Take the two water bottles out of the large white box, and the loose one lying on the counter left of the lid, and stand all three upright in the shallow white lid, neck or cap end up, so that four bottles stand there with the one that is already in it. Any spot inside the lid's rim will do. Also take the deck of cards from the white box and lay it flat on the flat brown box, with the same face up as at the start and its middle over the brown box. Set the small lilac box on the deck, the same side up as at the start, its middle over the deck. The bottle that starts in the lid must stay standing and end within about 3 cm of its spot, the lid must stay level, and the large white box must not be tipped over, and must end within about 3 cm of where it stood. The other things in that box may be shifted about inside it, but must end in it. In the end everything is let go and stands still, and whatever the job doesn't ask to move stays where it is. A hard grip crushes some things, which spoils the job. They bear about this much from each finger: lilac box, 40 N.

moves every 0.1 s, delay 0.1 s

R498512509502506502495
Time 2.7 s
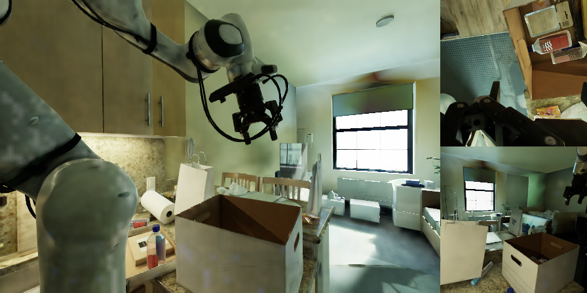C500 R528499379526596509435511575088e417443299

R496523519504512505495
R495533528506516507491
R495538534508519508495
R496540535508520508490
R497540535509521508495
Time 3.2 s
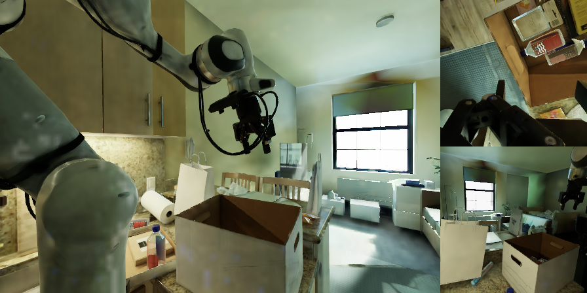C500 R526510387519598510449501586077e420441303

R497539534509521508490
R497538534509521507495
R497537533508521507490
R496537533508521507494
R496538533508521508491
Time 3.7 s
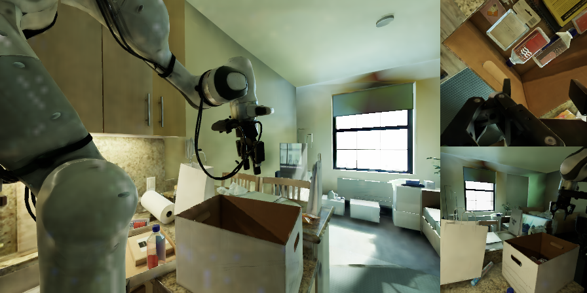C500 R523524399512598515472489595062e427438311

R497538533508521508495
R497539533508520507491
R497539533508519507494
R496539532508519507495
R496539532507518507489
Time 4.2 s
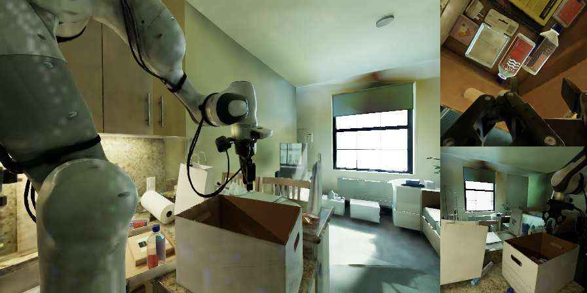C500 R522539410507598521497479598052e435436320

R495540532507517506489
R495540532507517506491
R495542531506516506500
R496542530506515505500
R496542530506514505500
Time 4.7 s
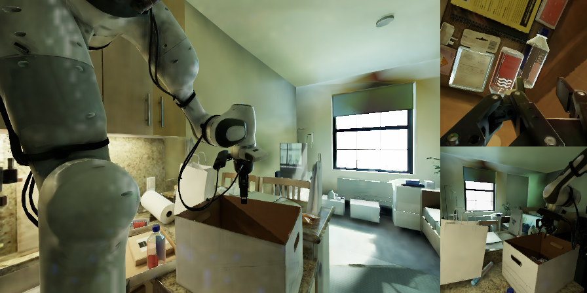C500 R520554420504596527517473595041e445436330

R496543529506514505500
R497543528505513504500
R498543528504512504500
R499542529504511504500
R500542531504511503500
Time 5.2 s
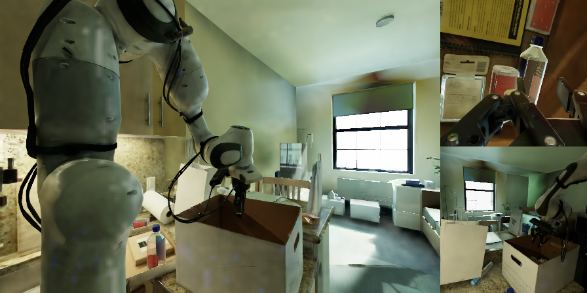C500 R517570428502595531532470590041e454438342

R501543531504510503500
R501542529504508502500
R502539527504506502500
R503533523503505501500
R505527520503504500500
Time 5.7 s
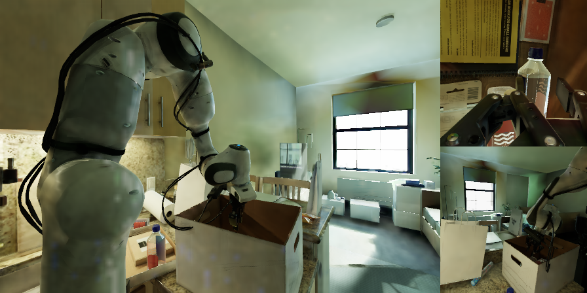C500 R515586437501594534543469585041e463444354

R506518515502503500500
R506513513502503500500
R507510511502502500500
R506509510503502499500
R505508509503502499500
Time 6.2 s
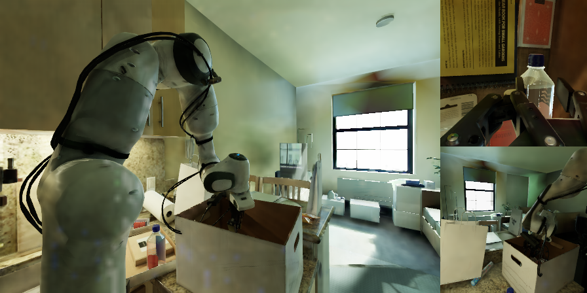C500 R515592440501594535546469583041e468448360

R505509509
R505508508
R505508508502502499500
R506506507
R506503506
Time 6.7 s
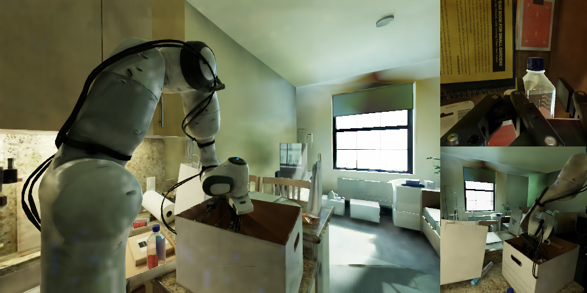C500 R514595442501593536547468582041e470450362

R506501505
R506499504
R505498503
R505498503
R504499502
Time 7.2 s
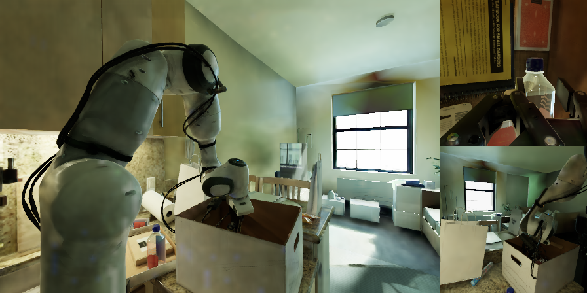C500 R515596443502593536547467582041e471451363

R503500502
hold
hold
hold
hold
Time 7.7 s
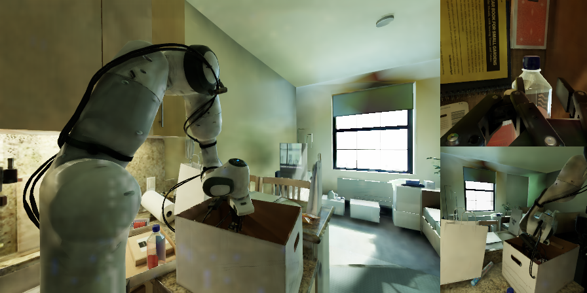C500 R516596443503593537547466581041e472452363

hold
R501512506499500499500
R502526514498501498500
R503537520498501498500
R503541520
R503540518
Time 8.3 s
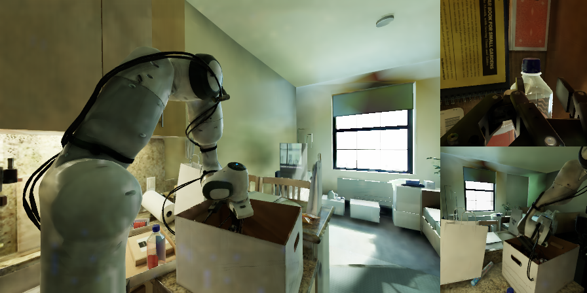C500 R516603447504593536547466582041e475457367

R504534515
R504528514
R503522512
R502519510
R501517508
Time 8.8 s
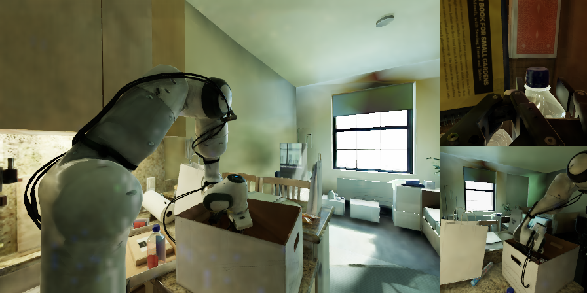C500 R517614450505594535548467581041e480466374

R501515507
R502513506
R502511505
R502509504500499499493
R501508503500499499493
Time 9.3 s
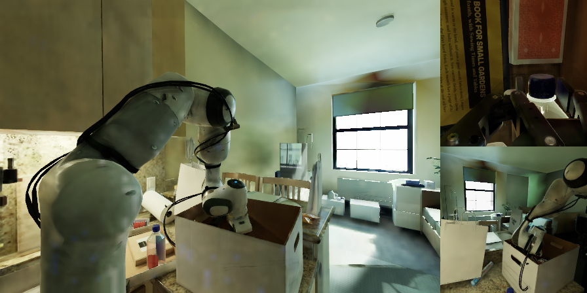C500 R517618452505594535548467581040e483470376

R500505503500499499494
R500504502
R501502502
hold
hold
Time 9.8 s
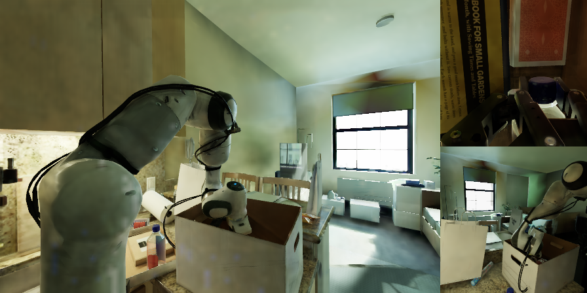C500 R517620452505593535548467581034e483472377

hold
R501500501500499500467
R500500501500499500467
R500500501500499500469
R500500500500499500472
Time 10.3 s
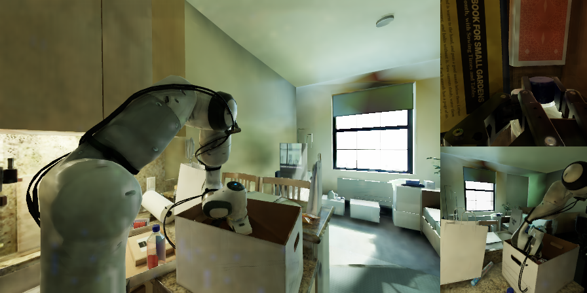C500 R517620453505593535548467581028e484472377

R500499500500500500472
R500499500500500500472
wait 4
R498492498
R497484496
R495473493
R493461490
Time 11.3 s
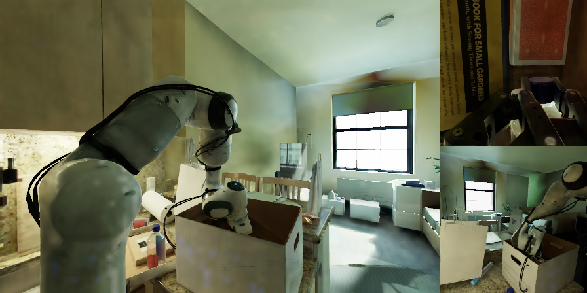C500 R517619453506593535547466581028e482469376

R487443482500502502490
R480429474500504503490
R466423467499505505490
R467441469498505505490
R458444466498505507490
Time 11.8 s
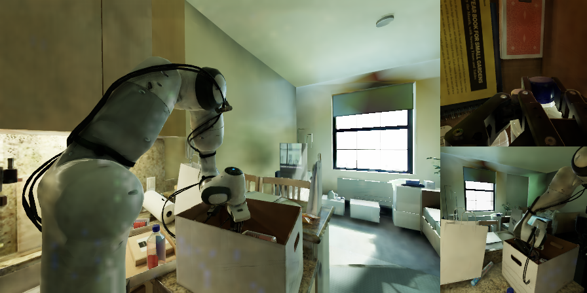C500 R514599450506593537551465579028e472457368

R456441475497502507490
R456433482496499507490
R456423491497497506490
R455418495497495506490
R455418496497495506490
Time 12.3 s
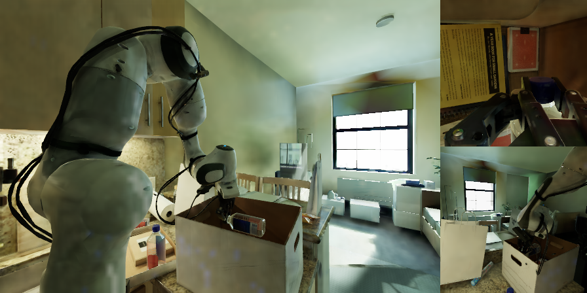C500 R501577449501594534550470581028e457443354

R456420497497494506490
R454425497497494507490
R451428500497493508490
R444434503497492510490
R438438505498492512490
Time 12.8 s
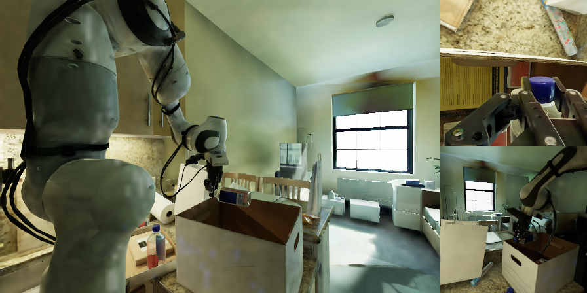C500 R486549452492594532544475586028e446437337

R439452504498493512490
R441463503499494513490
R444471503499494514490
R444477502500495515490
R443479503500495516490
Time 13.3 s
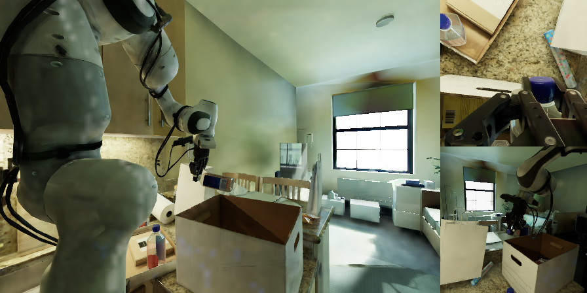C500 R467536454479593529539481590028e442435330

R442481502501494516490
R441483502501494516490
R444484501502494516490
R449486500502494515490
R456487499502494513490
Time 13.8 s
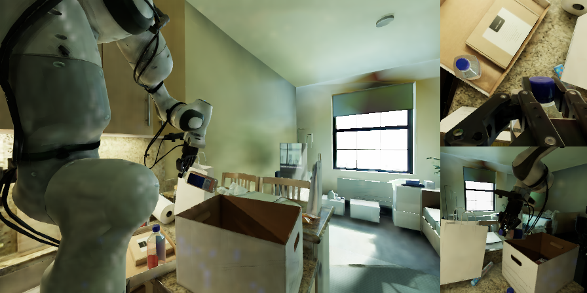C500 R450533456464589528538487592028e441435330

R466488499502495511490
R470488499502496510490
R472488499502496509490
R473489499501496509490
R474489499501496508490
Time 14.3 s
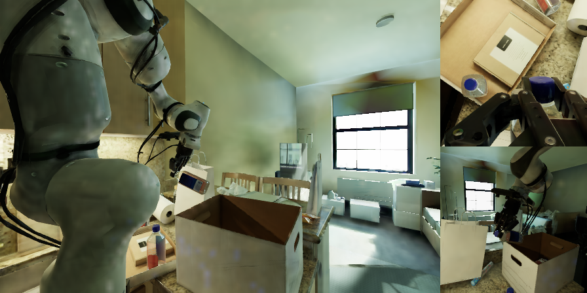C500 R443533456458587527536489593028e441435330

R475489500502497508490
R476489500502497508490
R476490500502497508490
R478490499502497508490
R481491499502497507490
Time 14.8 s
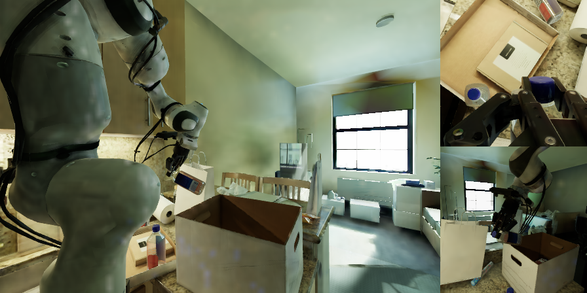C500 R439532456455585527535490593028e440435330

R484491499501497507490
R485492498501497506490
R486492499501497506490
R487492499502498506490
R487492499502498506490
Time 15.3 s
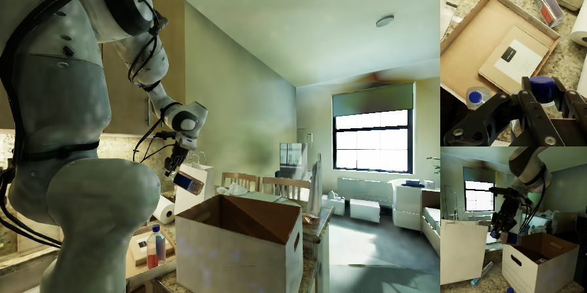C500 R437532456453584526535490593028e440435330

R490492499501498504490
R494494499501499503490
R497495499
R499497499
hold
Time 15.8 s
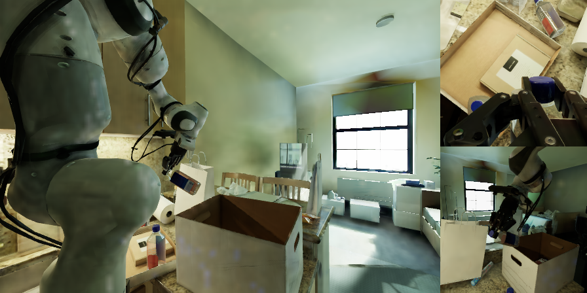C500 R434530456449582527534490594028e440435330

hold
hold
hold
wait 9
R488508500500495506490
R475516500500491513490
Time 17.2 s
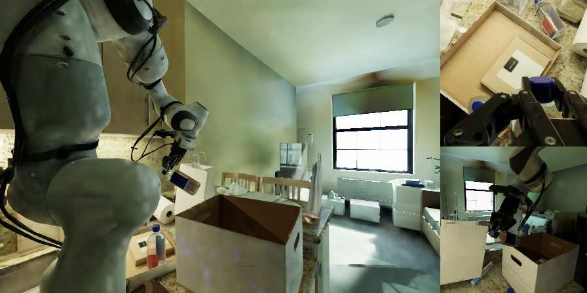C500 R434530456448581527533491594027e441435331

R465524500499487519490
R462530502499485521490
R462533505499485522490
R461532508499485522490
R461530510499484523490
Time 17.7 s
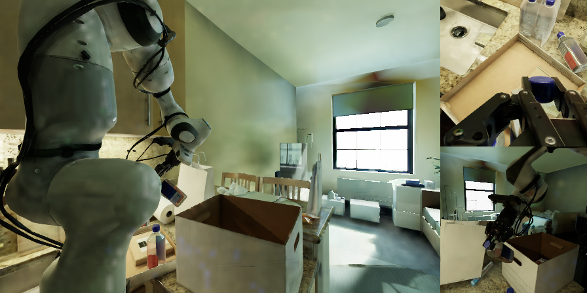C500 R418538452425565516519498598027e444437340

R461529511500484523490
R461529512500484523490
R461530512500484523490
R460530512499484523490
R459530512499484524490
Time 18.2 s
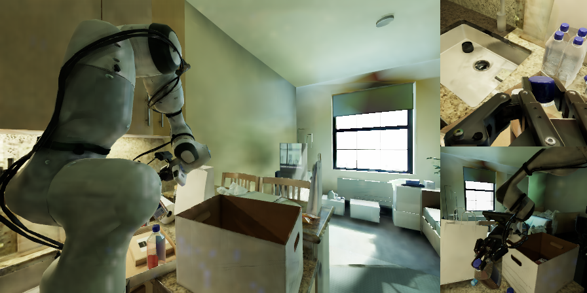C500 R403547451409541499499500600027e449445360

R459531511499485524490
R460531511499485524490
R461532510499486523490
R462532510498487523490
R462532508497489521490
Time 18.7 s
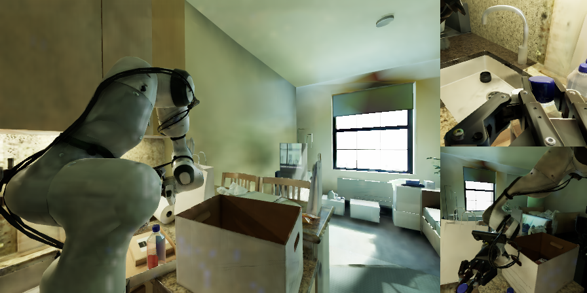C500 R387557451403515482481499598027e453460380

R462533507496490520490
R463533506496491519490
R463534504495493516490
R464535503494495515490
R471529504494496512490
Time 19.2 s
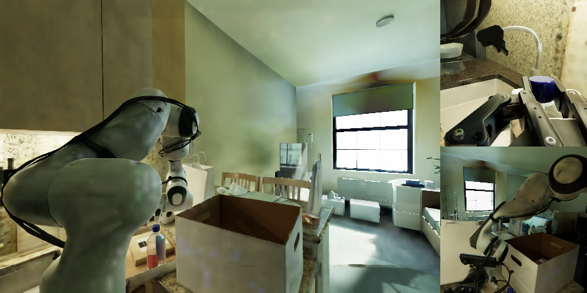C500 R373569449404495471471499596027e453479394

R483528506496498509490
R493528508498499506490
R500524509499500504490
R502520508499500503490
R502516506
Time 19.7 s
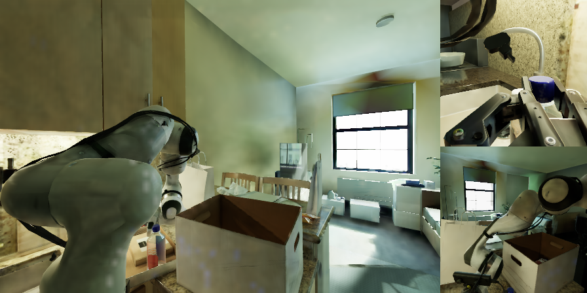C500 R368578449405488471471501596027e452491400

R502513504
R502510503
R502509502
R502507502
R502506501
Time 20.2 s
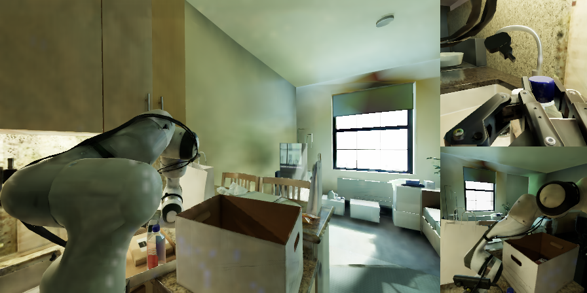C500 R368581450405488472471501596027e453494401

R502506501500498501531
R502505501500498501531
R502505500500498501531
R502506500500498501523
R501505499500498501513
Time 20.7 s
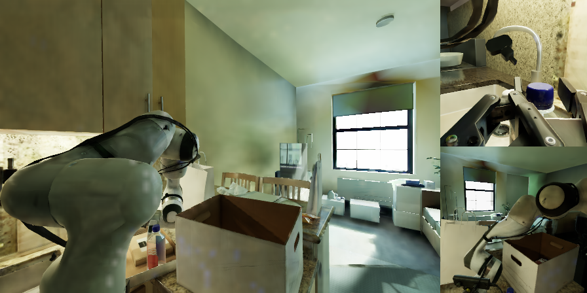C500 R368581451405487471471500596053e453495401

R501503499
hold
hold
hold
R500498500
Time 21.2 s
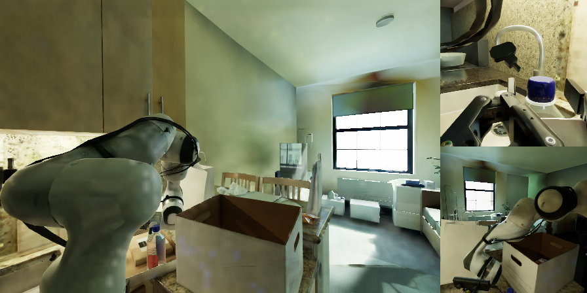C500 R369583451406486470469500595058e453497401

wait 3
R512482503
R523466507
R525455508
R523451506
R513464501
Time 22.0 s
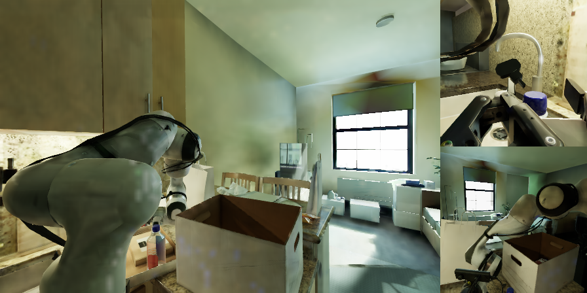C500 R375573454406485469469499595058e455493400

R505479495
R500491492
R498497491
R499499493
R500499496
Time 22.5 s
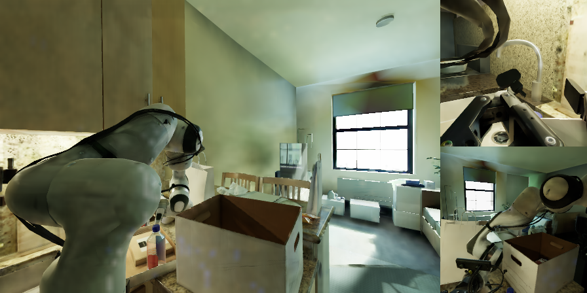C500 R376568453406485469468500595058e456488398

R501498499
R501498502
R500499503
R499500503
R498502503
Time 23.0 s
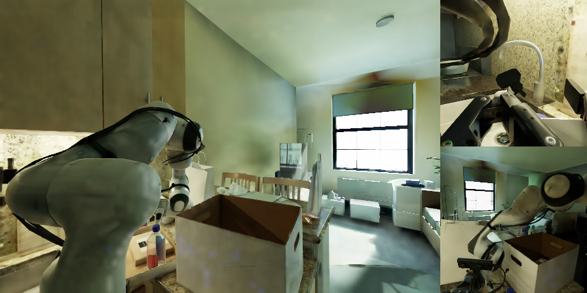C500 R376567452406486469469500595058e456487398

R498502502
R498502502
R499501502
R499501502
hold
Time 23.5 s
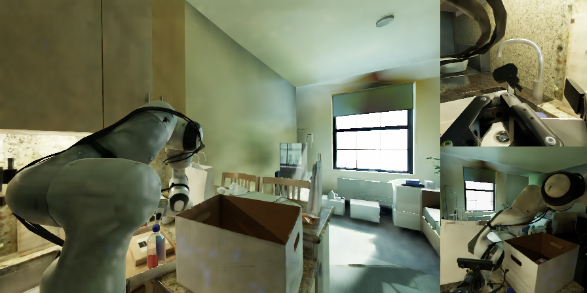C500 R376568452406487470469500595058e456485397

R498497508501501492506
R497493515503502484506
R496488519504502477516
R495483519504502472511
R496484516505501470509
R498487513505500469500
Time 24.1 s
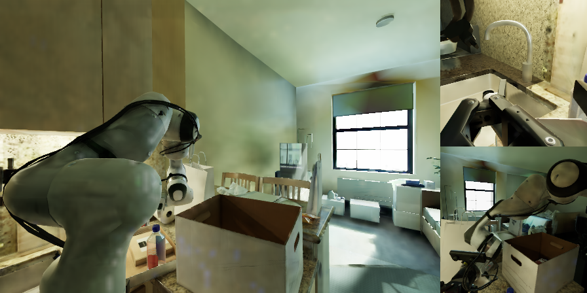C500 R374565462404510475475503597075e452476393

R501492512505500469500
R503496512506501469500
R504499514506501469500
R505501514507502470500
R505501516507502470500
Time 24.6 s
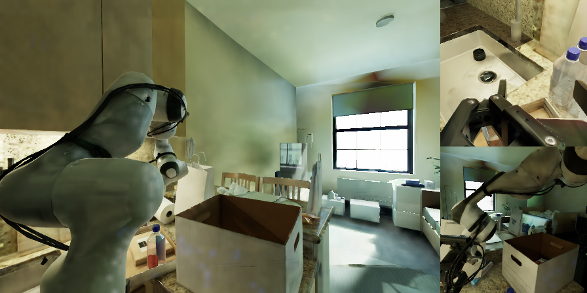C500 R374562470413546480480504598075e443463385

R505502516508502471500
R505503518508502471500
R505504520508502471500
R503509524509502472500
R500512530510503473500
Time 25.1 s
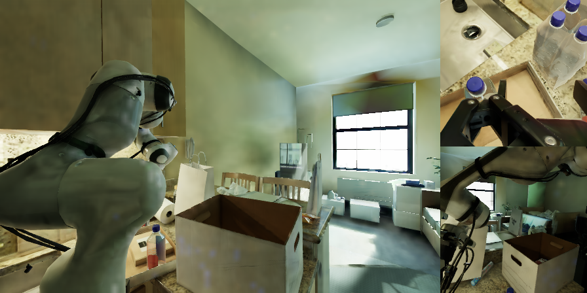C500 R374562477435575491485499599075e435458379

R497519536511504475500
R494525540512504478500
R492533541511503482500
R490539543511503486500
R490543544510503488500
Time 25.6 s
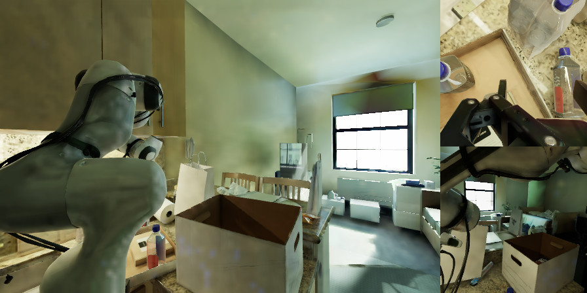C500 R372568489455589508491487599075e427460380

R489545543510502490500
R488545542510501492500
R487542539509501494500
R489534532507500496500
R490529529506500496500
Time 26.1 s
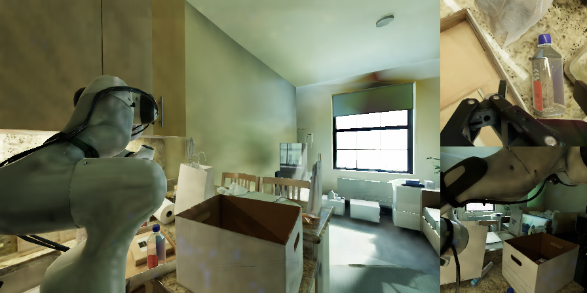C500 R369582500462590520494476597075e421469386

R491525526505500497500
R491522523505499497500
R491521520504499498500
R491519517504499498500
R491517515503498498500
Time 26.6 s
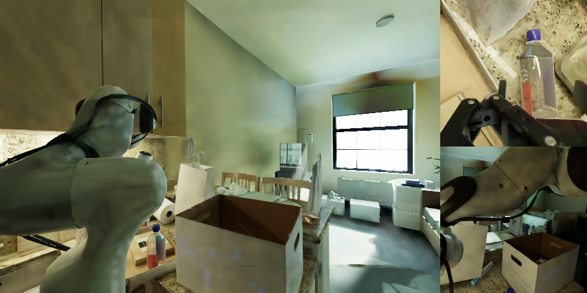C500 R368588506464590526496470595075e419476390

R491516514503498498500
R490515513502498498500
R491516513502498498500
R491515512502498498500
R492513510502498498500
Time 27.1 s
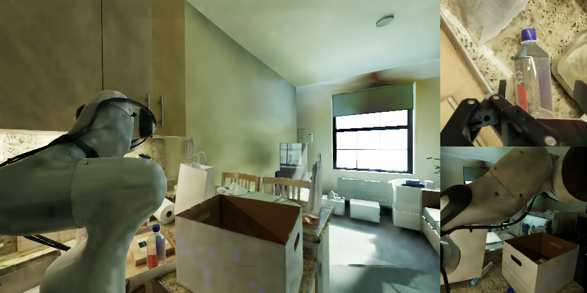C500 R367590509464589528496468595075e418479391

R493511508
R494509506
R494508506
R494508505
R495508505
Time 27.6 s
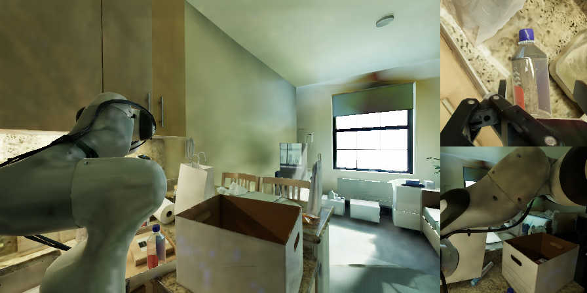C500 R366591510464589529495467594075e417481392

R497507503
R499504502
hold
R502499500
R502498499
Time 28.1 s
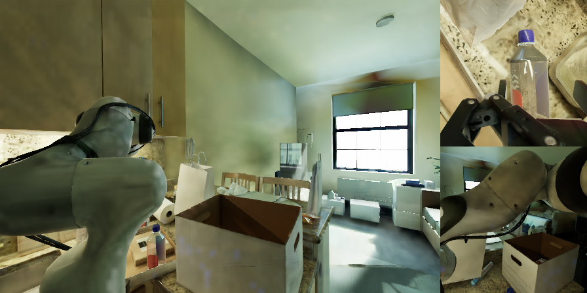C500 R365594511465589530494466594075e416483393

R501498498
R501499497
R500499496
R500499496
R500499497
R501499497
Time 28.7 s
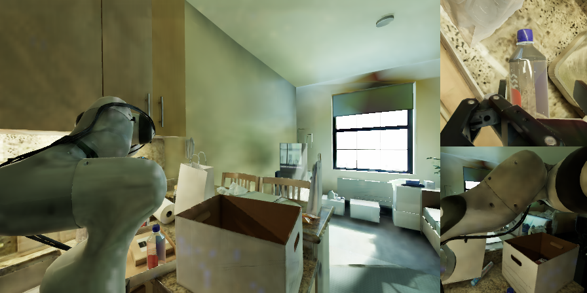C500 R365594511465589529494467594075e416483393

R501498498
R501498498
R501498498
R498512503500500494500
R496527507501501487500
R492540512502501485500
R486550518503501487500
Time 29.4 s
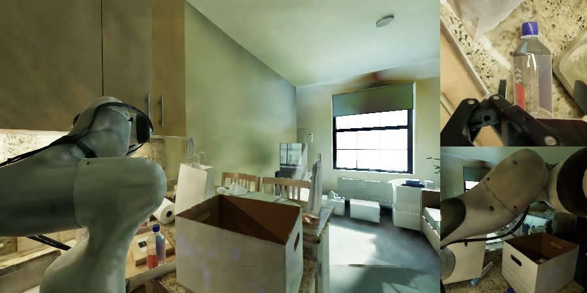C500 R366597511474592528491469595075e413487393

R485550520503500490500
R488549523503500493500
R490546524502500497500
R491542524
R491539522
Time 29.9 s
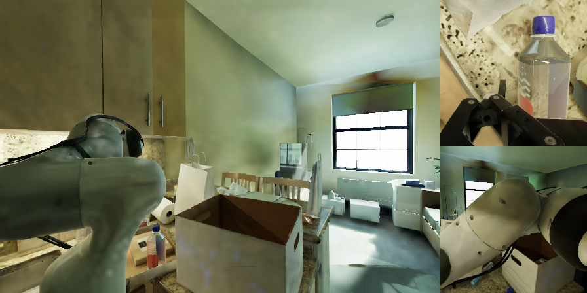C500 R362612514483594529489469594075e406501394

R492533520
R493527517
R495523513
R496522508
R497521505
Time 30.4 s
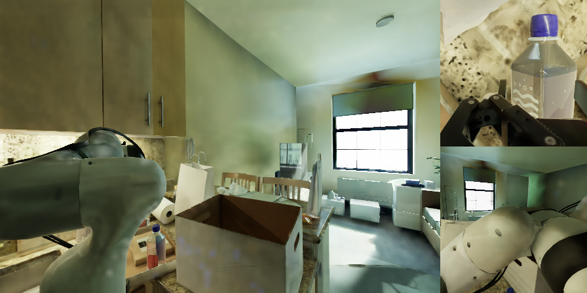C500 R360618520483594531489467594075e406513396

R498519502
R499514504
R499509505
R500507505501500501460
R500506505501500501460
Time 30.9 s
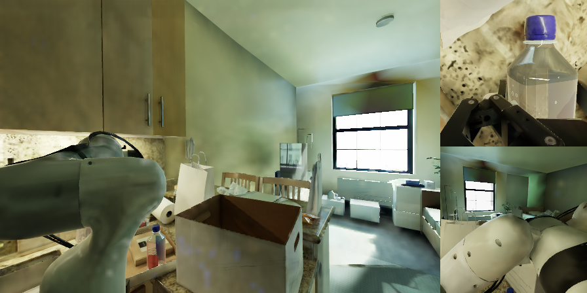C500 R360621519484594530488468594073e406517397

R501506504501500501460
R500506502500500501460
R500506500500500500460
R500506498500500500460
R500506497
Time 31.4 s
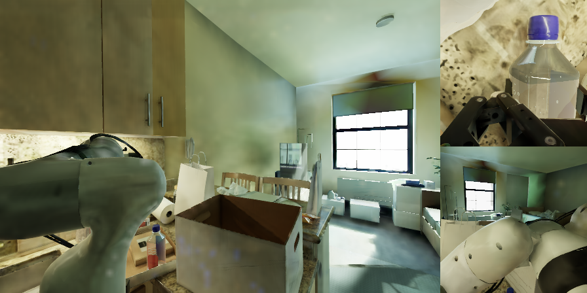C500 R360621521483593531489467594064e407518397

R500506496
R500506496
R500506496
R501482494
R503457492
R509436483
R515418474
R514432472
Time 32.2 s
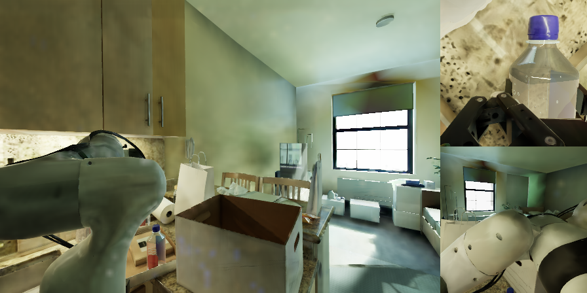C500 R361611522483593532490466594064e407511396

R516437463
R518444458
R515460462
R511471469
R508482476
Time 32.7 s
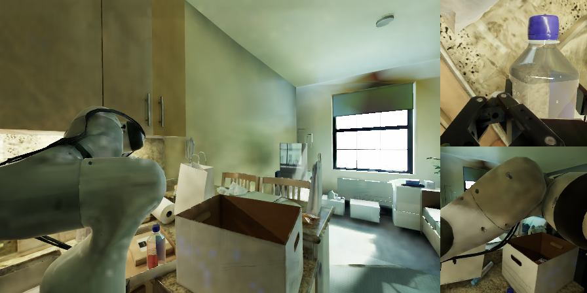C500 R365594516483594530490468594064e408491392

R506489481
R504491485
R503490488502498500490
R503491488
R505497487
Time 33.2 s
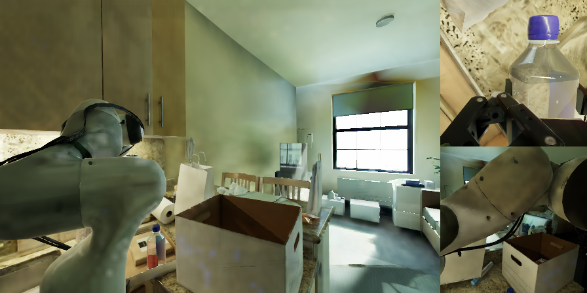C500 R364590514483593533489465593064e408485390

R508504487
R508511489
R506512492
R502509497
R499505500
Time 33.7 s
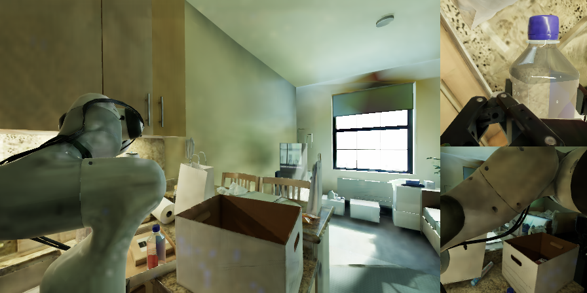C500 R367591510484594531488467594064e408482389

R498501503
R498500504
R498500504
R498500504
R498500504
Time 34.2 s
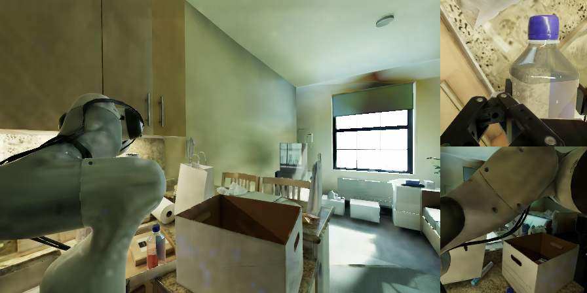C500 R367591510483594530489467594064e408482389

R498500504
R499500503
R499501503
R500502502
R500503501
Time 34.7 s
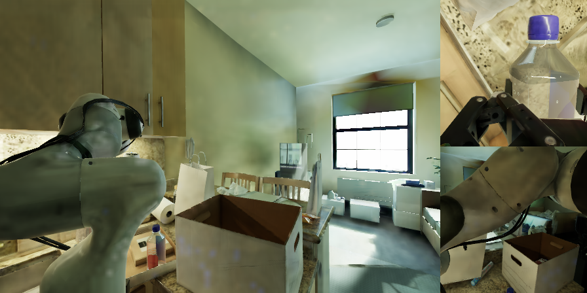C500 R366591511483593531489467594064e408482389

R500503501
R501502501
hold
hold
hold
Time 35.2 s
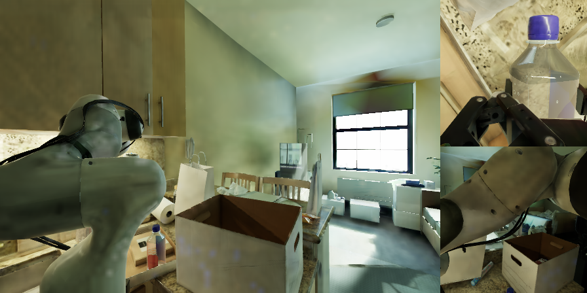C500 R366591511483594531489467594064e408483389

hold
hold
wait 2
R509496487499494500490
R518492476499489500490
R526487465498486500490
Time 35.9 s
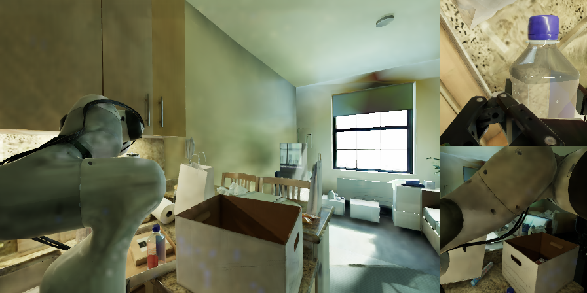C500 R367592511482594530484467593064e410481389

R531488456499484499490
R532490449500483499490
R531494445501483499490
R530502444501485500490
R531508446501486500490
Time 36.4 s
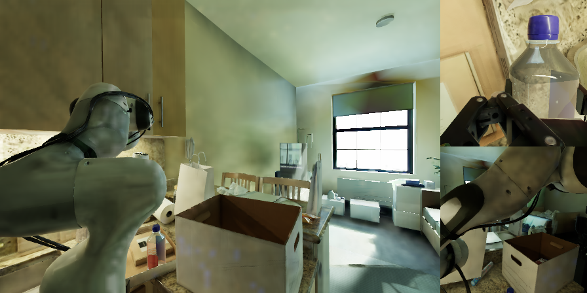C500 R378592499476594524465469588064e418472387

R531511448501487500490
R527520456502490500490
R523527463502492500490
R515529472502495500490
R509529481502497499490
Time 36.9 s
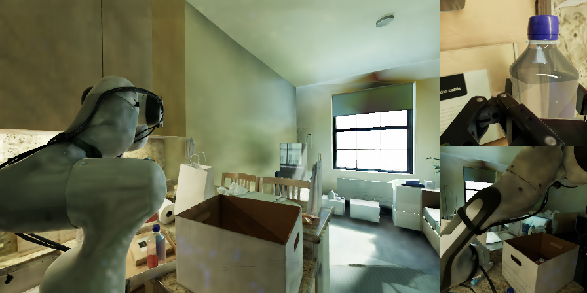C500 R387601486472594520455468583064e426468387

R504529489
R501530494
R500526496
R500522499
R500515501
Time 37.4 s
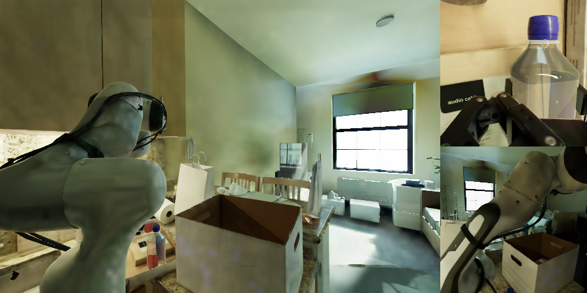C500 R388611482472594520453469583064e427472390

R500509503
R499506504
R499504503
R499503503
R500502502
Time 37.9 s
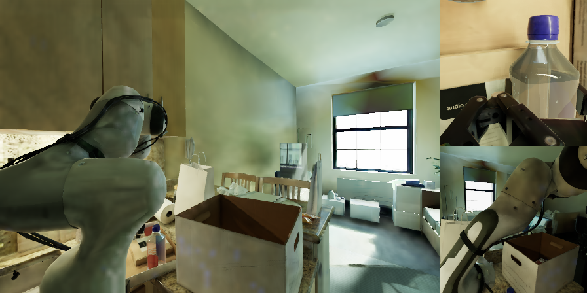C500 R388614483472594520453469583063e427474391

R500502502502500500519
R500502501502500500519
R500502501502501500519
R500502501501501500513
hold
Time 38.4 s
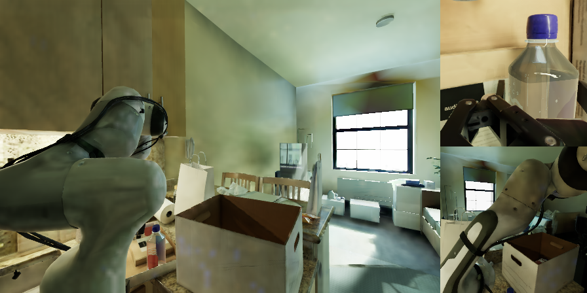C500 R388614483472594521453467582082e428475392

hold
hold
hold
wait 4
R495499495492500497500
R490500490484499494500
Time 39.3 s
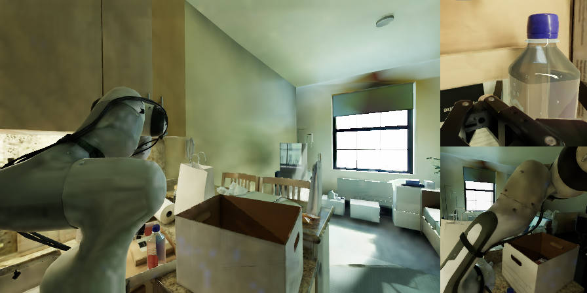C500 R387615483472594521454468583082e426475392

R485499487477499491500
R482498488475499489500
R482499489481500490480
R485502491488500492480
R490506492492500493483
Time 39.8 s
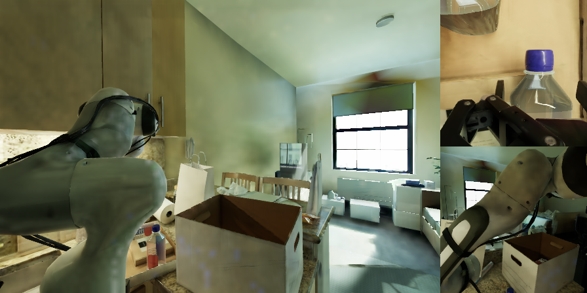C500 R379613478478597497451491587070e419477391

R494506491494500494493
R497504493495500494500
R499502494496500495500
R499501494496500495500
R499501494496500495500
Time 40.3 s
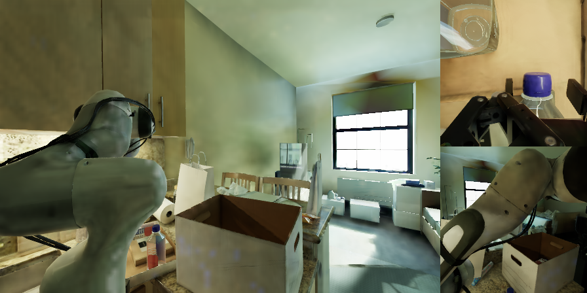C500 R375614476479598494451495587063e417478391

R498501493496500495500
R500501495496500495500
R502501496497500495500
R505501498497500495500
R506501498497500495500
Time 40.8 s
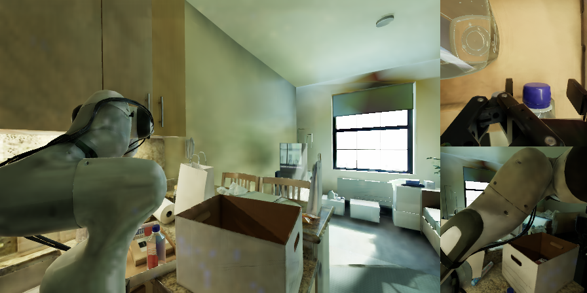C500 R372614474479597493451496587063e416479390

R507501498497500495500
R507501498498500495500
R505500499498500496500
R502500499499500497500
hold
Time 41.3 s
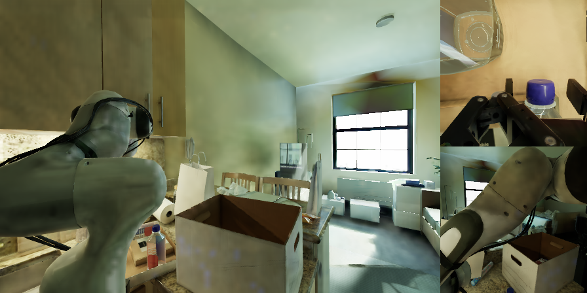C500 R374615474483598490451500587063e415479390

hold
hold
hold
hold
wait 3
R500500500500499500460
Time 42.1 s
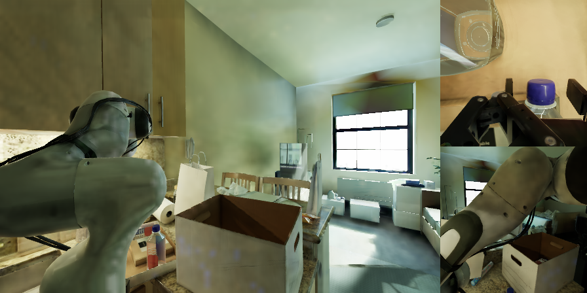C500 R374615474484598490451500587063e414479390

R500500500500499500460
R500500500500500501460
R500500500500500501460
R500500500500500501460
R500500500500500501469
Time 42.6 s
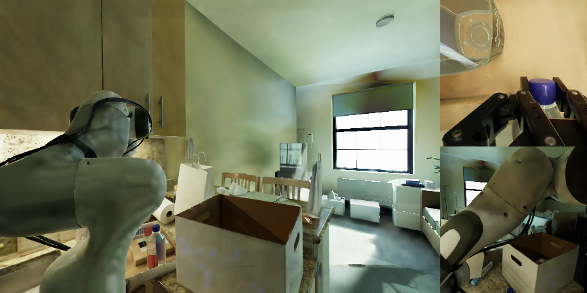C500 R374615474484598490451500587030e414479390

R500500500500500501470
R500500500500500501470
R500500500500500501470
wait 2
R498500499
R498500499
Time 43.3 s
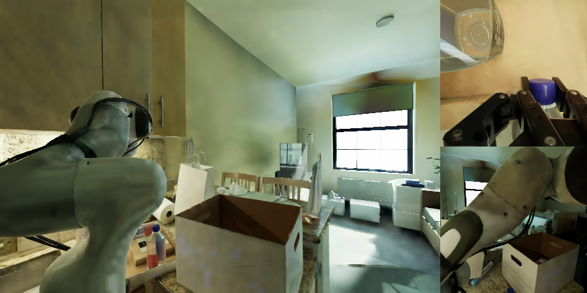C500 R375615474484598490451500587030e416479391

R496485499497500508490
R493470498493501516490
R493457498490502522490
R494448499488502525490
R494447498488502525490
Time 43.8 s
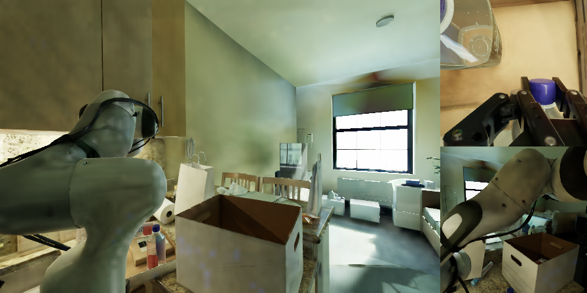C500 R372607474466592483453499588030e422478392

R491450498488502525490
R489456497488502525490
R488461497488503525490
R488466498488503525490
R489470499488503525490
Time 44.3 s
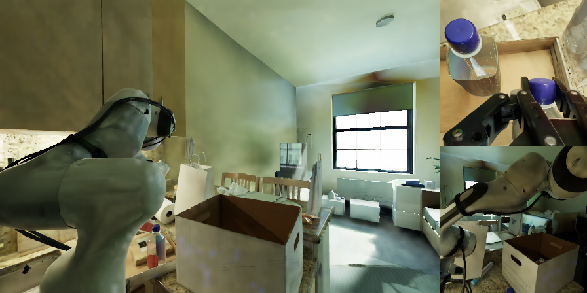C500 R370589473437573472456497590030e435477394

R489475500488503526490
R489478502488503526490
R489482502487503526490
R489484503487502526490
R489486504487502526490
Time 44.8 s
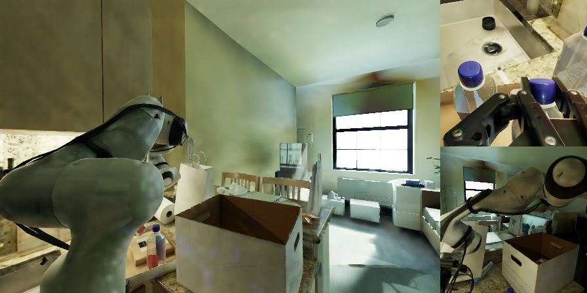C500 R366579472417543466460496592030e445484398

R489488504487503526490
R490492504487503525490
R490494504487503525490
R490497504486502526490
R491499504486502526490
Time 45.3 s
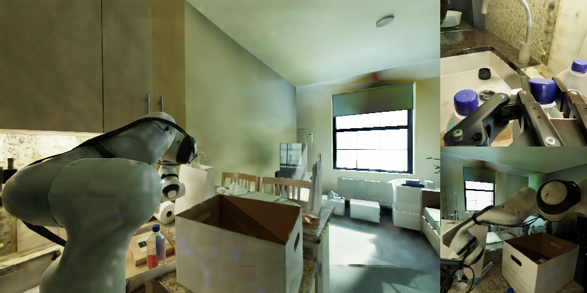C500 R363574472407509465464497593030e452499402

R492502504487502524490
R493504504489502521490
R495513504492501514490
R496521503495500507490
R497522502497500503490
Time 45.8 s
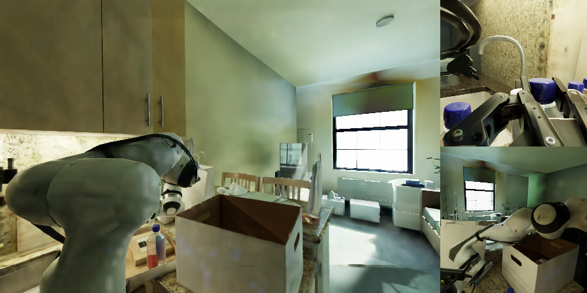C500 R362575473407482468468499595030e454515404

R496521501
R495517499
R494514498498498499490
R494512497498497498490
R494512496498497498490
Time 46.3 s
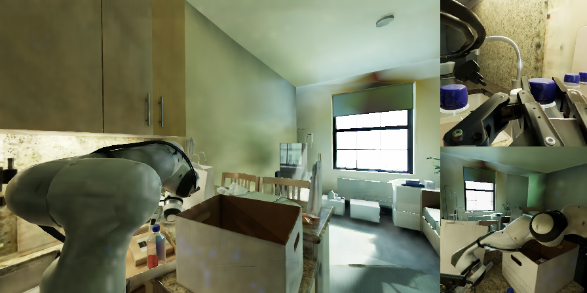C500 R363580474407480470470498595030e453522404

R494510496498497498490
R494510495498497498490
R495509495498497497529
R495508495498497497529
R495508494498497497529
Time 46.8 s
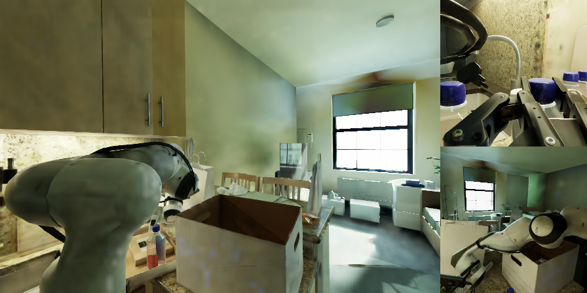C500 R362580475407479470470498595037e453523404

R495508494498497497521
R495508494498497497512
R497507496498497497500
R499505498498498498500
R501503499
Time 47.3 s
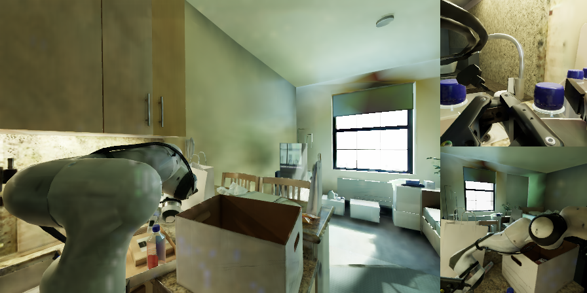C500 R360582473407480468467500595058e451524404

R502502500
R502501500
hold
hold
hold
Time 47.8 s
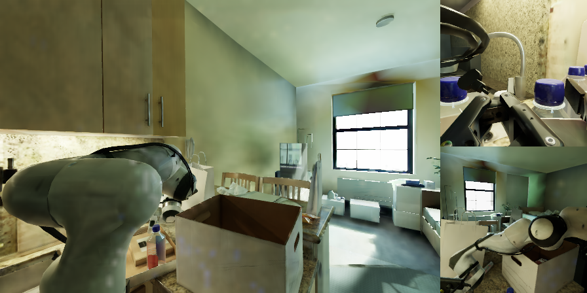C500 R361582473407481468467501594058e452523404

R512483504
R523468508
R525457509
R522451507
R512462502
R503476496
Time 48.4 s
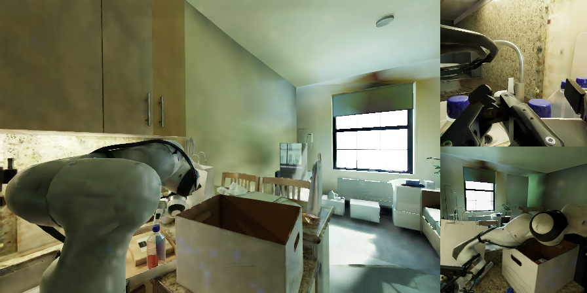C500 R368571477407481467467499594058e454520404

R498488493
R497494492
R498497494
R498500495
R497502497
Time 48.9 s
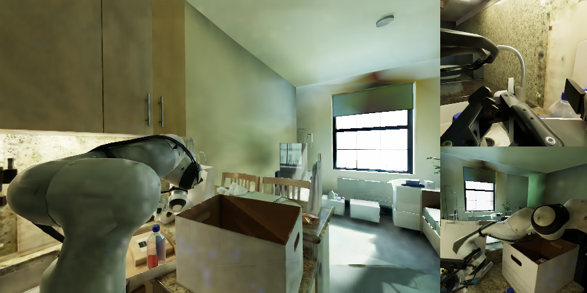C500 R369567476408481466466500594058e456515404

R496503498
R496502500
R497501501
R499500502
R500500502
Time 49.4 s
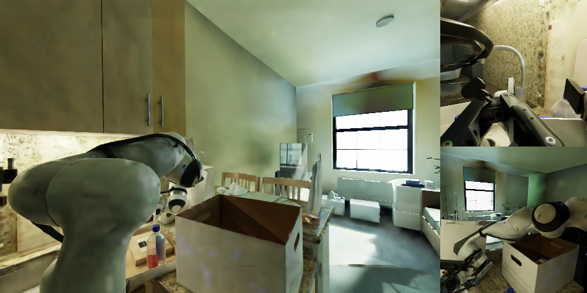C500 R368568475407481468467501594058e457513403

R500500502
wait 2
R509495495508499496504
R518490488515499492500
R526486481521498487508
R532484474524497484505
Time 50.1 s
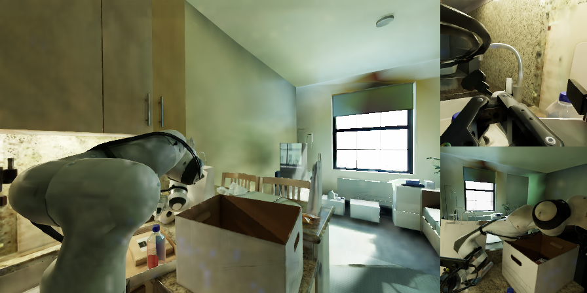C500 R370566475406486467468491594063e458506402

R535483469525496482508
R536484466525495482500
R537487465525494482510
R537489466525493483507
R539491468525492483506
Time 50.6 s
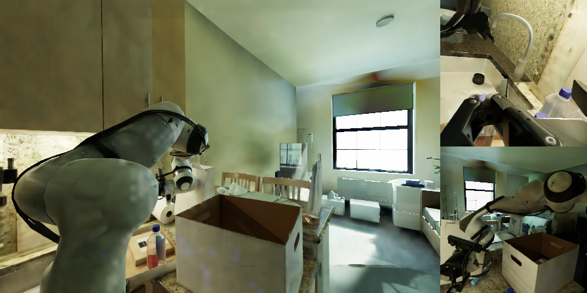C500 R383558468408515464461469587078e461483394

R541492470524491483500
R543492472524490484500
R544492475524489484500
R546492477523487484500
R547493479522486484500
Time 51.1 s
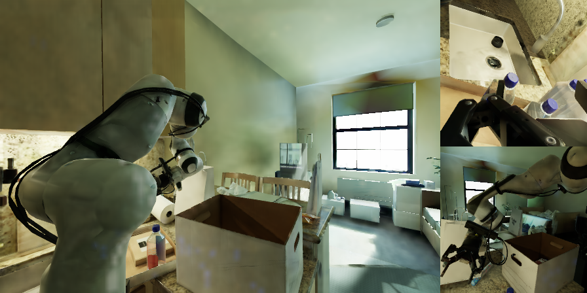C500 R399554461417542464446453570078e460465383

R548494481522485485500
R548495483521484485500
R549496484520483486500
R549496486520483486500
R549497487519483486500
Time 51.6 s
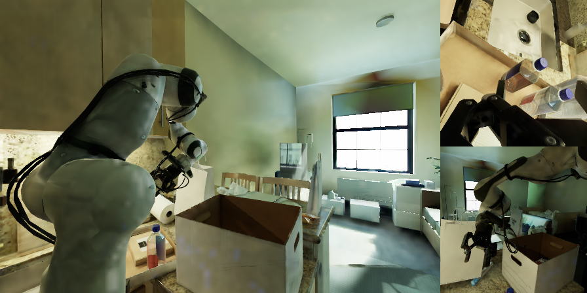C500 R417551456432565465427448545078e458454373

R550498487518482487500
R550499487517482487500
R550499488516481487500
R551501489515481487500
R551501490514480488500
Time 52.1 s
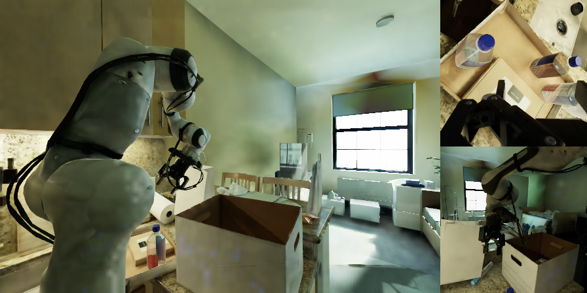C500 R435550452450581469413453517078e455448364

R551502491513480488500
R551503491512479488500
R550504492511479488500
R550505492510478489500
R550505493509478489500
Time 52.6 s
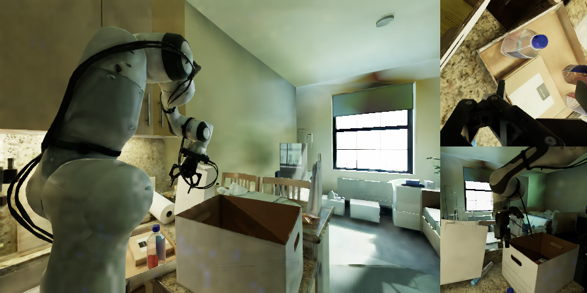C500 R454551449468591472407465489078e454444358

R551506493508478489500
R551506493508479489500
R551506493507479490500
R550506493506479490500
R550506493505479490500
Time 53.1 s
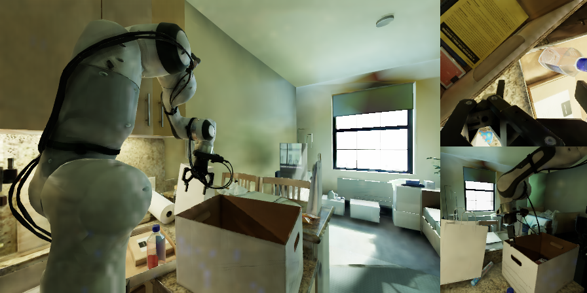C500 R473554445485596476410477464078e454442355

R548506493505480490500
R547507493504481491500
R548507492504481491500
R549507492503481491500
R549508492502481490500
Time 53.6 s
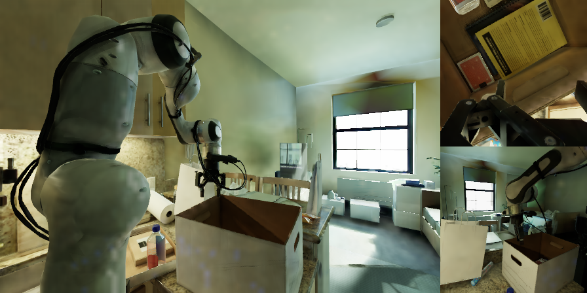C500 R491557441500598479418488444078e455441352

R548508492502481491500
R547509492502481491500
R546512491502482491500
R545515489502483491500
R543517488502484492500
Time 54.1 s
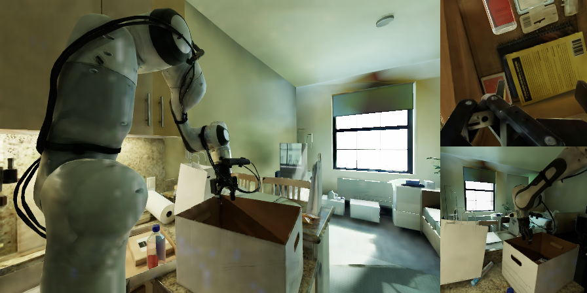C500 R508562436513598483430497429078e456441350

R540521487502485492500
R537525487502486492500
R535528487503486493500
R532532488503487494500
R530535488503488494500
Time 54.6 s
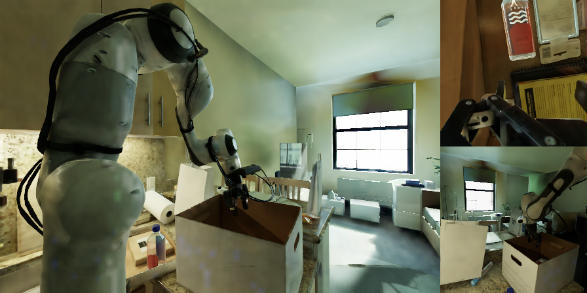C500 R522571428523597489441505419078e459441349

R528536489503489495500
R520528496503491496500
R517526498503492497500
R515524500502493497500
R514523500502494497500
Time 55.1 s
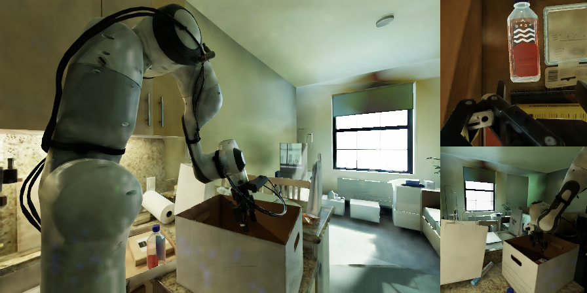C500 R528581421527596495449510415078e464443350

R513522500502495497500
R511517503502497498500
R510515504502497498500
R509513506502498498500
R509513506502498498500
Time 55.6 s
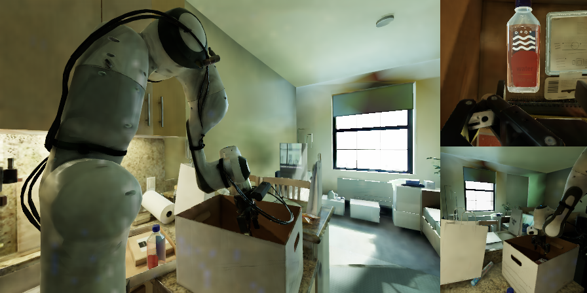C500 R531586419529596498452513413078e467444352

R508513505501498498500
R508514505501498498500
R508514505501498498500
R507512506
R506510508
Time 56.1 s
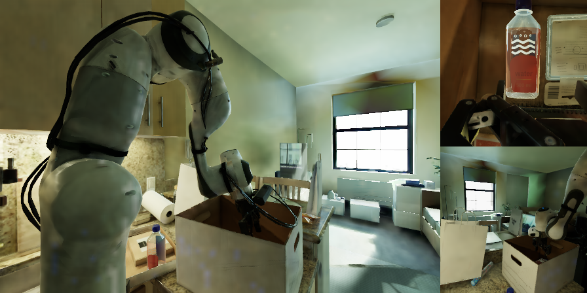C500 R532589417530595499453514413078e468445352

R505507509
R505506510
R505505510
R505505510
R506505509
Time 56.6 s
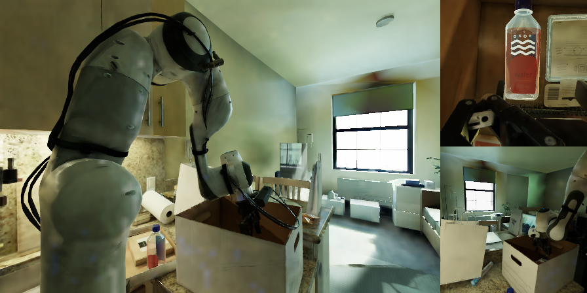C500 R532590417530595500454515413078e469446353

R505504508
R504502506
R503501504
R501500502
hold
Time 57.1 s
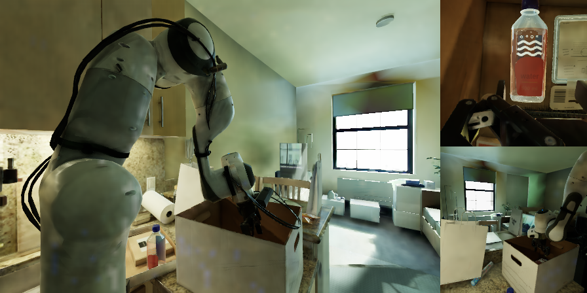C500 R534592419531595500454515412078e471447355

R499498499
R499498499
R499498498
R499498498
R499498498
R499498498
R499498498
R499498498
R500513499504499507500
R502528501507498514500
R504543502509498517500
R506553503509497516500
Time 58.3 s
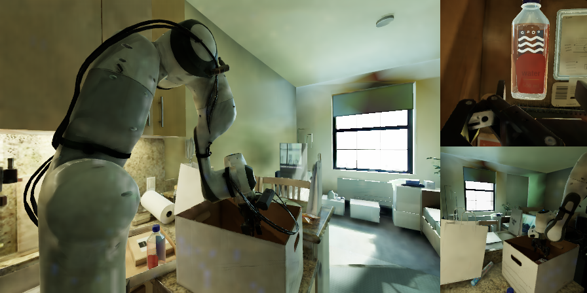C500 R534595419523597504453515413078e475449355

R506552506508497514500
R506550511506498510500
R506546515505498506500
R506543516503498503500
R505540515503498502500
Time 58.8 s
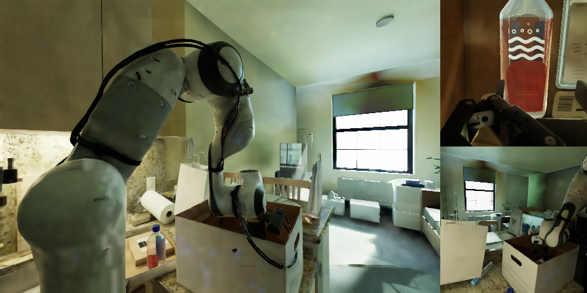C500 R535612419512599510452514413078e488458357

R506534513
R506528511
R504525506
R503522503
R503516504
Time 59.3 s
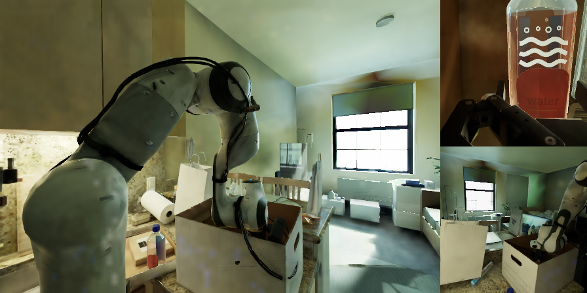C500 R536620421511599511453515413078e492465361

R504511505
R504508505
R503508504
R503508504501499500460
R503508504501499500460
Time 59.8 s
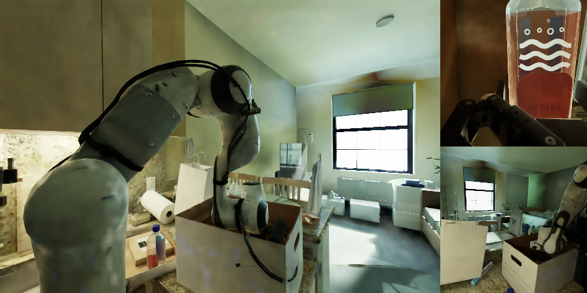C500 R536620421511599511453515413076e493466362

R502508503500499500460
R500509501500499500460
R499509500500499501460
R499509500500499501460
R499509500500499501460
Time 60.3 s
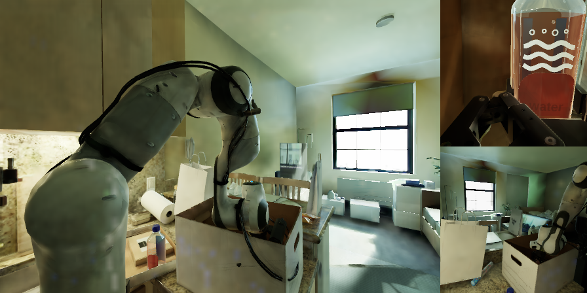C500 R537620422512599512453516413061e493466362

R499509500
R499509500
R499509500
R499509500
R490486499
R482463497
R475441504
R472423507499501501490
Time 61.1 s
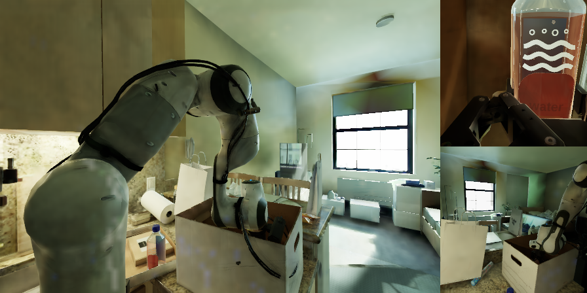C500 R535616425511598514454518413061e490463360

R473413508497502502490
R478433500496502502490
R479435499496502502490
R480436497494503503490
R481428499493504505490
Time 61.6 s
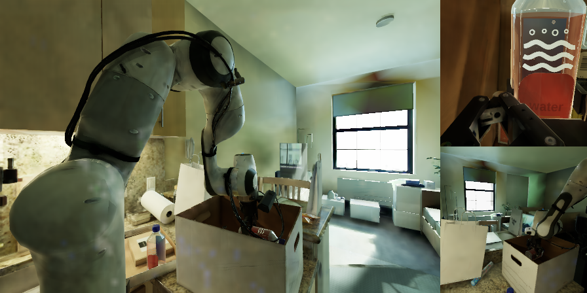C500 R529590433511598514451517415061e478450352

R482420502491507505490
R483414505491509506490
R477419516493513505490
R471427525495517504490
R464440535498520503490
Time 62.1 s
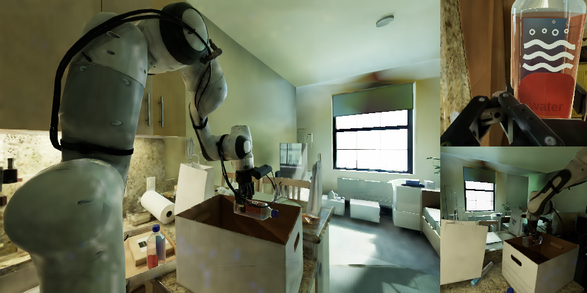C500 R524562440508600505440509421061e465442347

R459451541500522502490
R462463537500520502490
R469473529500517502490
R478481520499514502490
R485486514499511501490
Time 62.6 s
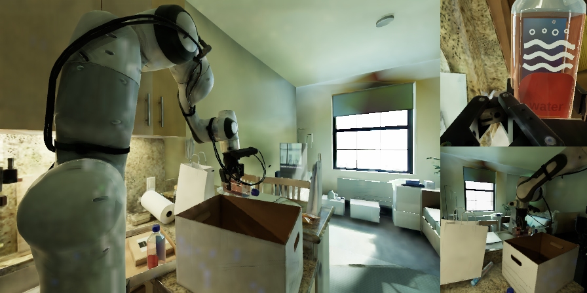C500 R513547455510599507423512437061e460441348

R490491508498508501490
R491494507498506501490
R491495506498505501490
R490495505497505501490
R490495504497504501490
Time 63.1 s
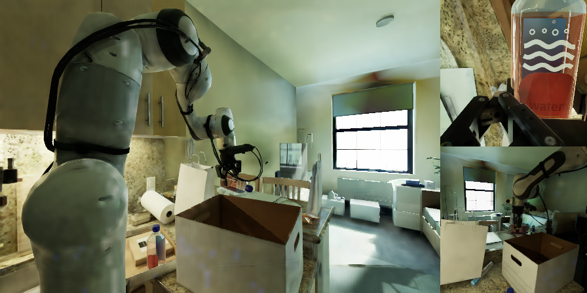C500 R510545460511599508419513443061e460442350

R490494504497504501490
R491494504498504501490
R491494504498504501490
R493496501497503501490
R494497499497502501490
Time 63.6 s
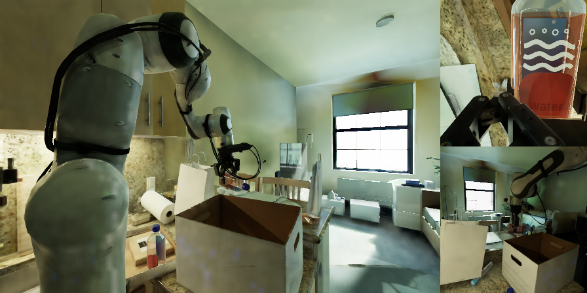C500 R508543462511599509416514447061e460442350

R495498497497501501490
R496498496497501501490
R496498496497500501490
R496498496497500501490
R496498497
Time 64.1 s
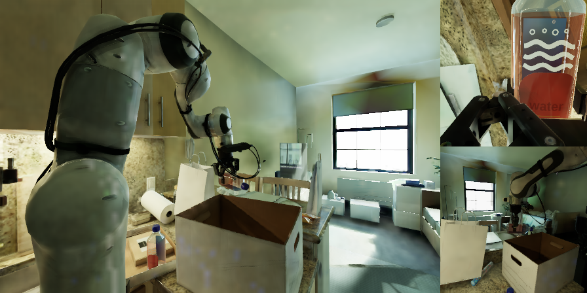C500 R508543462510599507416513447060e460442351

R498499498
hold
hold
hold
hold
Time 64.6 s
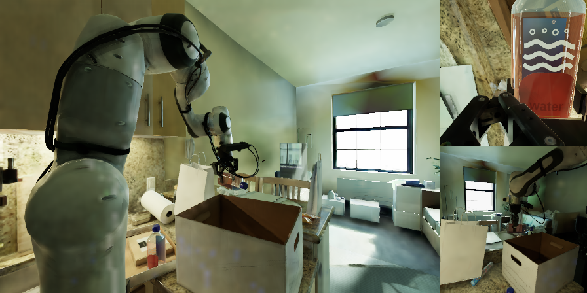C500 R507543462510599506416512447060e460442351

hold
hold
hold
R484500501499507501490
R470500501498513502490
R457500501498518503490
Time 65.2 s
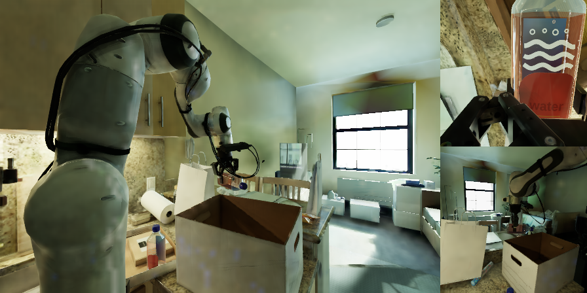C500 R505543462509599505413510452060e460442351

R450500501498520503490
R449501499498522503490
R449502496498523504490
R450504494498524504490
R449506493499525505490
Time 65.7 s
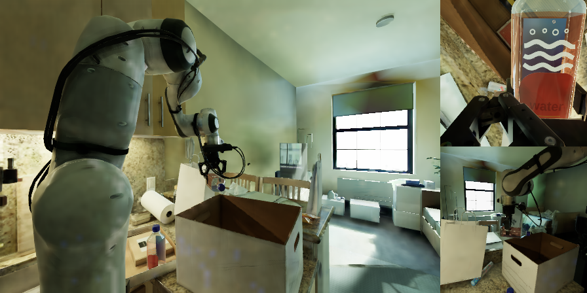C500 R487545464506600500403506476060e457442353

R449508491499525505490
R448511490499525505490
R449513488498525505490
R450515487498525504490
R451517487499525504490
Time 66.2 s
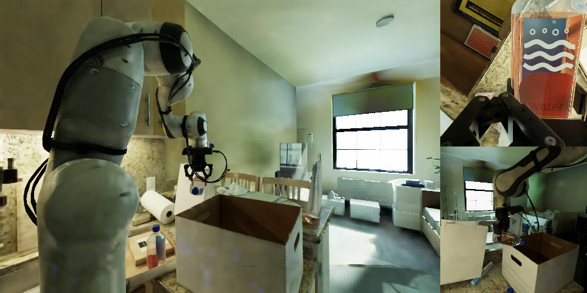C500 R468549464500600497400500506060e454442354

R452519488499525504490
R454522490500525504490
R455524493501524503490
R457528496502522503490
R457532498502521502490
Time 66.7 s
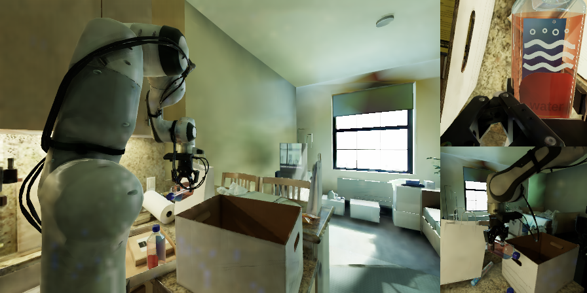C500 R452556461496600494406498535060e452442355

R458534499502520502490
R460537500502519502490
R463538501501517501490
R466540501501516499490
R470542503501514498490
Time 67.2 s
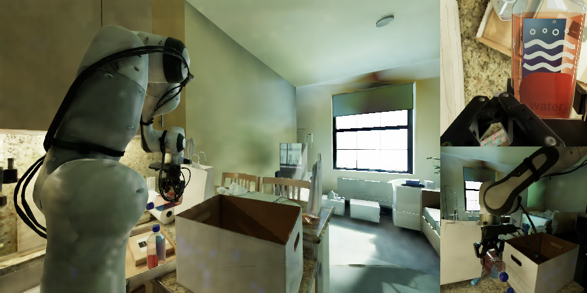C500 R436568461493600494417497555060e452445361

R471544504501512498490
R473545505501511497490
R474545506501510497490
R474545507502510497490
R474545509502510497490
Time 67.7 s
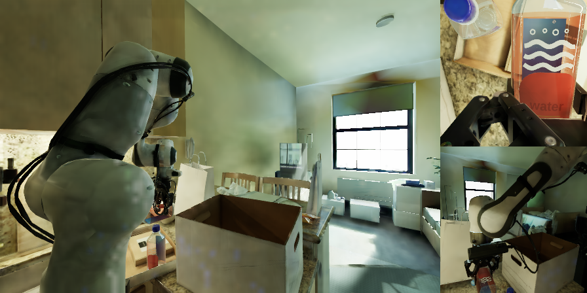C500 R426583462496600494425501566060e452451370

R478546509501508498490
R481548509501507498490
R486543508501506499490
R491542508502504499490
R494541507502503499490
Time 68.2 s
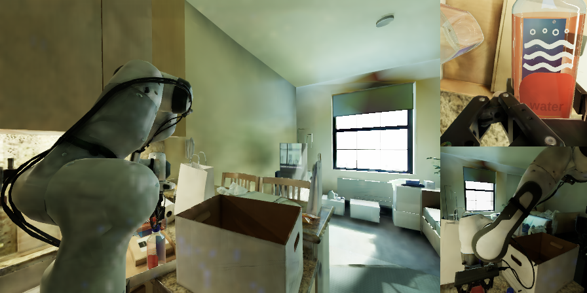C500 R418599463498600493430504572060e451459380

R497538506502502499490
R499537505
R499530505
R500524504
R500517504
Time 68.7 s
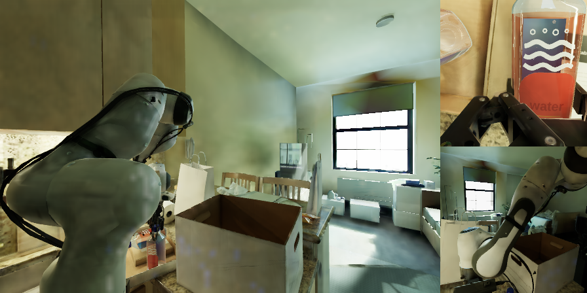C500 R418611463498600493431504573060e450466386

R500512504
R500509503
R499508503
R499506502
R500505502
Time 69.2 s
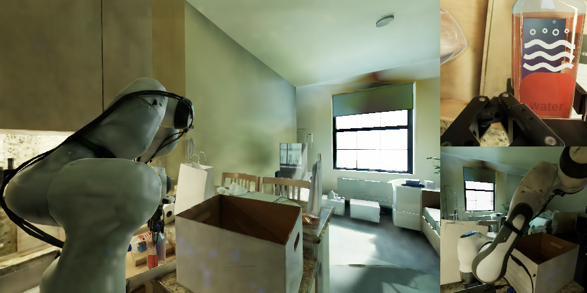C500 R418613464498600493431504573060e450468388

R500504502503500500522
R501503502503500500522
R501503501502500499522
R501503499502500499516
R500502498501500500507
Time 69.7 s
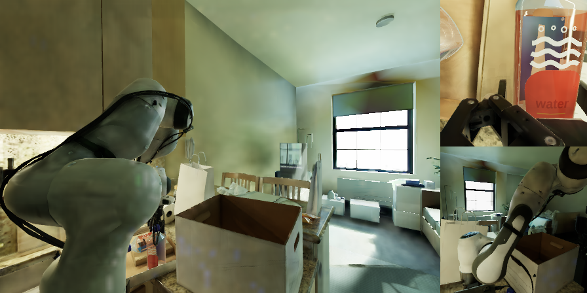C500 R418614465499600495432503573082e450469389

R499501497
R500500497
R501499498
R501499498
R501498499
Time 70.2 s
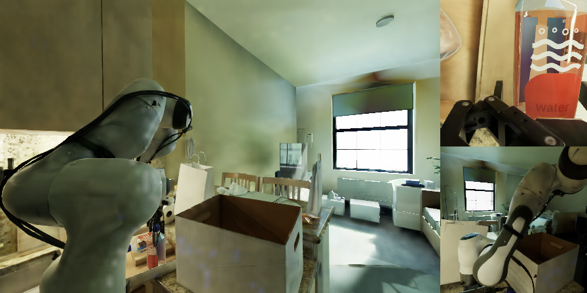C500 R418615464499600495431502573082e448468389

R500498499
R500498499
R490498489
R479498478
R469498469501500501500
R463497464
R464495464
R470494467501500500500
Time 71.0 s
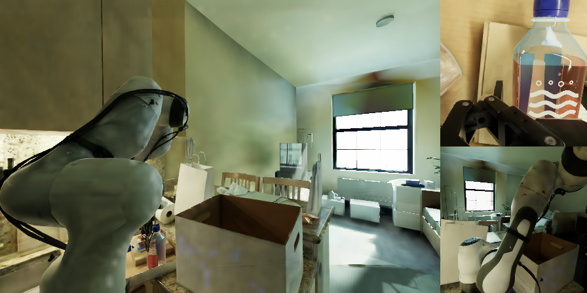C500 R407616455497600496432501573082e445466387

R478493474
R484494479501500500480
R487494483501500500480
R489495486500500500482
R489495488500499499492
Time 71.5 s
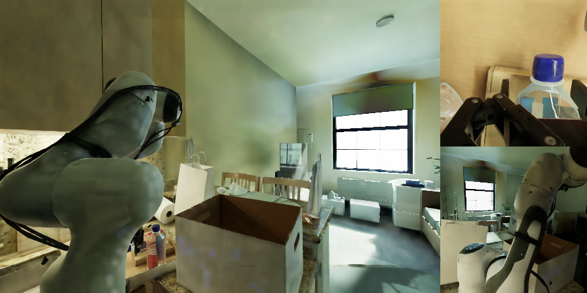C500 R400616447496600496432500573062e441464385

R490495490
R490496492
R491496492
R492496493
R493496493
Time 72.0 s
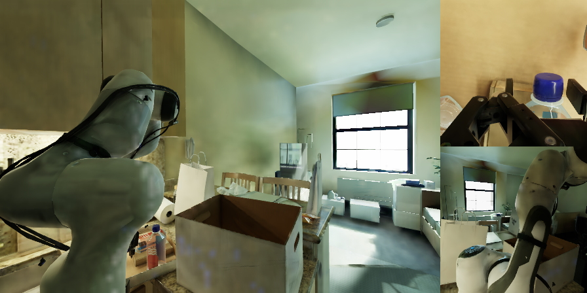C500 R396616444496600496432500573062e440463384

R495496496
R497496498
R498496499
R499496500
R499496500
R499497500
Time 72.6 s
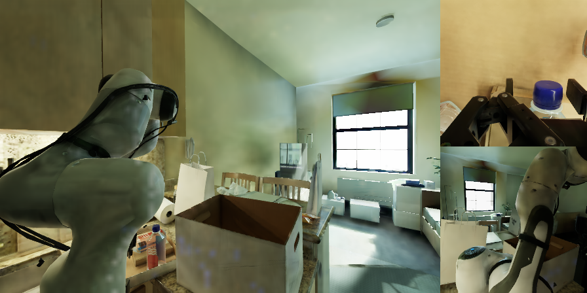C500 R395615443496600496432500573062e439462384

R499498499
hold
hold
hold
hold
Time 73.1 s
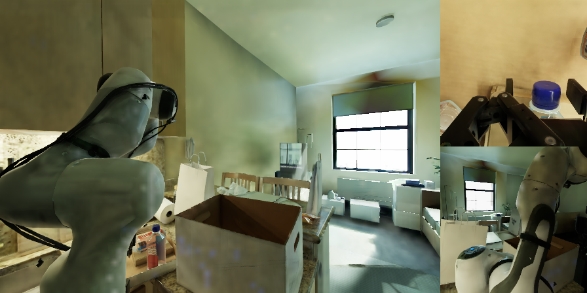C500 R395615443497600497431500573062e438461383

hold
R501500501500500500460
R501500501500500500460
R501500500500500500460
R501500501500500500460
R501500500500500500460
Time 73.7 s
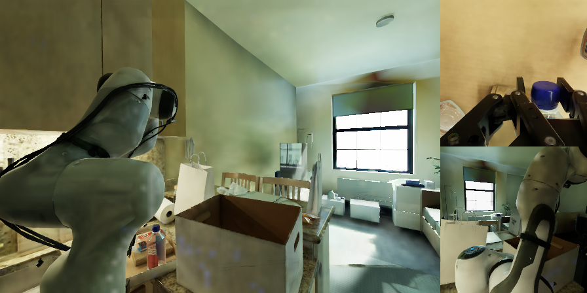C500 R395615443497600497431500573031e439461383

R501500500500500500469
R501500500500500500472
R501500500500500500472
R501500501500500500472
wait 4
R497485498494500506490
R495470496488500512490
R494458493483500518490
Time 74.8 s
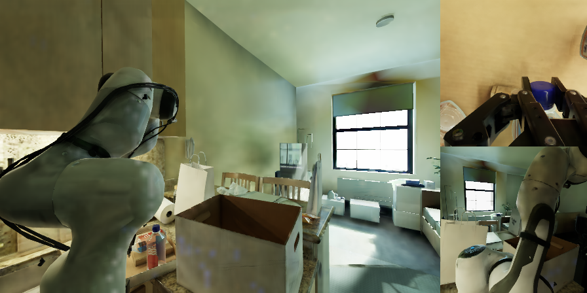C500 R394612442493600493432500573028e442461382

R493451494480499520490
R491452494480498522490
R485454494479498523490
R481458494479498524490
R478461495479498525490
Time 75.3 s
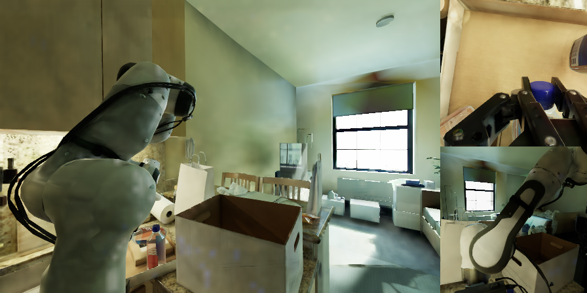C500 R396596439472591470432503573028e456459379

R476465497479498526490
R476467498478499528490
R476469500478500528490
R477470501478500529490
R477472503478501529490
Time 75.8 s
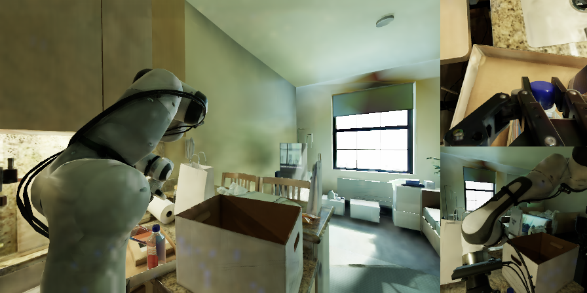C500 R393585435453572449430506572028e464465382

R477473503479501529490
R478475504479501530490
R479476504479501530490
R480479505478502530490
R482481506478502529490
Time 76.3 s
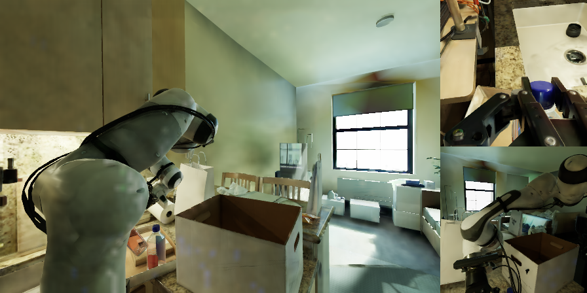C500 R388578431438542434429505570028e472479389

R484484507478502529490
R485486508478502529490
R487488509481503526490
R488491509483503523490
R491501510489503517490
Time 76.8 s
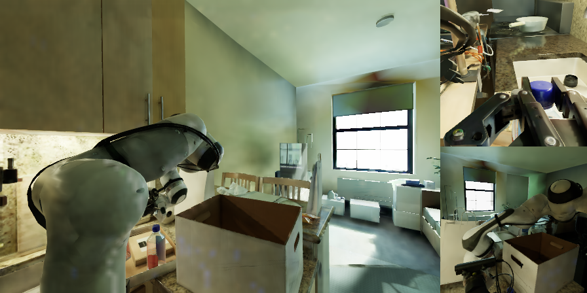C500 R385575429431507428428504569028e476497395

R493510511493502513490
R494512512496502509490
R494511511498501507490
R495507510499501506490
R496504509500501506490
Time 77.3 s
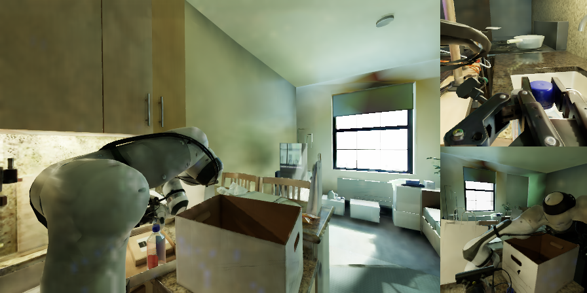C500 R384580430430499429429504570028e476507397

R497502509500501506490
R498502508500501506490
R499501507500501506490
R498500506500501505490
R498499506500501505530
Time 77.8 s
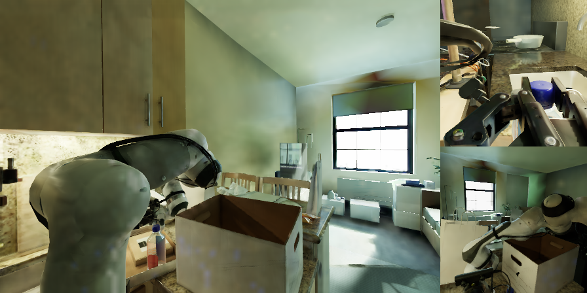C500 R384582431430499429429503570028e475508397

R498499506500501505530
R498499506500501505530
R498499506500501505522
R498499505499501505513
R497499504499501504500
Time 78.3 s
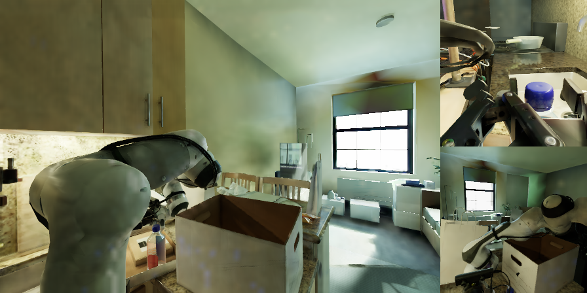C500 R384582431430497429429501570058e475509398

R498499503
R499499502
hold
hold
hold
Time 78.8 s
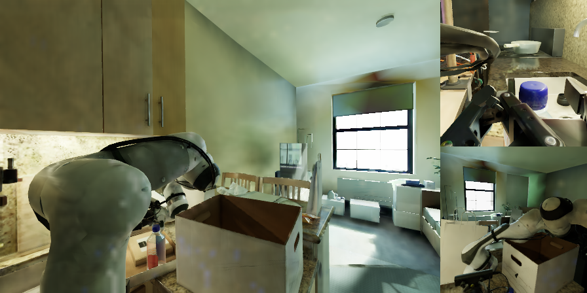C500 R383582432429495430429500571058e474511398

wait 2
R509482508
R517465517
R518454518
R516450515
R510463507500500496500
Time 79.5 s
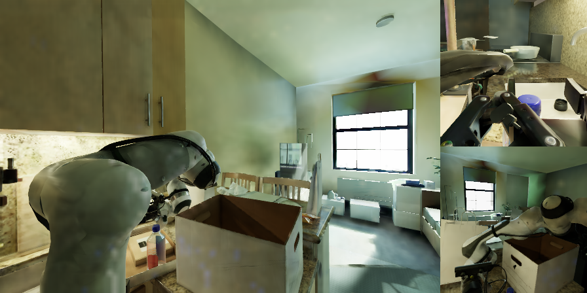C500 R387572437429493430430497571058e474509398

R505478501499499496500
R502490497499499497500
R500496495498500498500
R499498495498500498500
R499498495498500498500
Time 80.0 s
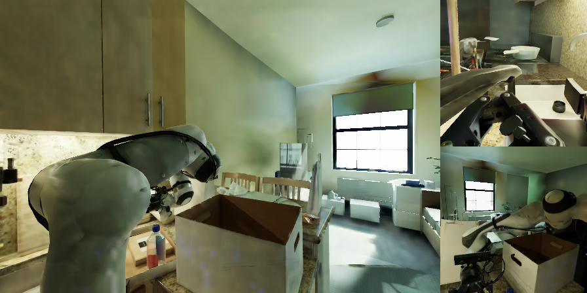C500 R389567438430495429429498570058e475504397

R500498496
R500498498
hold
hold
hold
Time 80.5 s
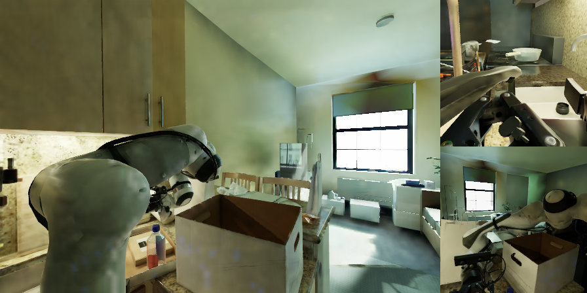C500 R389566437430494429429500570058e475504397

R499502501
R498503501
R498503501
R499502500
hold
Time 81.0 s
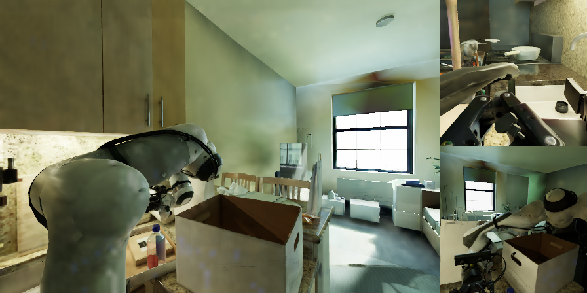C500 R389566437429495429429500571058e476503396

hold
hold
R519490499507501495481
R538479498514502490481
R550474497518502487468
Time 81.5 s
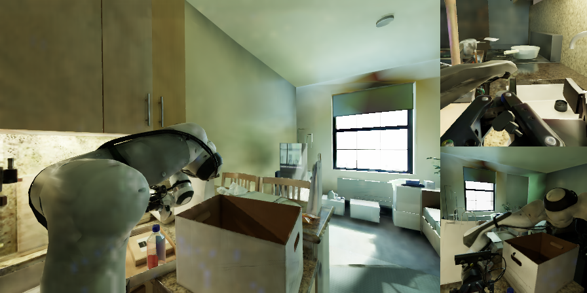C500 R391565438428499430430500572046e477498394

R555472494520502486478
R550477491520501486488
R546483489519500487488
R543487489519500487492
R544490491519500488484
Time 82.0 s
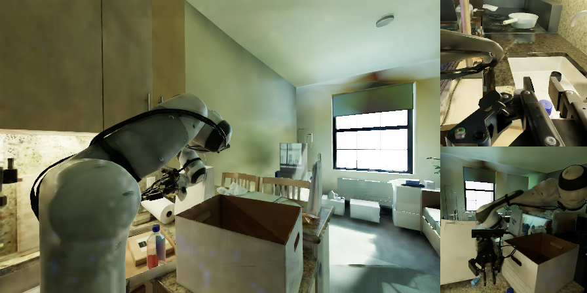C500 R410554439427525436433495574017e481477382

R546490493519500488492
R548491494519500488485
R549491496520500488492
R549493497520500488493
R549494497520499487500
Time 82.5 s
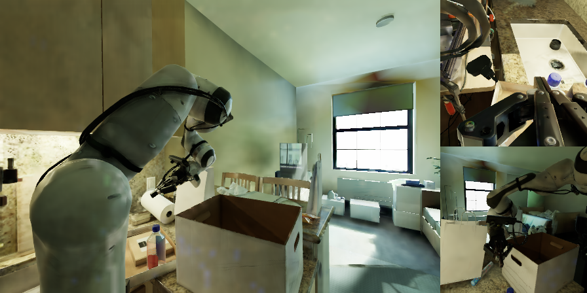C500 R428551439430549447435489575000e479461370

R549496498520499487500
R549497499519499487500
R549499499519499488500
R550500499519498488500
R550501499518498488500
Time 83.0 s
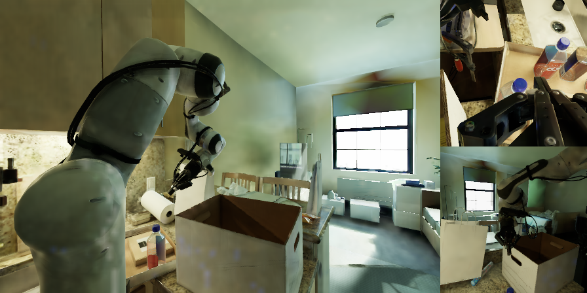C500 R446550440438569463435482574000e473450359

R551502499518498488500
R550502500517498488500
R550504499517498489500
R549504499516498489500
R548504499516498489500
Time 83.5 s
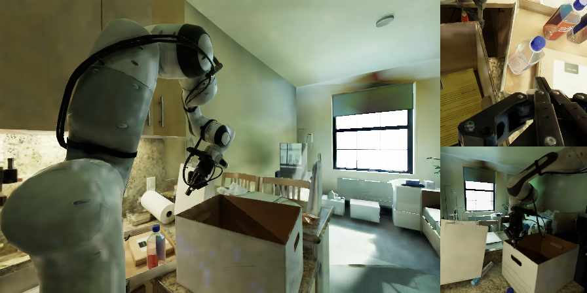C500 R465552440448583481434476571000e466444351

R547505500516498489500
R546505500516498490500
R545505500515498491500
R543507500515499492500
R543508501514499492500
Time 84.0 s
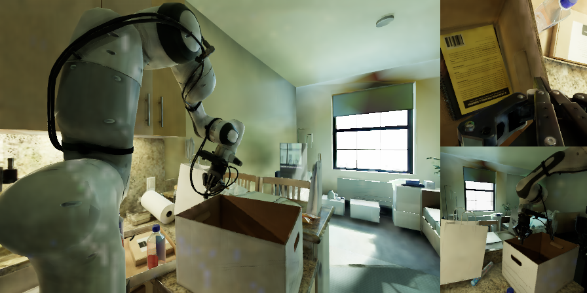C500 R485555439461592497432473568000e462441346

R542509502514499492500
R540512503514499493500
R538515504514498493500
R537518505513498493500
R533524506512498494500
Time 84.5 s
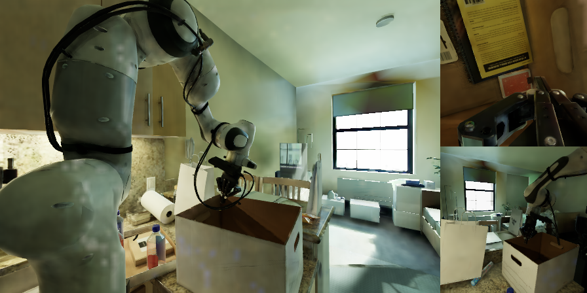C500 R503561438473595513430471565000e462440344

R530529509512498494500
R528533511512498495500
R524539513511498496500
R521543515510498497500
R518546516509498498500
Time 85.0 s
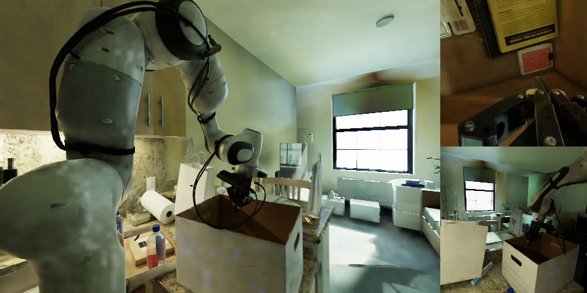C500 R515572438484595525428471563000e469443344

R514548518509498498500
R512550519508497498500
R509552520507497498500
R507553520506497498500
R505554521506497498500
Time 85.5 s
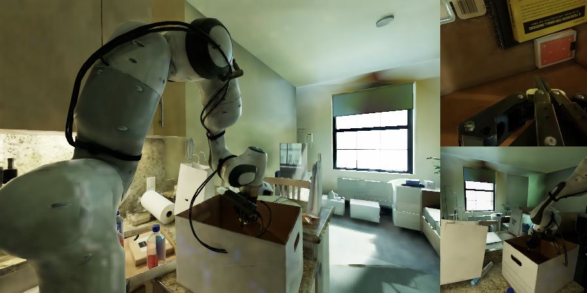C500 R522589439489594533428469562000e482450348

R504552521505497498500
R502541520504496499500
R503536521504496499500
R504532521504496499500
R504529521503496499500
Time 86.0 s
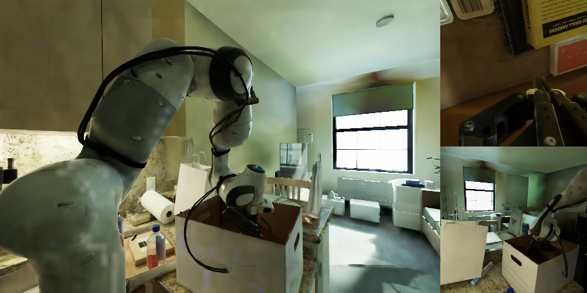C500 R523602440492592537428469562000e492459352

R503528520503496499500
R501523519502496500500
R501520518502496500500
R501519518502496499500
R501518517502496499500
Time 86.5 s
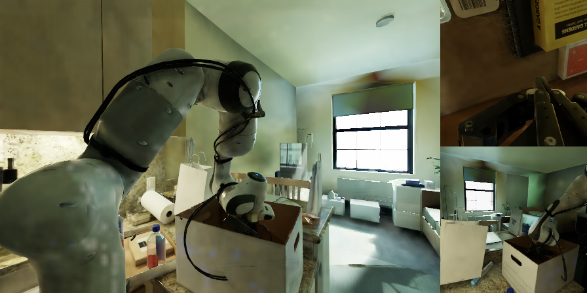C500 R524608441493592538428468561000e496464354

R500519517502496499500
R500519516502496500500
R500518516502497500500
R500516515502497500500
R500513515501496500500
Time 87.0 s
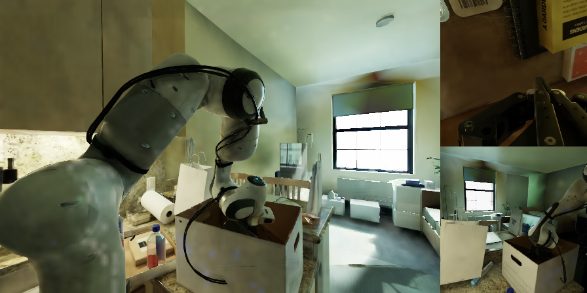C500 R524611442494592539428468562000e498466354

R499511515501496500500
R499509515501496500500
R498509514501496500500
R498509514501496500500
R498509512501497500500
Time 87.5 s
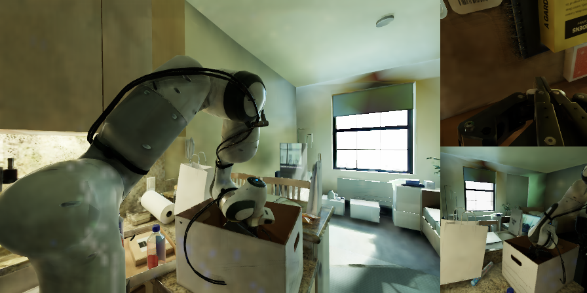C500 R524612444493591540427468560000e499468355

R499507508
R500504504
hold
hold
R500498499
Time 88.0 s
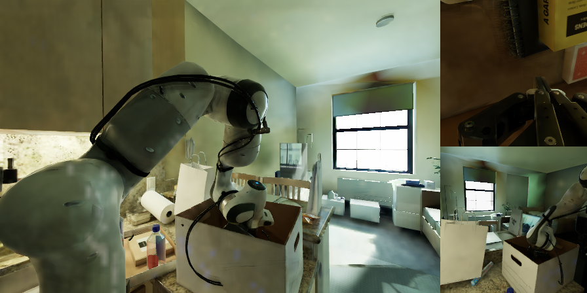C500 R524615446492591540426468559000e500471357

R500498498
R499498498
R499498498
R499498498
R499498498
R499498498
R499498498
R501507498
R502516497
R502521497
R501525499
R500524501
R501520504
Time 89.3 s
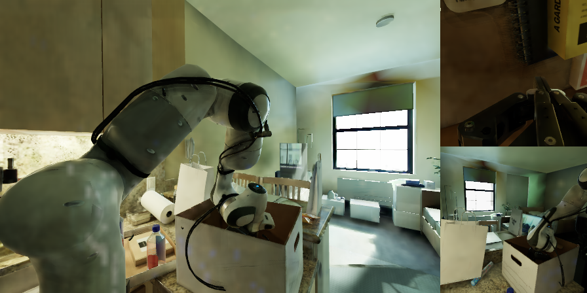C500 R524619444492591540426468559000e502473357

R502515506
R503511507
R500509501498499501500
R497508496495498503500
R493508491493497504500
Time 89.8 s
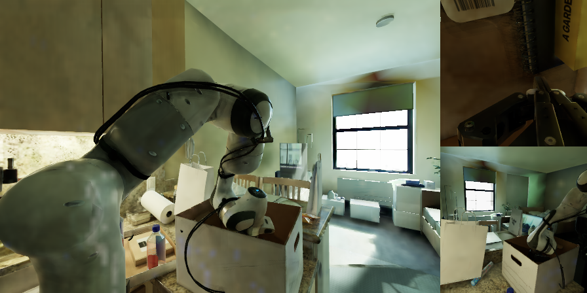C500 R524622443492592539426469559000e503475358

R490506488491496506500
R488504484490496507500
R487502481490497508500
R487501482490498507500
R487502483491498507500
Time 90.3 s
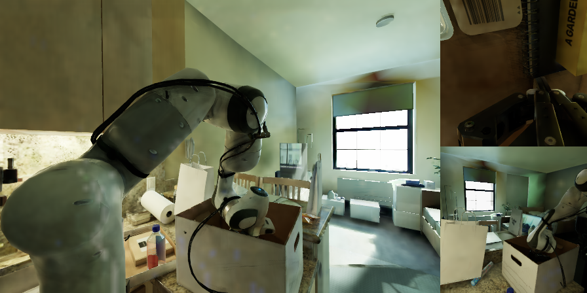C500 R522623440486594531424470558000e500473360

R488502487493499505500
R489502490494500505500
R493496497495500504500
R497489503495500504500
R499475513503503506522
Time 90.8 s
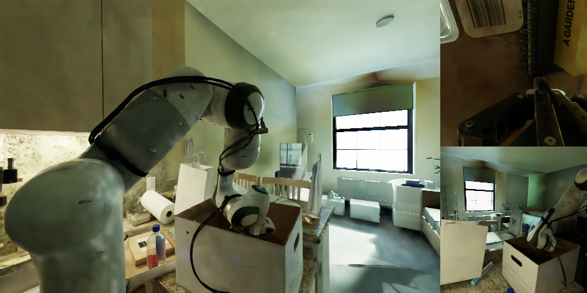C500 R522622439484595528424470558000e499471359

R501463523512506508522
R492465527515507509519
R487474524515506509510
R483486519512505507500
R481495518510505505500
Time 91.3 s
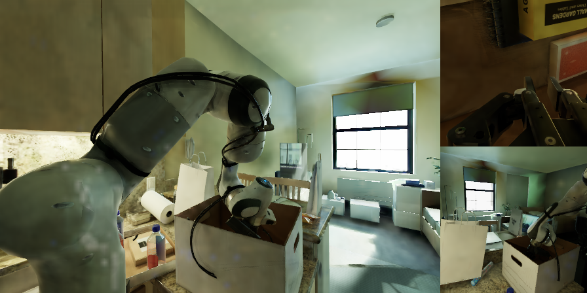C500 R521610447480589542430457557022e502470353

R484500515508504504500
R486501514507503504500
R489500512506503503500
R492499512506503503500
R492499511505503503500
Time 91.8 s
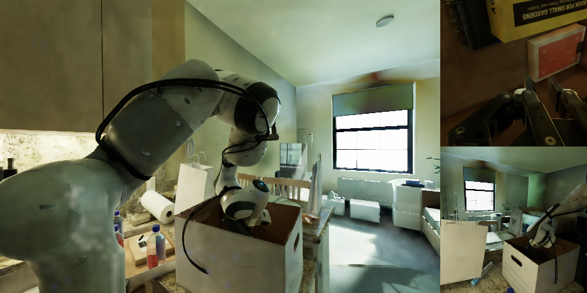C500 R516610451479585548432452555022e505473349

R492499510505503503500
R492499510505503503500
R492499509505503503500
R495500507504502502500
R497500505503502502500
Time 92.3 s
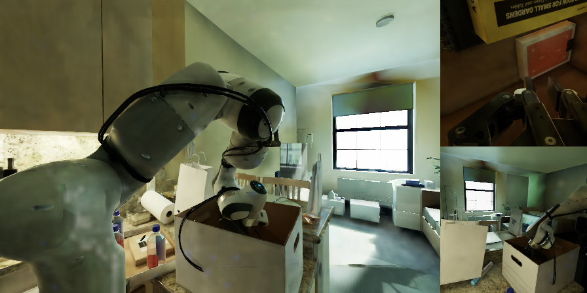C500 R513609454479583552433449554022e507474348

R498500503502502502500
R499500503502502502500
R499500503502502502500
R499500503502502502500
R499500503
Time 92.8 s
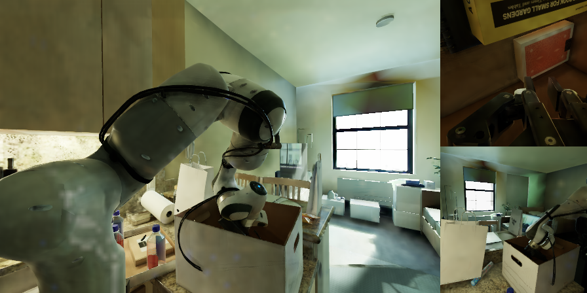C500 R513609454479582553434448555022e508475348

R499500502
hold
hold
hold
hold
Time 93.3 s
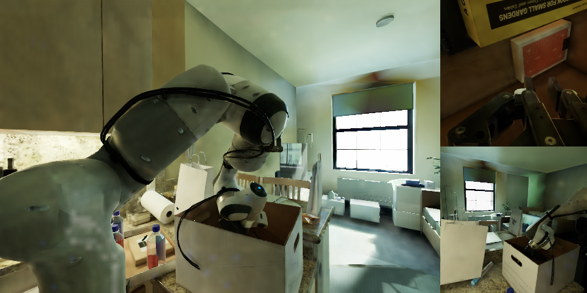C500 R513610455478581554435447555022e509477347

hold
R501509503
R501517505
R501523506
R501521506
R501521506
R501519506
R501517505
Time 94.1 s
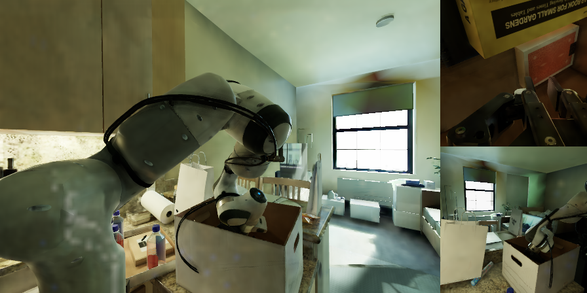C500 R512615456478581555436445555022e511481348

R502515504
R501514504
R501514504
R501512504
R502511503
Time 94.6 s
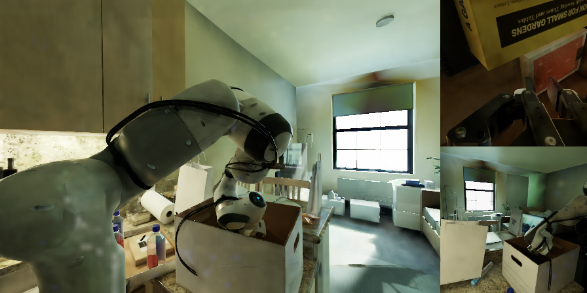C500 R511619456478581555437445555022e512485349

R502511503
R502509503
R502508502
R502507502
R503506502
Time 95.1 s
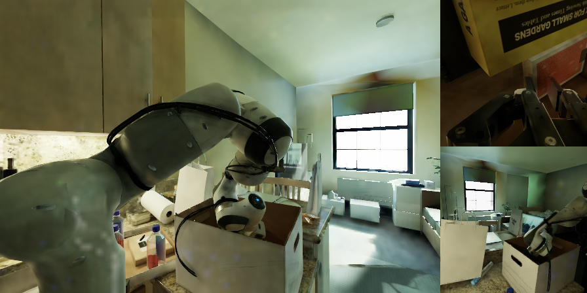C500 R511620457478581555437445555022e513486350

R503506502
R503505502
R502505502
R501503501
hold
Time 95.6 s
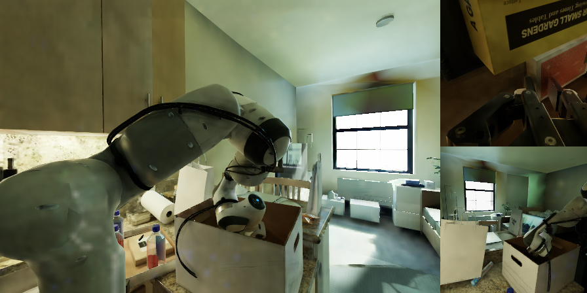C500 R512621457478581554435447554022e512486351

hold
hold
hold
R499502498
R498504497
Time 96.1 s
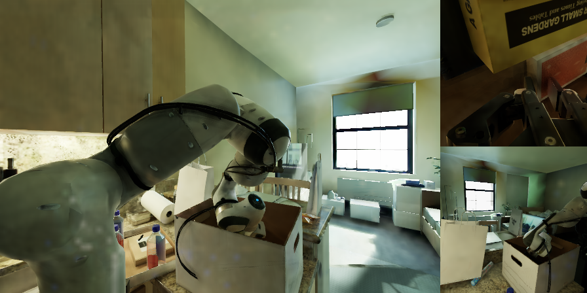C500 R512621457479581554435447554022e512487352

R498506495
R498508492
R499509489
R500511485
R502511483
R503511482
R504510480
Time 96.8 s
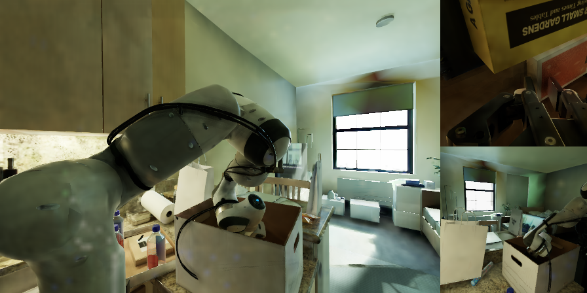C500 R512621457478581554435447554022e513487351

R506510479
R506511478
R506511477
R506511477
R506511477
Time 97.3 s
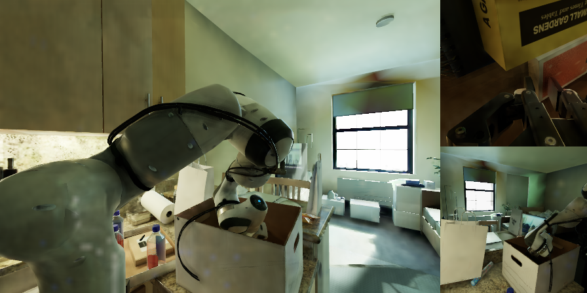C500 R514621456479581555436446555022e513487350

R505511477
R505511477
R505511477
R505511476
R505511476
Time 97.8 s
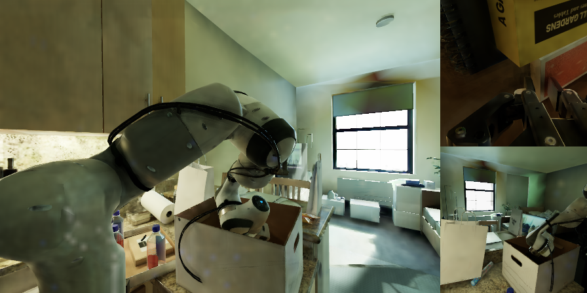C500 R516621454480581555436446555022e514487348

R505511476
R505511476
R504511476
R504511475
R504511475
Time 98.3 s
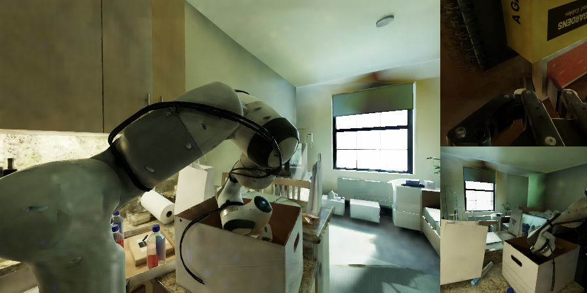C500 R518621452480581555436446556022e515487346

R504511475
R504511474
R504511474
R504511474
R504511474
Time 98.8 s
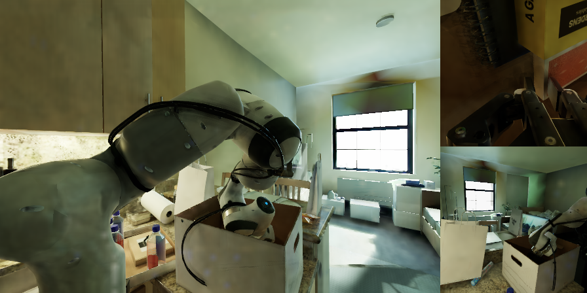C500 R520621450480581555437446556022e515487344

R503511474
R503511473
R503511473499497500500
R503508477499497500500
R503505480498497500500
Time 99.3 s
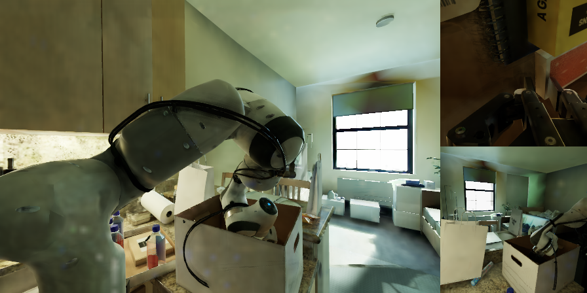C500 R521621448480581556437446556022e515487343

R502496487498497500500
R502487492498497500500
R502472501501493497500
R501458510504488495500
R486463518505486494492
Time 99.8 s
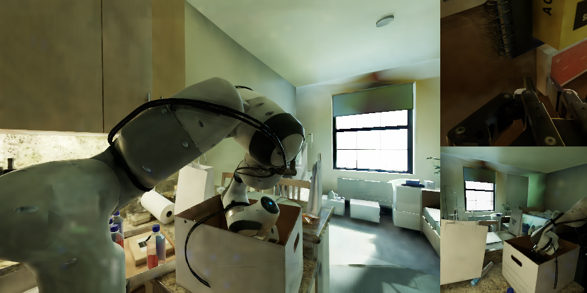C500 R523618449481581556434447553022e515485343

R472474520506485495492
R460487519505486495494
R453497518505486495486
R454500519506488495486
R459500519506490494486
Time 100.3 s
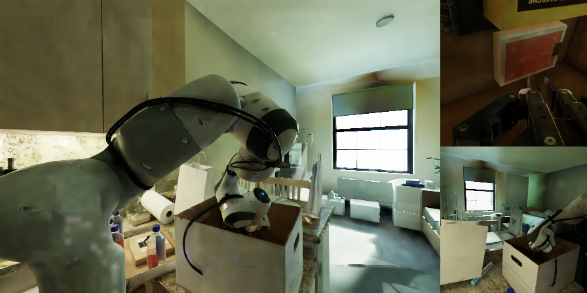C500 R512613458477579557424449539005e513484345

R467500516506492495495
R474499513505493496500
R480497510505494496500
R484496508505495496500
R486495507504495497500
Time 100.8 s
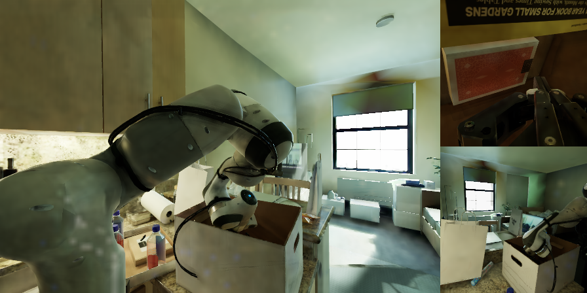C500 R502614464476577558419451532000e513487350

R487495506504496497500
R489495505504496497500
R489495505504497497500
R489495505503497497500
R490495505503497498500
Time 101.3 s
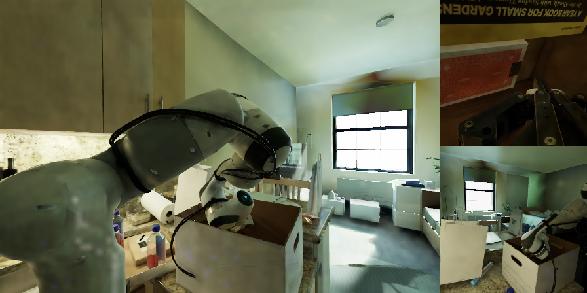C500 R498615466475577559417451528000e513489352

R492495503503497498500
R495494502503497498500
R498494501502498498500
R498494501502498498500
R499494501502499498500
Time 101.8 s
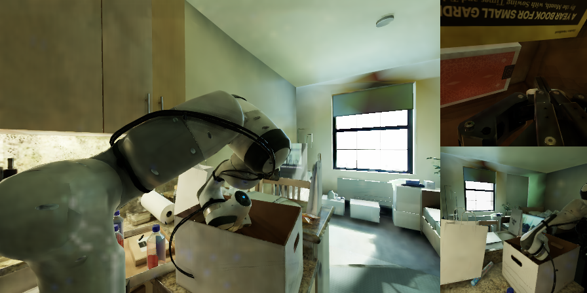C500 R497615467475576559417451527000e513490353

R499494501502499498500
R498495500
R498496498
R498498497
R500499497
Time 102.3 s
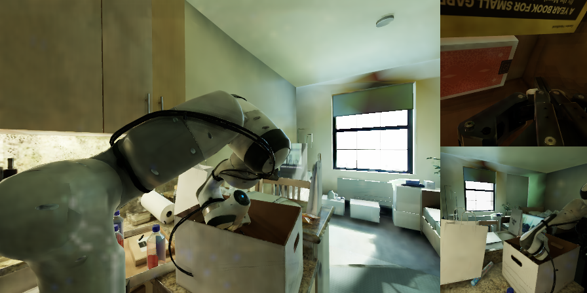C500 R496614467476576560415453525000e513489352

R501499497
R501499498
hold
hold
hold
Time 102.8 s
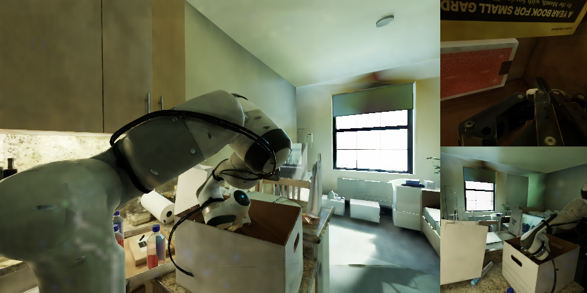C500 R496614467476576561416453525000e513489352

hold
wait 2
R500509498496503503500
R500517495493506505500
R500521496493505504500
R499523499495503503500
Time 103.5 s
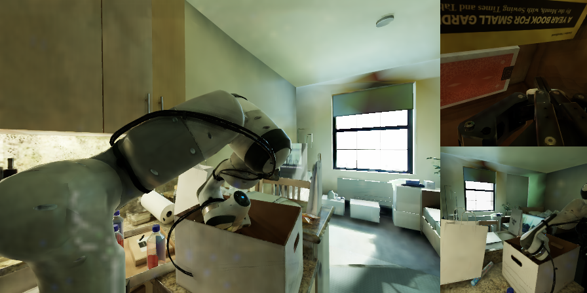C500 R496616465475577559418451530000e513490352

R501519503496502502500
R502516505498502502500
R503513506
R503511506
R503509506
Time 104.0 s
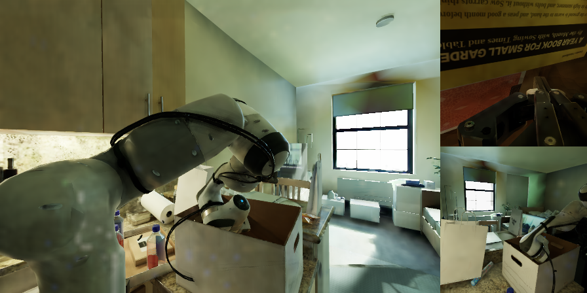C500 R495620464475578558419451531000e513491354

R503507506
R507506504
R510506502
R516506498496505501500
R520506494494509501500
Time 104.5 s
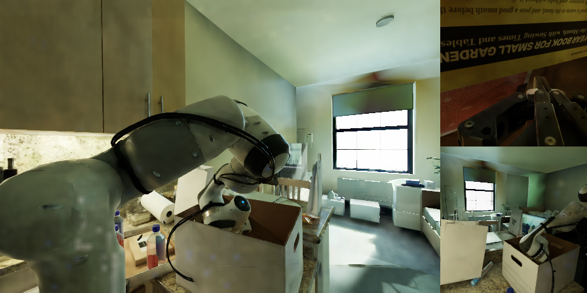C500 R498621464476578558419451533000e513492354

R523505491492513501500
R526504490491515501500
R528501489491516500500
R529499489490516499500
R529498489490516499500
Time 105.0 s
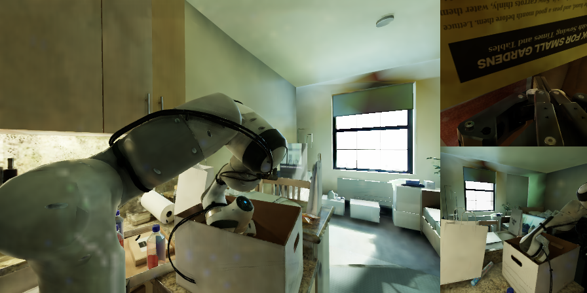C500 R505623461483582555428452550000e511489357

R530499488490517499500
R531499487491517499500
R531499486492517499500
R532499484495518498500
R533500483497518498500
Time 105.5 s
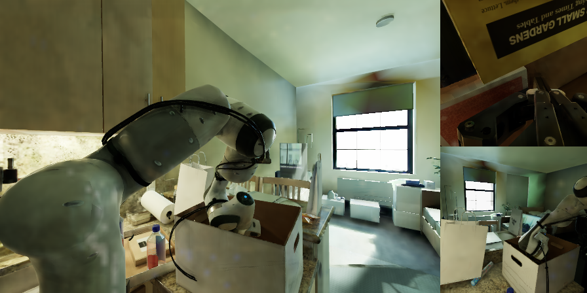C500 R515623457493587550440457567000e506484361

R533501481498518498500
R531501480499517499500
R530500479499516501500
R529501477498515503500
R526501475497515505500
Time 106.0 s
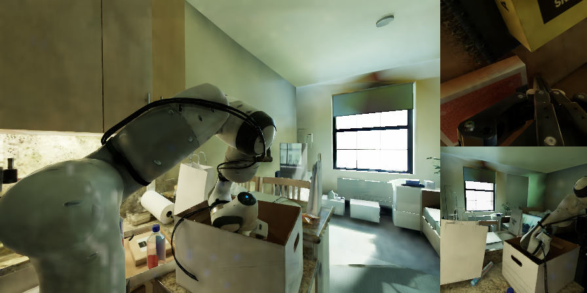C500 R526623451504587549454459578000e506483360

R523500476496516506500
R519501476496516507500
R515501478496515508500
R508501484496511507500
R504501489497506505500
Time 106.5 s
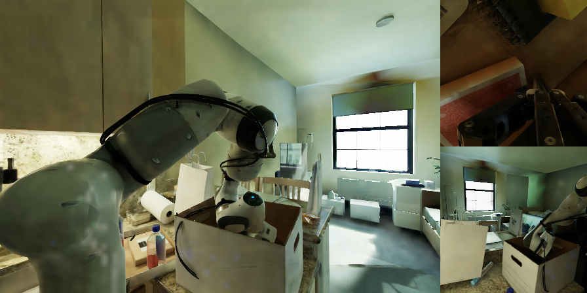C500 R534623444508589545472459587000e506481359

R497488495498503503500
R493476499498502503500
R494462496498507509514
R496451492497512515506
R499443487497517518509
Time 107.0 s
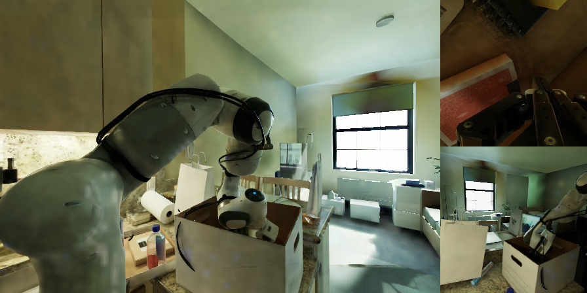C500 R534618444505590544480458589011e501474359

R501439483497519520500
R499439482497520521511
R497441481496520522506
R497443481496521522517
R497445483496521521512
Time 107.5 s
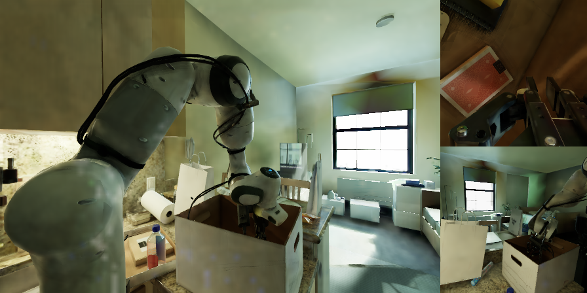C500 R538598440493590543513458590019e489458356

R497453483496522520510
R498462483496523519500
R497481483494524516513
R496496482493525514513
R494514482492526512522
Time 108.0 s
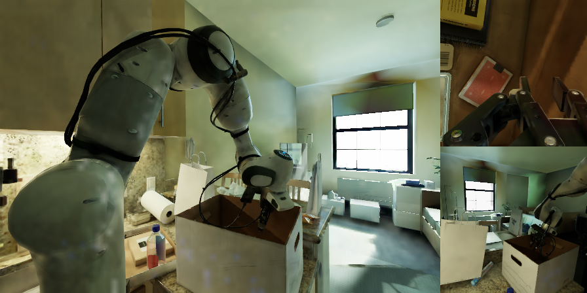C500 R541585435488589543547467582041e481451352

R493525482492527510513
R496532483492528508523
R499536484492528506515
R499529489494520505512
R500527491494518504518
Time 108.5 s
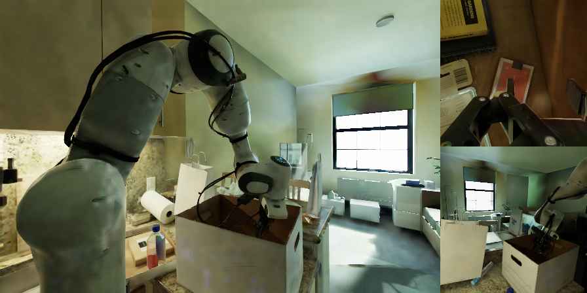C500 R539594430492592539573479565066e482453354

R502524492495518504511
R503523492495518503509
R502519493496514502500
R501517494496512502511
R501515495496511502511
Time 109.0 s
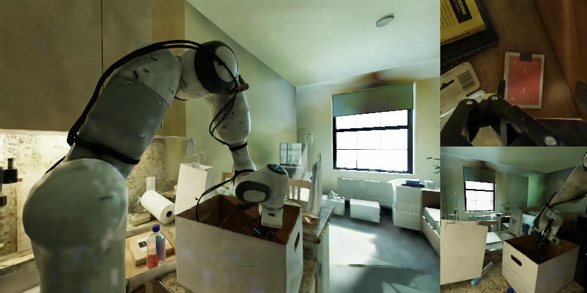C500 R540601427495593535584484552079e484455358

R501513495497510502509
R501513496497510502500
R501513496497509502500
R501513496497509501500
R501512498497508501500
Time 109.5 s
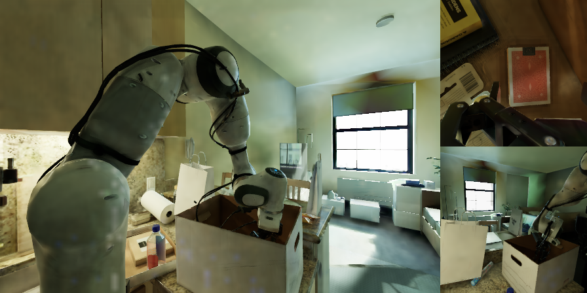C500 R540605425497594533589488544088e484457359

R501509499498506501500
R501507500499504501500
R502505500499503500500
R502504500
R502504501
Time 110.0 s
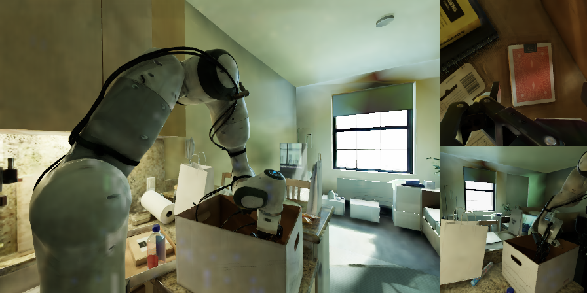C500 R540606425498595532590488541088e484458361

R501504501
R501504501
R501503501
R501502501
hold
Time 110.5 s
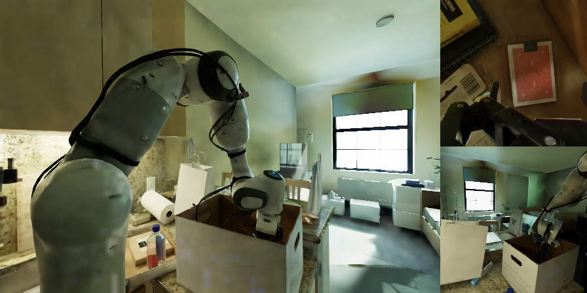C500 R540607425498595531591489540088e484458361

hold
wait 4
R497509507500497500500
R495518513500494500500
R496525513500494500500
R499530511500495500500
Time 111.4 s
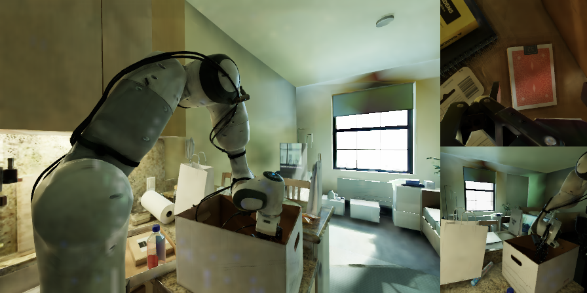C500 R539610427497595531590489541088e486461363

R502528506500496500500
R504525504501497500500
R504520504
R504517504
R503514503
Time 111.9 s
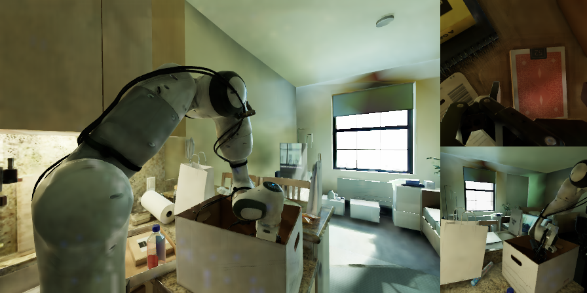C500 R539619428496595530590490543088e490467367

R503512503
R502510502
R502509502
R501507502
R501505502
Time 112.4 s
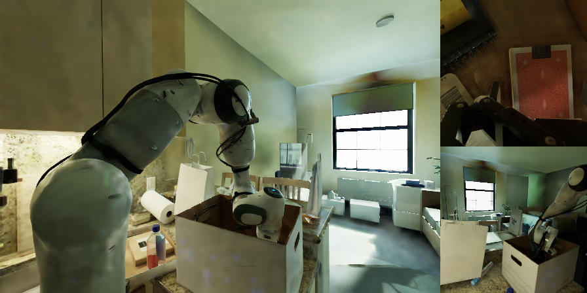C500 R540624428496595530590490543088e492470368

R501503502
R501501502
R501499502
R501499502
R501499502
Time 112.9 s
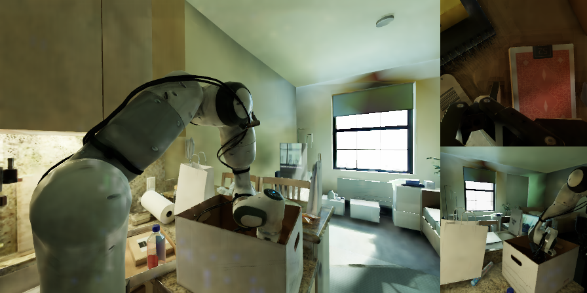C500 R540625428496595530590490543088e493471368

hold
hold
hold
R499500500500500500464
R499500500500500500464
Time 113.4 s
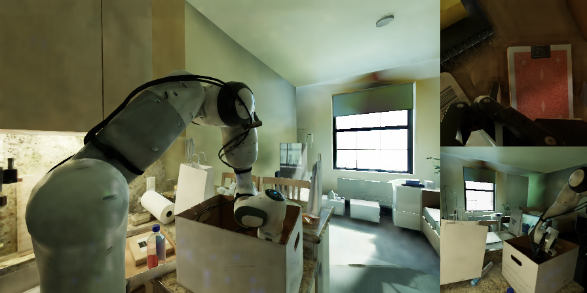C500 R540624429496595531589489544086e494472366

R499500500500500500466
R500500500500500500477
R500500499499500500485
R500500499499500500485
R500500499499500500485
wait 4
R492476497
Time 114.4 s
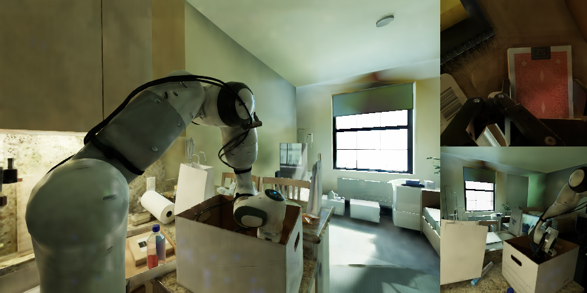C500 R540624429496595531589489544068e493470366

R485453495
R481429495
R477412496
R479427493
R479426491
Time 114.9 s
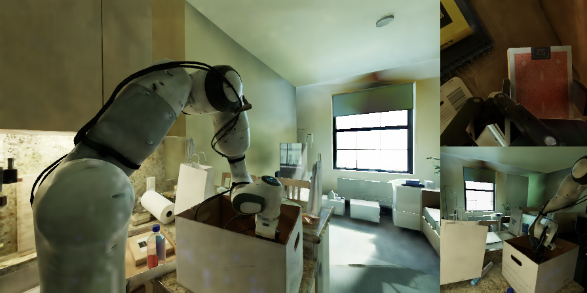C500 R539606431498595532589487544068e484460364

R480427489
R480421489
R480414490
R478411489
R478410487
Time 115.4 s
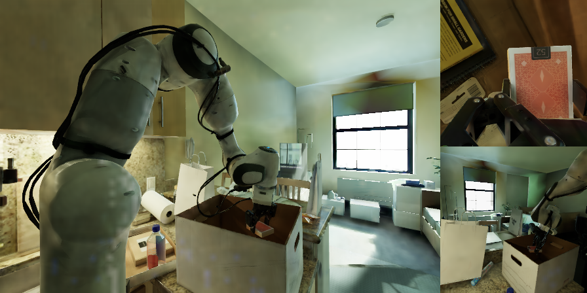C500 R537579432498595532589487544068e469446353

R478416486
R479422485
R483448486
R486472486
R489492487
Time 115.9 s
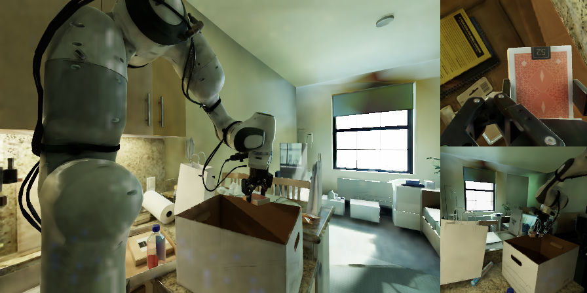C500 R533553432497594533589487544068e457439341

R491501489
R492502490
R494500492
R495499494
R496497495
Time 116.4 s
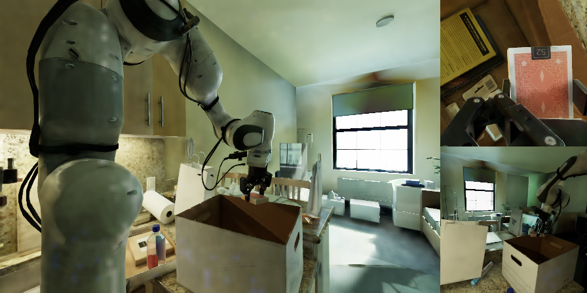C500 R532554430496595531589489544068e456438339

R497496497
R498497498
R499498499
hold
hold
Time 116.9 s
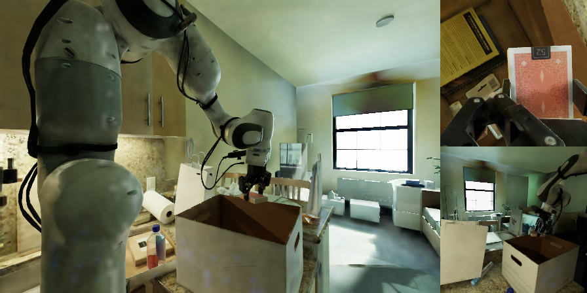C500 R531553429496595531589489544068e455437338

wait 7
R489499509500495500490
R477497517499491500490
R466494525499487500490
R460492530499484500490
R458490531500482500490
R459490530500481500490
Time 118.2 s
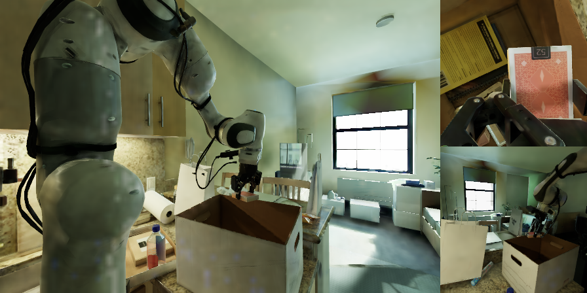C500 R519552436492596528583491556068e453437339

R459491528500481500490
R459492526500481500490
R459493526500480500490
R458494525500480500490
R457496524500479500490
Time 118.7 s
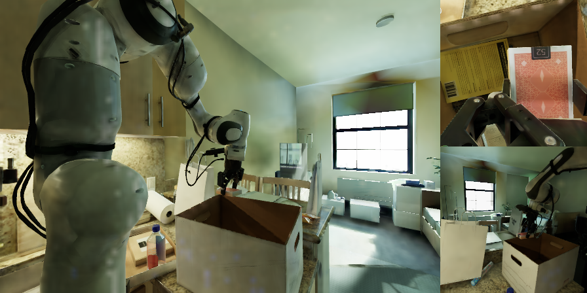C500 R503550445486596524568492572068e451437340

R457497524500479500490
R456499523500478500490
R456501523500478500490
R458502522500479501490
R457504522500478501490
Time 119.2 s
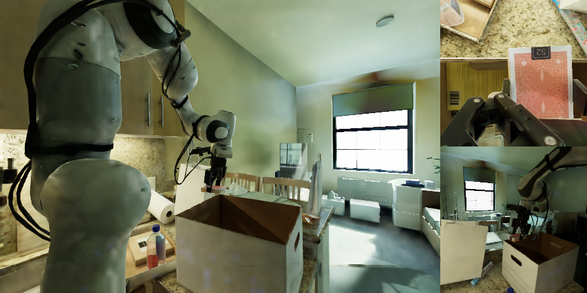C500 R486550451481596519549492587068e449438342

R457505521500478501490
R456507520500477501490
R455508520500477501490
R454510519501477501490
R454511519501478501490
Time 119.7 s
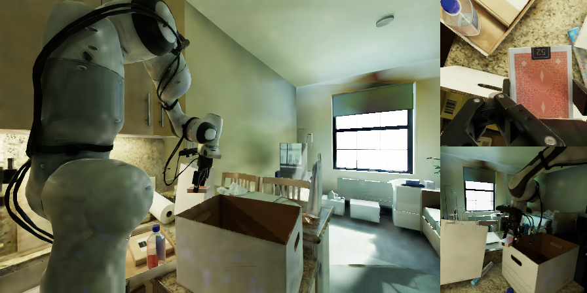C500 R469552456476596513525493597068e448438345

R455512518501478501490
R456514518501479501490
R456516517501479501490
R456518517501480502490
R457522517501481502490
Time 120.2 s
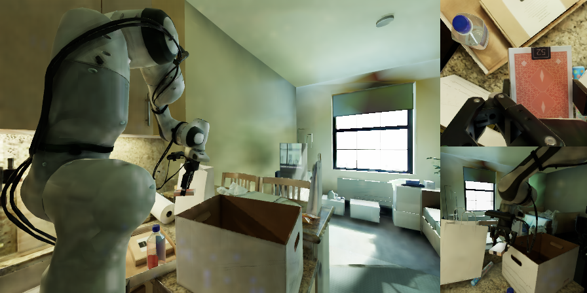C500 R451557459474596507501494600068e448440351

R458525518501482502490
R459527518502482502490
R460531519503484502490
R462534519504485501490
R463536518504487501490
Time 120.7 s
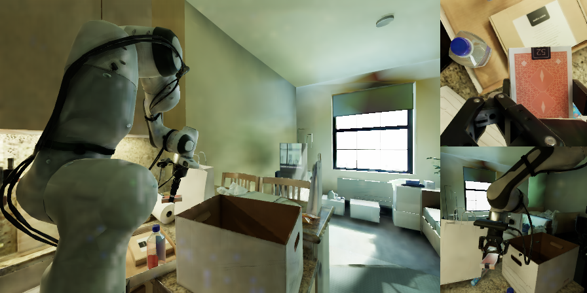C500 R436566461472596500482495598068e448443358

R465539517504488502490
R467540516504489502490
R468542516504490502490
R469543516504491502490
R468543515504491502490
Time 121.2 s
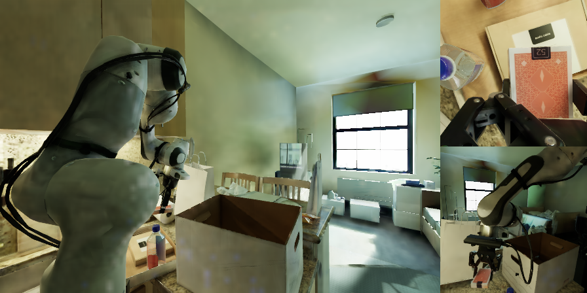C500 R425580462471596497470494595068e448449367

R468544515504491502490
R470545515504492502490
R473547514504493502490
R475548514504493502490
R480550513503494502490
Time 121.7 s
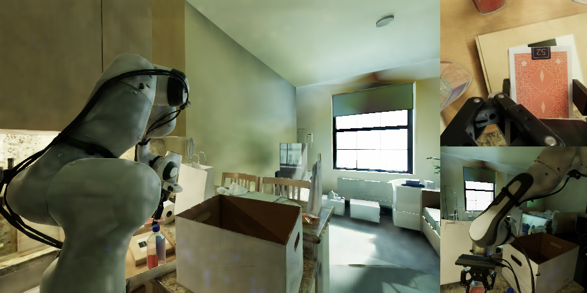C500 R415595463470595496462492592068e449456377

R484552513503496502490
R489541514503497502490
R494537513503498501490
R497534513504498501490
R498529512504498500490
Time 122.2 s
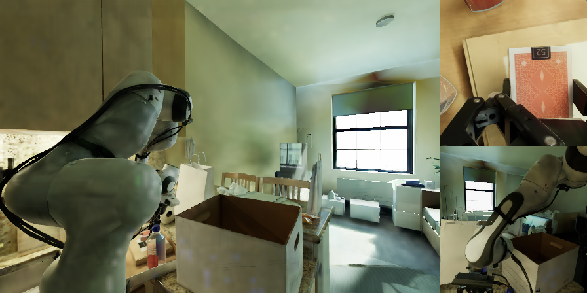C500 R412609464469595495460492591068e450465386

R498525511503498500490
R497520510503498500490
R497516511503498500490
R497513510504499500490
R498511510504499500490
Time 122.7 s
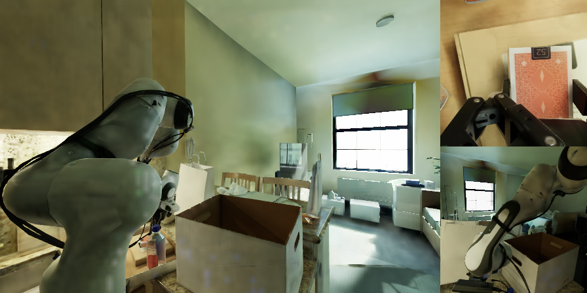C500 R411615464468595495460492591068e450469389

R498509509503499500490
R498507508503498500490
R498506508503498500517
R498506508503498499517
R498506507503499499517
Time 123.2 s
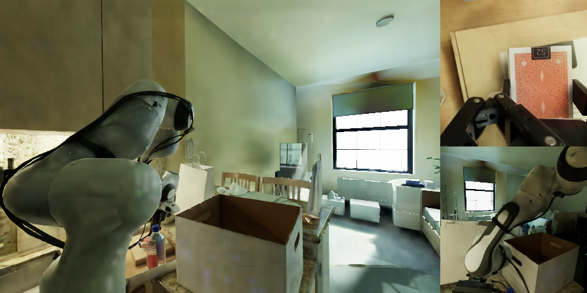C500 R411616465468595495460491591075e450470389

R498506506503499500509
R498506503
R500504502
R501502501
hold
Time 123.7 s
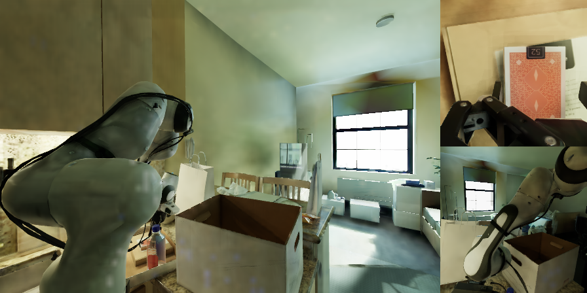C500 R411618466469595497459489590085e449471390

hold
R499498500
R499498499
R499474499
R499449499
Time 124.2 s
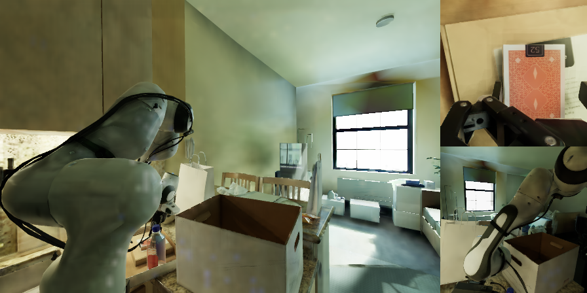C500 R411617467469595498459488591085e449470389

R499438498
R499434492
R501452486497500500500
R503472482496500499500
R503488480495501499500
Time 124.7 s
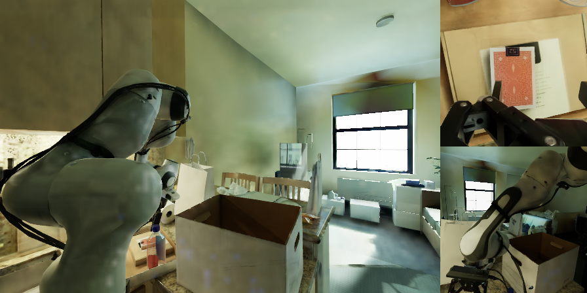C500 R410599471468595501458485590085e448462384

R503496482495501500500
R503497484495501500500
R503496486496501500500
R502495489497501500500
R501494492
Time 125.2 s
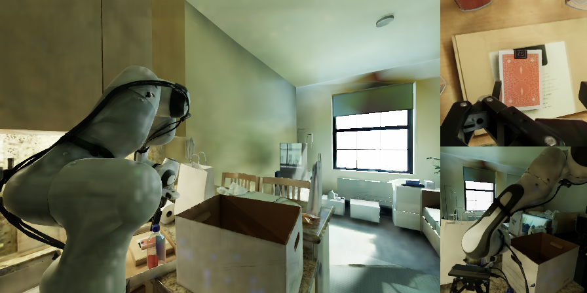C500 R411600468468595498459488590085e448461382

R500495495
R500497498
hold
hold
R501502501
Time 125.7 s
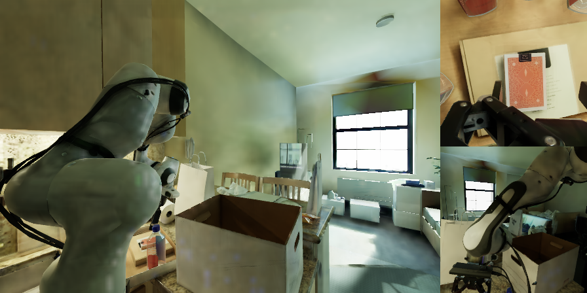C500 R411598466468595497459489591085e448459381

R501502501
R501502501
R500502502
R500502502
R500502502
R500502502
R500502502
R515484495499498499494
R531466487497496499494
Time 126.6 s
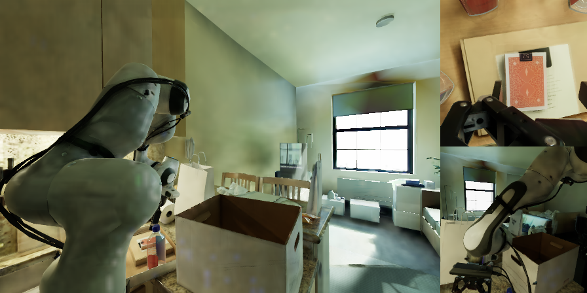C500 R411598466469595497458489590083e449458379

R546449481495493499495
R555437476495491499500
R557435472495489498500
R556437470495488498500
R553444468495488498500
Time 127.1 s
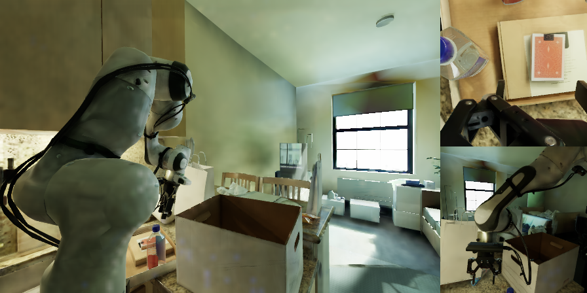C500 R431579459471595486451497587078e452450369

R552448469495488499500
R552453471495487499500
R552455473495487500500
R547462477495487500500
R543468480496488500500
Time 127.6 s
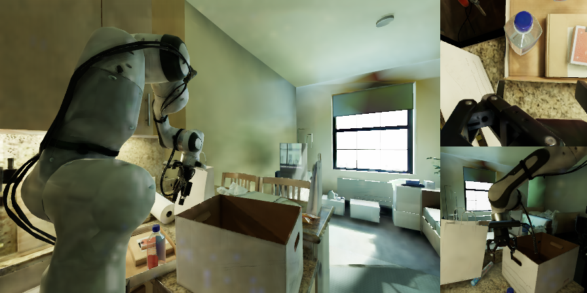C500 R452562447476594475440507580078e452444359

R538473483496489501500
R537478483497490501500
R538480484497490501500
R539481484497490501500
R539484483497490502500
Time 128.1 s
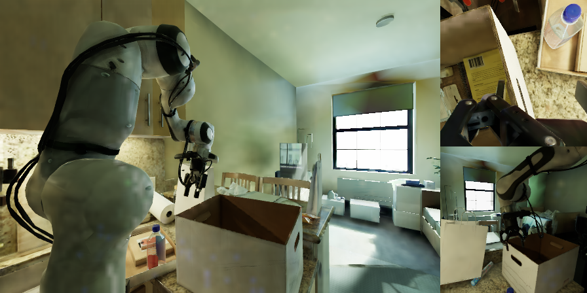C500 R468555439481592466433513573078e454443356

R539486483497491502500
R540488483498491502500
R540491484498492502500
R540494484498492502500
R540496484498492502500
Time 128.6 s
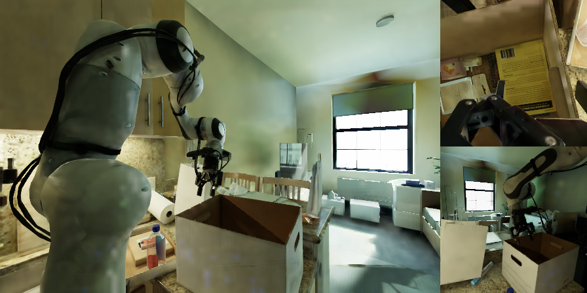C500 R485552430484590460428517567078e456443355

R540500484498492502500
R540503484499492502500
R539506484499493503500
R537513483499493503500
R535518482499493503500
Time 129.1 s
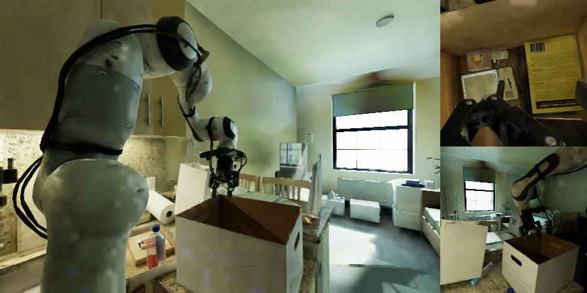C500 R501553421487589457424519562078e460443354

R533523482499493503500
R530529483500494502500
R529533484501494502500
R527536484502494501500
R524539484502494501500
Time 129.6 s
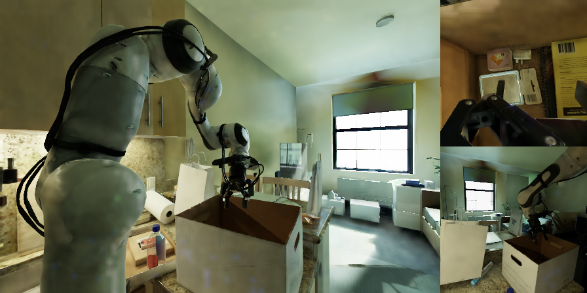C500 R513562412488587452421521558078e464445355

R521541483502495501500
R519542483502495501500
R517543484503495501500
R515545484503496501500
R513545484503496502500
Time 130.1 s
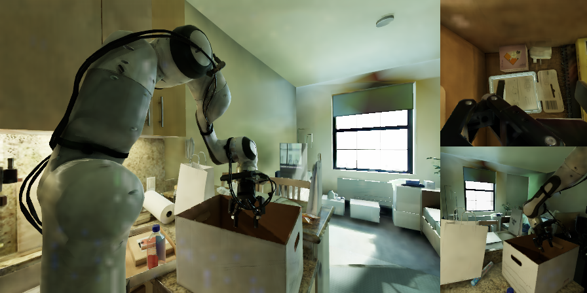C500 R520576403490586451420522556078e469448358

R512546484503496502500
R511545486503496501500
R510541488503496501500
R508534491503497501500
R507528494503497501500
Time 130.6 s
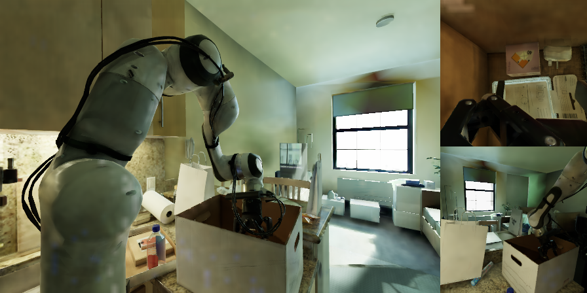C500 R524591395489586450420522555078e474452360

R507523497504497501500
R507520498504497500500
R506517499504497500500
R505515500503497501500
R504514500503497501500
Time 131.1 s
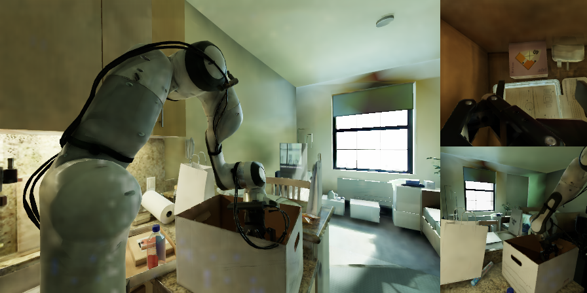C500 R525597392489586450419522555078e477454362

R505514501503497501500
R505514501504497500500
R505513501504497500500
R504510502503497500500
R503508503503497501500
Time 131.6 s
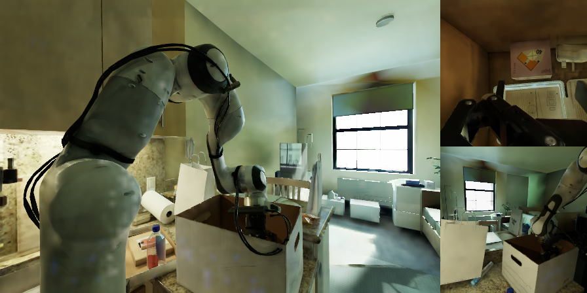C500 R526600390490586450419522555078e478455362

R503506504503497501500
R503505505504497501500
R503505505504497500500
R503505505504497500500
R502504503503498501500
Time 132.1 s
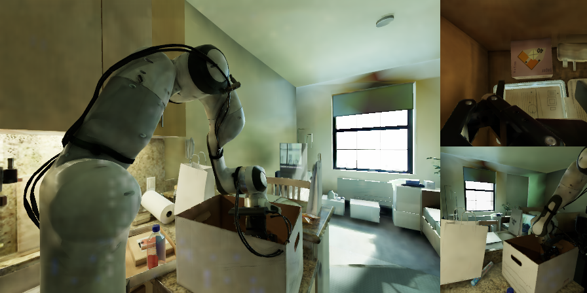C500 R526600391490587451418521554078e479455362

R500503502
R500502501
R499501501
R498500501
R498500501
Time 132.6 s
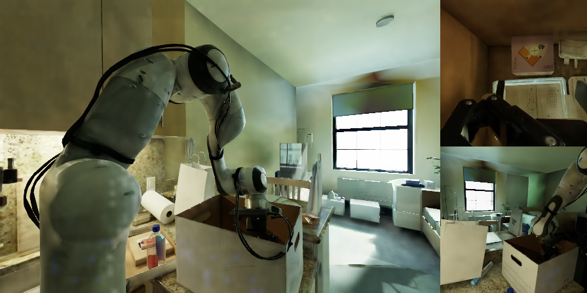C500 R527601391491587452418520553078e479455362

R498500501
R498500501
R498500501
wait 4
R498513494499500500500
R497526487498499501500
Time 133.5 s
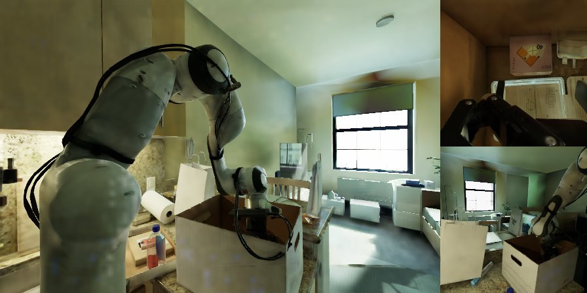C500 R526602391490587453418519553078e479456363

R497529485
R498532484497498501500
R500531484497498501500
R501529484498498500500
R502528483498498499500
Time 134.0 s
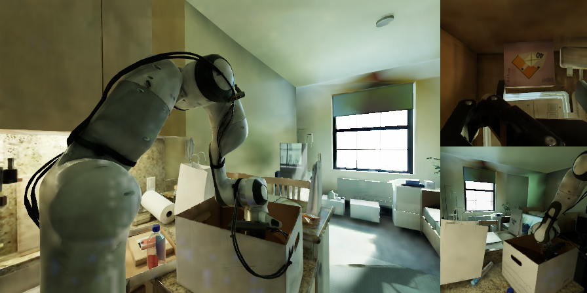C500 R523613386487586451417518554078e483460366

R503523485499498499500
R504518487499498498500
R504512491499498498500
R504509493499498498500
R504505495
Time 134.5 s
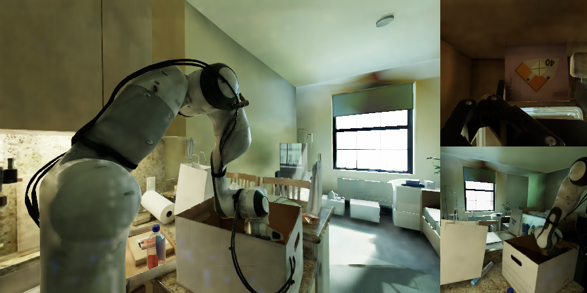C500 R523620382487586451417517553078e485463368

R504503496
R504502496
R505501497
R505501497499499498460
R505501497499499498460
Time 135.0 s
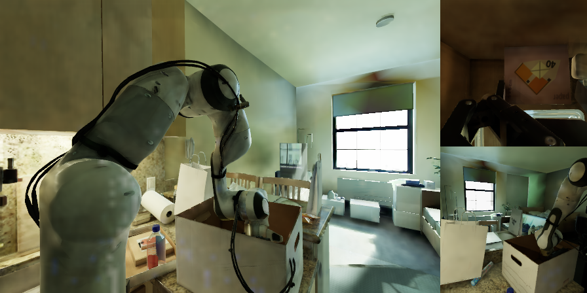C500 R523620382487586451417517553076e485464368

R505501497499499498460
R504501498499499498460
R503501498499500498460
R501501499499500499460
R500501499500501499460
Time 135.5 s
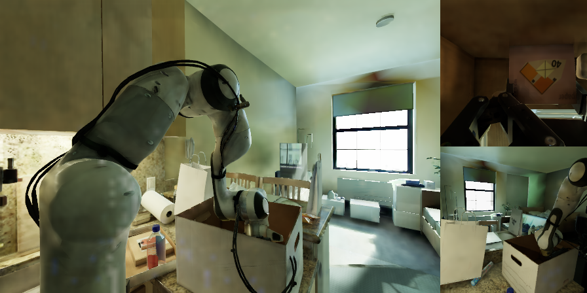C500 R524620381489586450416519551061e485464368

hold
hold
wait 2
R499495499
R499489498
R498466507
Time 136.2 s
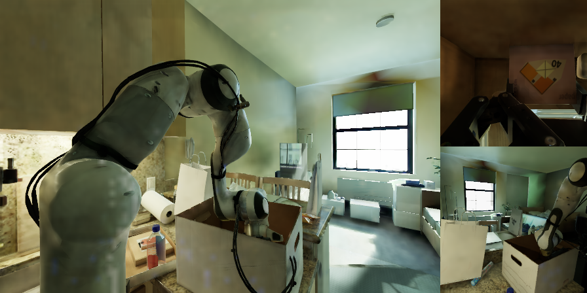C500 R524620381489586450416519552061e484463367

R496443516
R494426530
R490417541499500501490
R488436533
R487439536498500503490
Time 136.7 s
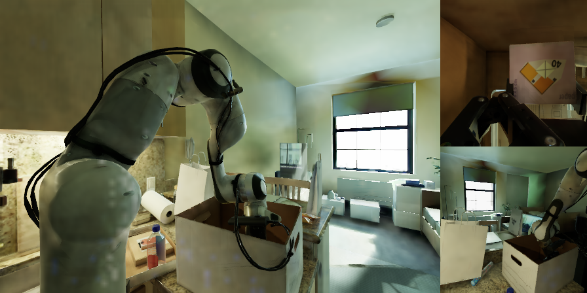C500 R526601391492587451417522551061e479456363

R487440538498501504490
R490434544498501504490
R491427549499501504490
R493423550499500504490
R493421549500500505490
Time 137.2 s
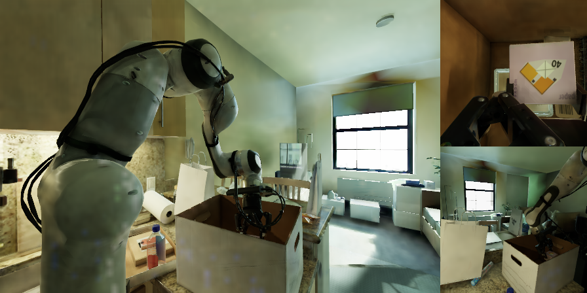C500 R526580405493586450417523551061e473452361

R494426544500500505490
R494432539500500506490
R492443533500500506490
R491452528500500507490
R489468520500499507490
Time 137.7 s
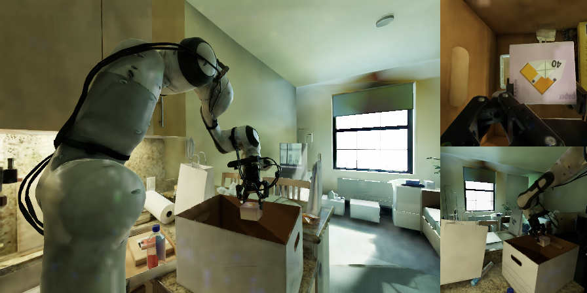C500 R528558418494587450418524552061e470451362

R488481514499499507490
R487491509499499507490
R486495507499499507490
R486495507499499507490
R486493507500499507490
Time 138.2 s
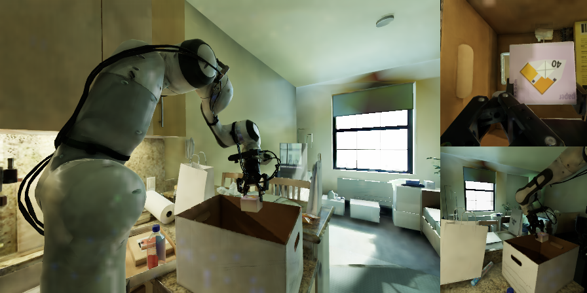C500 R528555420492586450418523552061e470451362

R489493506500499505490
R493495504500499503490
R497497501
hold
hold
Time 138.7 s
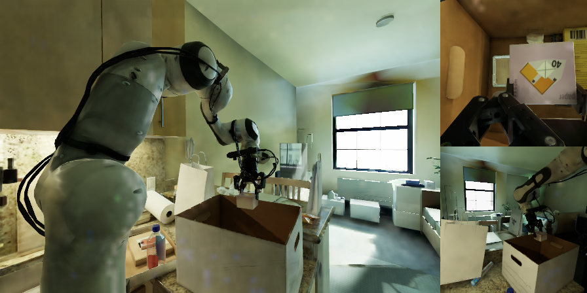C500 R525553422489586450416519551061e470451363

R501501499
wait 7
R486495505500502500490
R473491510500504500490
R461486513500505500490
R454484515499507499490
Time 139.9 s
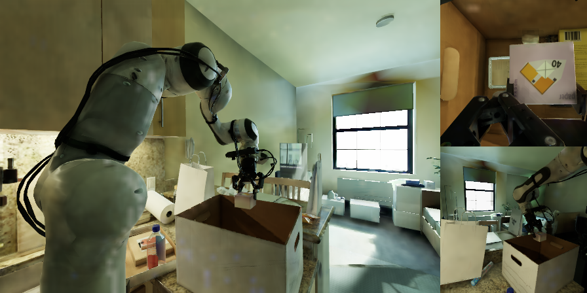C500 R521552424486586451417518553061e469451364

R452483515499507498490
R453484514499508498490
R453487514500508498490
R454489513500509498490
R454491513499509498490
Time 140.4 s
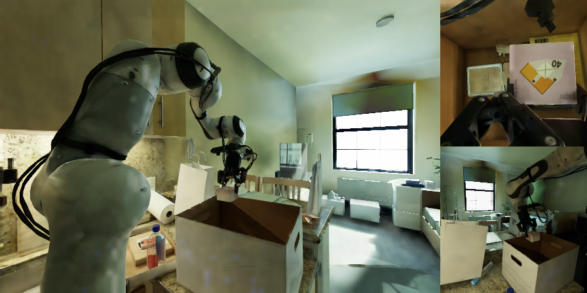C500 R503548432483586452421517559061e465450364

R453493512499509498490
R453495513499509498490
R453496513499509498490
R454497513499509498490
R455499514499510498490
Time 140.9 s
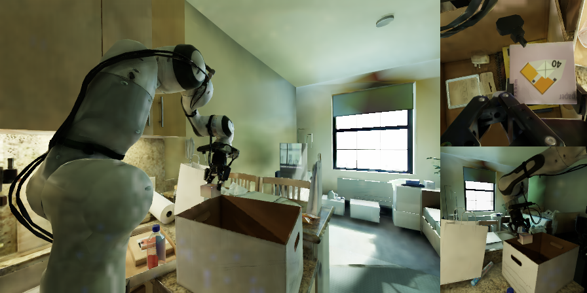C500 R486547439479586454427518566061e461450365

R455500515499510498490
R456502516499510498490
R456505518499510498490
R457507520499510498490
R457511522500509498490
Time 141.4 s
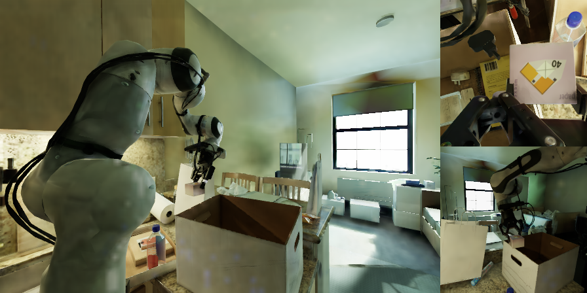C500 R468547445474585455434519573061e458450367

R458515524500509498490
R458517524501510498490
R459520524501510498490
R459522524501509498490
R460522523501509498490
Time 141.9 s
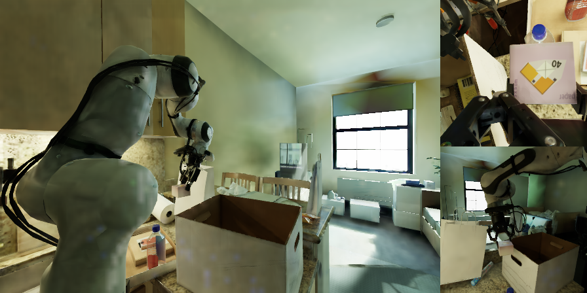C500 R452551452471585457440519578061e456452371

R460525522501509499490
R461528521500508499490
R462530520500508499490
R464533519500508498490
R464536518501507498490
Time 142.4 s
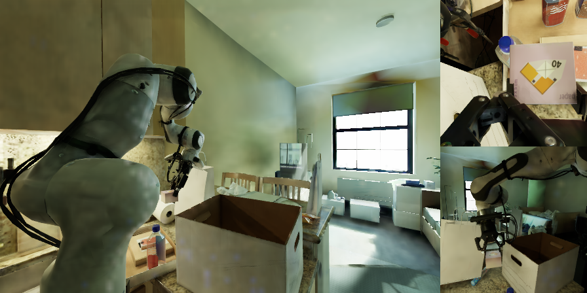C500 R438561458468585459446519582060e454456376

R465537517501507499490
R467538515501506499490
R469540514501506499490
R470541513501506499490
R470542513500506499490
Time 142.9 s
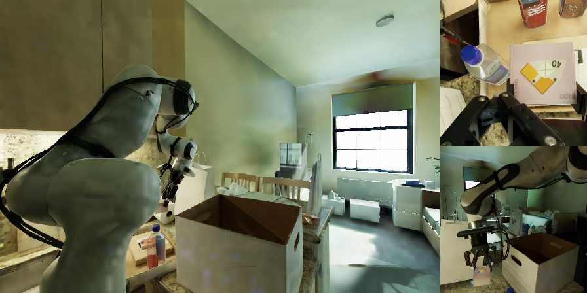C500 R426574463466585460450519584060e452462383

R471543512500505499490
R471543513501505499490
R475545512501505499490
R478546511501505499490
R486533509501504500490
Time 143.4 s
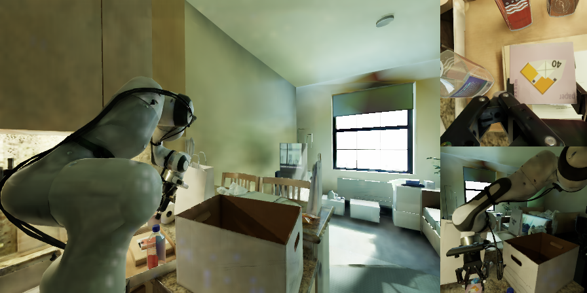C500 R417590465466586461452520585060e450469389

R491529508501504500490
R494526507501503499490
R496528507501503499490
R496531506501503499490
R497529505
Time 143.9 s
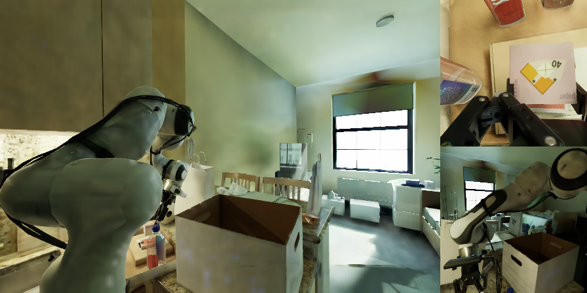C500 R415601466465585461453520586060e450475393

R498525505
R498518505
R499513505
R499509505
R499508504
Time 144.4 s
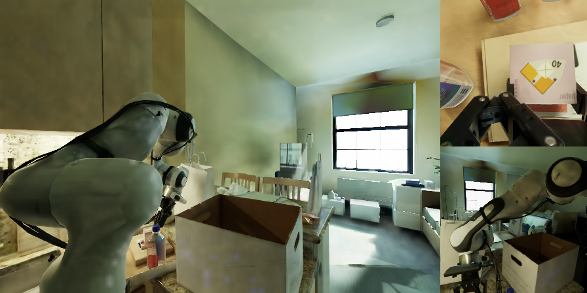C500 R415607466464585461454520586060e450479395

R500506504
R500506504
R500505504502501498524
R500504503502501498524
R500504503502500498524
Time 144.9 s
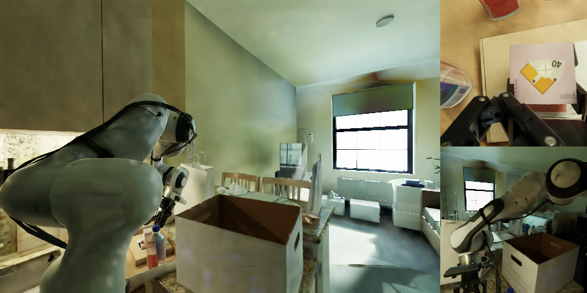C500 R415607466464585461454520587066e450480396

R500504503501500498518
R500504502501500498509
R501504501
R501503500
R502502499
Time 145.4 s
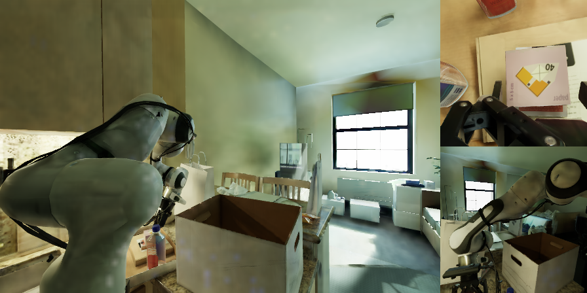C500 R414608467464586463454519587084e449480396

hold
hold
hold
hold
R505475505
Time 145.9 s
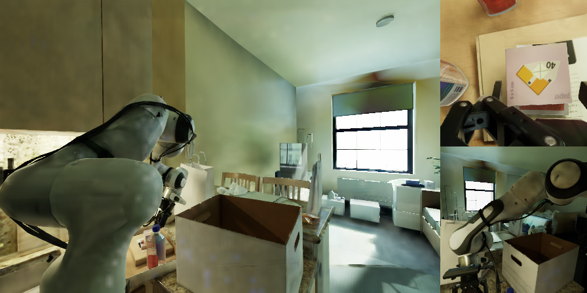C500 R415609467465586462455520587084e449479395

R510452510
R511432511
R512420506
R510425501
R507436496
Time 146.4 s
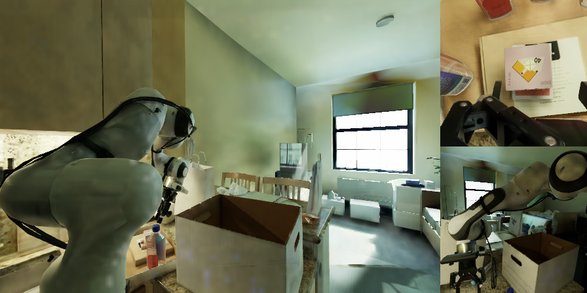C500 R418590473466587465455518588084e449474393

R503458493497500502500
R501477492497500502500
R500489491497500502500
R499494491497500503500
R499494491497500503500
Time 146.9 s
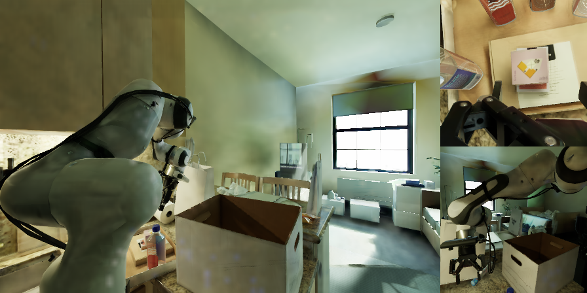C500 R419581473467588465455518588084e449469389

R499494491497500503500
R499494493497500503500
R497494495
R497495497
R497496499
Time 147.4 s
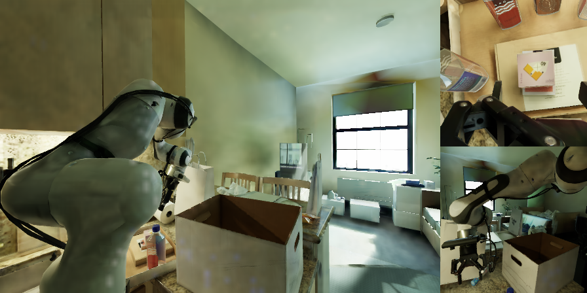C500 R419581471465586462455520587084e450469389

R498497500
R499498500
hold
hold
hold
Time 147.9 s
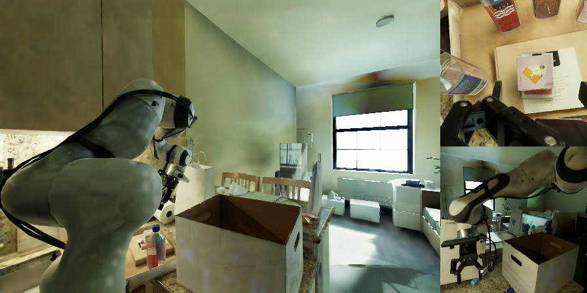C500 R418580471464586462455520587084e450469389

hold
hold
hold
hold
hold
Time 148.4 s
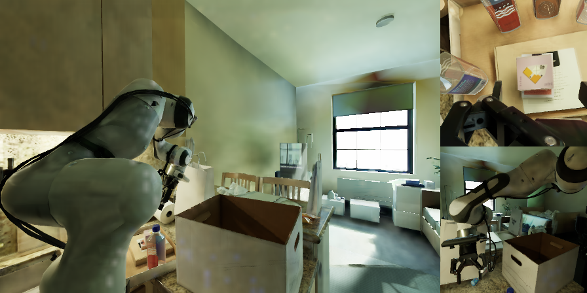C500 R418580471464586462455519587084e450469389

hold
hold
hold
hold
hold
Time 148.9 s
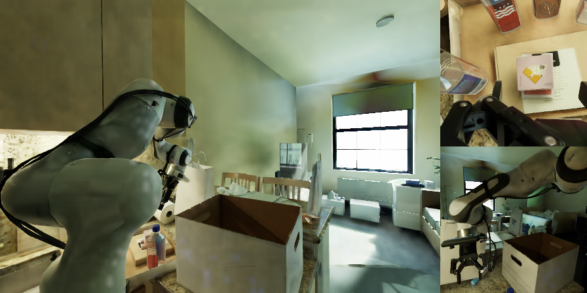C500 R418580471464586462455519587084e450469389

hold
hold
hold
hold
hold
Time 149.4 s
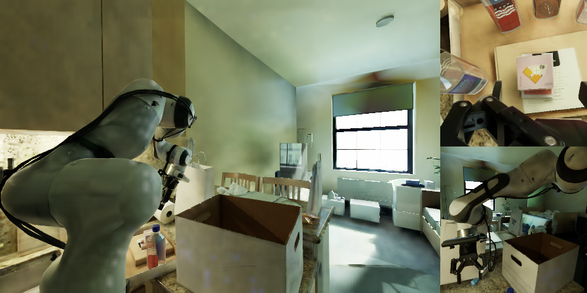C500 R418580471464586462455519587084e450469389

done
